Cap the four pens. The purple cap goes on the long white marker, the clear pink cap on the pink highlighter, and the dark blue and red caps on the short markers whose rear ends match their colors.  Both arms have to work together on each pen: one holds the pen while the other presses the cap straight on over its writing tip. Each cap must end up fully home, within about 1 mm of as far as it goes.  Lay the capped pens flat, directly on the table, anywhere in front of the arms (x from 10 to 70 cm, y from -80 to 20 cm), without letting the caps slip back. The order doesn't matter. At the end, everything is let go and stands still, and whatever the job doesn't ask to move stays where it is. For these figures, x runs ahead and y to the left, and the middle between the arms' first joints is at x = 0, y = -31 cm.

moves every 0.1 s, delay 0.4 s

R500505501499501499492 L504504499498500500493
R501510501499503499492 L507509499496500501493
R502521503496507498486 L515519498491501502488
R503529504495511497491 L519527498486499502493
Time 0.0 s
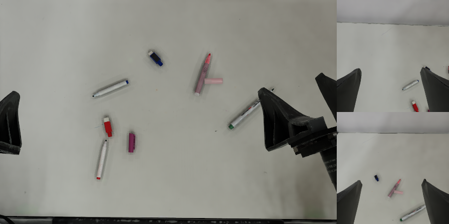C580 R540609279471509595594520527084 L435615278511507599599487490085

R504535506493517496486 L522534497481498503488
R507539507492522496492 L521536496477496504492
R509528507494520497494 L510522496484494502494
R512528507494523498491 L509514496484494501492
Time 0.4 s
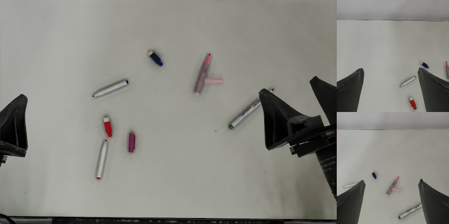C580 R540614278474513596595519524069 L440619278516514598598488486073

R514528506493525498492 L510511496484494500493
R514532505491528498486 L517513495480495500488
R513538504489529497492 L522517495477496501493
R514533504489531499486 L521524494474496502488
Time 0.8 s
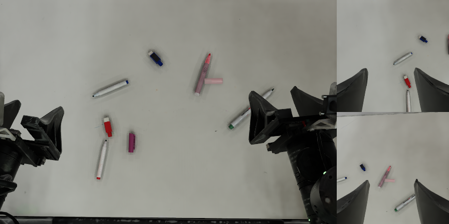C580 R539627280488524596599514508059 L448634277515540591599493487064

R513524504492531501491 L520523492474496502492
R512520504493532503489 L521521491475497500487
R513523502493531502495 L525519491475498499492
R514527501492531502500 L526522490474498499493
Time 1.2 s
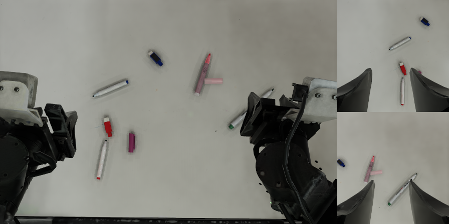C580 R541643282512539592599506485044 L455642276510561579600496491051

R515528501492531501500 L528523489473498499500
R516529502493530502500 L529524489473498499500
R515530502493530502500 L529524489472498499500
R513528501494525503500 L529524489473498499500
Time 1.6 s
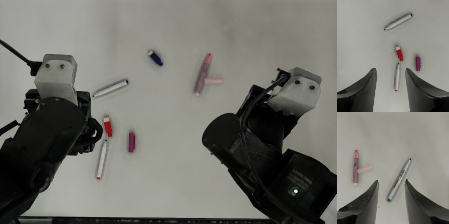C580 R541654283533551579591504459034 L461652275504580560600499495038

R509523500495520503500 L528522489475498499500
R506515499497515503500 L523516489480498498500
R504507500498511502500 L519512490484498498500
R502501501499508501500 L517507491488498498500
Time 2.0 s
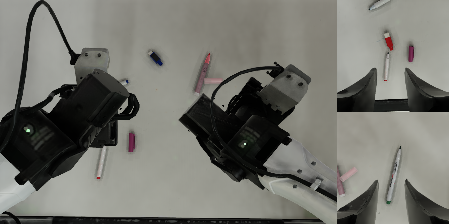C580 R543666284552558562577500436034 L469663273500593536600501496037

R503499501500505500500 L515505494490498498500
R504497501500504499500 L514503495491499498500
R504497501499503498500 L511501496493499498500
R504497501499503498500 L509498496494499498500
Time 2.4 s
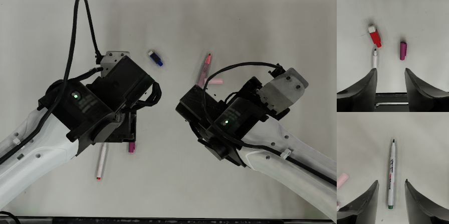C580 R544672284557563553568500427034 L474671271498598519600502498037

R504496501499502497500 L508497497495499498500
R504494501500502497500 L507498497495499499500
R504492501 L507499498495499499500
R504492501500501497500 L506500498495499499500
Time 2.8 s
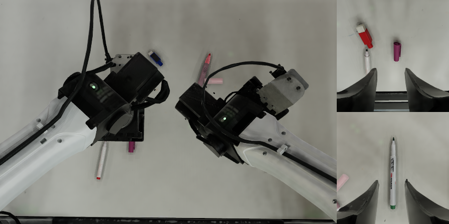C580 R544674284557564552566501425034 L476675270498599512600502499037

R504492502500501497500 L506497498496499499500
R503493502 L505494499
R504495501 L505491499
R504497500 L504491500
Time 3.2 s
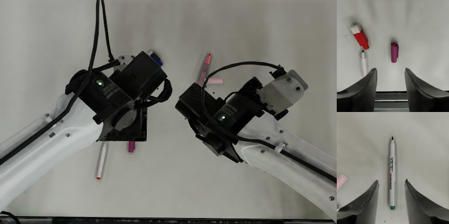C580 R544674284558564551566501425034 L477677270498600508600502499037

R503498500 L504491499
R502498501 L504491499
R501498502 L503493499
R501499503 L501496498
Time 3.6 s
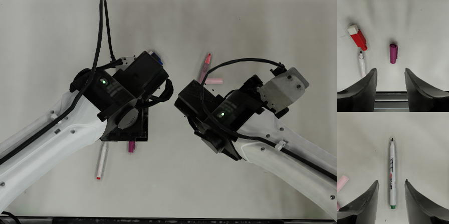C580 R545673284559564550565499424034 L478677269498600507600502499037

R500499502 L499499497
R500499502
hold
hold
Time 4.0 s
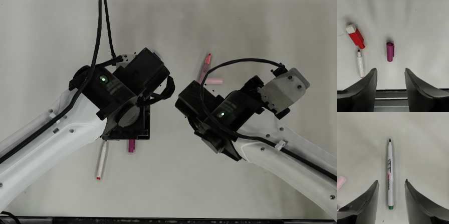C580 R545672284560563550565499424034 L479675270499600507600501500037

hold
hold
R498506504 L501505500498501499500
R498511507501499502500 L502510498496501499500
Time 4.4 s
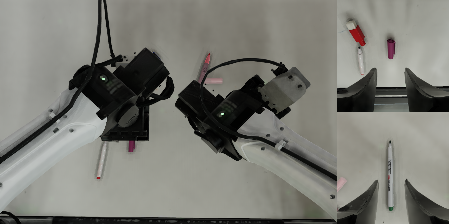C580 R545672284560562550565499424034 L478675269499600505600501500037

R499518508 L501517498491502499500
R501523507 L501522498488502499500
R504527502 L501521501490502499500
R504528499 L499516504493501499500
R503525497 L499511506498500498500
R502523497 L500510507
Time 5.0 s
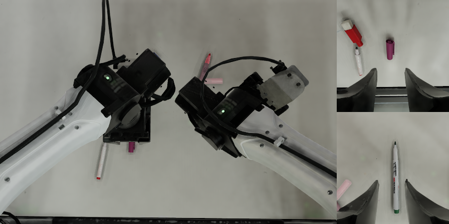C580 R545674287559562552565503424034 L479679267498600499600502499037

R503518496 L500508507
R503516496 L498511506
R503514496 L497513504
R504512495498499498500 L496513503
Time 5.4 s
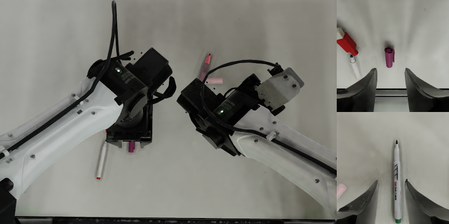C580 R545681287559562552565502424034 L479683267498600492600502499037

R505514494497499498500 L494515501
R506514493496499497500 L493516500
R506513493497499497500 L492514499
R506510493497499498500 L491515498
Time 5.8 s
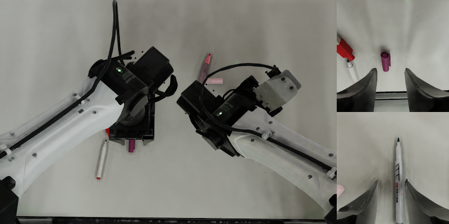C580 R545683288558562552565503424034 L481684268499600494600501499037

R505508493497499498500 L491516497497501501500
R505506494497499498500 L491514497
R505506494498499498500 L491512498
R505506494498499498500 L492510498
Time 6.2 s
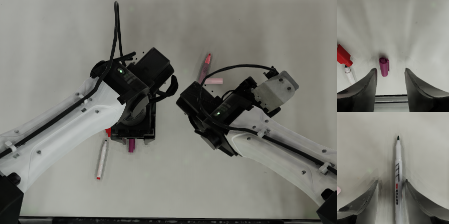C580 R545685287559562552565502424034 L481686269500600495600500499037

R504506494 L492508499
R503505494 L492508499
R501505494497500501500 L492507499
R500505494497500501500 L492507498
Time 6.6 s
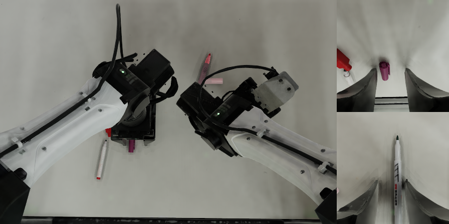C580 R546685287559561552565501424034 L481688268499600493600501499037

R499505494496500502500 L495505498
R499505494496500502500 L498503499
R499505494497500502500 L499502499
R499505494497501502500 L499502499
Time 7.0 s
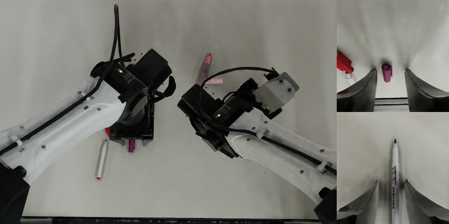C580 R547685287560560553566501425034 L480689268499600493600501499037

R499505494497501502500 L499502499
R500505495497501502500 L499502499
R500505495496501502500 L499502499
R500505494496501502500 L499502499
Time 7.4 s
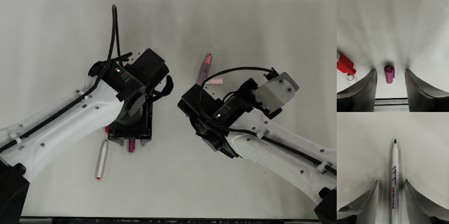C580 R547685287560560553566500425034 L479689268500600492600500498037

R499505494497501502500 L499502499
R499505494497501502500 L499502499
R499505495497501502500 L499502499
R499505495496501502466 L499502499501500501463
R500505494497501502466 L499502499501500501463
R498505495497501502477 L499502499501500501475
R498504496497501503492 L499502500501500501488
R498504496497501503492 L499502500501500501488
R498504496497501502492 L499502500501500501488
R498498496498501503492 L499498500
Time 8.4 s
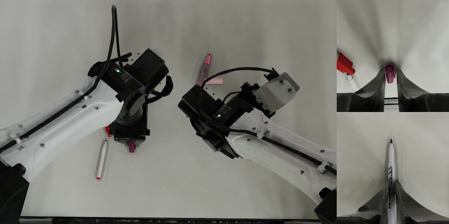C580 R547685287560560553566499425009 L479689268500600491600500498013

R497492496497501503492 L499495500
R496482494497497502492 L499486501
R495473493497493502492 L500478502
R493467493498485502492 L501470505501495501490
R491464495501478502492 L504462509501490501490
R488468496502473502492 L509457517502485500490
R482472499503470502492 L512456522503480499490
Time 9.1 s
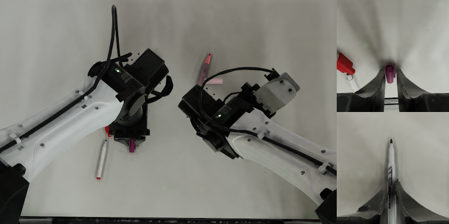C580 R547685286560562551567497426009 L479689268500600491600500498013

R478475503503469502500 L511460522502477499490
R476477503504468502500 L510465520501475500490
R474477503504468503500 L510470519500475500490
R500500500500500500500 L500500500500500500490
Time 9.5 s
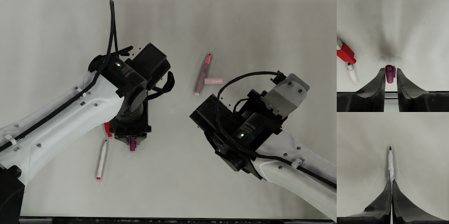C580 R548678281548564560580495441000 L481683270500600491600501506013

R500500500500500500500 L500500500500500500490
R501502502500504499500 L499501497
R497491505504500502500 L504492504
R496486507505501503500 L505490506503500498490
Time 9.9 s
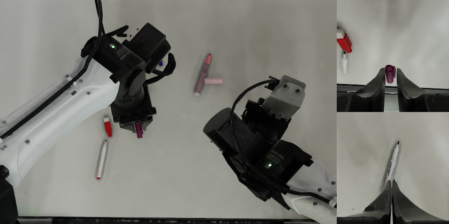C580 R546675278532565569593494463000 L483678276502600493597500523013

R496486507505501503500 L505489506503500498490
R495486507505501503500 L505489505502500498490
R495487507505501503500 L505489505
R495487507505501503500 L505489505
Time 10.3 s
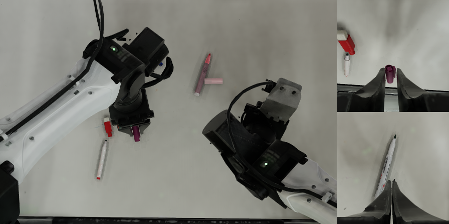C580 R548679277536567565591490460000 L481680273499600490598503521013

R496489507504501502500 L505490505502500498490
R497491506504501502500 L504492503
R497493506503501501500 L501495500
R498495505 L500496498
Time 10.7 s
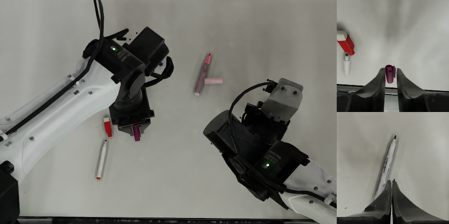C580 R547678277535566566591491460000 L482680274500600491598502521013

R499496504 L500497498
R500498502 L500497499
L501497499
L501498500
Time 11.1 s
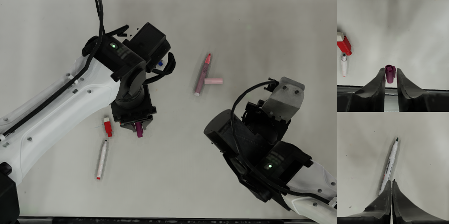C580 R547676278534565567591493460000 L483679275501600493598500521013

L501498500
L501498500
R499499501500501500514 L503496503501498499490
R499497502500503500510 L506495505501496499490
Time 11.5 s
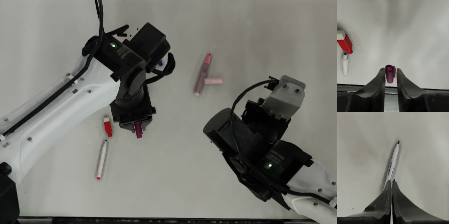C580 R547676279535564568591494459000 L483679275501600492598501521013

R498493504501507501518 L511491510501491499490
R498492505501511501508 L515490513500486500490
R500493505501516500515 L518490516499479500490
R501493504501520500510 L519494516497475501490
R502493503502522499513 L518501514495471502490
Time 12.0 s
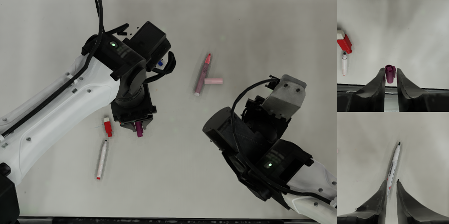C580 R546673280535564569590497457012 L484677276502600494597499523013

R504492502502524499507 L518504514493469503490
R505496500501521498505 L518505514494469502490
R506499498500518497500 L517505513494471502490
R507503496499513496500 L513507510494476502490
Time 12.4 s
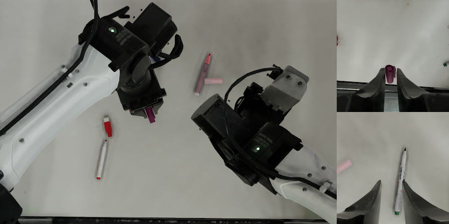C580 R543669284544563565582502443028 L491669283507600499591494540013

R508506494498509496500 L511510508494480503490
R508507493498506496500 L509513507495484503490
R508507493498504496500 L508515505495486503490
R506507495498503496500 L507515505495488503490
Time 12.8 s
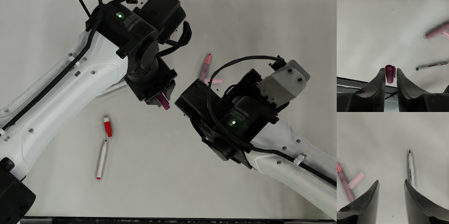C580 R541666288554561558570507429033 L496666288508600499578494562013

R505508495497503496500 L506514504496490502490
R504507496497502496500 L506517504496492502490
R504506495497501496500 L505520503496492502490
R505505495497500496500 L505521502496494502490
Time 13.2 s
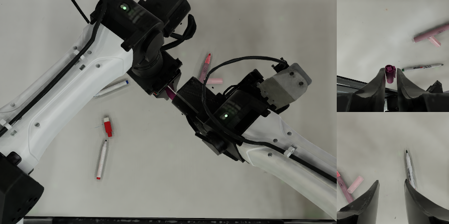C580 R542667287557561556565508425033 L498666291508600499569495572013

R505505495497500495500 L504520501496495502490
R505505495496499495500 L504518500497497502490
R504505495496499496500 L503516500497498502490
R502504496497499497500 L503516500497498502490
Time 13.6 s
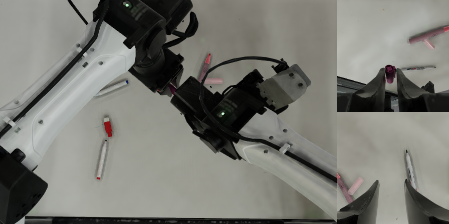C580 R542667287558561555564509424033 L499666292508600499565496576013

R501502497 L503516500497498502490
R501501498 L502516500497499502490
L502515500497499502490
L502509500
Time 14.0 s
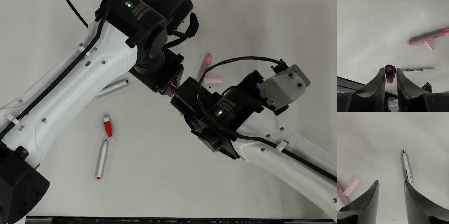C580 R543668286559560554564505423033 L499667292508600498563496577013

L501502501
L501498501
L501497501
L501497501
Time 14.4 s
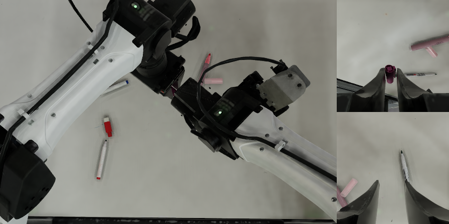C580 R544669286560560553564504423033 L500671291505600495563501578013

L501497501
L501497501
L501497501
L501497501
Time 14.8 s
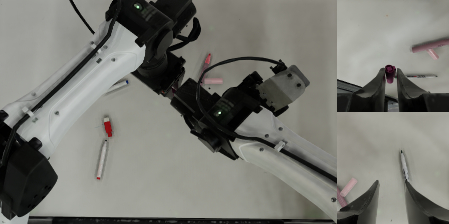C580 R544669286560560553565503424033 L500672291505600495562501578013

L501497501
L500497501
R501500495500498500500 L498497498
R502499489499496500500 L496496496499500499490
R504501484498493500500 L495500496
R505501483498492501500 L495503495
R504500486499492503500 L495505494
R501501489499493503500 L494506494
R499503492499494503500 L494504494
R497506494499495503500 L495501495
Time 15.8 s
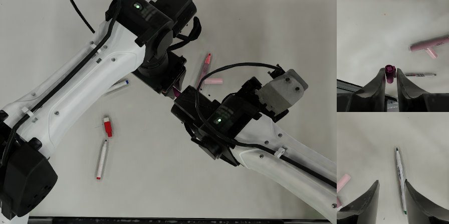C580 R545669282559560555569499427033 L501671292507600495562500578013

R497508495499496503500 L495500495
R498510496499496504500 L494499494
R497509496499496504500 L494499494
R497507497499497505500 L494499494
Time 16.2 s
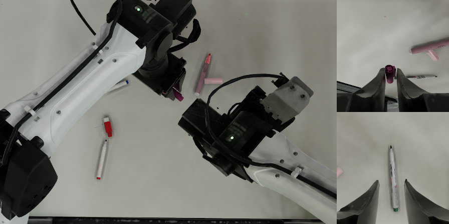C580 R546669279555560558573498432033 L501673291507600495562500578013

R496504499500498505500 L495499495
R495503499500499505500 L496499497
R496502498499500505500 L497500498
R497502498499500505500 L498501500
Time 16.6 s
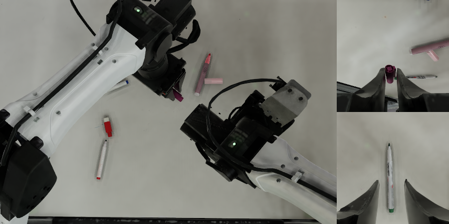C580 R547672278554560559576496435033 L500673291507600495562500578013

R497502497499500505500
R497502498499500504500
R498503498499500503500
R499503499
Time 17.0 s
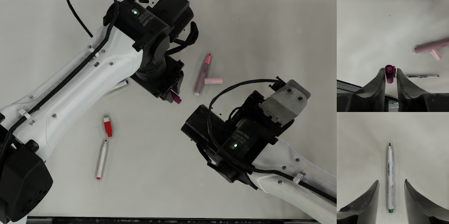C580 R546672278553560560576497435033 L499673290507600495562500578013

R500502499
hold
hold
hold
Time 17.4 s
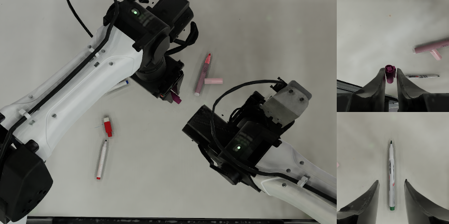C580 R545672278551562559576499436033 L499673290507600495563500578013

R500504504501500501500
R499509507
R500517509
R501522509
R503524507
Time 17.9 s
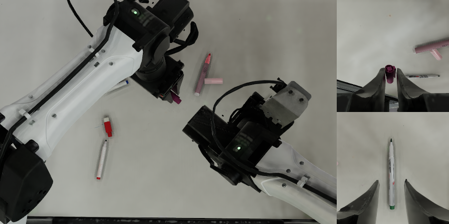C580 R545672278550563559577499436033 L499673290507600495563500578013

R503524505
R502522504
R501520503
R501516503
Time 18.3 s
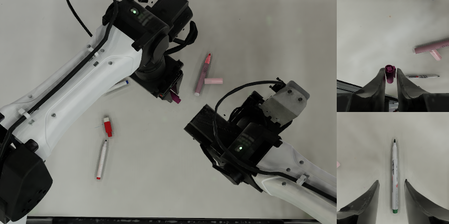C580 R545676279549563561577501436033 L499673290507600495563500578013

R501516502
R501515502
R503516501
R504517500498501497500
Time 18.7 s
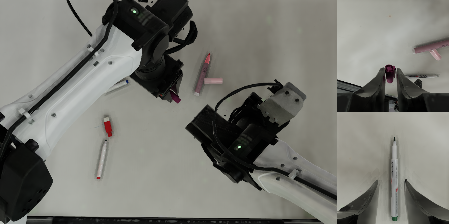C580 R546681280549563561577502437033 L499673290507600495563500578013

R505516499498501497500
R504514499498501497500
R504511499
R504509500
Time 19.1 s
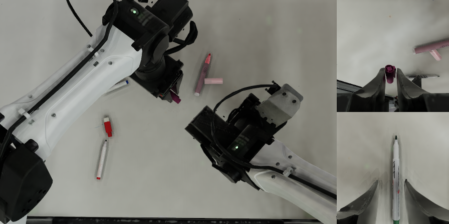C580 R545683280548563561577502437033 L499673290507600495563500578013

R503508500
R504507500
R504506500
R503504500
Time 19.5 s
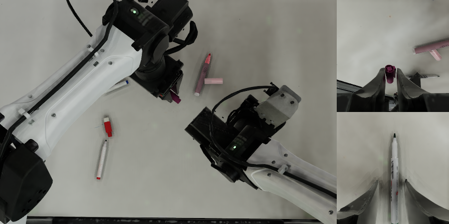C580 R546685280549563561577501437033 L499673290507600495563500578013

R503504500
R503504499
R502504499
R501504498
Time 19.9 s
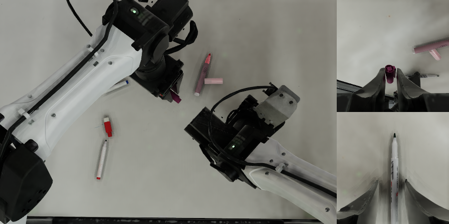C580 R546686280550562561577500437033 L499673290507600495563500578013

R501504498
R500504497
R501504497
R500504497
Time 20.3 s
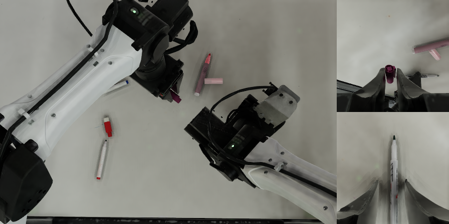C580 R546685280551561561577500436033 L499673290507600495563500578013

R500504497
R500504497
R501504497
R500504497498500501467
R500504497498500501467
R500504497498500501477
R499504497498500501492
R499504497498500501492
R499504497498500501492
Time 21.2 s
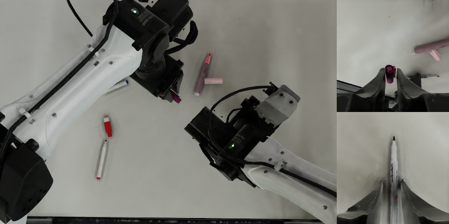C580 R547685281551561561577500436016 L499673290507600495563500578013

R499498497 L497497502
R499492497 L494494505
R498483496498497501492 L493494506
R496473496498494502492 L492496506
R494468495498486501492 L497502498
R492463497501478501492 L503506492497502501490
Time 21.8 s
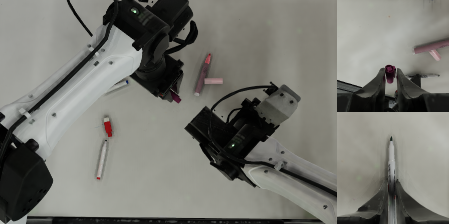C580 R547685281551561561577500436009 L499672291507600495562499578013

R491465497503473500492 L506507490498502501490
R489468499504470500492 L507507489
R483470502505468500492 L506505491
R480472503505467500492 L505504491
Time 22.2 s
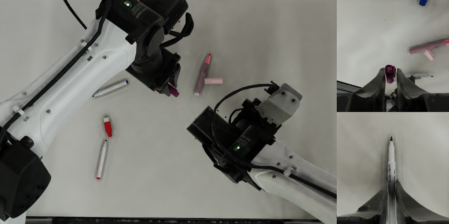C580 R547682278545565562582498442009 L498671293508600496562498579013

R478473503506467501492 L503504491
R477473502506467501492 L502504492
R477474502506467502492 L502504492
R477474502507467502492 L502504493
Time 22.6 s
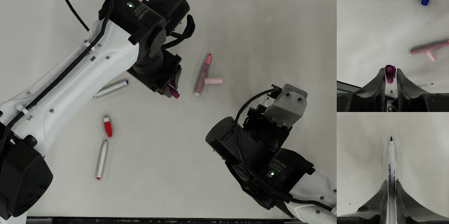C580 R546677275527566570594497466009 L499672292507600495562499578013

R476475501507467503492 L501504494
R476476501507467503492 L499503496
R475476501507467504492 L498502498
R474476500507467504492
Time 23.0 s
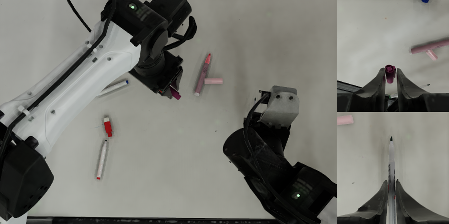C580 R542674273505567574600497495009 L500672291507600495563499578013

R474477499508467505492
R473478499508466505492
R471479499508466505492
R470478499508466506492
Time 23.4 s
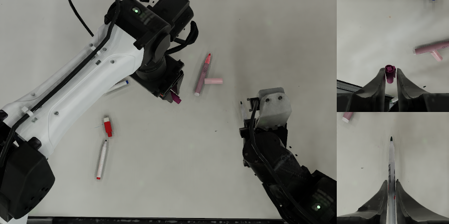C580 R538673271483568571597499524009 L499673290506600493563501578013

R468479500509466506492
R468481502509469507492
R472481504509475506492
R474482506509480506492
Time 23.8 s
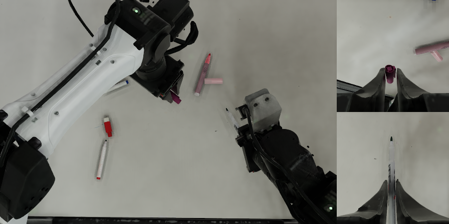C580 R534673268463569562586501550009 L499673290506600493563501578013

R476480510510485506492
R477478513511488507492
R478478515511490507492
R479476517511493507492
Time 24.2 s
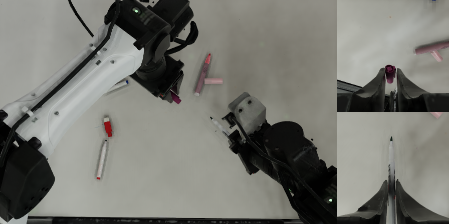C580 R529674266449570550572504569009 L499673290506600493563501578013

R480475518511495507492
R482474518511496507492
R483471518512497507492
R483470517512497508492
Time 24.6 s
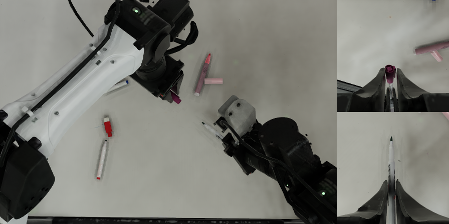C580 R527676266444570545566504575009 L499673290506600494563501578013

R484470517511498507492
R485470516511498507492
R485471516511498507492
R487472515510498507492
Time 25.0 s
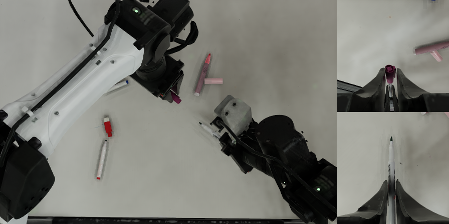C580 R526677266444570544565504576009 L499673290506600494563501578013

R489477512508499506492
R494484507505499504492
R497493502
hold
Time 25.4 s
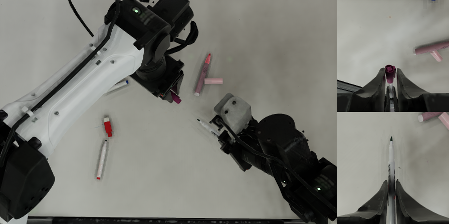C580 R524674269441566547564503576009 L499673290506600494563501578013

R501502498
R501503498
R501502498
R501502498
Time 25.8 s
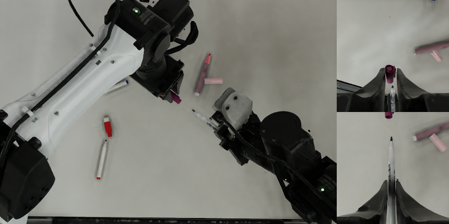C580 R522669271438561550564501577009 L499673290506600494563501578013

R501503498
R501502498
R501502498
R501502498
R501502498
R496501500
R493501502
R490500504
R490501506
R491501507
R491500508
R493499508
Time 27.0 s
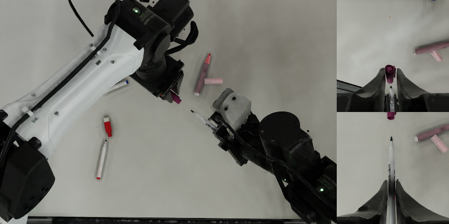C580 R521669271438561549562501578009 L499673290506600494563501578013

R493499508
R494500509502503500492
R494499509502503500492
R496499509502503500492
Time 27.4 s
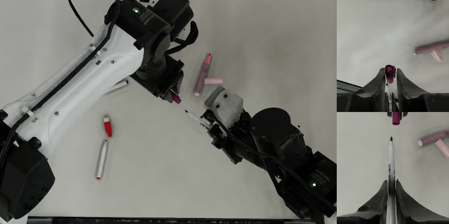C580 R518670271437562547561502579009 L499673290506600494563501578013

R497498509502503501492
R498498508502503501492
R498498507502503501492
R498499507502503501492
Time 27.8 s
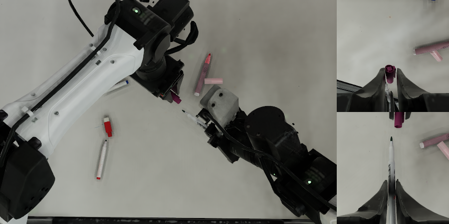C580 R517670271438563546561502579009 L499673290506600494563501578013

R499499507501503500492
R499499505
R499499503
hold
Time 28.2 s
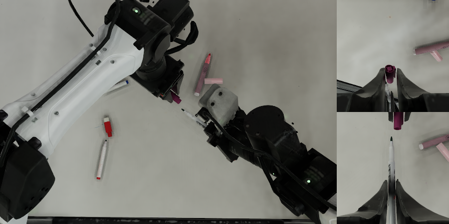C580 R517670272438562548562502578009 L499673290506600494563501578013

hold
hold
hold
L503501498
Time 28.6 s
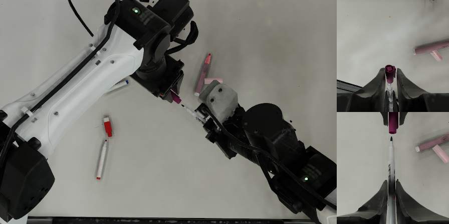C580 R517669274439562549564501577009 L499673290506600494563501578013

R500500499 L505500496500502500490
L507500494
L507500494
L507500493500502500490
L507500494500502500490
L506500495
L504500496
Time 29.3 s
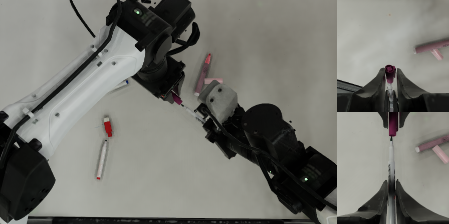C580 R517669274439562549564501577009 L500673289506600494564501577013

L502500498
hold
hold
hold
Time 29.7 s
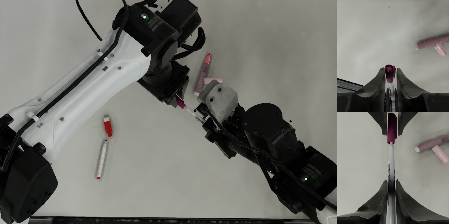C580 R516669274439562549564501577009 L502673287506600494566501575013

L504501497500498500490
L507501495499495500490
L509501492499496500490
L510501491499497500490
L510501491
L510501491
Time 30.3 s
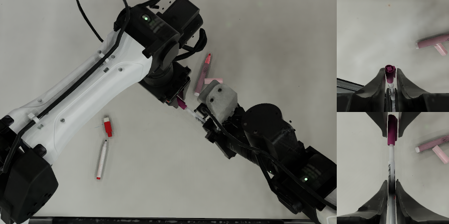C580 R516669274439562550564501577009 L503673287506600494565501576013

L508501493
R499499500501499501492 L510500491
R497497502502499502492 L512500490498500498490
R496495503503499503492 L514499488497501497490
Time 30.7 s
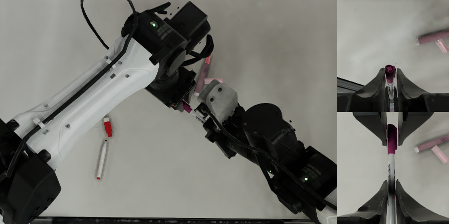C580 R517669274439562550564501577009 L505673285506600494563501578013

R494493505503499504492 L516498487497501496490
R493491506504499504492 L518498485496502495490
R493491506504499504492 L518498485496502495490
R493490506504499504492 L518498485496502495490
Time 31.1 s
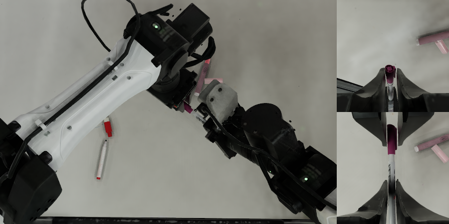C580 R517669274440562550564501577009 L505673285505600495562501578013

R493491506504499504492 L517498486496502495490
R493490506504499504492 L517498486496502495490
R493490506504499504492 L517498486496502495490
R493490506504499504492 L517498486496502495490
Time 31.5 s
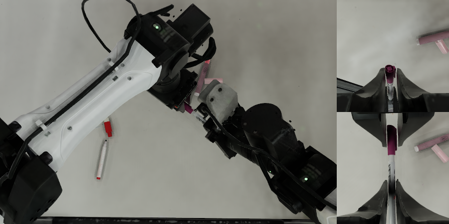C580 R517669274440562550564501577009 L506673285505600495562501579013

R493491506504499504492 L516498487496502495490
R493490506504499505492 L514498489496502495490
R493490506505499505492 L513498490497501495490
R493490506505499504492 L513498490497501495490
R493490506505499504492 L512498491497501495490
R493491506504499504492 L509498493497501496490
R493491506504499504492 L509498493497501496490
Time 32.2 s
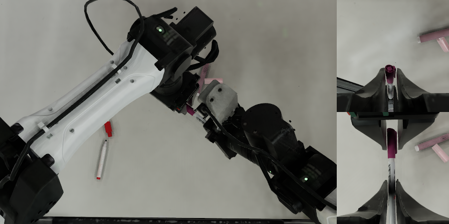C580 R517669274440563549564501577009 L507673284505600494562501578013

R493491506504499504492 L509498493497502496490
R493491506504499504492 L509498493497502496490
R493491506504499504492 L509498493497502496490
R493491506504499504492 L509498493497502496490
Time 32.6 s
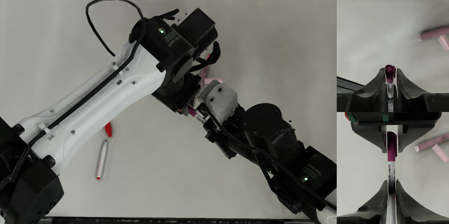C580 R517669274440562550564501577009 L507673283505600494562501579013

R493491506504499504492 L509498493497502496490
R493491506504499504492 L509498493497502496490
R493491506504499504492 L509498493497502496490
R493491506504499504492 L509498493497502496490
R497495503502500502492 L505500496498501497490
R501500499500500501492 L500501500500501499490
L499501501500501499518
L498501501500501499518
L497498502500501499516
R503503498 L487497509502500503500
R499505494498498498492 L474492522503498505500
R495504491498496497492 L466487531504497506500
R480504490498489497492 L460487543507499508500
R467504491498483497492 L453491552508500511500
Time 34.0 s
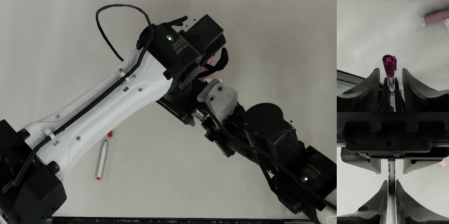C580 R516668275438560551563501577009 L513672278511599490565501576029

R457509493497477496492 L448502557510503516500
R454514494498474496492 L444516559511505522500
R468512494499480497492 L448528545507504523500
R482508494499486498492 L452531532504503522500
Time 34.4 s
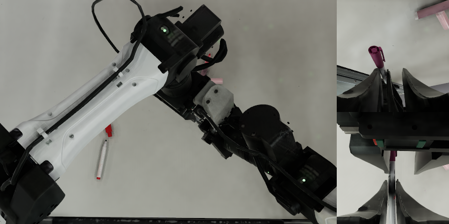C580 R511667273434560546558501581009 L512666284516598492564496577029

R486515495500486499492 L451529532505503522505
R483526497500483499492 L450525541509504522505
R483532497500482498492 L450525546510503521500
R489535497499486498492 L448529548510503522500
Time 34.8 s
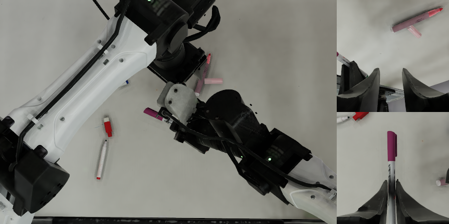C580 R500671273428562531541502591009 L508665294511599499568493573029

R493526498501491499492 L447529547509502522500
R495520501502494501492 L450527545509502521500
R498517500501496500492 L452524539507501519500
R502516498 L453522535506501518500
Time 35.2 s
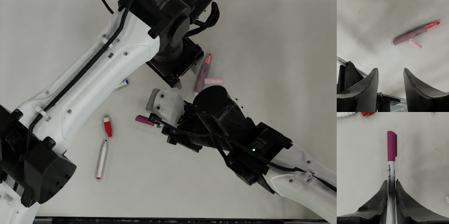C580 R497680272426564520529503596009 L505667299505600505571493570034

R505515495498498498492 L455521534506500517500
R506515494497499497492 L456521533506500517500
R507516493497499497492 L456522533506499517500
R508518492496499496492 L457521533505499516500
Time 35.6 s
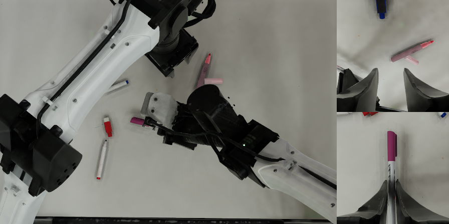C580 R494682273423561520525500597009 L502670305500599510574493567034

R509518492496499496492 L457520533505498516500
R509518491496499496492 L457520534505498515500
R510518491496499496492 L456520529504498516500
R510518491496499495520 L457519526504498515500
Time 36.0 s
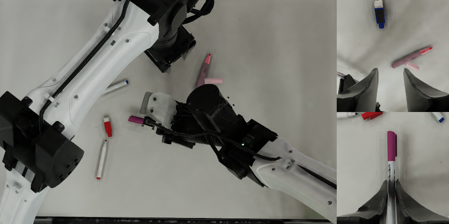C580 R493681274422560520524499597009 L501671308497599512576494565034

R510517492496500495520 L459518524504497515500
R506511494497500497518 L460517523504497514500
R505506496498500498500 L460517523503497514500
R503504497 L460517523503497514500
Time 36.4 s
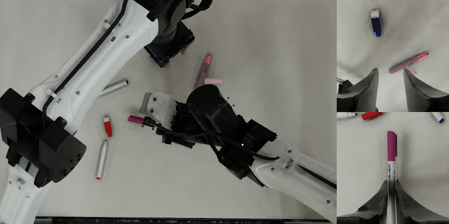C580 R493683273423560519524499597009 L500672310497599514577494564034

R502502498 L462516521503497513500
R502502499 L471512516503498512500
R501501499 L483504509504500509500
L493499503503501506500
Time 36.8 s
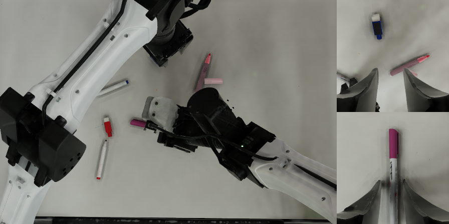C580 R495685272424562518523500597027 L498673312494599515576495564034

L498497500503501504500
L500497499
L501497498
L502498498
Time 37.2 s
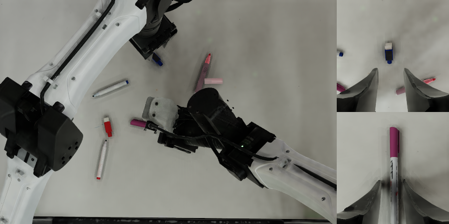C580 R495686272424563518523501597027 L490677317486598516575500566034

L503498497
L503498498
L501498498
L500498499
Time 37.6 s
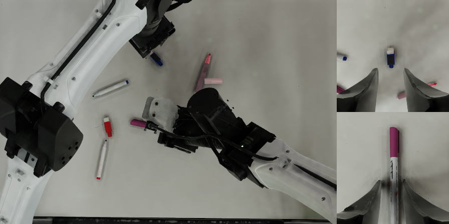C580 R495686272424563518523501597027 L489677317483597518575501566034

L500498499
L500497500
L500497500
L501496500
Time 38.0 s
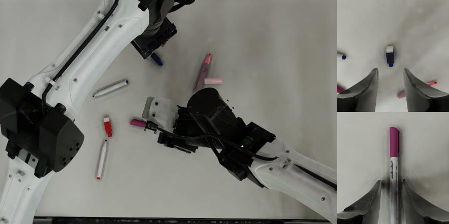C580 R495686272424563518523501597027 L490677317483597517576501565034

L501496501
L502494502
L502495502
L502495501
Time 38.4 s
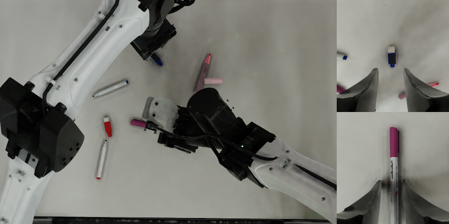C580 R495686272424563518523501597027 L489678316483597516576503565034

L502497501
R500492500 L502499501
R500483500
R497469501499495499500
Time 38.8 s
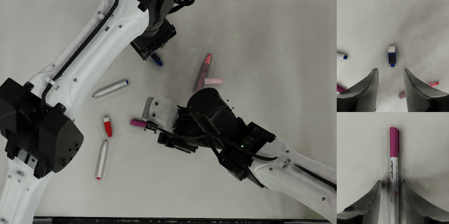C580 R495686272424563518523501597027 L489677316483597517576502565034

R493457503500490500500
R488451507503488503500
R483455510504485505505
R483466507504485504505
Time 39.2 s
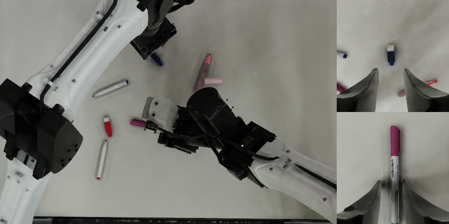C580 R496686271425565516523502597027 L490676317484597518576501565034

R481473507503485504500
R482481507503486504500
R485488505502488503500
R490491504502492503500
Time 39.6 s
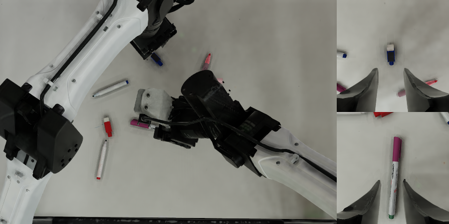C580 R493675272425566507512504599032 L490676316484597517576501565034

R490492505503493503500
R489493507504494504500
R487495509504494504500 L499502499
R486497510504494505500 L499502499
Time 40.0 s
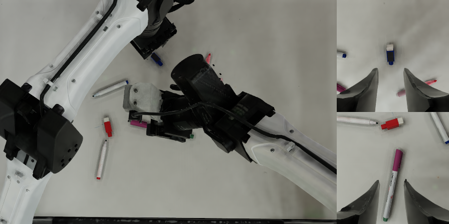C580 R489672273425566498502505600032 L490676317484597518576500565034

R486495509504494505500 L499503499
R488492509504495505500 L500502499
R489489509504497506500 L500502499
R490488509504497506500 L499502499
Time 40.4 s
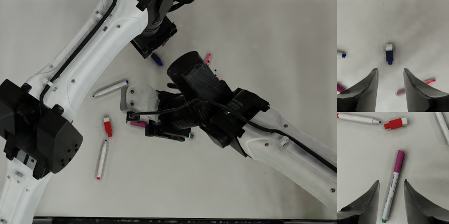C580 R489674273425566495498506600032 L490676317484597518576500565034

R491488508504498506500 L499502499
R491489509504498505500 L499502499
R491490508504499505500 L499502499
R492492507504499504500 L499502499
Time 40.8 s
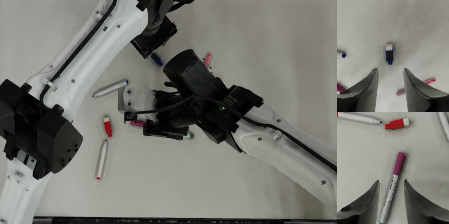C580 R488675273425566493496506600032 L490676317484597518576500565034

R495496504503500503500 L499502499
R497498503 L499502499
R498499502 L499502499
L500502499
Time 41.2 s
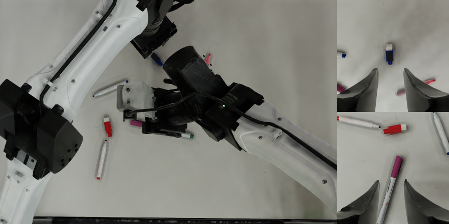C580 R486673275423564493494504600032 L490676317484597518576500565034

L500502499
R501501499 L500502499
R502502498 L499502499
R502502498 L499502500
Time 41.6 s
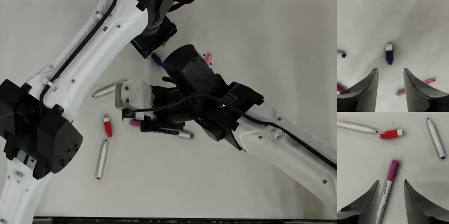C580 R485672276422562494494501600032 L490676317484597518576500565034

R502502498 L499502499
R502502498 L499502499
R502502498 L499502499
R502502498 L499502499
R502502499 L501504498497500498500
R502502499 L502507496494500496500
R502502499 L503512495490500492500
R502502498 L503515494486500488500
R502502498 L500516499485499487500
R501501499 L498514504486498486500
L498512507492499489500
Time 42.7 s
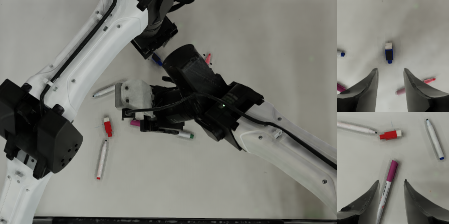C580 R485672276422562495494501600032 L491677316487598515576500565034

L498510504496500492500
L500505502499501495500
L501505501500502496500
L501501505502501496500
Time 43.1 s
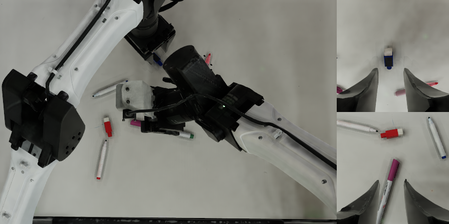C580 R486672275422563494494502600032 L491684316496600502573501568034

L501501505502501497500
L500499505502501497500
L500499505502501497500
L499501503501501498500
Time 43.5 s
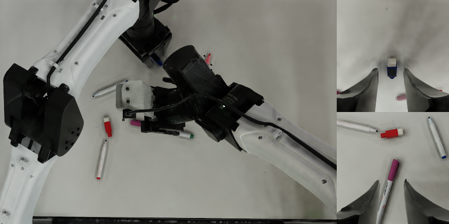C580 R486672275422563494494502600032 L490688315497600498573503568034

L499502503
L499502503
L499502503
L499502503
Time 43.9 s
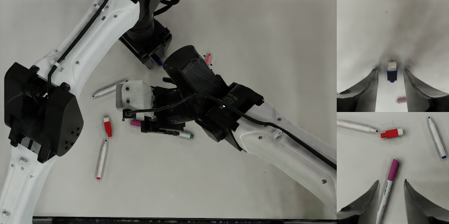C580 R486672275422563494494502600032 L490689315498600498573503568034

L499501503
L499501503
L499501503
L500501503
L500501503
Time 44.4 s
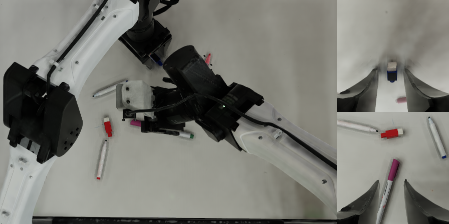C580 R486672275422563494494502600032 L490689315499600498573502568034

L500501502
L500501502
L500501502
L500501502
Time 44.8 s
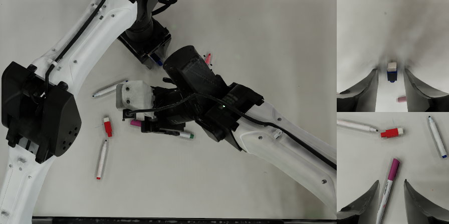C580 R486672275423563494494502600032 L490689315500600498574502567034

L500501502
L500501502
L500501502
L500501502
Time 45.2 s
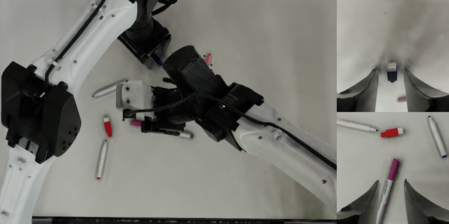C580 R486672275422563494494502600032 L490689315500600498574502567034

L500501502
L500501502
L500501502501500500467
L500501502501500500467
L498501500500500501477
L497501499499500501489
L497501499499500501489
L498501499499500501489
R498499503500498500500 L497496499
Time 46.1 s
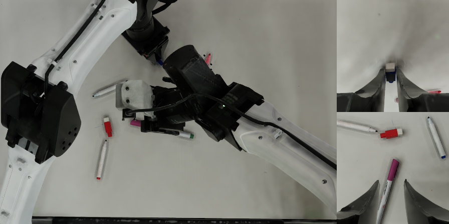C580 R486672275422563494494502600032 L491689316501600499574500567013

R495498507 L497492499
R490498514500494500500 L493478499499497501490
R487502519499491499500 L488465499499495501490
R485508524497486498500 L477457501499488501490
R484511523496483497500 L468451501499481500490
R490512512495484498500 L472455498500482499490
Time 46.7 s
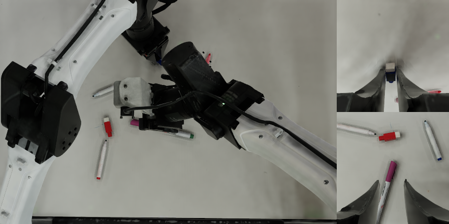C580 R484668278421562496494499600032 L491689316501600499574500567013

R491512508494483498500 L470453497501479499490
R491513506493481498500 L470453496502477498490
R488512511494482498500 L468459497501474498490
R490516509494484498500 L463463499501471498490
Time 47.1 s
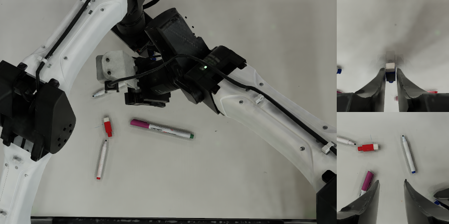C580 R477667291423562490484496599032 L483685318499600497565503576013

R499521498492487497500 L461467502502471497490
R501520492491490497500 L465471502503473497490
R503518490491492498500 L474472502504478497490
R503516490492494499500 L481474503504482497490
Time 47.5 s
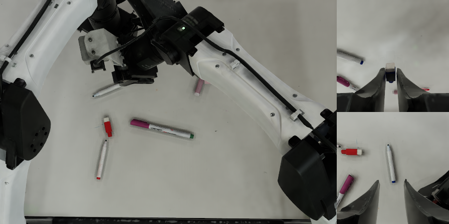C580 R471666299425563481472494596032 L473679317499600496547504588013

R503516491493495500500 L486476503504486497490
R502516491493496500500 L487478501504488497490
R501515492494496501500 L488479500503490497490
R500515493494496501500 L491477500504491497490
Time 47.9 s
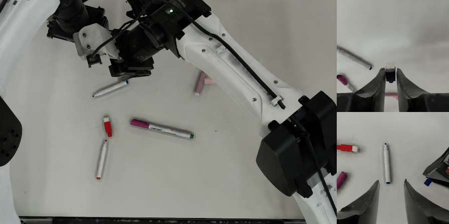C580 R471668300428565475465497594032 L461677318499600495526505597013

R500514493494497501500 L495476501504493497490
R500513493494497501500 L496478500504494497490
R501513493494497501500 L496480500503495497490
R501513493494497501500 L495482500503495497490
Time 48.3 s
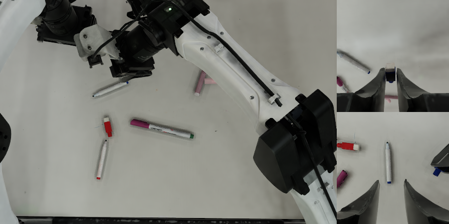C580 R471669299428565474464498593032 L457677318500600495516505599013

R501512494494498500500 L496482500503495497490
R501508495496499500500 L499481499503496497490
R500501497 L501478499503497497490
R499496499 L503476500503498497490
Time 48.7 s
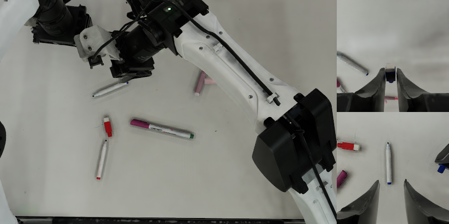C580 R471671299428564472463499593032 L455678319500600496512504599013

R499496499 L503476499503498497490
R500497500 L503476499503498497490
R500497500 L503476499503498497490
R500497500 L502477500503499498490
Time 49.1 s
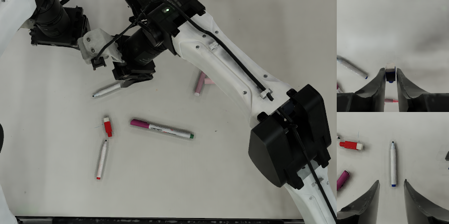C580 R471673297429563468462503592032 L454679318500600496510504599013

R500497500 L502484499
R500497500 L502493498
R500497500 L502499499
R500497500 L501500500
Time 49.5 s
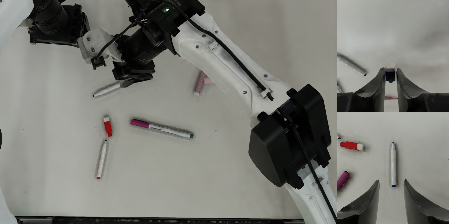C580 R471673297429563468462503592032 L454675319501600500509500600013

R500497500
R500497500 L501502501
R500498501 L500503500
R501498501 L500504500
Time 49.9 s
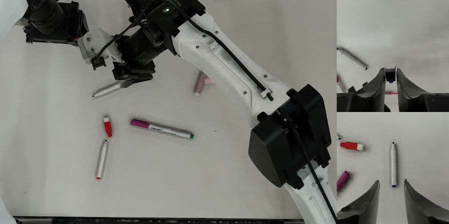C580 R471673297429563468462503592032 L454673319501600500509500600013

R501498501 L500504501
R500498501 L500504500
R500498500 L500504501
L500504500
L500504500
L500504500
L500504500
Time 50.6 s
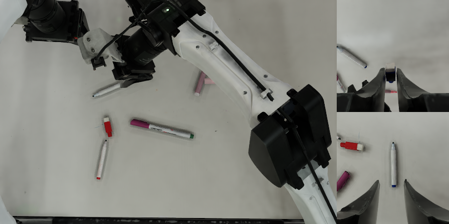C580 R471673297429562468462503592032 L454672319502600500509500600013

R500502501 L500503500
R500502501
hold
hold
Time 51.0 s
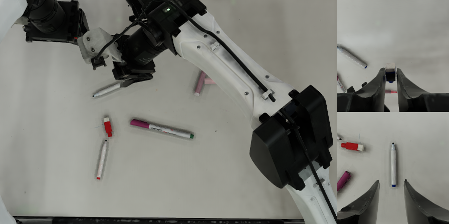C580 R471672297428562469462502592032 L454672319502600500509500600013

hold
R497506501
R493511501501500501500
R490518500
R488526498
R490523496
R490523495
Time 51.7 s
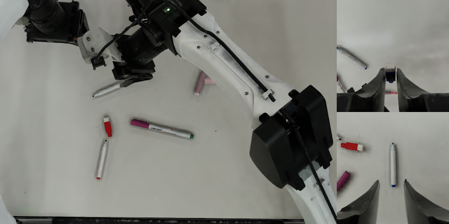C580 R471672298428562469462502592032 L454673319502600499509501600013

R492525494
R495528495498499498500
R497530495498499497500
R497526495498499497500
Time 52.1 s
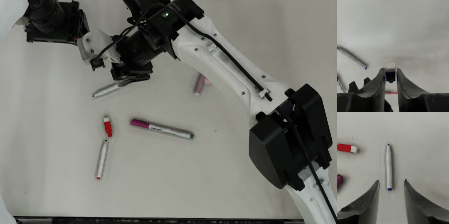C580 R469675298427561471462499593032 L454673319502600499509501600013

R497529494498499497500
R498532493497499497500
R499534493497499496500
R499533493496499496500
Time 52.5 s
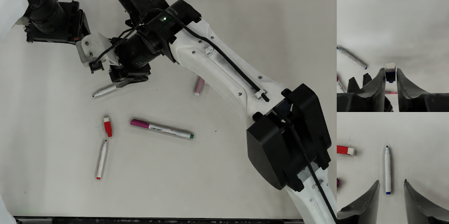C580 R468677299426561471462498593032 L454673319502600499509501600013

R499533493496499496500
R499533492496499496500
R500532491496499496500
R500530492496499496500
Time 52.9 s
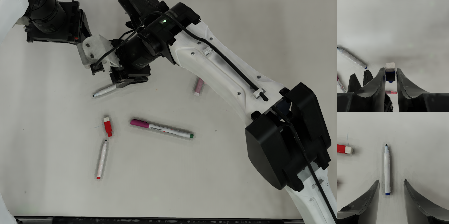C580 R468679299426561472463497593032 L454673319502600499509501600013

R499527492496499496500
R499525493496499496500
R499525493496499496500
R499525493496499496500
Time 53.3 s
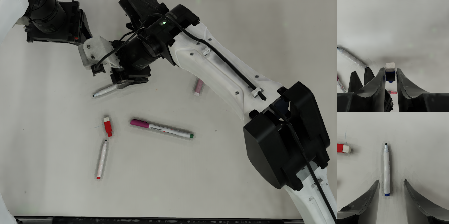C580 R468681298426561472463498593032 L454673319502600499509501600013

R499522493497499497500
R498513496
R499506498
R500506498
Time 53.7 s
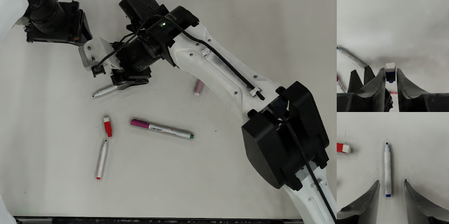C580 R469684298427562470462500593032 L454673319502600499509501600013

R501505498
R501505498
R501505498
R501505498
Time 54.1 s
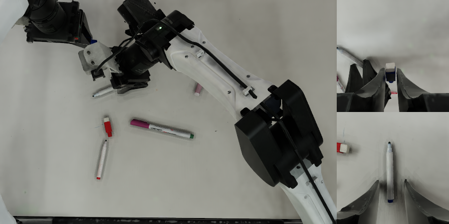C580 R468686297428562470462501592032 L454673319502600499509501600013

R501505498
R501505498
R501505498
R501505498
R501505498499500499468
R502505498499500499468
R503505497498500498478
R504505497498500497493
R504504497498500497493
R504504497498500498493
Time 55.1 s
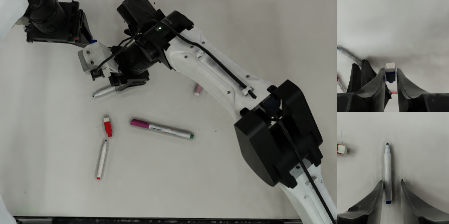C580 R467686298427562470462499592015 L454673319502600499509501600013

R504496498 L496497500
R504487498 L492494501
R508474503498505498493 L492494501
R513460507498509498493 L492495500
R514455510499511499493 L493498498
R522447519500518500493 L499501497
R528440528503523503493 L505503496
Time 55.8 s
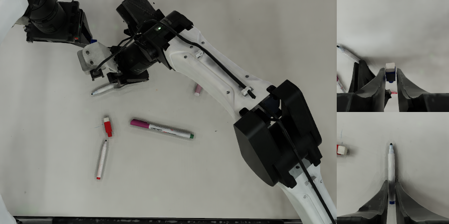C580 R467686297427562470462500592008 L454672319502600500509500600013

R523439530505520505493 L505503496
R520436543509522508493 L506504496
R508440540512515510493 L504504496
R510445537511516510493 L505505496
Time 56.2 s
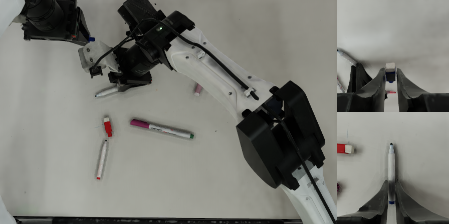C580 R472685295430565472472512595008 L453672320502600500509500600013

R511445535511515510493 L506505495
R510447538511515510493 L506505495
R507446541512514510493 L505505495
R503448541513512511493 L504505496
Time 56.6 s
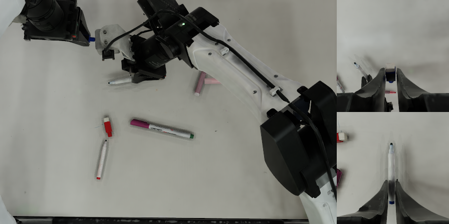C580 R478682301428567484489513599008 L453672320502600500509500600013

R501450535513509510493 L503505496
R501451532513508510493 L503505496
R501453530512507509493 L502505496
R502453528512506509493 L502505496
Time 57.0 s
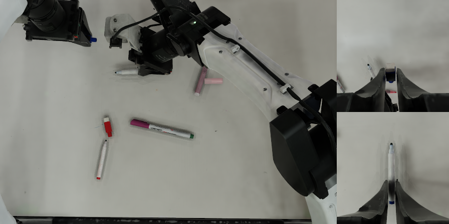C580 R482682307427568493502513599008 L454672320502600500509500600013

R499454525512504509493 L501505496
R495455523512503509493 L500505496
R494456521511502509493 L500504497
R494456521511502509493 L500502499
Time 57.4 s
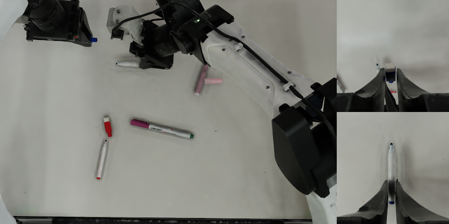C580 R482682310426568498507512599008 L455672319502600500509500600013

R496456521511501509493
R496456521511501509493
R496456521511501509493
R496456521511501509493
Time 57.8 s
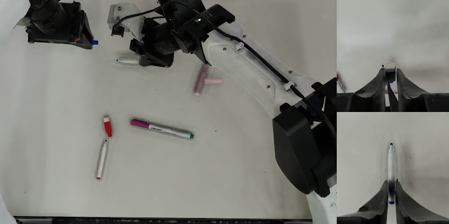C580 R482681311426568499509511599008 L455673318502600499509501600013

R495457519511501509493
R495459516510500508493
R496464512508500507493
R496475506505499505493
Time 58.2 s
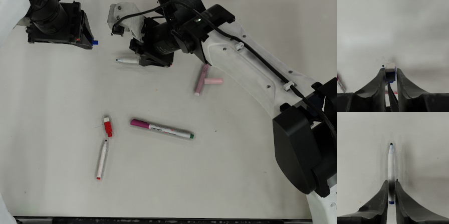C580 R482681311426567500509510599008 L455673318502600499509501600013

R497491500
R499506495
R501512494497499498493
R501513495497499498493
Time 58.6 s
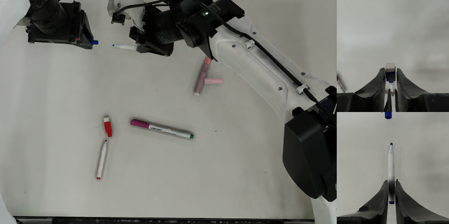C580 R481669317421561508510500599008 L455673318502600499509501600013

R501513495497499498493
R502512496497500498493
R502512496497500498493
R502512496497500498493
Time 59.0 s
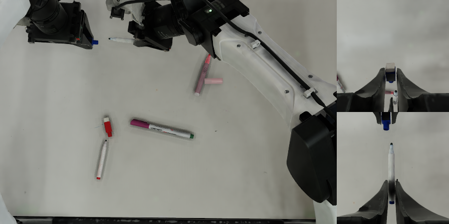C580 R480668317420560508510500600008 L455673318502600499509501600013

R502512496497500498493
R502512497497500498493
R503512497497500498493
R502510497498500498493
R501505498
R501501499
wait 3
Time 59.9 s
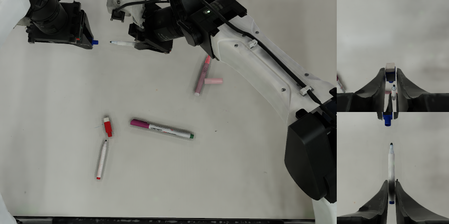C580 R481671316421561506510502600008 L455673318502600499509501600013

R496498499
R492498498
R491497497
R488497497
R486497498
R486496499
R486496502
R487492505
R488490507502502501493
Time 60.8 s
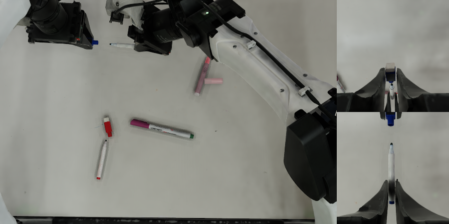C580 R479671315421562505508503600008 L455673318502600499509501600013

R490488507503502501493
R492489506503502501493
R493490505502502501493
R493490505502502500493
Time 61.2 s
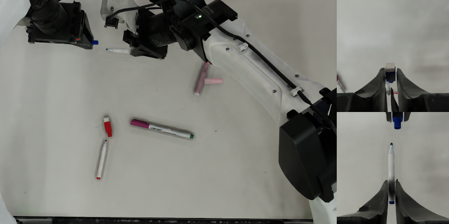C580 R477673314422562503508504600008 L455673318502600499509501600013

R493490505502502501493
R494491505503502500493
R496494503
R498497503
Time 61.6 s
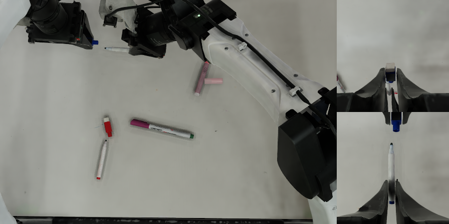C580 R477672314421562504508504600008 L455673318502600499509501600013

R499496503
R500497502
R500498501
R500498501
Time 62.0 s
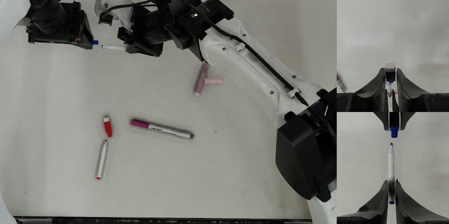C580 R475671315422562506509503600008 L455673318502600499509501600013

hold
hold
R500498501
hold
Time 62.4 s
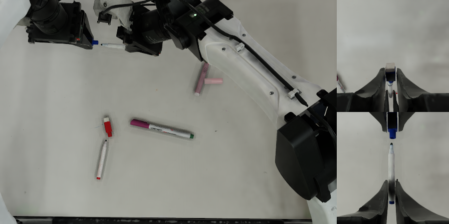C580 R475670315422562507510502599008 L455673318502600499509501600013

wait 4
R500498500
R500497500
R500497500
R500498500
R500498500
R500498500
R500498500
R500498500
R500498499
R500498499
hold
R500498499
R500498499
hold
hold
R500498499
R500498499
R500498498
R500498499
R500498499
R500499498
hold
hold
R501502498
R501504498
R501504498
R500503499
R500503499
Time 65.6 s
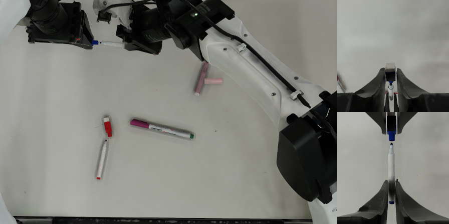C580 R475669315421561507510501600008 L455673318502600499509501600013

R500502499
R500502499
R500502499 L503500499
R500503499 L506500498500501500490
R500502499 L508500497
R500502499 L509500497500502500490
L508500497
L507500498500502500490
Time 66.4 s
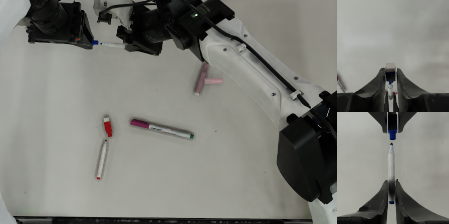C580 R476669315422562507510501599008 L455673318502600499509501600013

L505500498
L504500498
L502500499
L502500499
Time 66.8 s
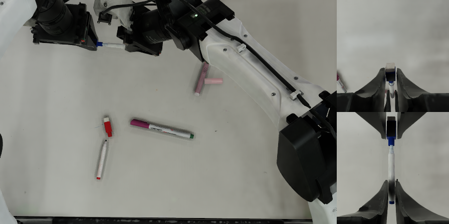C580 R476670315422562507510502600008 L458673318501600499511501599013

L502500499
L502500499
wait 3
L504499500500498499490
L507499501500496499490
R498499501500500501493 L510498501500496498490
R496498501500499502493 L512498501500497497490
R494497501501499503493 L514497501500498496490
R493496501501498503493 L515497501500499495490
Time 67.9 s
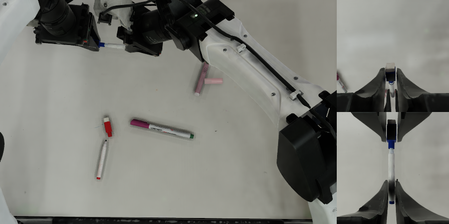C580 R476670315422562507510502600008 L459673317501600499511501599013

R492495501501498504493 L517497501500500494490
R489493501502497505493 L520496501501501493490
R489493500502497505493 L520495501501501493490
R489493501502497505493 L520495501501501493490
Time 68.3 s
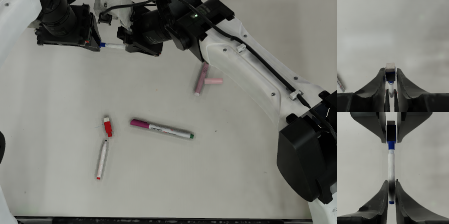C580 R476670315422562507510502599008 L459674317501600498509502600013

R489493501502497505493 L520495501501501493490
R489493501502497505493 L519495501501501493490
R489493501502497505493 L516496502501500494490
R489493501502497505493 L515496502501500494490
R489493501502497505493 L515496502501500494490
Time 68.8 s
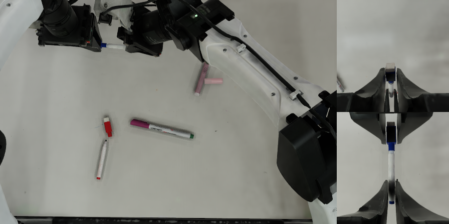C580 R476670315422562506510502600008 L460674317501600498509502600013

R490493501502497505493 L515496502501501494490
R490493501502497504493 L514496501501501494490
R489493500502497504493 L514496501501501494490
R489494500502497504493 L513496500500501494490
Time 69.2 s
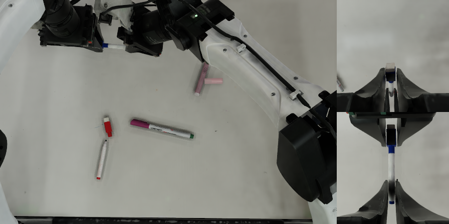C580 R476670315422562506510502599008 L460674317501600498508502600013

R489494500502497504493 L513496500500501494490
R490494500502497504493 L513496500500501494490
R489494499502497504493 L513497500500501494490
R489494499502497504493 L513497499500501494490
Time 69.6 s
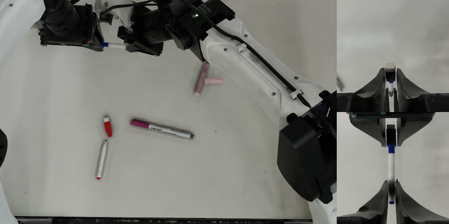C580 R476670315422562507510502599008 L460674317501600499508501600013

R489494499502497504493 L513497499500501494490
R489494499502497504493 L513497499500501495490
R489494499502497504493 L513497499500501495490
R489494499502497504493 L513497499500501494490
R489494498502497504493 L513497499500501494490
R494498499500499502493 L505498499500501497490
R500501499499500500493 L498499499500500500490
L497499499500500500518
L497499499500500500518
L494493499500500500516
R505505499498502497493 L479489501500499505500
R517508503497503495493 L472485497501501510500
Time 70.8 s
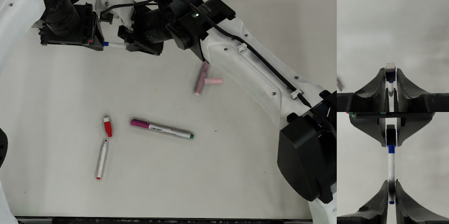C580 R476670315422562507510501599008 L461673318501600499508501600013

R525508505497504494493 L471482491501503514500
R538508506497503494493 L475488484501509517500
R551507508497502495493 L478490483502515520500
R551506506497502495493 L476490487504515520500
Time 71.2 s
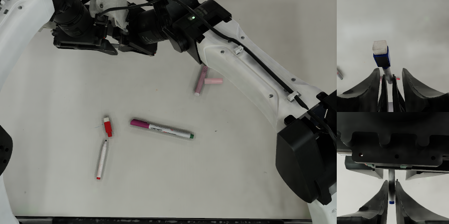C580 R472668314418558505506500600008 L469670317512599500512499599029

R556502507499502495493 L472490489504515521500
R554494505500500496493 L466491493506514521500
R555490501500498497493 L464492496507515522500
R544491498500497497493 L463492498506512521500
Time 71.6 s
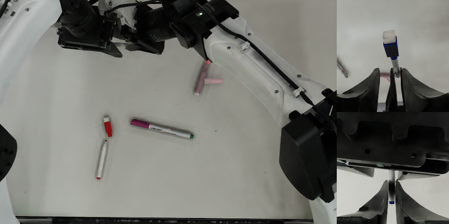C580 R480671317420559505508502600008 L474669313509600498523500597029

R548495497498497497493 L464492498507512520500
R550499496497497496493 L465491499508513520500
R556499496497497496493 L465491499508515521500
R547497495497498497493 L464491500508512520500
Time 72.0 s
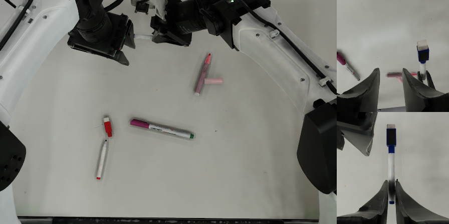C580 R493669321420559507509500600008 L477670310503600499536499593029

R548496496498498497493 L464491501509512520500
R547495496498497498493 L464491502510513520500
R551495496498496498493 L464491502511514520500
R542494496498497498493 L463492503510512519500
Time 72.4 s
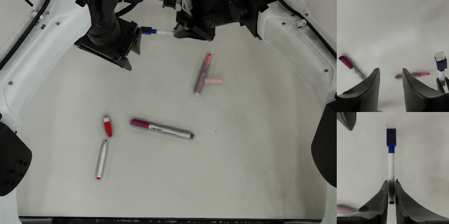C580 R505671323421561506508501600008 L479670308498600502549499587029

R545497499498497498493 L464492503511512519500
R545504497496497498493 L463493505512512519500
R548510496495496498493 L464493504512514520500
R540514493493497498493 L464492506512511519500
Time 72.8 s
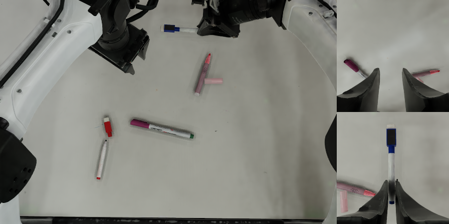C580 R518670325421561506506499600008 L481670305495600506560498580029

R538529491492497498493 L466491508513512519505
R532537488492497498493 L465492508514512519505
R528541489492496498493 L465492508514513519500
R522534489493497499493 L464491509513510518500
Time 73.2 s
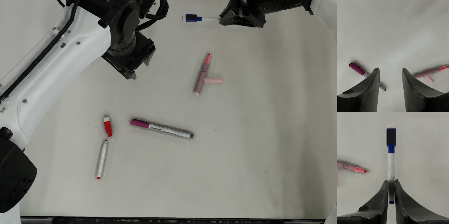C580 R529669329421561507505495600008 L483671303493599512570497571029

R516531487492498499493 L467490510515513518500
R512526488493499500493 L469491510518516518500
R508521487494499500493 L472493507520520518500
R507521486493500500493 L476491508521521518500
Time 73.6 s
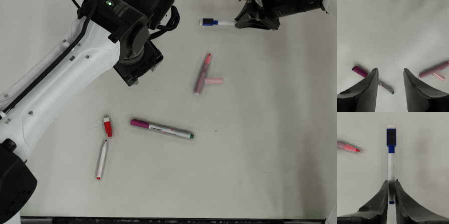C580 R536678330422562504503497600008 L485672301491598518580496560034

R507520485492500499493 L475489514520516516500
R507518485492500499493 L473488519519511515500
R507516485492500499493 L470490519517508514500
R508515485492500499493 L468491518517506515500
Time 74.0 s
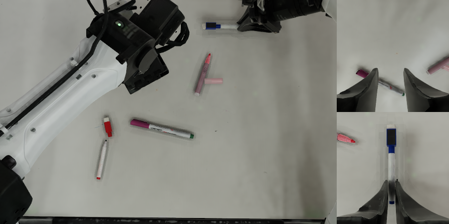C580 R537681330422562504502495600008 L488673297493596527590495542034

R508515484491500499493 L468490516516505514500
R508515484491500499493 L470489516516504514500
R507514484491501499493 L470488516516503513500
R506510486493501500520 L467488518515500513500
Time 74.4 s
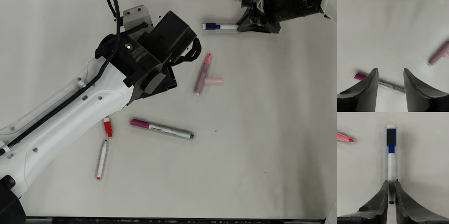C580 R537681330422562504502495600008 L491674296497594535596493528034

R504505491495501500520 L464488519514497513500
R501500496498500500518 L463487520513495512500
L462488519512495512500
L462488518511494512500
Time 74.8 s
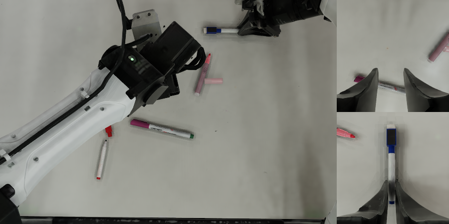C580 R539685328422562501502500600008 L493674295500592539598492519034

L461488518511494512500
L465488517511494512500
L469491518510494511500
L475495516508494510500
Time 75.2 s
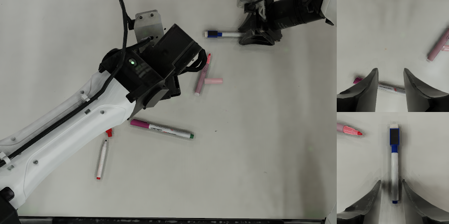C580 R539685326421562500502502600026 L493674295500591541598492517034

L482500512506496508500
R501499502 L488501508504497507500
R501500502 L492501505503498505500
R501499502 L496500504502498503500
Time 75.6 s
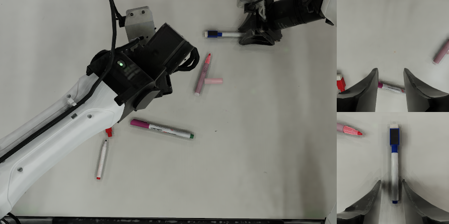C580 R539685326421562500502502600026 L488671298495589546598495519034

R501500502 L498501502
R501500502
R501500502 L501502500
R501500502 L502502499
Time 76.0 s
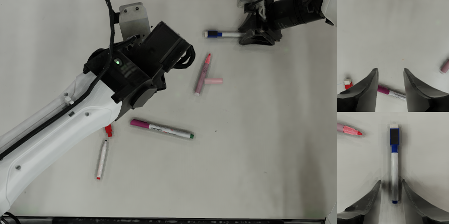C580 R539685326421562500502502600026 L484671299489586549598500521034

R501499502 L502502499
R501500502 L502502499
L502502499
L502502499
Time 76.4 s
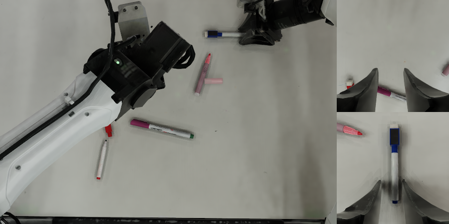C580 R539685326421562500502502600026 L484670300489586550598501522034

L502502499
L502502499
R500492500 L504501498500503500500
R499484499 L506500497501505500500
R496472492500500500500 L510498495503509500500
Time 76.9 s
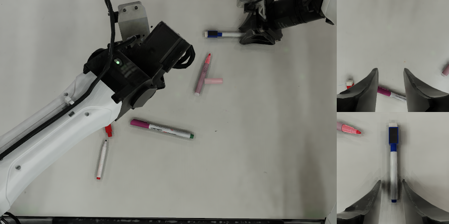C580 R539685327422563501502502600026 L484671300488586550598501522034

R491461483500499499500 L513497493505513500500
R490455479 L513497492506515501500
R483453469501499498500 L514494491508517500500
R478459459501499497500 L515487493510519499500
R476470451499499496500 L516483496512520497500
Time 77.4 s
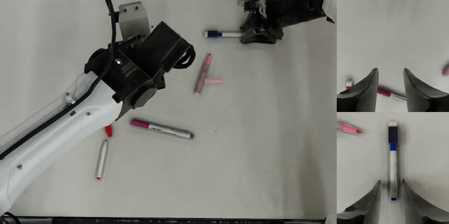C580 R540684326423564500502503600026 L485671300489586551598501519034

R481479463500499497500 L514482499511516497500
R483486471502500498500 L515485499511516497500
R486491476503501498500 L515488498510516497500
R487495473 L514490495509516497500
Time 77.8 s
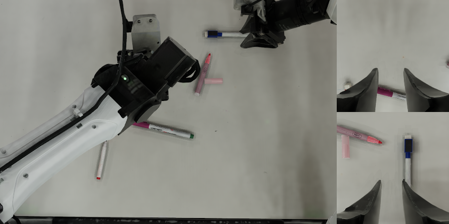C580 R535674316426567498500504600026 L487674296495584554600503505034

R485491476503500499500 L514488496509515497500
R486489482504500500500 L515486497508513496500
R490489490504500501500 L513486498507511495500
R492493491503500501500 L513489497506511495500
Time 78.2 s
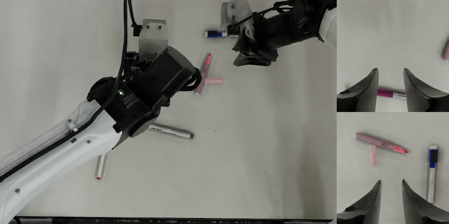C580 R532673307429571496500506600026 L489673295501580559600503493034

R493496491 L513491496506512495500
R492498489 L514492495507513495500
R491497488 L515492494507514495500
R491494491503500502500 L515490495507512495500
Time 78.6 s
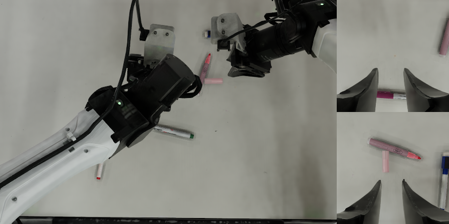C580 R529673303431572496499504600026 L491673295507578562599503486034

R493491494504500502500 L514490497507512495500
R494490496504500502500 L513491498507512494500
R495490496503500502500 L511492498506510495500
R495490496503500502500 L511490498505508495500
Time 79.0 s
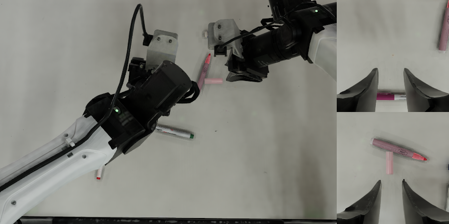C580 R528675301431573495499505600026 L492675294512577563598503478034

R495490495502500502500 L511486499505507495500
R495491496502500502500 L510487499505506495500
R496493498 L509488498504505495500
R498498499 L508488497504505495500
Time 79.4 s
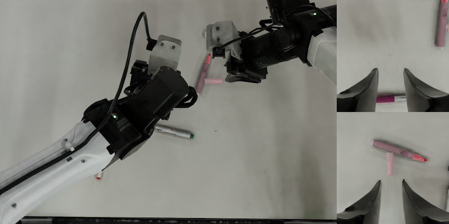C580 R528675301432573497499504600026 L493676294516575564596503473034

R499502499 L507488498503504496500
R499502499 L506491499502503497500
R499502499 L504497500
L501502500
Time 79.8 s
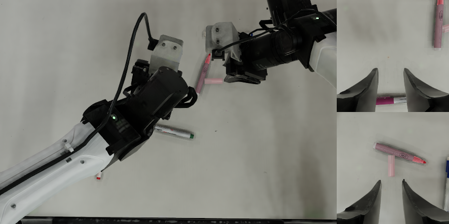C580 R527672300431572499499501600026 L493675294519574565596502471034

L500503499
L499503499
L499503499
L499503500
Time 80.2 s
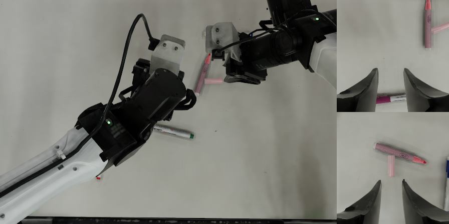C580 R527672300431572499500502600026 L495672293523571566595499468034

L499503500
L499503500
L499503500
L499503500
L499503500
R496506502501500501500 L499503500
R493511504 L499503500
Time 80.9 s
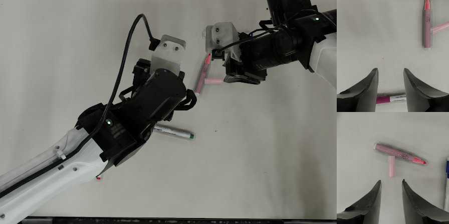C580 R527672300431572498500502600026 L495672293523571566595499468034

R489518503 L499503500
R487523502 L499502500
R490519502
R493517502
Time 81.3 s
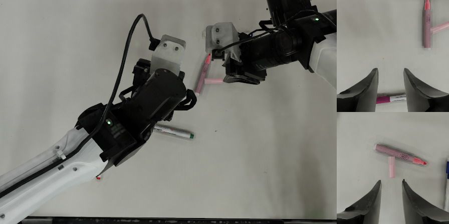C580 R526673300430571499499501600026 L495672293523571566595499468034

R496513504
R498514503
R499516502
R499513503
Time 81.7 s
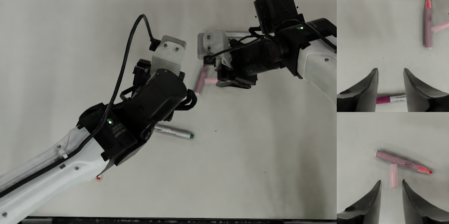C580 R523679299430571498499502600026 L495673293523572566595500468034

R499512503
R499511503
R499512502
R500513501
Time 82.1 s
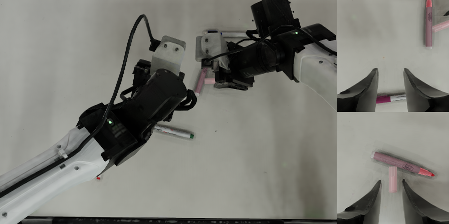C580 R523682299430571498499501600026 L495673293522572566595500468034

R500513500499501499500
R501511500
R500508500
R500506501
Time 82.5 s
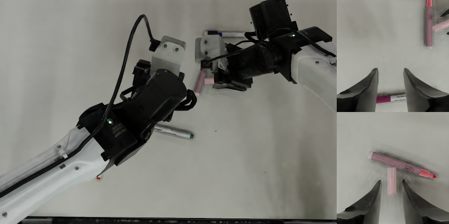C580 R523684300429571499499501600026 L495673293522572565595500468034

R500505501
R501505500
R501505500
R501505500
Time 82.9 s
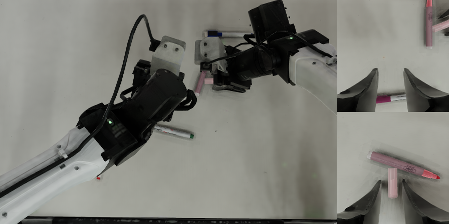C580 R523686299429571499500501600026 L495673293522572565595500468034

R501505500
R501505500
R501505500
R501505499
R502505499
R502505499
R502505499
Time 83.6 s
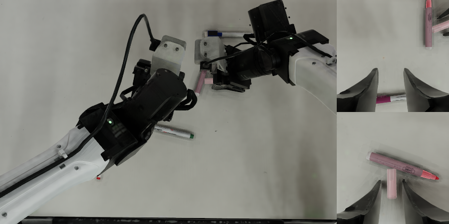C580 R522686300429570499500501600026 L495673293522572566595500468034

R502505499499500498473
R502505499499500498473
R502505497498500497482
R504505496498500497488
R504505495497500497489
R504505495497500497489
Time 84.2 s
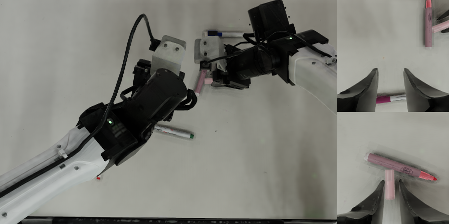C580 R522686301428570500500499600012 L495673293522572566595500468034

R504496495497500497490
R504488495497500497490
R506475489503498497490
R508462485509495498490
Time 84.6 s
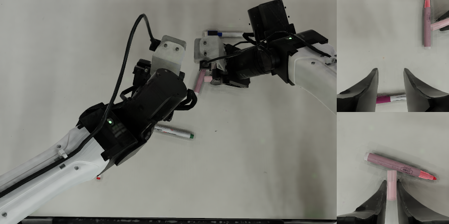C580 R522686301428570500500499600012 L495673293522572566595500468034

R510456479518491500490 L503500501
R511451476525488502490 L506499502
R510453479531486505490 L512498504
R508460484534486507490 L518499505
R507467486535485508490 L525500507
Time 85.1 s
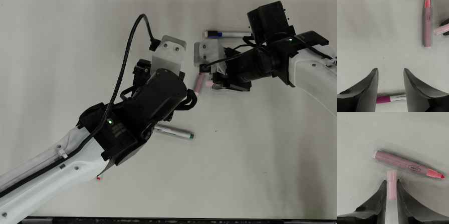C580 R523684295430572498497500600012 L495672293523572566595500468034

R506470487536485509490 L530501508
R505469489536485511490 L532502509
R503469492534486512490 L529504508
R500469496529488512490 L520506504498500503500
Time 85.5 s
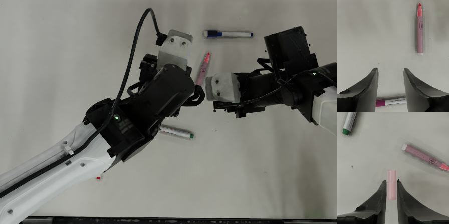C580 R527677284429570504485480597012 L501670296524570567595499468034

R500472498526489512490 L512509502498499503500
R500475497523490511490 L507510501498499503500
R500477496521491510490 L506510501498499503500
R499477497519492510490 L506509501
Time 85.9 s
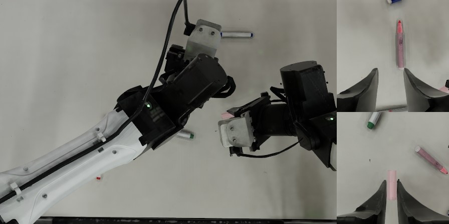C580 R530676276425565511475457587012 L513669300525570567594498467034

R499476499517493509490 L505509500
R499479500516494509490 L503509499
R499482500515495508490 L501510498
R499484499514495508490 L501511498
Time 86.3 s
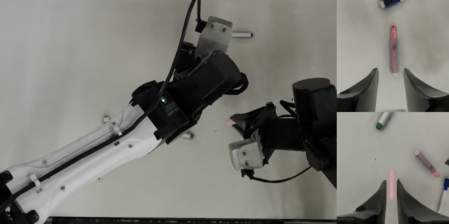C580 R531675273421560513472446579012 L515670301523571567595499468034

R499484501513496508490 L501510498
R498481505512497507490 L501509499
R497480506510497506490 L500507499
R497479507509498506490 L500505499
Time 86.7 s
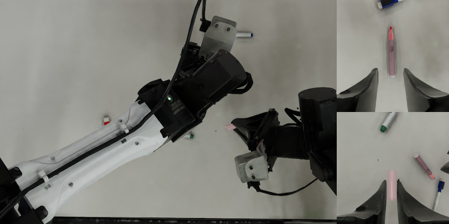C580 R532676270419557514470440574012 L516671301523571566595499468034

R497479507509498506490 L500504499
R497479507508498506490 L500504499
R498480507508498505490 L500504499
R498482506507499505490 L500504499
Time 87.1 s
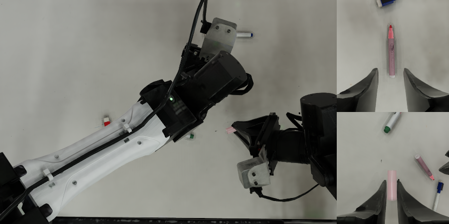C580 R532676270418555514470437572012 L516672301522572566595500468034

R498487504505499503490 L500503500
R498492503503499502490
R499497502
R500499502
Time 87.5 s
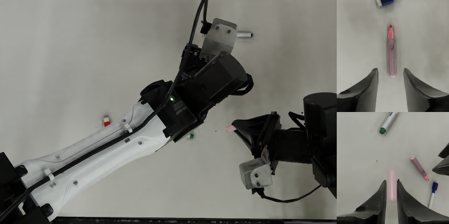C580 R532673271416552516472433569012 L516673300522572566595500468034

R501500502
R501500502
R500500502
hold
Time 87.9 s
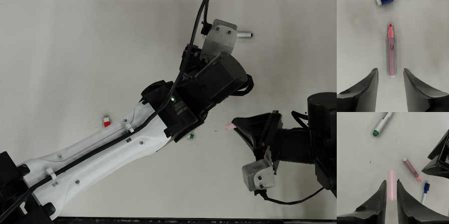C580 R531671271415550516472431567012 L516673300522572566595500468034

hold
L502504504501500499500
L504508507
L505516510
L505522510501500499500
L504520509
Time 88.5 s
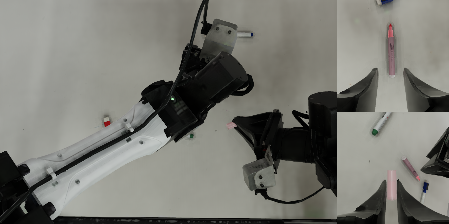C580 R531671271415550516472430566012 L516673300522572566595500468034

L502516509
L500513507
L497515505
L495514503
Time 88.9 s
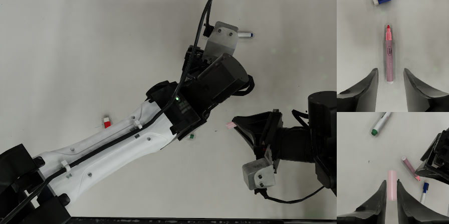C580 R531671272415550516472431566012 L518679302522572566595500468034

L493517501
L492517500
L491518500
L490519499498499503500
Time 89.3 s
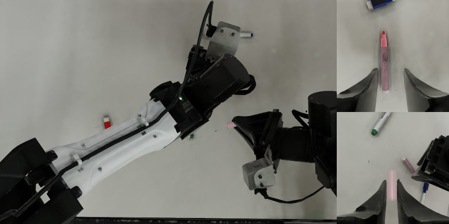C580 R531671272415550516472430566012 L521681303524570567595498468034

L490519499498499503500
L490517499498499503500
L491513499
L491510499
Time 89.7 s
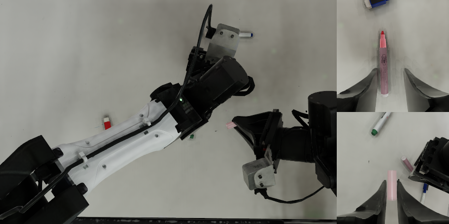C580 R531671272415550516472431566012 L521683303524570567595498468034

L491509499
L491509499
L491509499
L491508499
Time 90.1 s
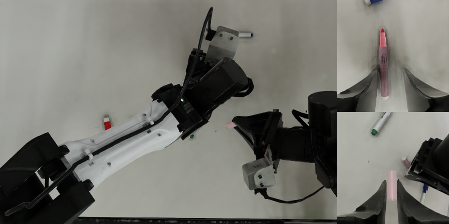C580 R531671272415550516472431566012 L520685303523571567595499468034

L493505501
L495503502
L495503501
L496503500
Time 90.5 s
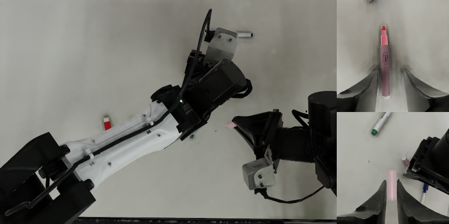C580 R531671272415550517472431566012 L519687303522571566595500468034

L497503499
L498503498
L498503498
L498503498
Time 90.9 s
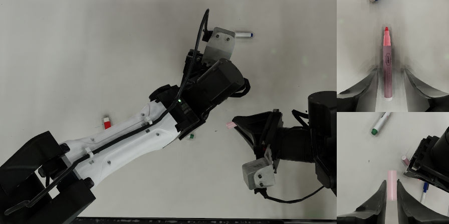C580 R531671272415550517472431567012 L519687304522571567595499469034

L498503498
L498502498
L498503498
L498503498
L498503498
L498503498499501501467
L498502498499501501467
L499502497499501501477
L499502497499501501491
L499502497499501501491
L499502497499501501491
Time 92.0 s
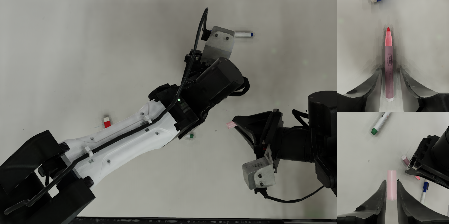C580 R531671272415550517472431567012 L518687304522571567595500469011

R498499506 L499494497
R495498511 L499486497
R489497523500497500490 L492474495499505501491
R484495532501496500490 L485461494499510501491
R483495531502495500490 L483456494499511500491
R481494531503493501490 L484452496502514497491
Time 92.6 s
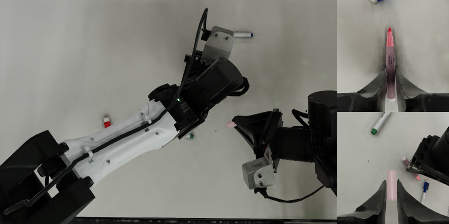C580 R531671273415550516472431567012 L518687304522571567595500469011

R480493531503492501490 L490449498505517493491
R477493535502490501490 L490451497506520492491
R480496522501491501490 L499455501506517491491
R479497518499490501490 L501456505508518490491
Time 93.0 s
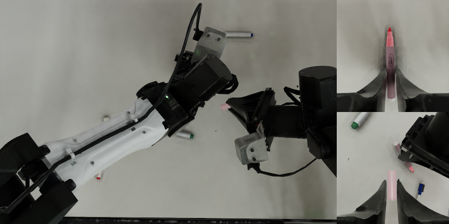C580 R528670283415551514471432568012 L510684302521576562593504463011

R478499516498489502490 L501458505508519490491
R473497524498488502490 L494460502508521490491
R479499515498490502490 L501459506509517489491
R477500511497490502490 L501457507510518488491
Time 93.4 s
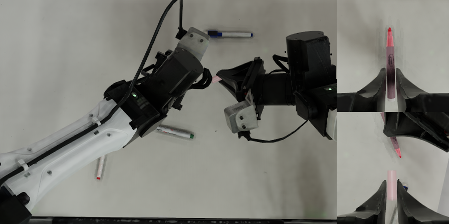C580 R523669296415551512467430564012 L502680299527578556588504453011

R476501509496490503490 L502459506510519488491
R472500514497490503490 L498463504510520489491
R474501511497490503490 L498462506510518489491
R478503501496492502490 L501465508511517489491
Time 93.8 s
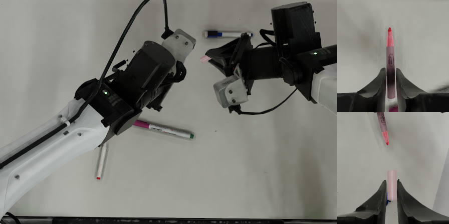C580 R518669307415552507462430561012 L494678298536579550580501440011

R480503495496493503490 L505469509510516490491
R481504491496494503490 L505472510510514490491
R482504490497494503490 L507473511510512490491
R484503491497495503490 L508473510510511491491
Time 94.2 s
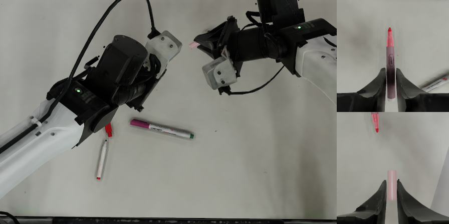C580 R512669315415552502459430559012 L488676297544578544572499430011

R485501492497496503490 L509471511511510491491
R487500493498496503490 L512469512511508490491
R488500493498497503490 L516470513511507490491
R488500491498497503490 L519470515511505491491
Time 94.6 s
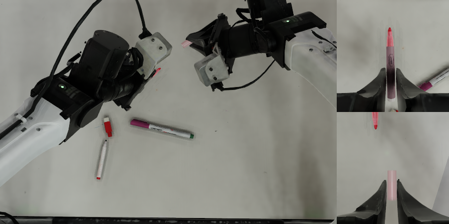C580 R508671315415553499457431558012 L483678297548579539566497425011

R489500491498497503490 L521470516511505491491
R490500492498497503490 L520470515511504491491
R492500492498497503490 L520470515511504491491
R493500493498498503490 L520470515510504491491
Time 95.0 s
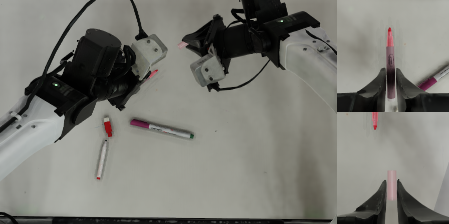C580 R507671315415552498457431558012 L483678297550578537563497422011

R493500493498498503490 L520471515510504491491
R493501492498498503490 L520471515510503491491
R494501492498497503490 L518472515510503492491
R496502492498498502490 L516474513509502493491
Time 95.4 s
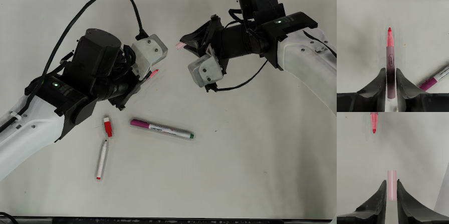C580 R506671315415552498457431558012 L483678297550578537563497422011

R499503494 L512477511507502495491
R500504495 L508483507505501496491
R501504496 L504492502
R501503497 L501501498
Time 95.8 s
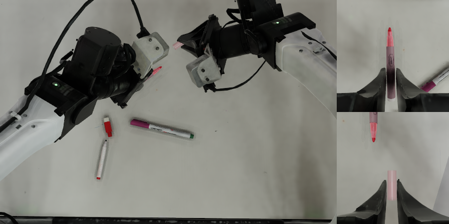C580 R504670314414550497457430558012 L485675299555574540561497421011

L499505496
L498506497
L498506497
L497506497
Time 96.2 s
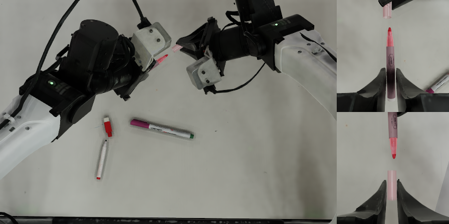C580 R504671313413550496457431558012 L488670302558569543560499420011

L497506497
L497505497
L497505497
L497505497
L497505497
L499506500
L501507502
L501507503
L503507505
L504507507
L506506508
L506502509
L506499508
L505498507
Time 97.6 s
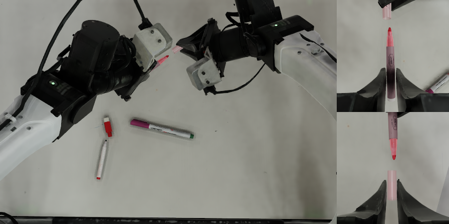C580 R504672313413550496457431559012 L488671301558570542560499420011

L505499506
L504499506
L504499506
L503499506
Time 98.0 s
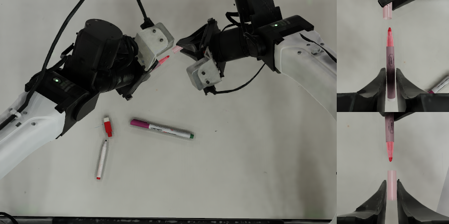C580 R504672313413550496457431559012 L488672302558570542560498420011

L502500503
hold
hold
hold
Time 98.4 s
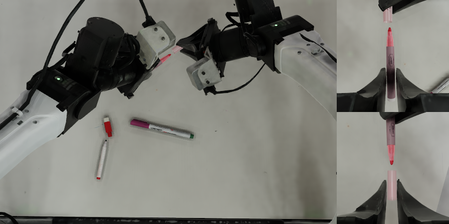C580 R504672313413550496457431559012 L489671303558570542560499420011

L498501501
hold
hold
L498501502
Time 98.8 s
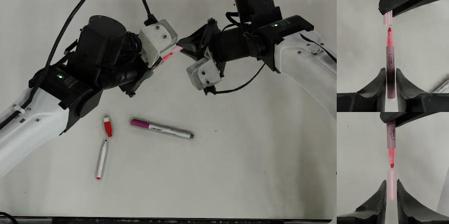C580 R504672313413550496457431559012 L490672303558570542560498420011

L498500502
L499500502
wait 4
R498500499500499500490
R495500497
R493500495500498500490
R494500496
R494500496501498500490
R495500497
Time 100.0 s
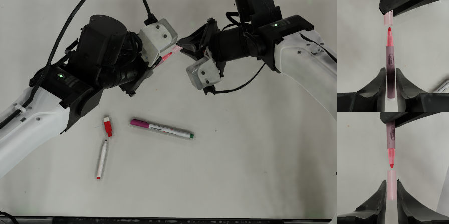C580 R504672312413550495457431559012 L490672304558570542560499420011

R495500497500498500490
R496499498
R498499499
hold
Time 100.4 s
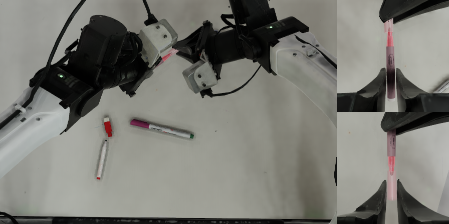C580 R502672311414550494456431558012 L490672304558570542560499420011

hold
R497499498500502500490
R494499496501504500490
R492499494501503500490
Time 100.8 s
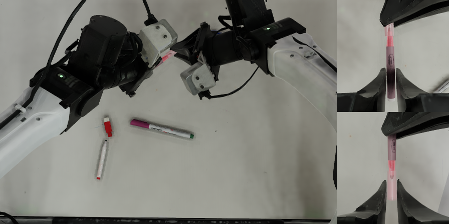C580 R501672310414550493456431557012 L490672304557570542560499420011

R490497494 L501498501
R491496495500501501490 L503495504503500499491
R493495495 L505493506504500498491
R491495492499499502490 L506492507504501497491
R490494490499498503490 L508490509505501496491
R488494488498496503490 L509489510506501496491
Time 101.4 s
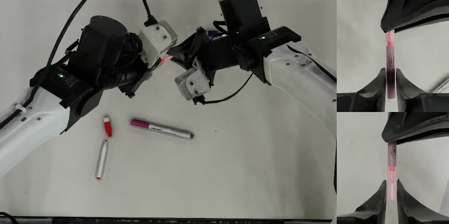C580 R499672308414551495456432558012 L489673303557571541560498420011

R488494488498496504490 L509488510506501496491
R488493488498496503490 L509488510506501496491
R489494488498496503490 L509488510506501496491
R489494488499496503490 L509488510506501496491
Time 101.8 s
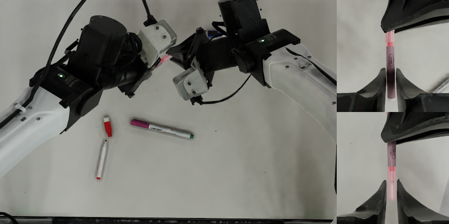C580 R499672308414551496457432559012 L489673303557571541560498420011

R489493488499496503490 L509489510506501496491
R489494488499496503490 L509489510506501496491
R489494488499496503490 L509489510506501496491
R490494489498496504490 L509489510506501496491
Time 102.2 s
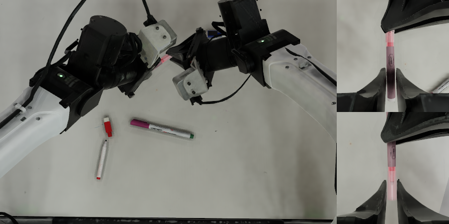C580 R499672308414551496457432559012 L489673303557571541560498420011

R493495491498496503490 L508490508505501496491
R493495490497496504490 L508490508505501496491
R493495490498496504490 L508490508505501496491
R493495491498496503490 L508490508505501497491
R493495491498496503490 L507490508505501497491
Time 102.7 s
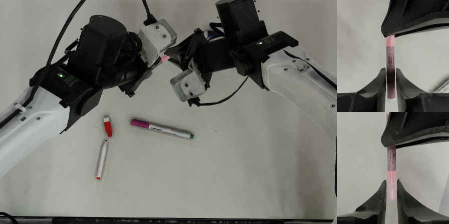C580 R498672308414551497457431559012 L489672304557571542560498420011

R493495491498496503490 L507490508505501497491
R493496491497496503490 L507490509505501496491
R493495490497496503490 L507490508505501497491
R493495491497496503490 L507490508505501497491
R493495491497496503490 L508490508505501497491
R493496491497496503490 L507490509505501497491
R497497496499498502490 L503494505503500498491
R501498501500499501490 L499498500501500500491
R501498501500499501518 L500499500
R502498501500499501518
R509495503500499501517
R522495510 L495505493497500502491
R528496504499508497500 L486509489495497504491
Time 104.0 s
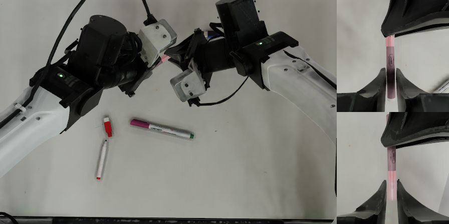C580 R498672308414551497457431559012 L489672304557571542560498420011

R529496494498513495500 L478509486494495505491
R523498488496521494500 L463508488494488505491
R517503489493529492500 L446506490494481506491
R507505501494533492500 L434511490493475506491
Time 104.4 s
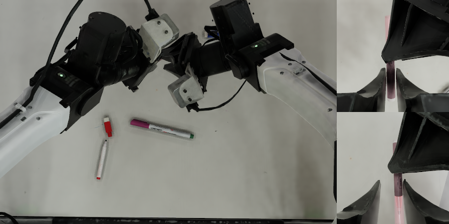C580 R495670304412548491456430556029 L492669306561565545559500419011

R505506511496536492500 L430517490491472506491
R510504524499533494500 L444523487490477505491
R512503528499534494500 L454539485489477505491
R512501528500534495500 L461550484489477505491
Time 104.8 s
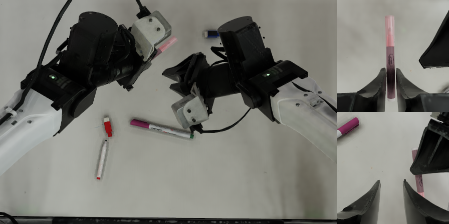C580 R496668290413550496460437567029 L485666308557564552567501425011

R512501526500533495500 L465553484490478505491
R510501521499535496500 L470555485490483505491
R510499521499537497500 L475557486490487504491
R512499525501533497500 L478550485490491505491
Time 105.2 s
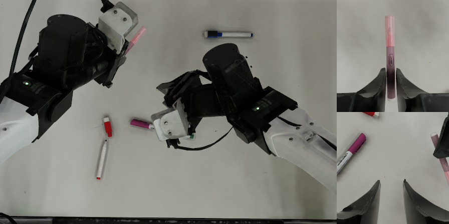C580 R494670286416554508472445578029 L474669309546565561579500439011

R511498523500535498500 L479543483490493505491
R511498525500536499500 L480532483491494505491
R511498525501533499500 L480528482491494505491
R511497524502530499500 L479530479490494505491
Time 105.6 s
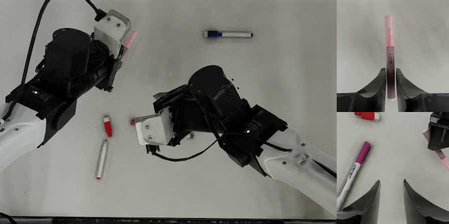C580 R491671281421559519485451586029 L472678310540565564585499447011

R512495527504529500500 L478532477489494506491
R512495527504527500500 L478533476488495506491
R511494525505525500500 L478532477488495506491
R512494527505523500500 L481528479489495506491
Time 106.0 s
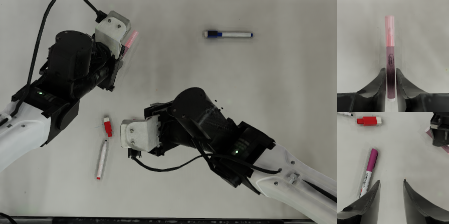C580 R489672278426561527497456590029 L472678312541563566585500448011

R512493527506522500500 L487521484491497504491
R512493527506521500500 L493513488493498503491
R512493527506520500500 L497507493496500502491
R512493528507518500500 L498503496498500501521
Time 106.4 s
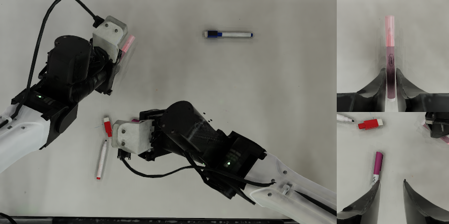C580 R488672275430563534509460591029 L468683309537567565587500451011

R514493530507517500500 L500501498499501500520
R514492532507515500500 L500500499499501500519
R514492532508514500500
R514492532508513499500
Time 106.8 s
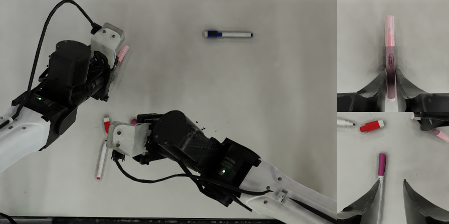C580 R487672273433563538515462591029 L467686306534571562588500452011

R514492532508513499500
R512492529508512499500
R510492526507510500500
R506493519506508500500
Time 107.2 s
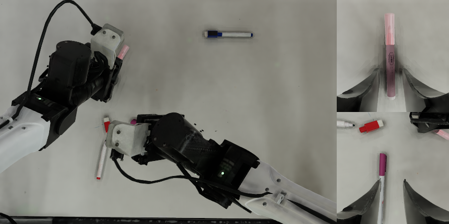C580 R487673274434564539517462591029 L466687306533572561588499452030

R502495512504505500500
R499497506502502500500
R498498503
R497499501
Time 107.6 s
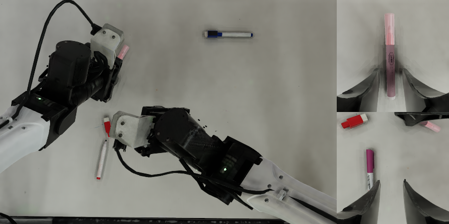C580 R490671279438562548524457587029 L466687306534572561588499452030

R497499500
R498500500
R499502499
R499503499
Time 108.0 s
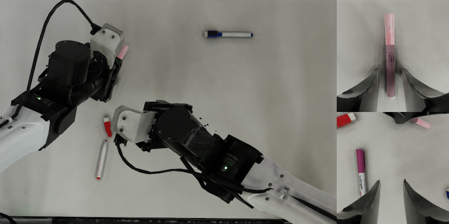C580 R491671281439561551526455586029 L466687306534572561588499452030

R500504498
R500504498
R500504498
R500503498
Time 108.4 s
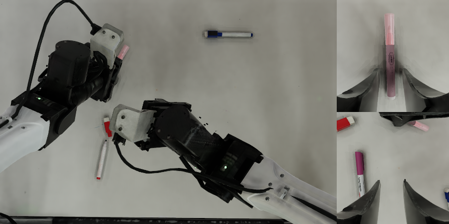C580 R490670281439560551527455585029 L466687306534572561588499452030

R500503499
hold
hold
hold
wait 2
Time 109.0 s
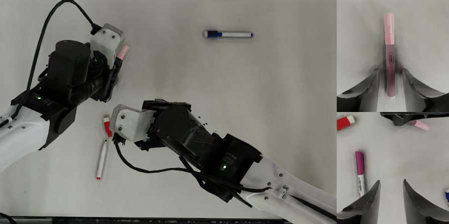C580 R490670281439561551526455585029 L466687306534572560588499452030

R499499497499502500500 L501495501
R498499494499505501500 L501491501
R495499488497511502500 L501481499501499500500
R494499483495517503500 L501472498501498500500
R492498479493523504500 L501465494498494501500
R494499479492528504500 L501462492496489503500
R499501482492532504500 L501469485491484505500
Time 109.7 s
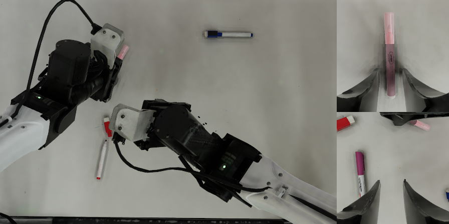C580 R490670281440561552529456585029 L466687305533573559588499452030

R502503483492534504500 L499478476487481506500
R505504484492535504500 L496487470483479506500
R506504485493535505500 L492491468482477507500
R507503486494535505500 L492491469483476506506
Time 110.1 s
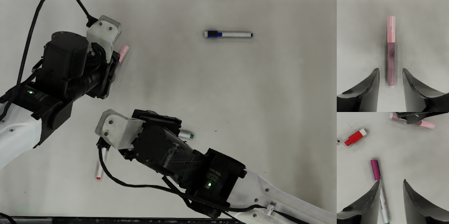C580 R484668274446561558546464581029 L467677305529575559590499457030

R508503485495535505500 L493493469483476506506
R508503485496535505500 L493498467482476505505
R509503484497535505500 L493502467481476505500
R510504484498535505500 L493506466480477505500
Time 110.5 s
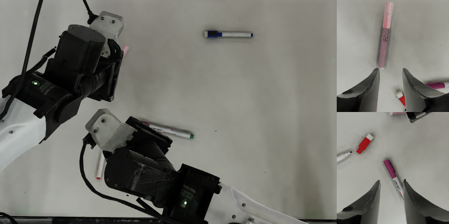C580 R481668269459563566568473568029 L467673298517585550596497473031

R511504484499535505500 L494508465480477505500
R512503484501535505500 L495508465481478504500
R513503484502535504500 L496508466483480503500
R514502483503534504500 L497509469485483502500
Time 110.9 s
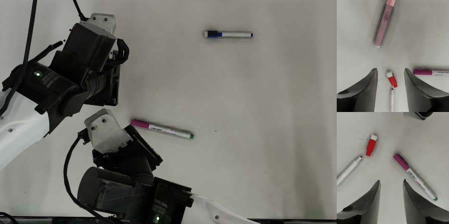C580 R478668264473565571587484547029 L466671291507593537600496493036

R515502484504532503500 L499509473488486501500
R518501488505525500500 L501508479491490501500
R520501491506521499500 L501508484493493501500
R520500493506517497500 L500509487494495501500
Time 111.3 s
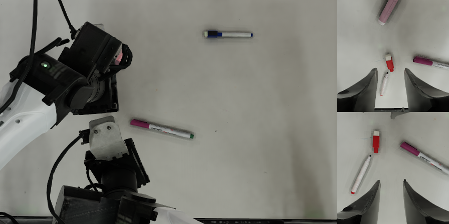C580 R475669259489566574598494520029 L465672283499597522599498512036

R517499494507515497500 L500510488495496502500
R514499493507514497500 L499510489495497502500
R514498495507510496500 L499510489495498502500
R515500496507509495500 L498510489495498503500
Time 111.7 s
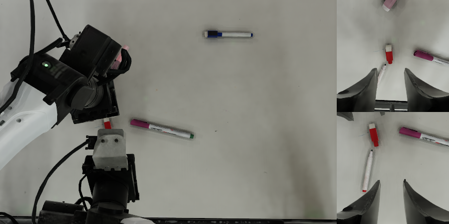C580 R475671255501567574600499499029 L465673281499598517598498519036

R516500498507509495500 L498509489496499503500
R515499500507506495500 L498508490496499503500
R515498500507504494500 L498508490497499503500
R515496501507501493500 L497508490497499503500
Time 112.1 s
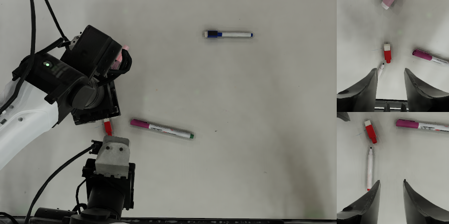C580 R474672253507567573599503487029 L466673280500599516598497521036

R514495501507500493500 L497507492497499503500
R513495502507499492500 L497505493498500502500
R513495502507499492500 L498503497
R512496502506499493500 L498501499
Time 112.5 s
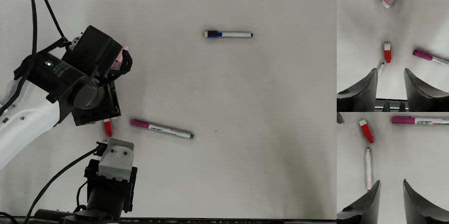C580 R474673252511567573598505481029 L466674279499599515598498522036

R510497502504499494500
R507498502503500496500
R505499502
R502501501
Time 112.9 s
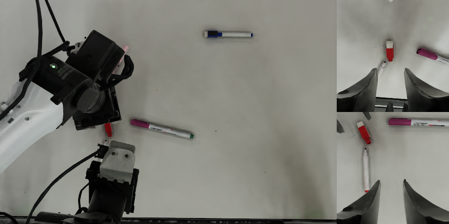C580 R476672252513565575598502482029 L465675277497599512597500522036

hold
hold
hold
hold
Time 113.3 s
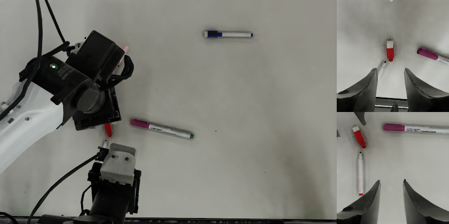C580 R477671253515562577598499482029 L465675277497599512597500522036

hold
L501504500498500499500
L502509498496500498500
L502516497491500497500
L502524496488500496500
L502525498488500496500
L501521501492499495500
L503516504496500495500
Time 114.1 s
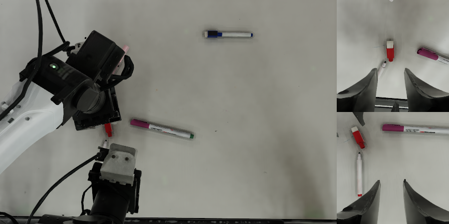C580 R478672253515562577598499482029 L465676277497599511597501522036

L504514505499500495500
L504512504499500496500
L503513503499500497500
L503512503499500497500
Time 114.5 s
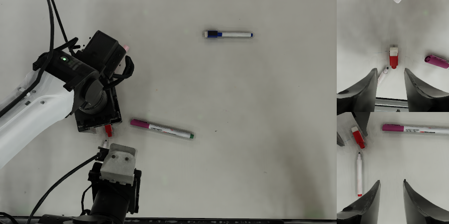C580 R478672253515562577598499482029 L464683276497600501597503523036

L503513503499500497500
L502513501498500497500
L501513500498500497500
L501511500498500497500
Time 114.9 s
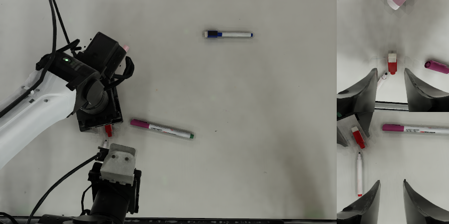C580 R477672253515562577598499482029 L465686276498600501597502523036

L502508501498499497500
L502505503499499497500
L502504503499499497500
L502504503499499497500
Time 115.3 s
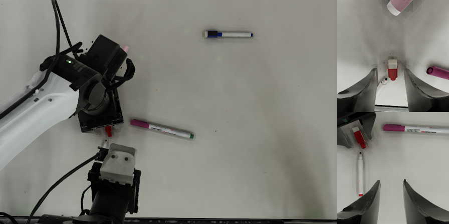C580 R477672253515562577598499482029 L464688276497600500597503522036

L502504502499499497500
L502503502
L502503502
L502503502
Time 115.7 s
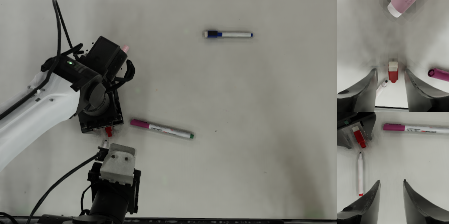C580 R477672253515562577598499482029 L464689276498600500597502523036

L502503502
L502503502
L502503502
L502502502
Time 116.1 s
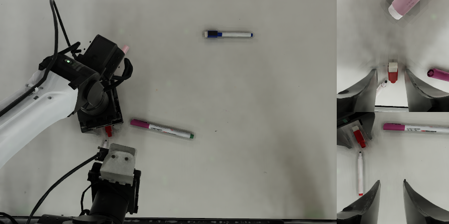C580 R477672253515562577598499482029 L464689276500600499597501524036

L501502502
L502502502
L502502502
L502502502501500500465
L502502502501500500465
L501502501500500500476
L499502500500500501489
L499502500500500501489
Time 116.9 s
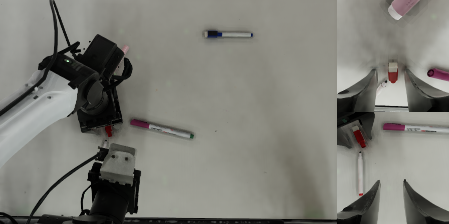C580 R477672253515562577598499482029 L465689276500600499597500523025

L499502500500500501489
L498496501
L498491501
L488479501500499501490
L479468502499498501490
L479468502
R499499500 L471463502500496501490
R497499500 L466461502500495499490
R496498500 L458459502500493499490
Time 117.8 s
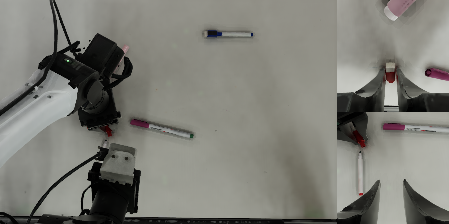C580 R477672253515562577598499482029 L464689276501600498597500524013

L465464500500495499490
R498499499 L466467498499495499490
R497498499 L466469497498495498490
R494497499 L458468498498492498490
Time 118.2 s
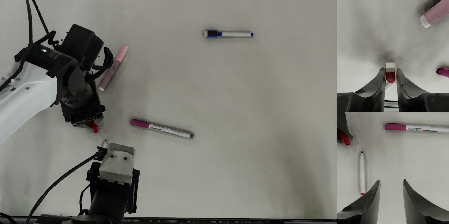C580 R476671253514562577598501482029 L454685279501600496595501531013

R498498499 L465469499499493498490
R497498499 L467469499499494498490
R496498498500500497500 L467469499499494497490
R492497498 L460470499498492497490
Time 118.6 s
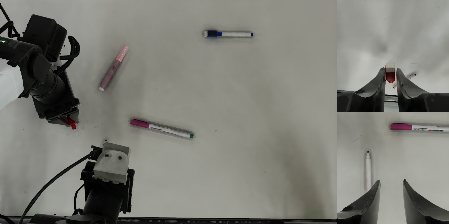C580 R473671253513562577598502482029 L442682279502600493592501540013

R496498498 L467473498499493498490
R497498497500500497500 L468475496498494498490
R497499497500500497500 L468477495496494497490
R493498497500500497500 L460477497496491496490
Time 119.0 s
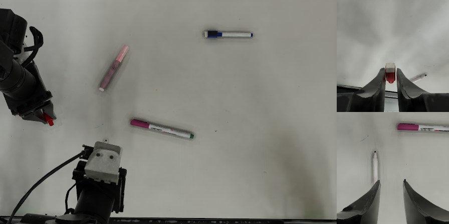C580 R469670253513562577598502482029 L431679281504600492587501549013

R496500497500500497500 L467480496496492497490
R498500497500500496500 L469483494495493497490
R501501496500500496500 L471482494495494496490
R498500496500500497500 L464481496495493495490
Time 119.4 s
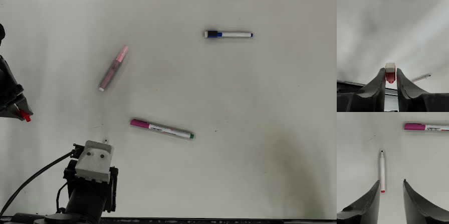C580 R466669254513562577598503482029 L419676283506599492582500558013

R500501496 L469482495496493496490
R500502496 L469482493496494496490
R501502497500499497500 L471482494496495496490
R500502497 L467482496496494496490
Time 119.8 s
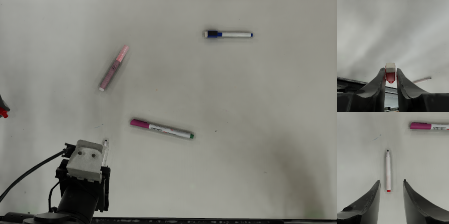C580 R463670254513562577598502481029 L408675284509599490575500566013

R501502497 L470483495496494496490
R501503497 L477484492496496496490
R502504497 L485483492496498496490
R502504497 L487483493497498496490
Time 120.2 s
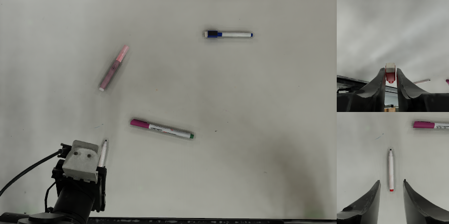C580 R462670254514562577598502481029 L396675286512599489569500572013

R502504496 L488483493497498497490
R502503497 L490483493497498497490
R501503496 L493483493497499497490
R501502497 L495484493498499497490
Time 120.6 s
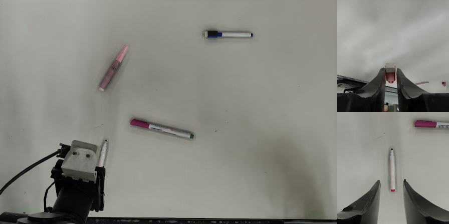C580 R462671254514562577598501481029 L388676286514598488565500576013

R501502497 L496485493498499497490
R502501497 L496486493498499497490
R502500497 L496486494498499497490
R502500497 L498485495
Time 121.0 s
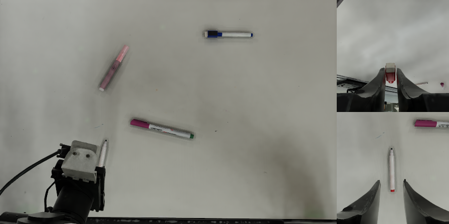C580 R462672254514562577598501481029 L384676286516598487564500577013

R502500498 L501483494
R502500499 L503482494
R503500500 L504482494
R502500501 L504482494
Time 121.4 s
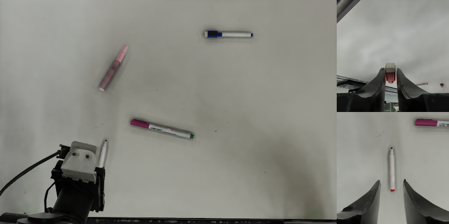C580 R462672253514562577598501482029 L381677286516598487563500578013

L504482494
L504483494
L504487494
L504490495
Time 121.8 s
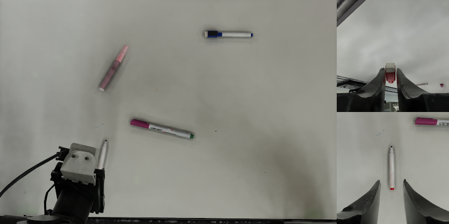C580 R462672253514562577598500482029 L381677286517598486563500578013

L502492497
L500493499
L499494501
L498495502
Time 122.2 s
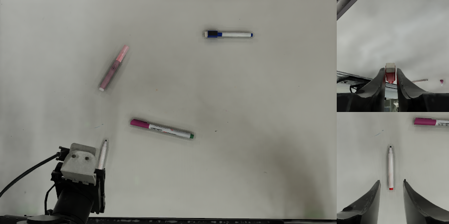C580 R462672253514562577598499482029 L382675285519597484563500578013

L499497502
L499499502
hold
L500502501
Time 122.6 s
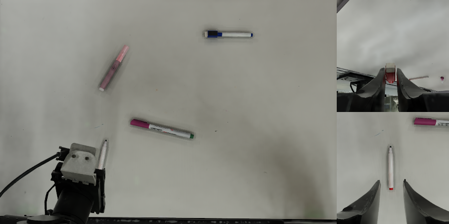C580 R462672253514562577598499482029 L382673284519597484563500578013

L500502501
L500502501
L500502501
L500502501
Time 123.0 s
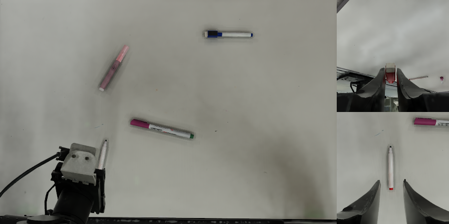C580 R462672253514562577598499482029 L382673285519597485563500578013

L500502501
L500502501
L499502501
R498504502500500501500 L499502501
R495508503500500502500
R495517505
R495525506
R497523506
R499522506
R499518505
R501518503
R500517502
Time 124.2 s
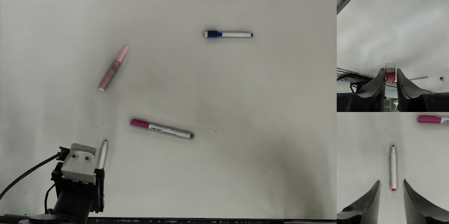C580 R461676253513562577598500483029 L382673285518597486563500578013

R499513502
R499511502
R500512502
R501514502
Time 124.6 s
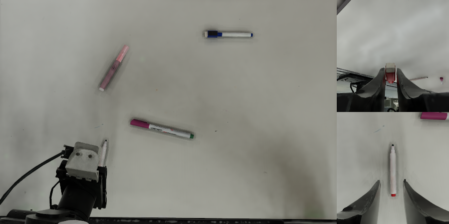C580 R461681254514562577598500483029 L382673285518597486563500578013

R502514502500500499500
R503515502
R504514502500500498500
R504512501
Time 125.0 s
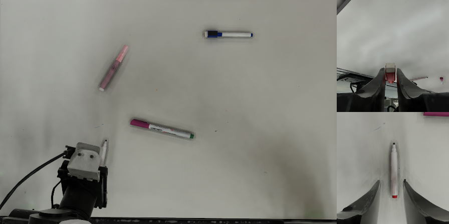C580 R461683254513562577598501483029 L382673285518597486563500578013

R502508502
R502506502
R502505502
R502505502
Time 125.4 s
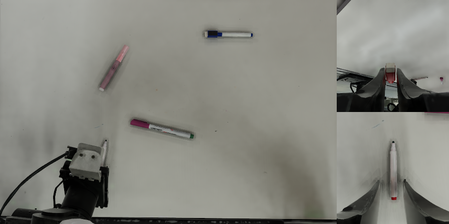C580 R461685254513562577598500483029 L382673285518597486563500578013

R502505502
R501503501
R501503501
R501503500
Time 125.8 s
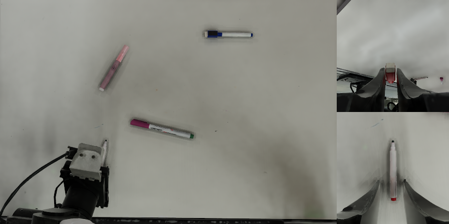C580 R461686254514562577598500483029 L382673285518597486563500578013

R501503500
R502503500
R502503499
R502503499
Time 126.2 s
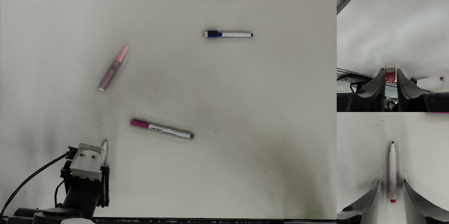C580 R461686255514561578599500483029 L382673285519597485563500578013

R501503498
R501503498
R501503498
R501503498497500500470
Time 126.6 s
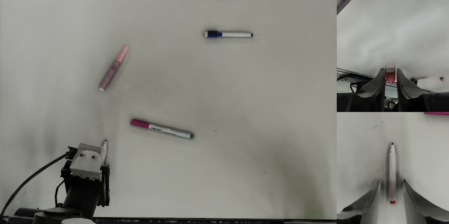C580 R462686255514560579599499483029 L382673285519597485563500578013

R501503498497500500470
R500503498497500500480
R500503497497500500493
R500503497497500500493
R500503497497500500493
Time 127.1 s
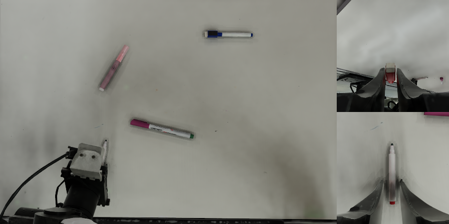C580 R462686255514560579599499483008 L382673285519597485563500578013

R500497497 L505499501
R501491497 L509499502
R504481500497499500493 L520499506501499501490
R506472503497497501493 L531498508
R511467507498493501493 L543497511501498502490
R512462510499489502493 L551493512502497502490
R505459510501488504493 L546489512504496503490
R498457512503485507493 L545489513505495503490
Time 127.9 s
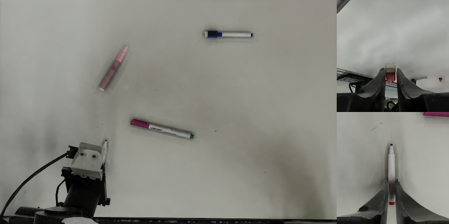C580 R463686256514561578599498483008 L384674286518597485562500578013

R495458513504484509493 L545491513505494503490
R499461514504482508493 L548493512504493502490
R493463513504485509493 L540493509504494502490
R489462514504484510493 L540493509504494502490
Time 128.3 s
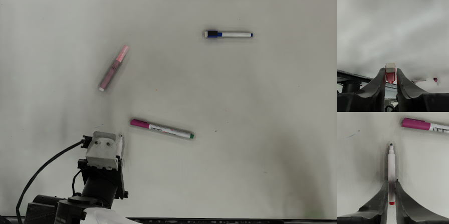C580 R472683258512564575599492491008 L397673290516598485563502578013

R490464515505483509493 L541492510504493502490
R497466515504481508493 L546493510504493502490
R493465514505485508493 L540493508504494502490
R490463515505484510493 L541493507504494502490
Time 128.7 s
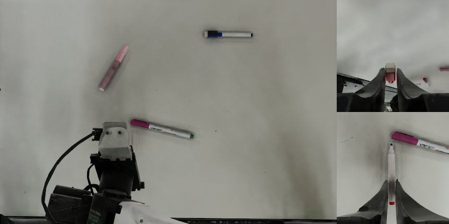C580 R477680262502566575600492504008 L410673293514598487560502580013

R489464515506482510493 L541493508504493502490
R496467515505480509493 L545493509504492502490
R493466514505484509493 L538493507504494502490
R489463516506483510493 L539493508504494502490
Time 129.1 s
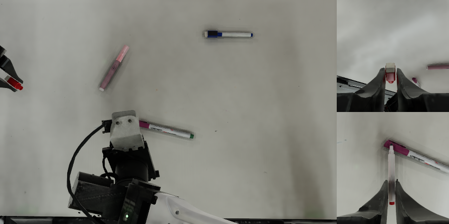C580 R481678266492567574598493517008 L421672297512599489558502582013

R488464515506482511493 L538492509504493503490
R495468515505480509493 L543492512505493503490
R493467514506483509493 L536492512505494503490
R490465515506483510493 L537493514505494503490
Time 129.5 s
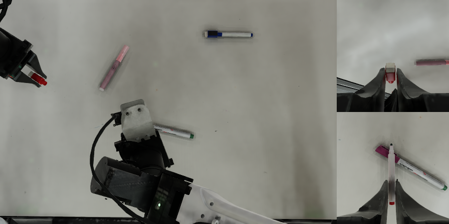C580 R486677269481568571595494531008 L433672299510599490555503584013

R490466514506481510493 L536496515504493504490
R494468515506479510493 L540499516504493504490
R493467515506483510493 L534502511502495504490
R492466516507482510493 L535504508501495504490
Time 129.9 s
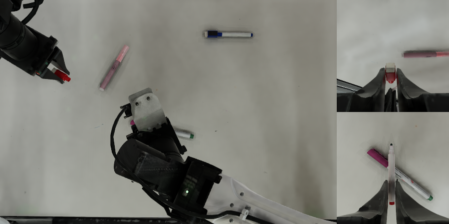C580 R491676273471569566589495544008 L446670301509599492552502586013

R490466516507480510493 L535503510501494504490
R494468516507478510493 L539503512502494505490
R493468515508483510493 L533503508501495505490
R495467518508480510493 L535505503500496505490
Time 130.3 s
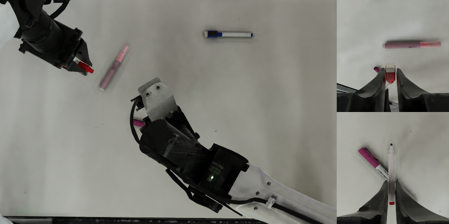C580 R495676276461570560583498556008 L458670304508600495549500587013

R496467520508477510493 L534506501499495505490
R497467520508477510493 L530506502500495505490
R501469524509477509493 L523506499500496504490
R498470521509477509493 L516505494499497504490
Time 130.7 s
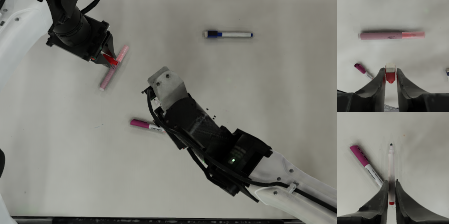C580 R499675279452570553574500567008 L470671308507600499546498589013

R496470519509477509493 L509504495499497504490
R494472519509480508493 L506503497500498503490
R490474518508483507493 L503503497500499503490
R485477517508485506493 L502503496500499503490
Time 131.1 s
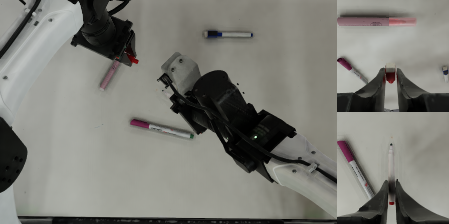C580 R505675285444569545564503577008 L478672309505600499544499590013

R483478518507488506493 L502503496500500503490
R484478518507490505493 L503503496500500503490
R485477519507492505493 L503504496500501503490
R485476517508493505493 L502504496500500503490
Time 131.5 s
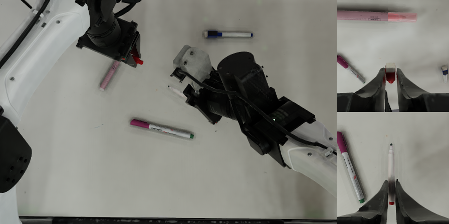C580 R509674289435567536552505586008 L480673309505600499542499591013

R483477516508494505493 L501504496500501503490
R481478515507495505493 L501503497
R481477515507496505493 L500503497
R482475514507497505493 L500503497
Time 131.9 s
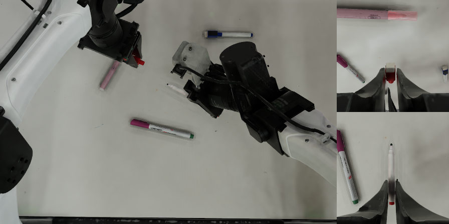C580 R509675291433567532547505588008 L480673308505600499542499591013

R483474513507497505493 L500503497
R483474513508497505493 L500503497
R483473513508497505493 L500502497
R484474512507497505493 L499502498
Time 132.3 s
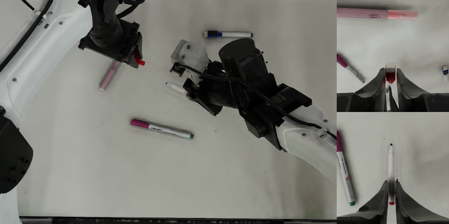C580 R508676291432567531545505589008 L480673308504600499542499591013

R486476512507497505493 L498502499
R489483507505498504493 L498502499
R494492502503498502493 L499502498
R496496500 L499501498
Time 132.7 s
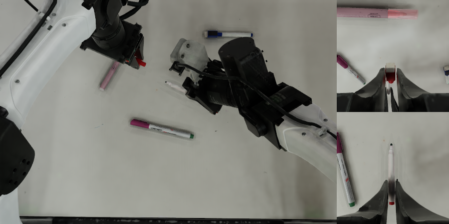C580 R507674293431565532545504589008 L481673308503600500543499590013

R496496500
R497496501
R498496501
R500497501
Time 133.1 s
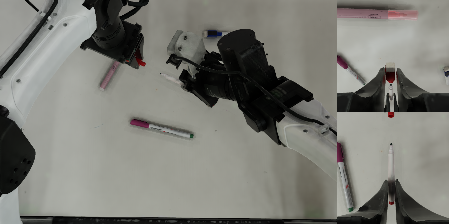C580 R505671295429563533544502590008 L481673308502600499542500591013

R500498501
R500498500
hold
hold
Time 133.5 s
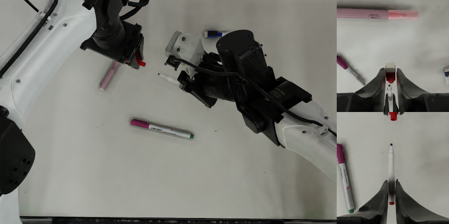C580 R504671295429562533543502590008 L481673308502600499542500591013

hold
hold
R496498502
R492497504
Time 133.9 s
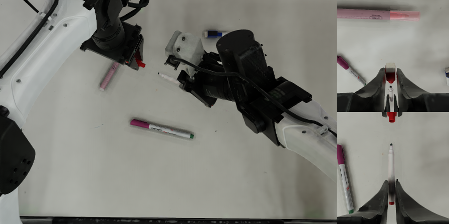C580 R504670295429562533543501590008 L481674308502600499542500591013

R490497505
R490499506
R492505505498502499493
R494510505497503498493
R495513504496503497493
R496514505496503497493
R497514506496503497493
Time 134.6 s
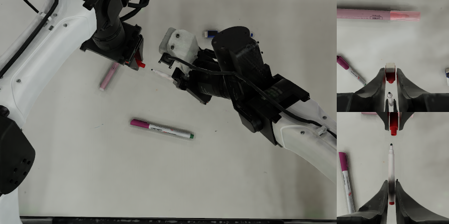C580 R501666296426559534541499591008 L481674308502600499542500591013

R499514505496504497493
R501515504496504497493
R502515502496504496493
R503515502496504497493
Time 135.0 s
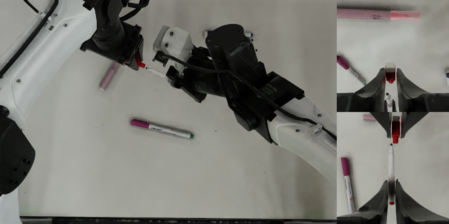C580 R498666297426558533540499592008 L481674308502600499542500591013

R503515503496503497493
R503515503496503497493
R503514502497503497493
R503509502498503498493
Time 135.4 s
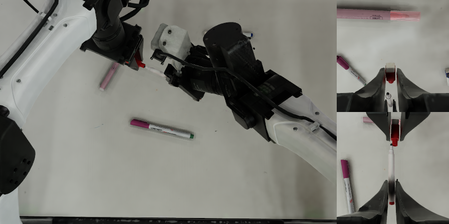C580 R498666297426558533540499591008 L481674308502600499542500591013

R502503501
hold
hold
hold
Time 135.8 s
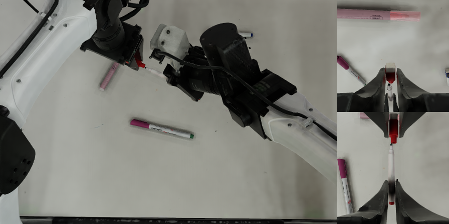C580 R498669298428561533543501590008 L481674308502600499542500591013

hold
L503499499
L505499497500501500490
L507499496
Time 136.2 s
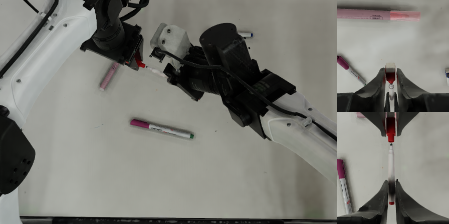C580 R498669298429561534544501590008 L481674307502600499542501591013

L507499497
L507499497500502500490
L506499497
L506499497
L505499497
L505499498
L504499498
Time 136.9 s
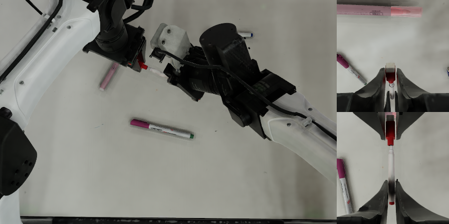C580 R498669298429562534544501590008 L482674307501600499543501590013

L504499498
L504499498
L504499498
L504499498
L503499499
hold
L499499502
hold
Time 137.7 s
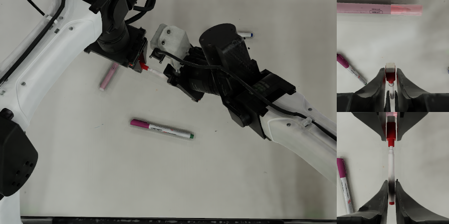C580 R498670298429562533543502590008 L483674306501600499544501590013

L499499502
hold
L503499500500498499490
L506499499500497499490
R499497502 L509499497500497498490
R497496503502499501493 L511499497499498497490
R496494504502499502493 L513498496499499496490
R496494504503499502493 L514498496499500496490
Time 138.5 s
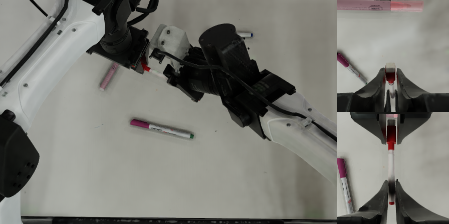C580 R498670297429562533543502590008 L483674306501600499544501590013

R494492505503499503493 L517498495499500495490
R493491506504499504493 L519498494499501494490
R493490507504499504493 L520498494499501494490
R493490507504499504493 L519498494499501494490
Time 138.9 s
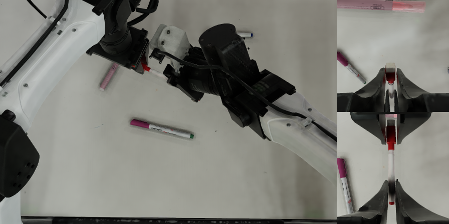C580 R498670297429562533543502590008 L483674305501600498542501591013

R493490507504499504493 L519498494499501494490
R493490506504498504493 L519498494499502494490
R493491506504498504493 L519498494499502494490
R493491506504499504493 L519498494499502494490
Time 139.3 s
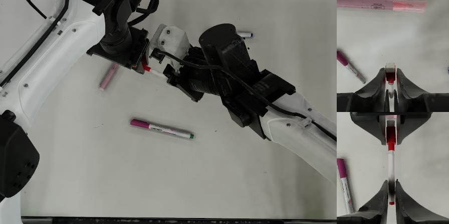C580 R498670298429562533543502590008 L484674305501600498541501591013

R493491506504499504493 L518498494499502494490
R494491505504499503493 L515498496499501495490
R494491505504499503493 L514498495499501495490
R493491505504499503493 L513498495499501496490
R493491505504499503493 L513498495499502496490
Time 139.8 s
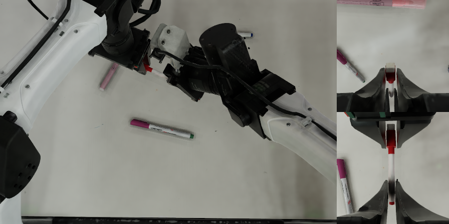C580 R498669298428561533543502590008 L485674305501600498541501591013

R493492505504499503493 L513498494498502496490
R493491505504499503493 L513498494498502496490
R493491505504499503493 L513498495499502495490
R493491504503499503493 L513498495499502495490
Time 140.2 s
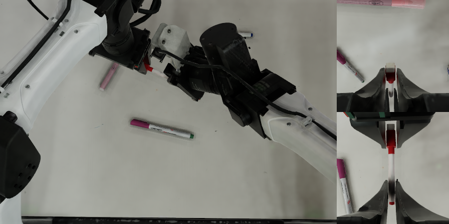C580 R498669298428561533543502590008 L485674306502600499541500591013

R493492504503499503493 L513499494498502496490
R493491504504499503493 L512499494498502496490
R493492504504499503493 L512499494498502496490
R493492504503499503493 L513498494498502496490
R497496501501499501493 L506500497499502498490
R501501498499500499493 L500501500500501501490
R501501498 L499501500500501501518
L498501500500501500518
L497498501500501500516
R504507493496500496493 L487497507502500503500
R513510490494500495493 L474491513503498506500
R519510488494500494493 L466485516504498507500
R519525489494500494493 L458481514504498508500
R517540488493499493493 L450481510505497509500
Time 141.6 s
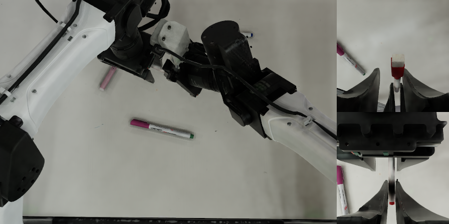C580 R497667300426557536543499590008 L491673302507600495544501590029

R516548488493499493493 L447482508505497509500
R516556490493500493493 L440479499506498512500
R514556490493500494493 L436482493507498514500
R513544490494500495493 L440489494506498514500
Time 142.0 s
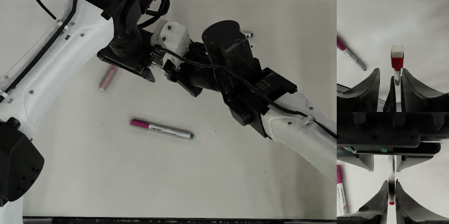C580 R497667300426557536542498591008 L490670302508600495545501590029

R511531491496500496493 L441494495507498515500
R510521491496500497493 L444498500507498515500
R510518491496500497493 L445501499507498515500
R511519489494501496493 L450500504507498514500
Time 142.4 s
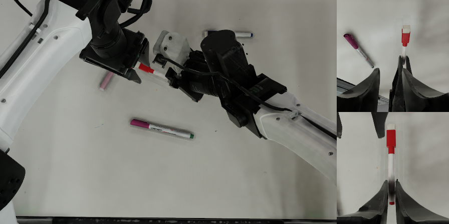C580 R499679299427560534542499591008 L483665299507600496544501590029

R513521487493501495493 L453499506508498513500
R513523486493501495493 L456500508508498512500
R514523486492501495493 L457501507508498512500
R513522486492501495493 L458501508508498512500
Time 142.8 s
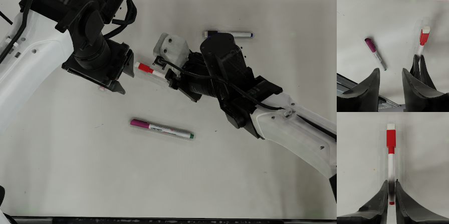C580 R498680301426558535541497591008 L475663293502600496545503589029

R512520488493501495493 L459500510508497511500
R509514491494500496493 L460500510508497511500
R506509493496500497493 L459501510507497511500
R504505496497500498493 L461501510507497511500
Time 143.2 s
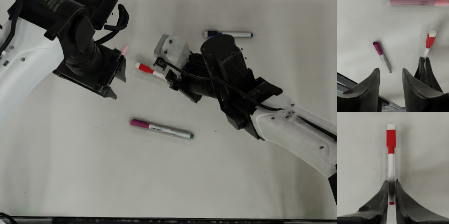C580 R499682300427559535542498591008 L472663291500600497545503589029

R502502498499500499520 L463501511507498511500
R501502498499500499520 L466502512507498511500
R501502498499500499518 L466502513507497511500
L467502512506497511500
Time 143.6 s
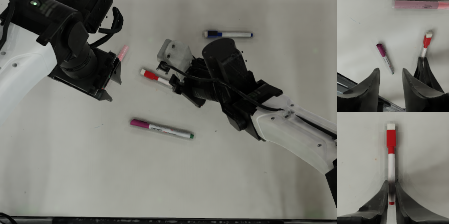C580 R501685298429562532542501591008 L470662290500600498545502589029

L467502512506497511500
L470501511506497510500
L477501509505499509500
L485501506504500507500
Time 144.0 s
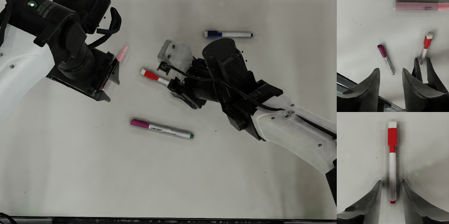C580 R501685297429563532542502591026 L469663290499600498545502589029

L491501504503501505500
L495502503501500503500
L497501501
hold
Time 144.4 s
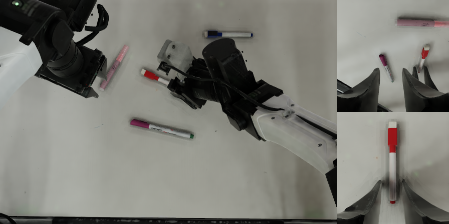C580 R501685297429563532542502591026 L462662293493600502543501590029

hold
hold
hold
hold
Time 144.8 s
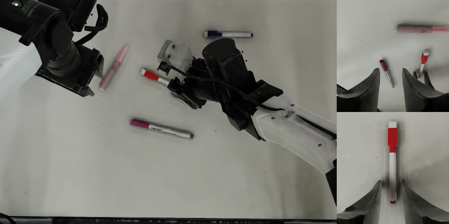C580 R501685297429563532542502591026 L461663293490599504543501590029

R501494500
R501487500
R505473498500500501500
R509458496501500502500
R508453497502500504500
R512445499506500508500
R517445496508499511500
R521450491507498512500
R517459489506497511500
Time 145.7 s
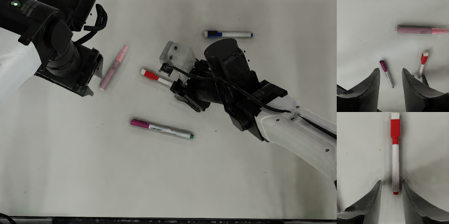C580 R505682295431566530543504590026 L461663294490599504543501590029

R513465490505496511500
R510472489505495510500
R511476489504495509500
R509476490505495509500
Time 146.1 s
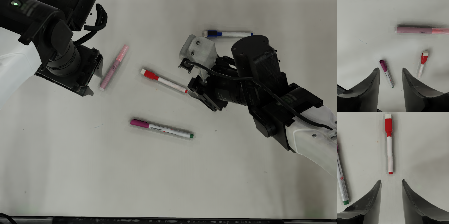C580 R512671293429560536546502589026 L461663294490599504543501590029

R505475493506495509500
R503477493505495509500
R500480495505495508500
R499483496505496507500
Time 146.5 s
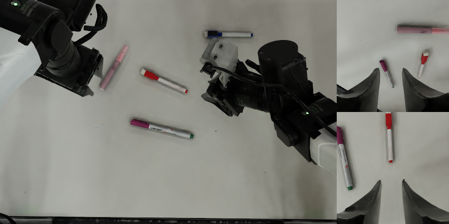C580 R518667291426557536546503589026 L461663293490599504543501590029

R499485496505496507500
R501486496505496507500
R501485497506496507500
R499482500507496507500
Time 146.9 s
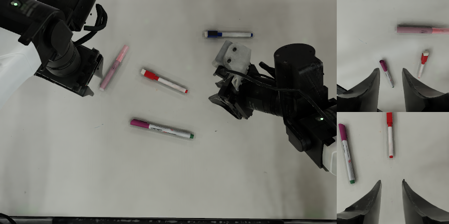C580 R520666289425555536545503589026 L461663293490599504543501590029

R495481501507496507500
R493480503507496506500
R493480503507496506500
R493480503507496506500
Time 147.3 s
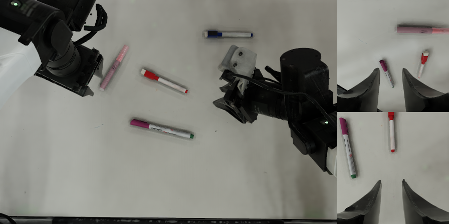C580 R523668287424555535545505589026 L461663293490599504543501590029

R493480503507496506500
R493482503507497506500
R495486504506498504500
R497493503503499503500
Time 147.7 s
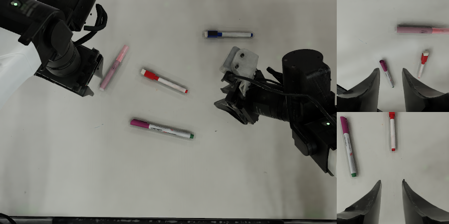C580 R523667287424555535544505589026 L461663293490599504543501590029

hold
hold
R501503499
R501504499
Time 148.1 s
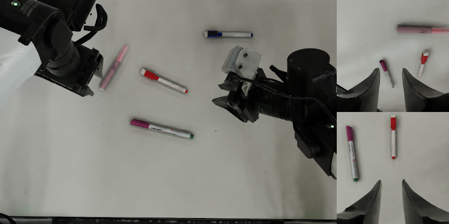C580 R521662288420548536542501591026 L461663293490599504543501590029

R501504499
R501504499
R501503499
R501503499
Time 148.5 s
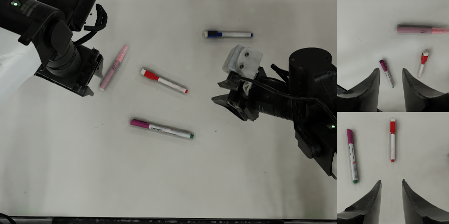C580 R521662288420548536541501591026 L461663294491599504543501590029

R501503500
R501503500
R501502500
R501503500
R501503500
R500502500
R500502500
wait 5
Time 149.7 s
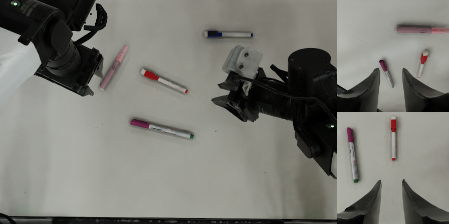C580 R521662288420548535542502591026 L461663294491599504543501590029

done
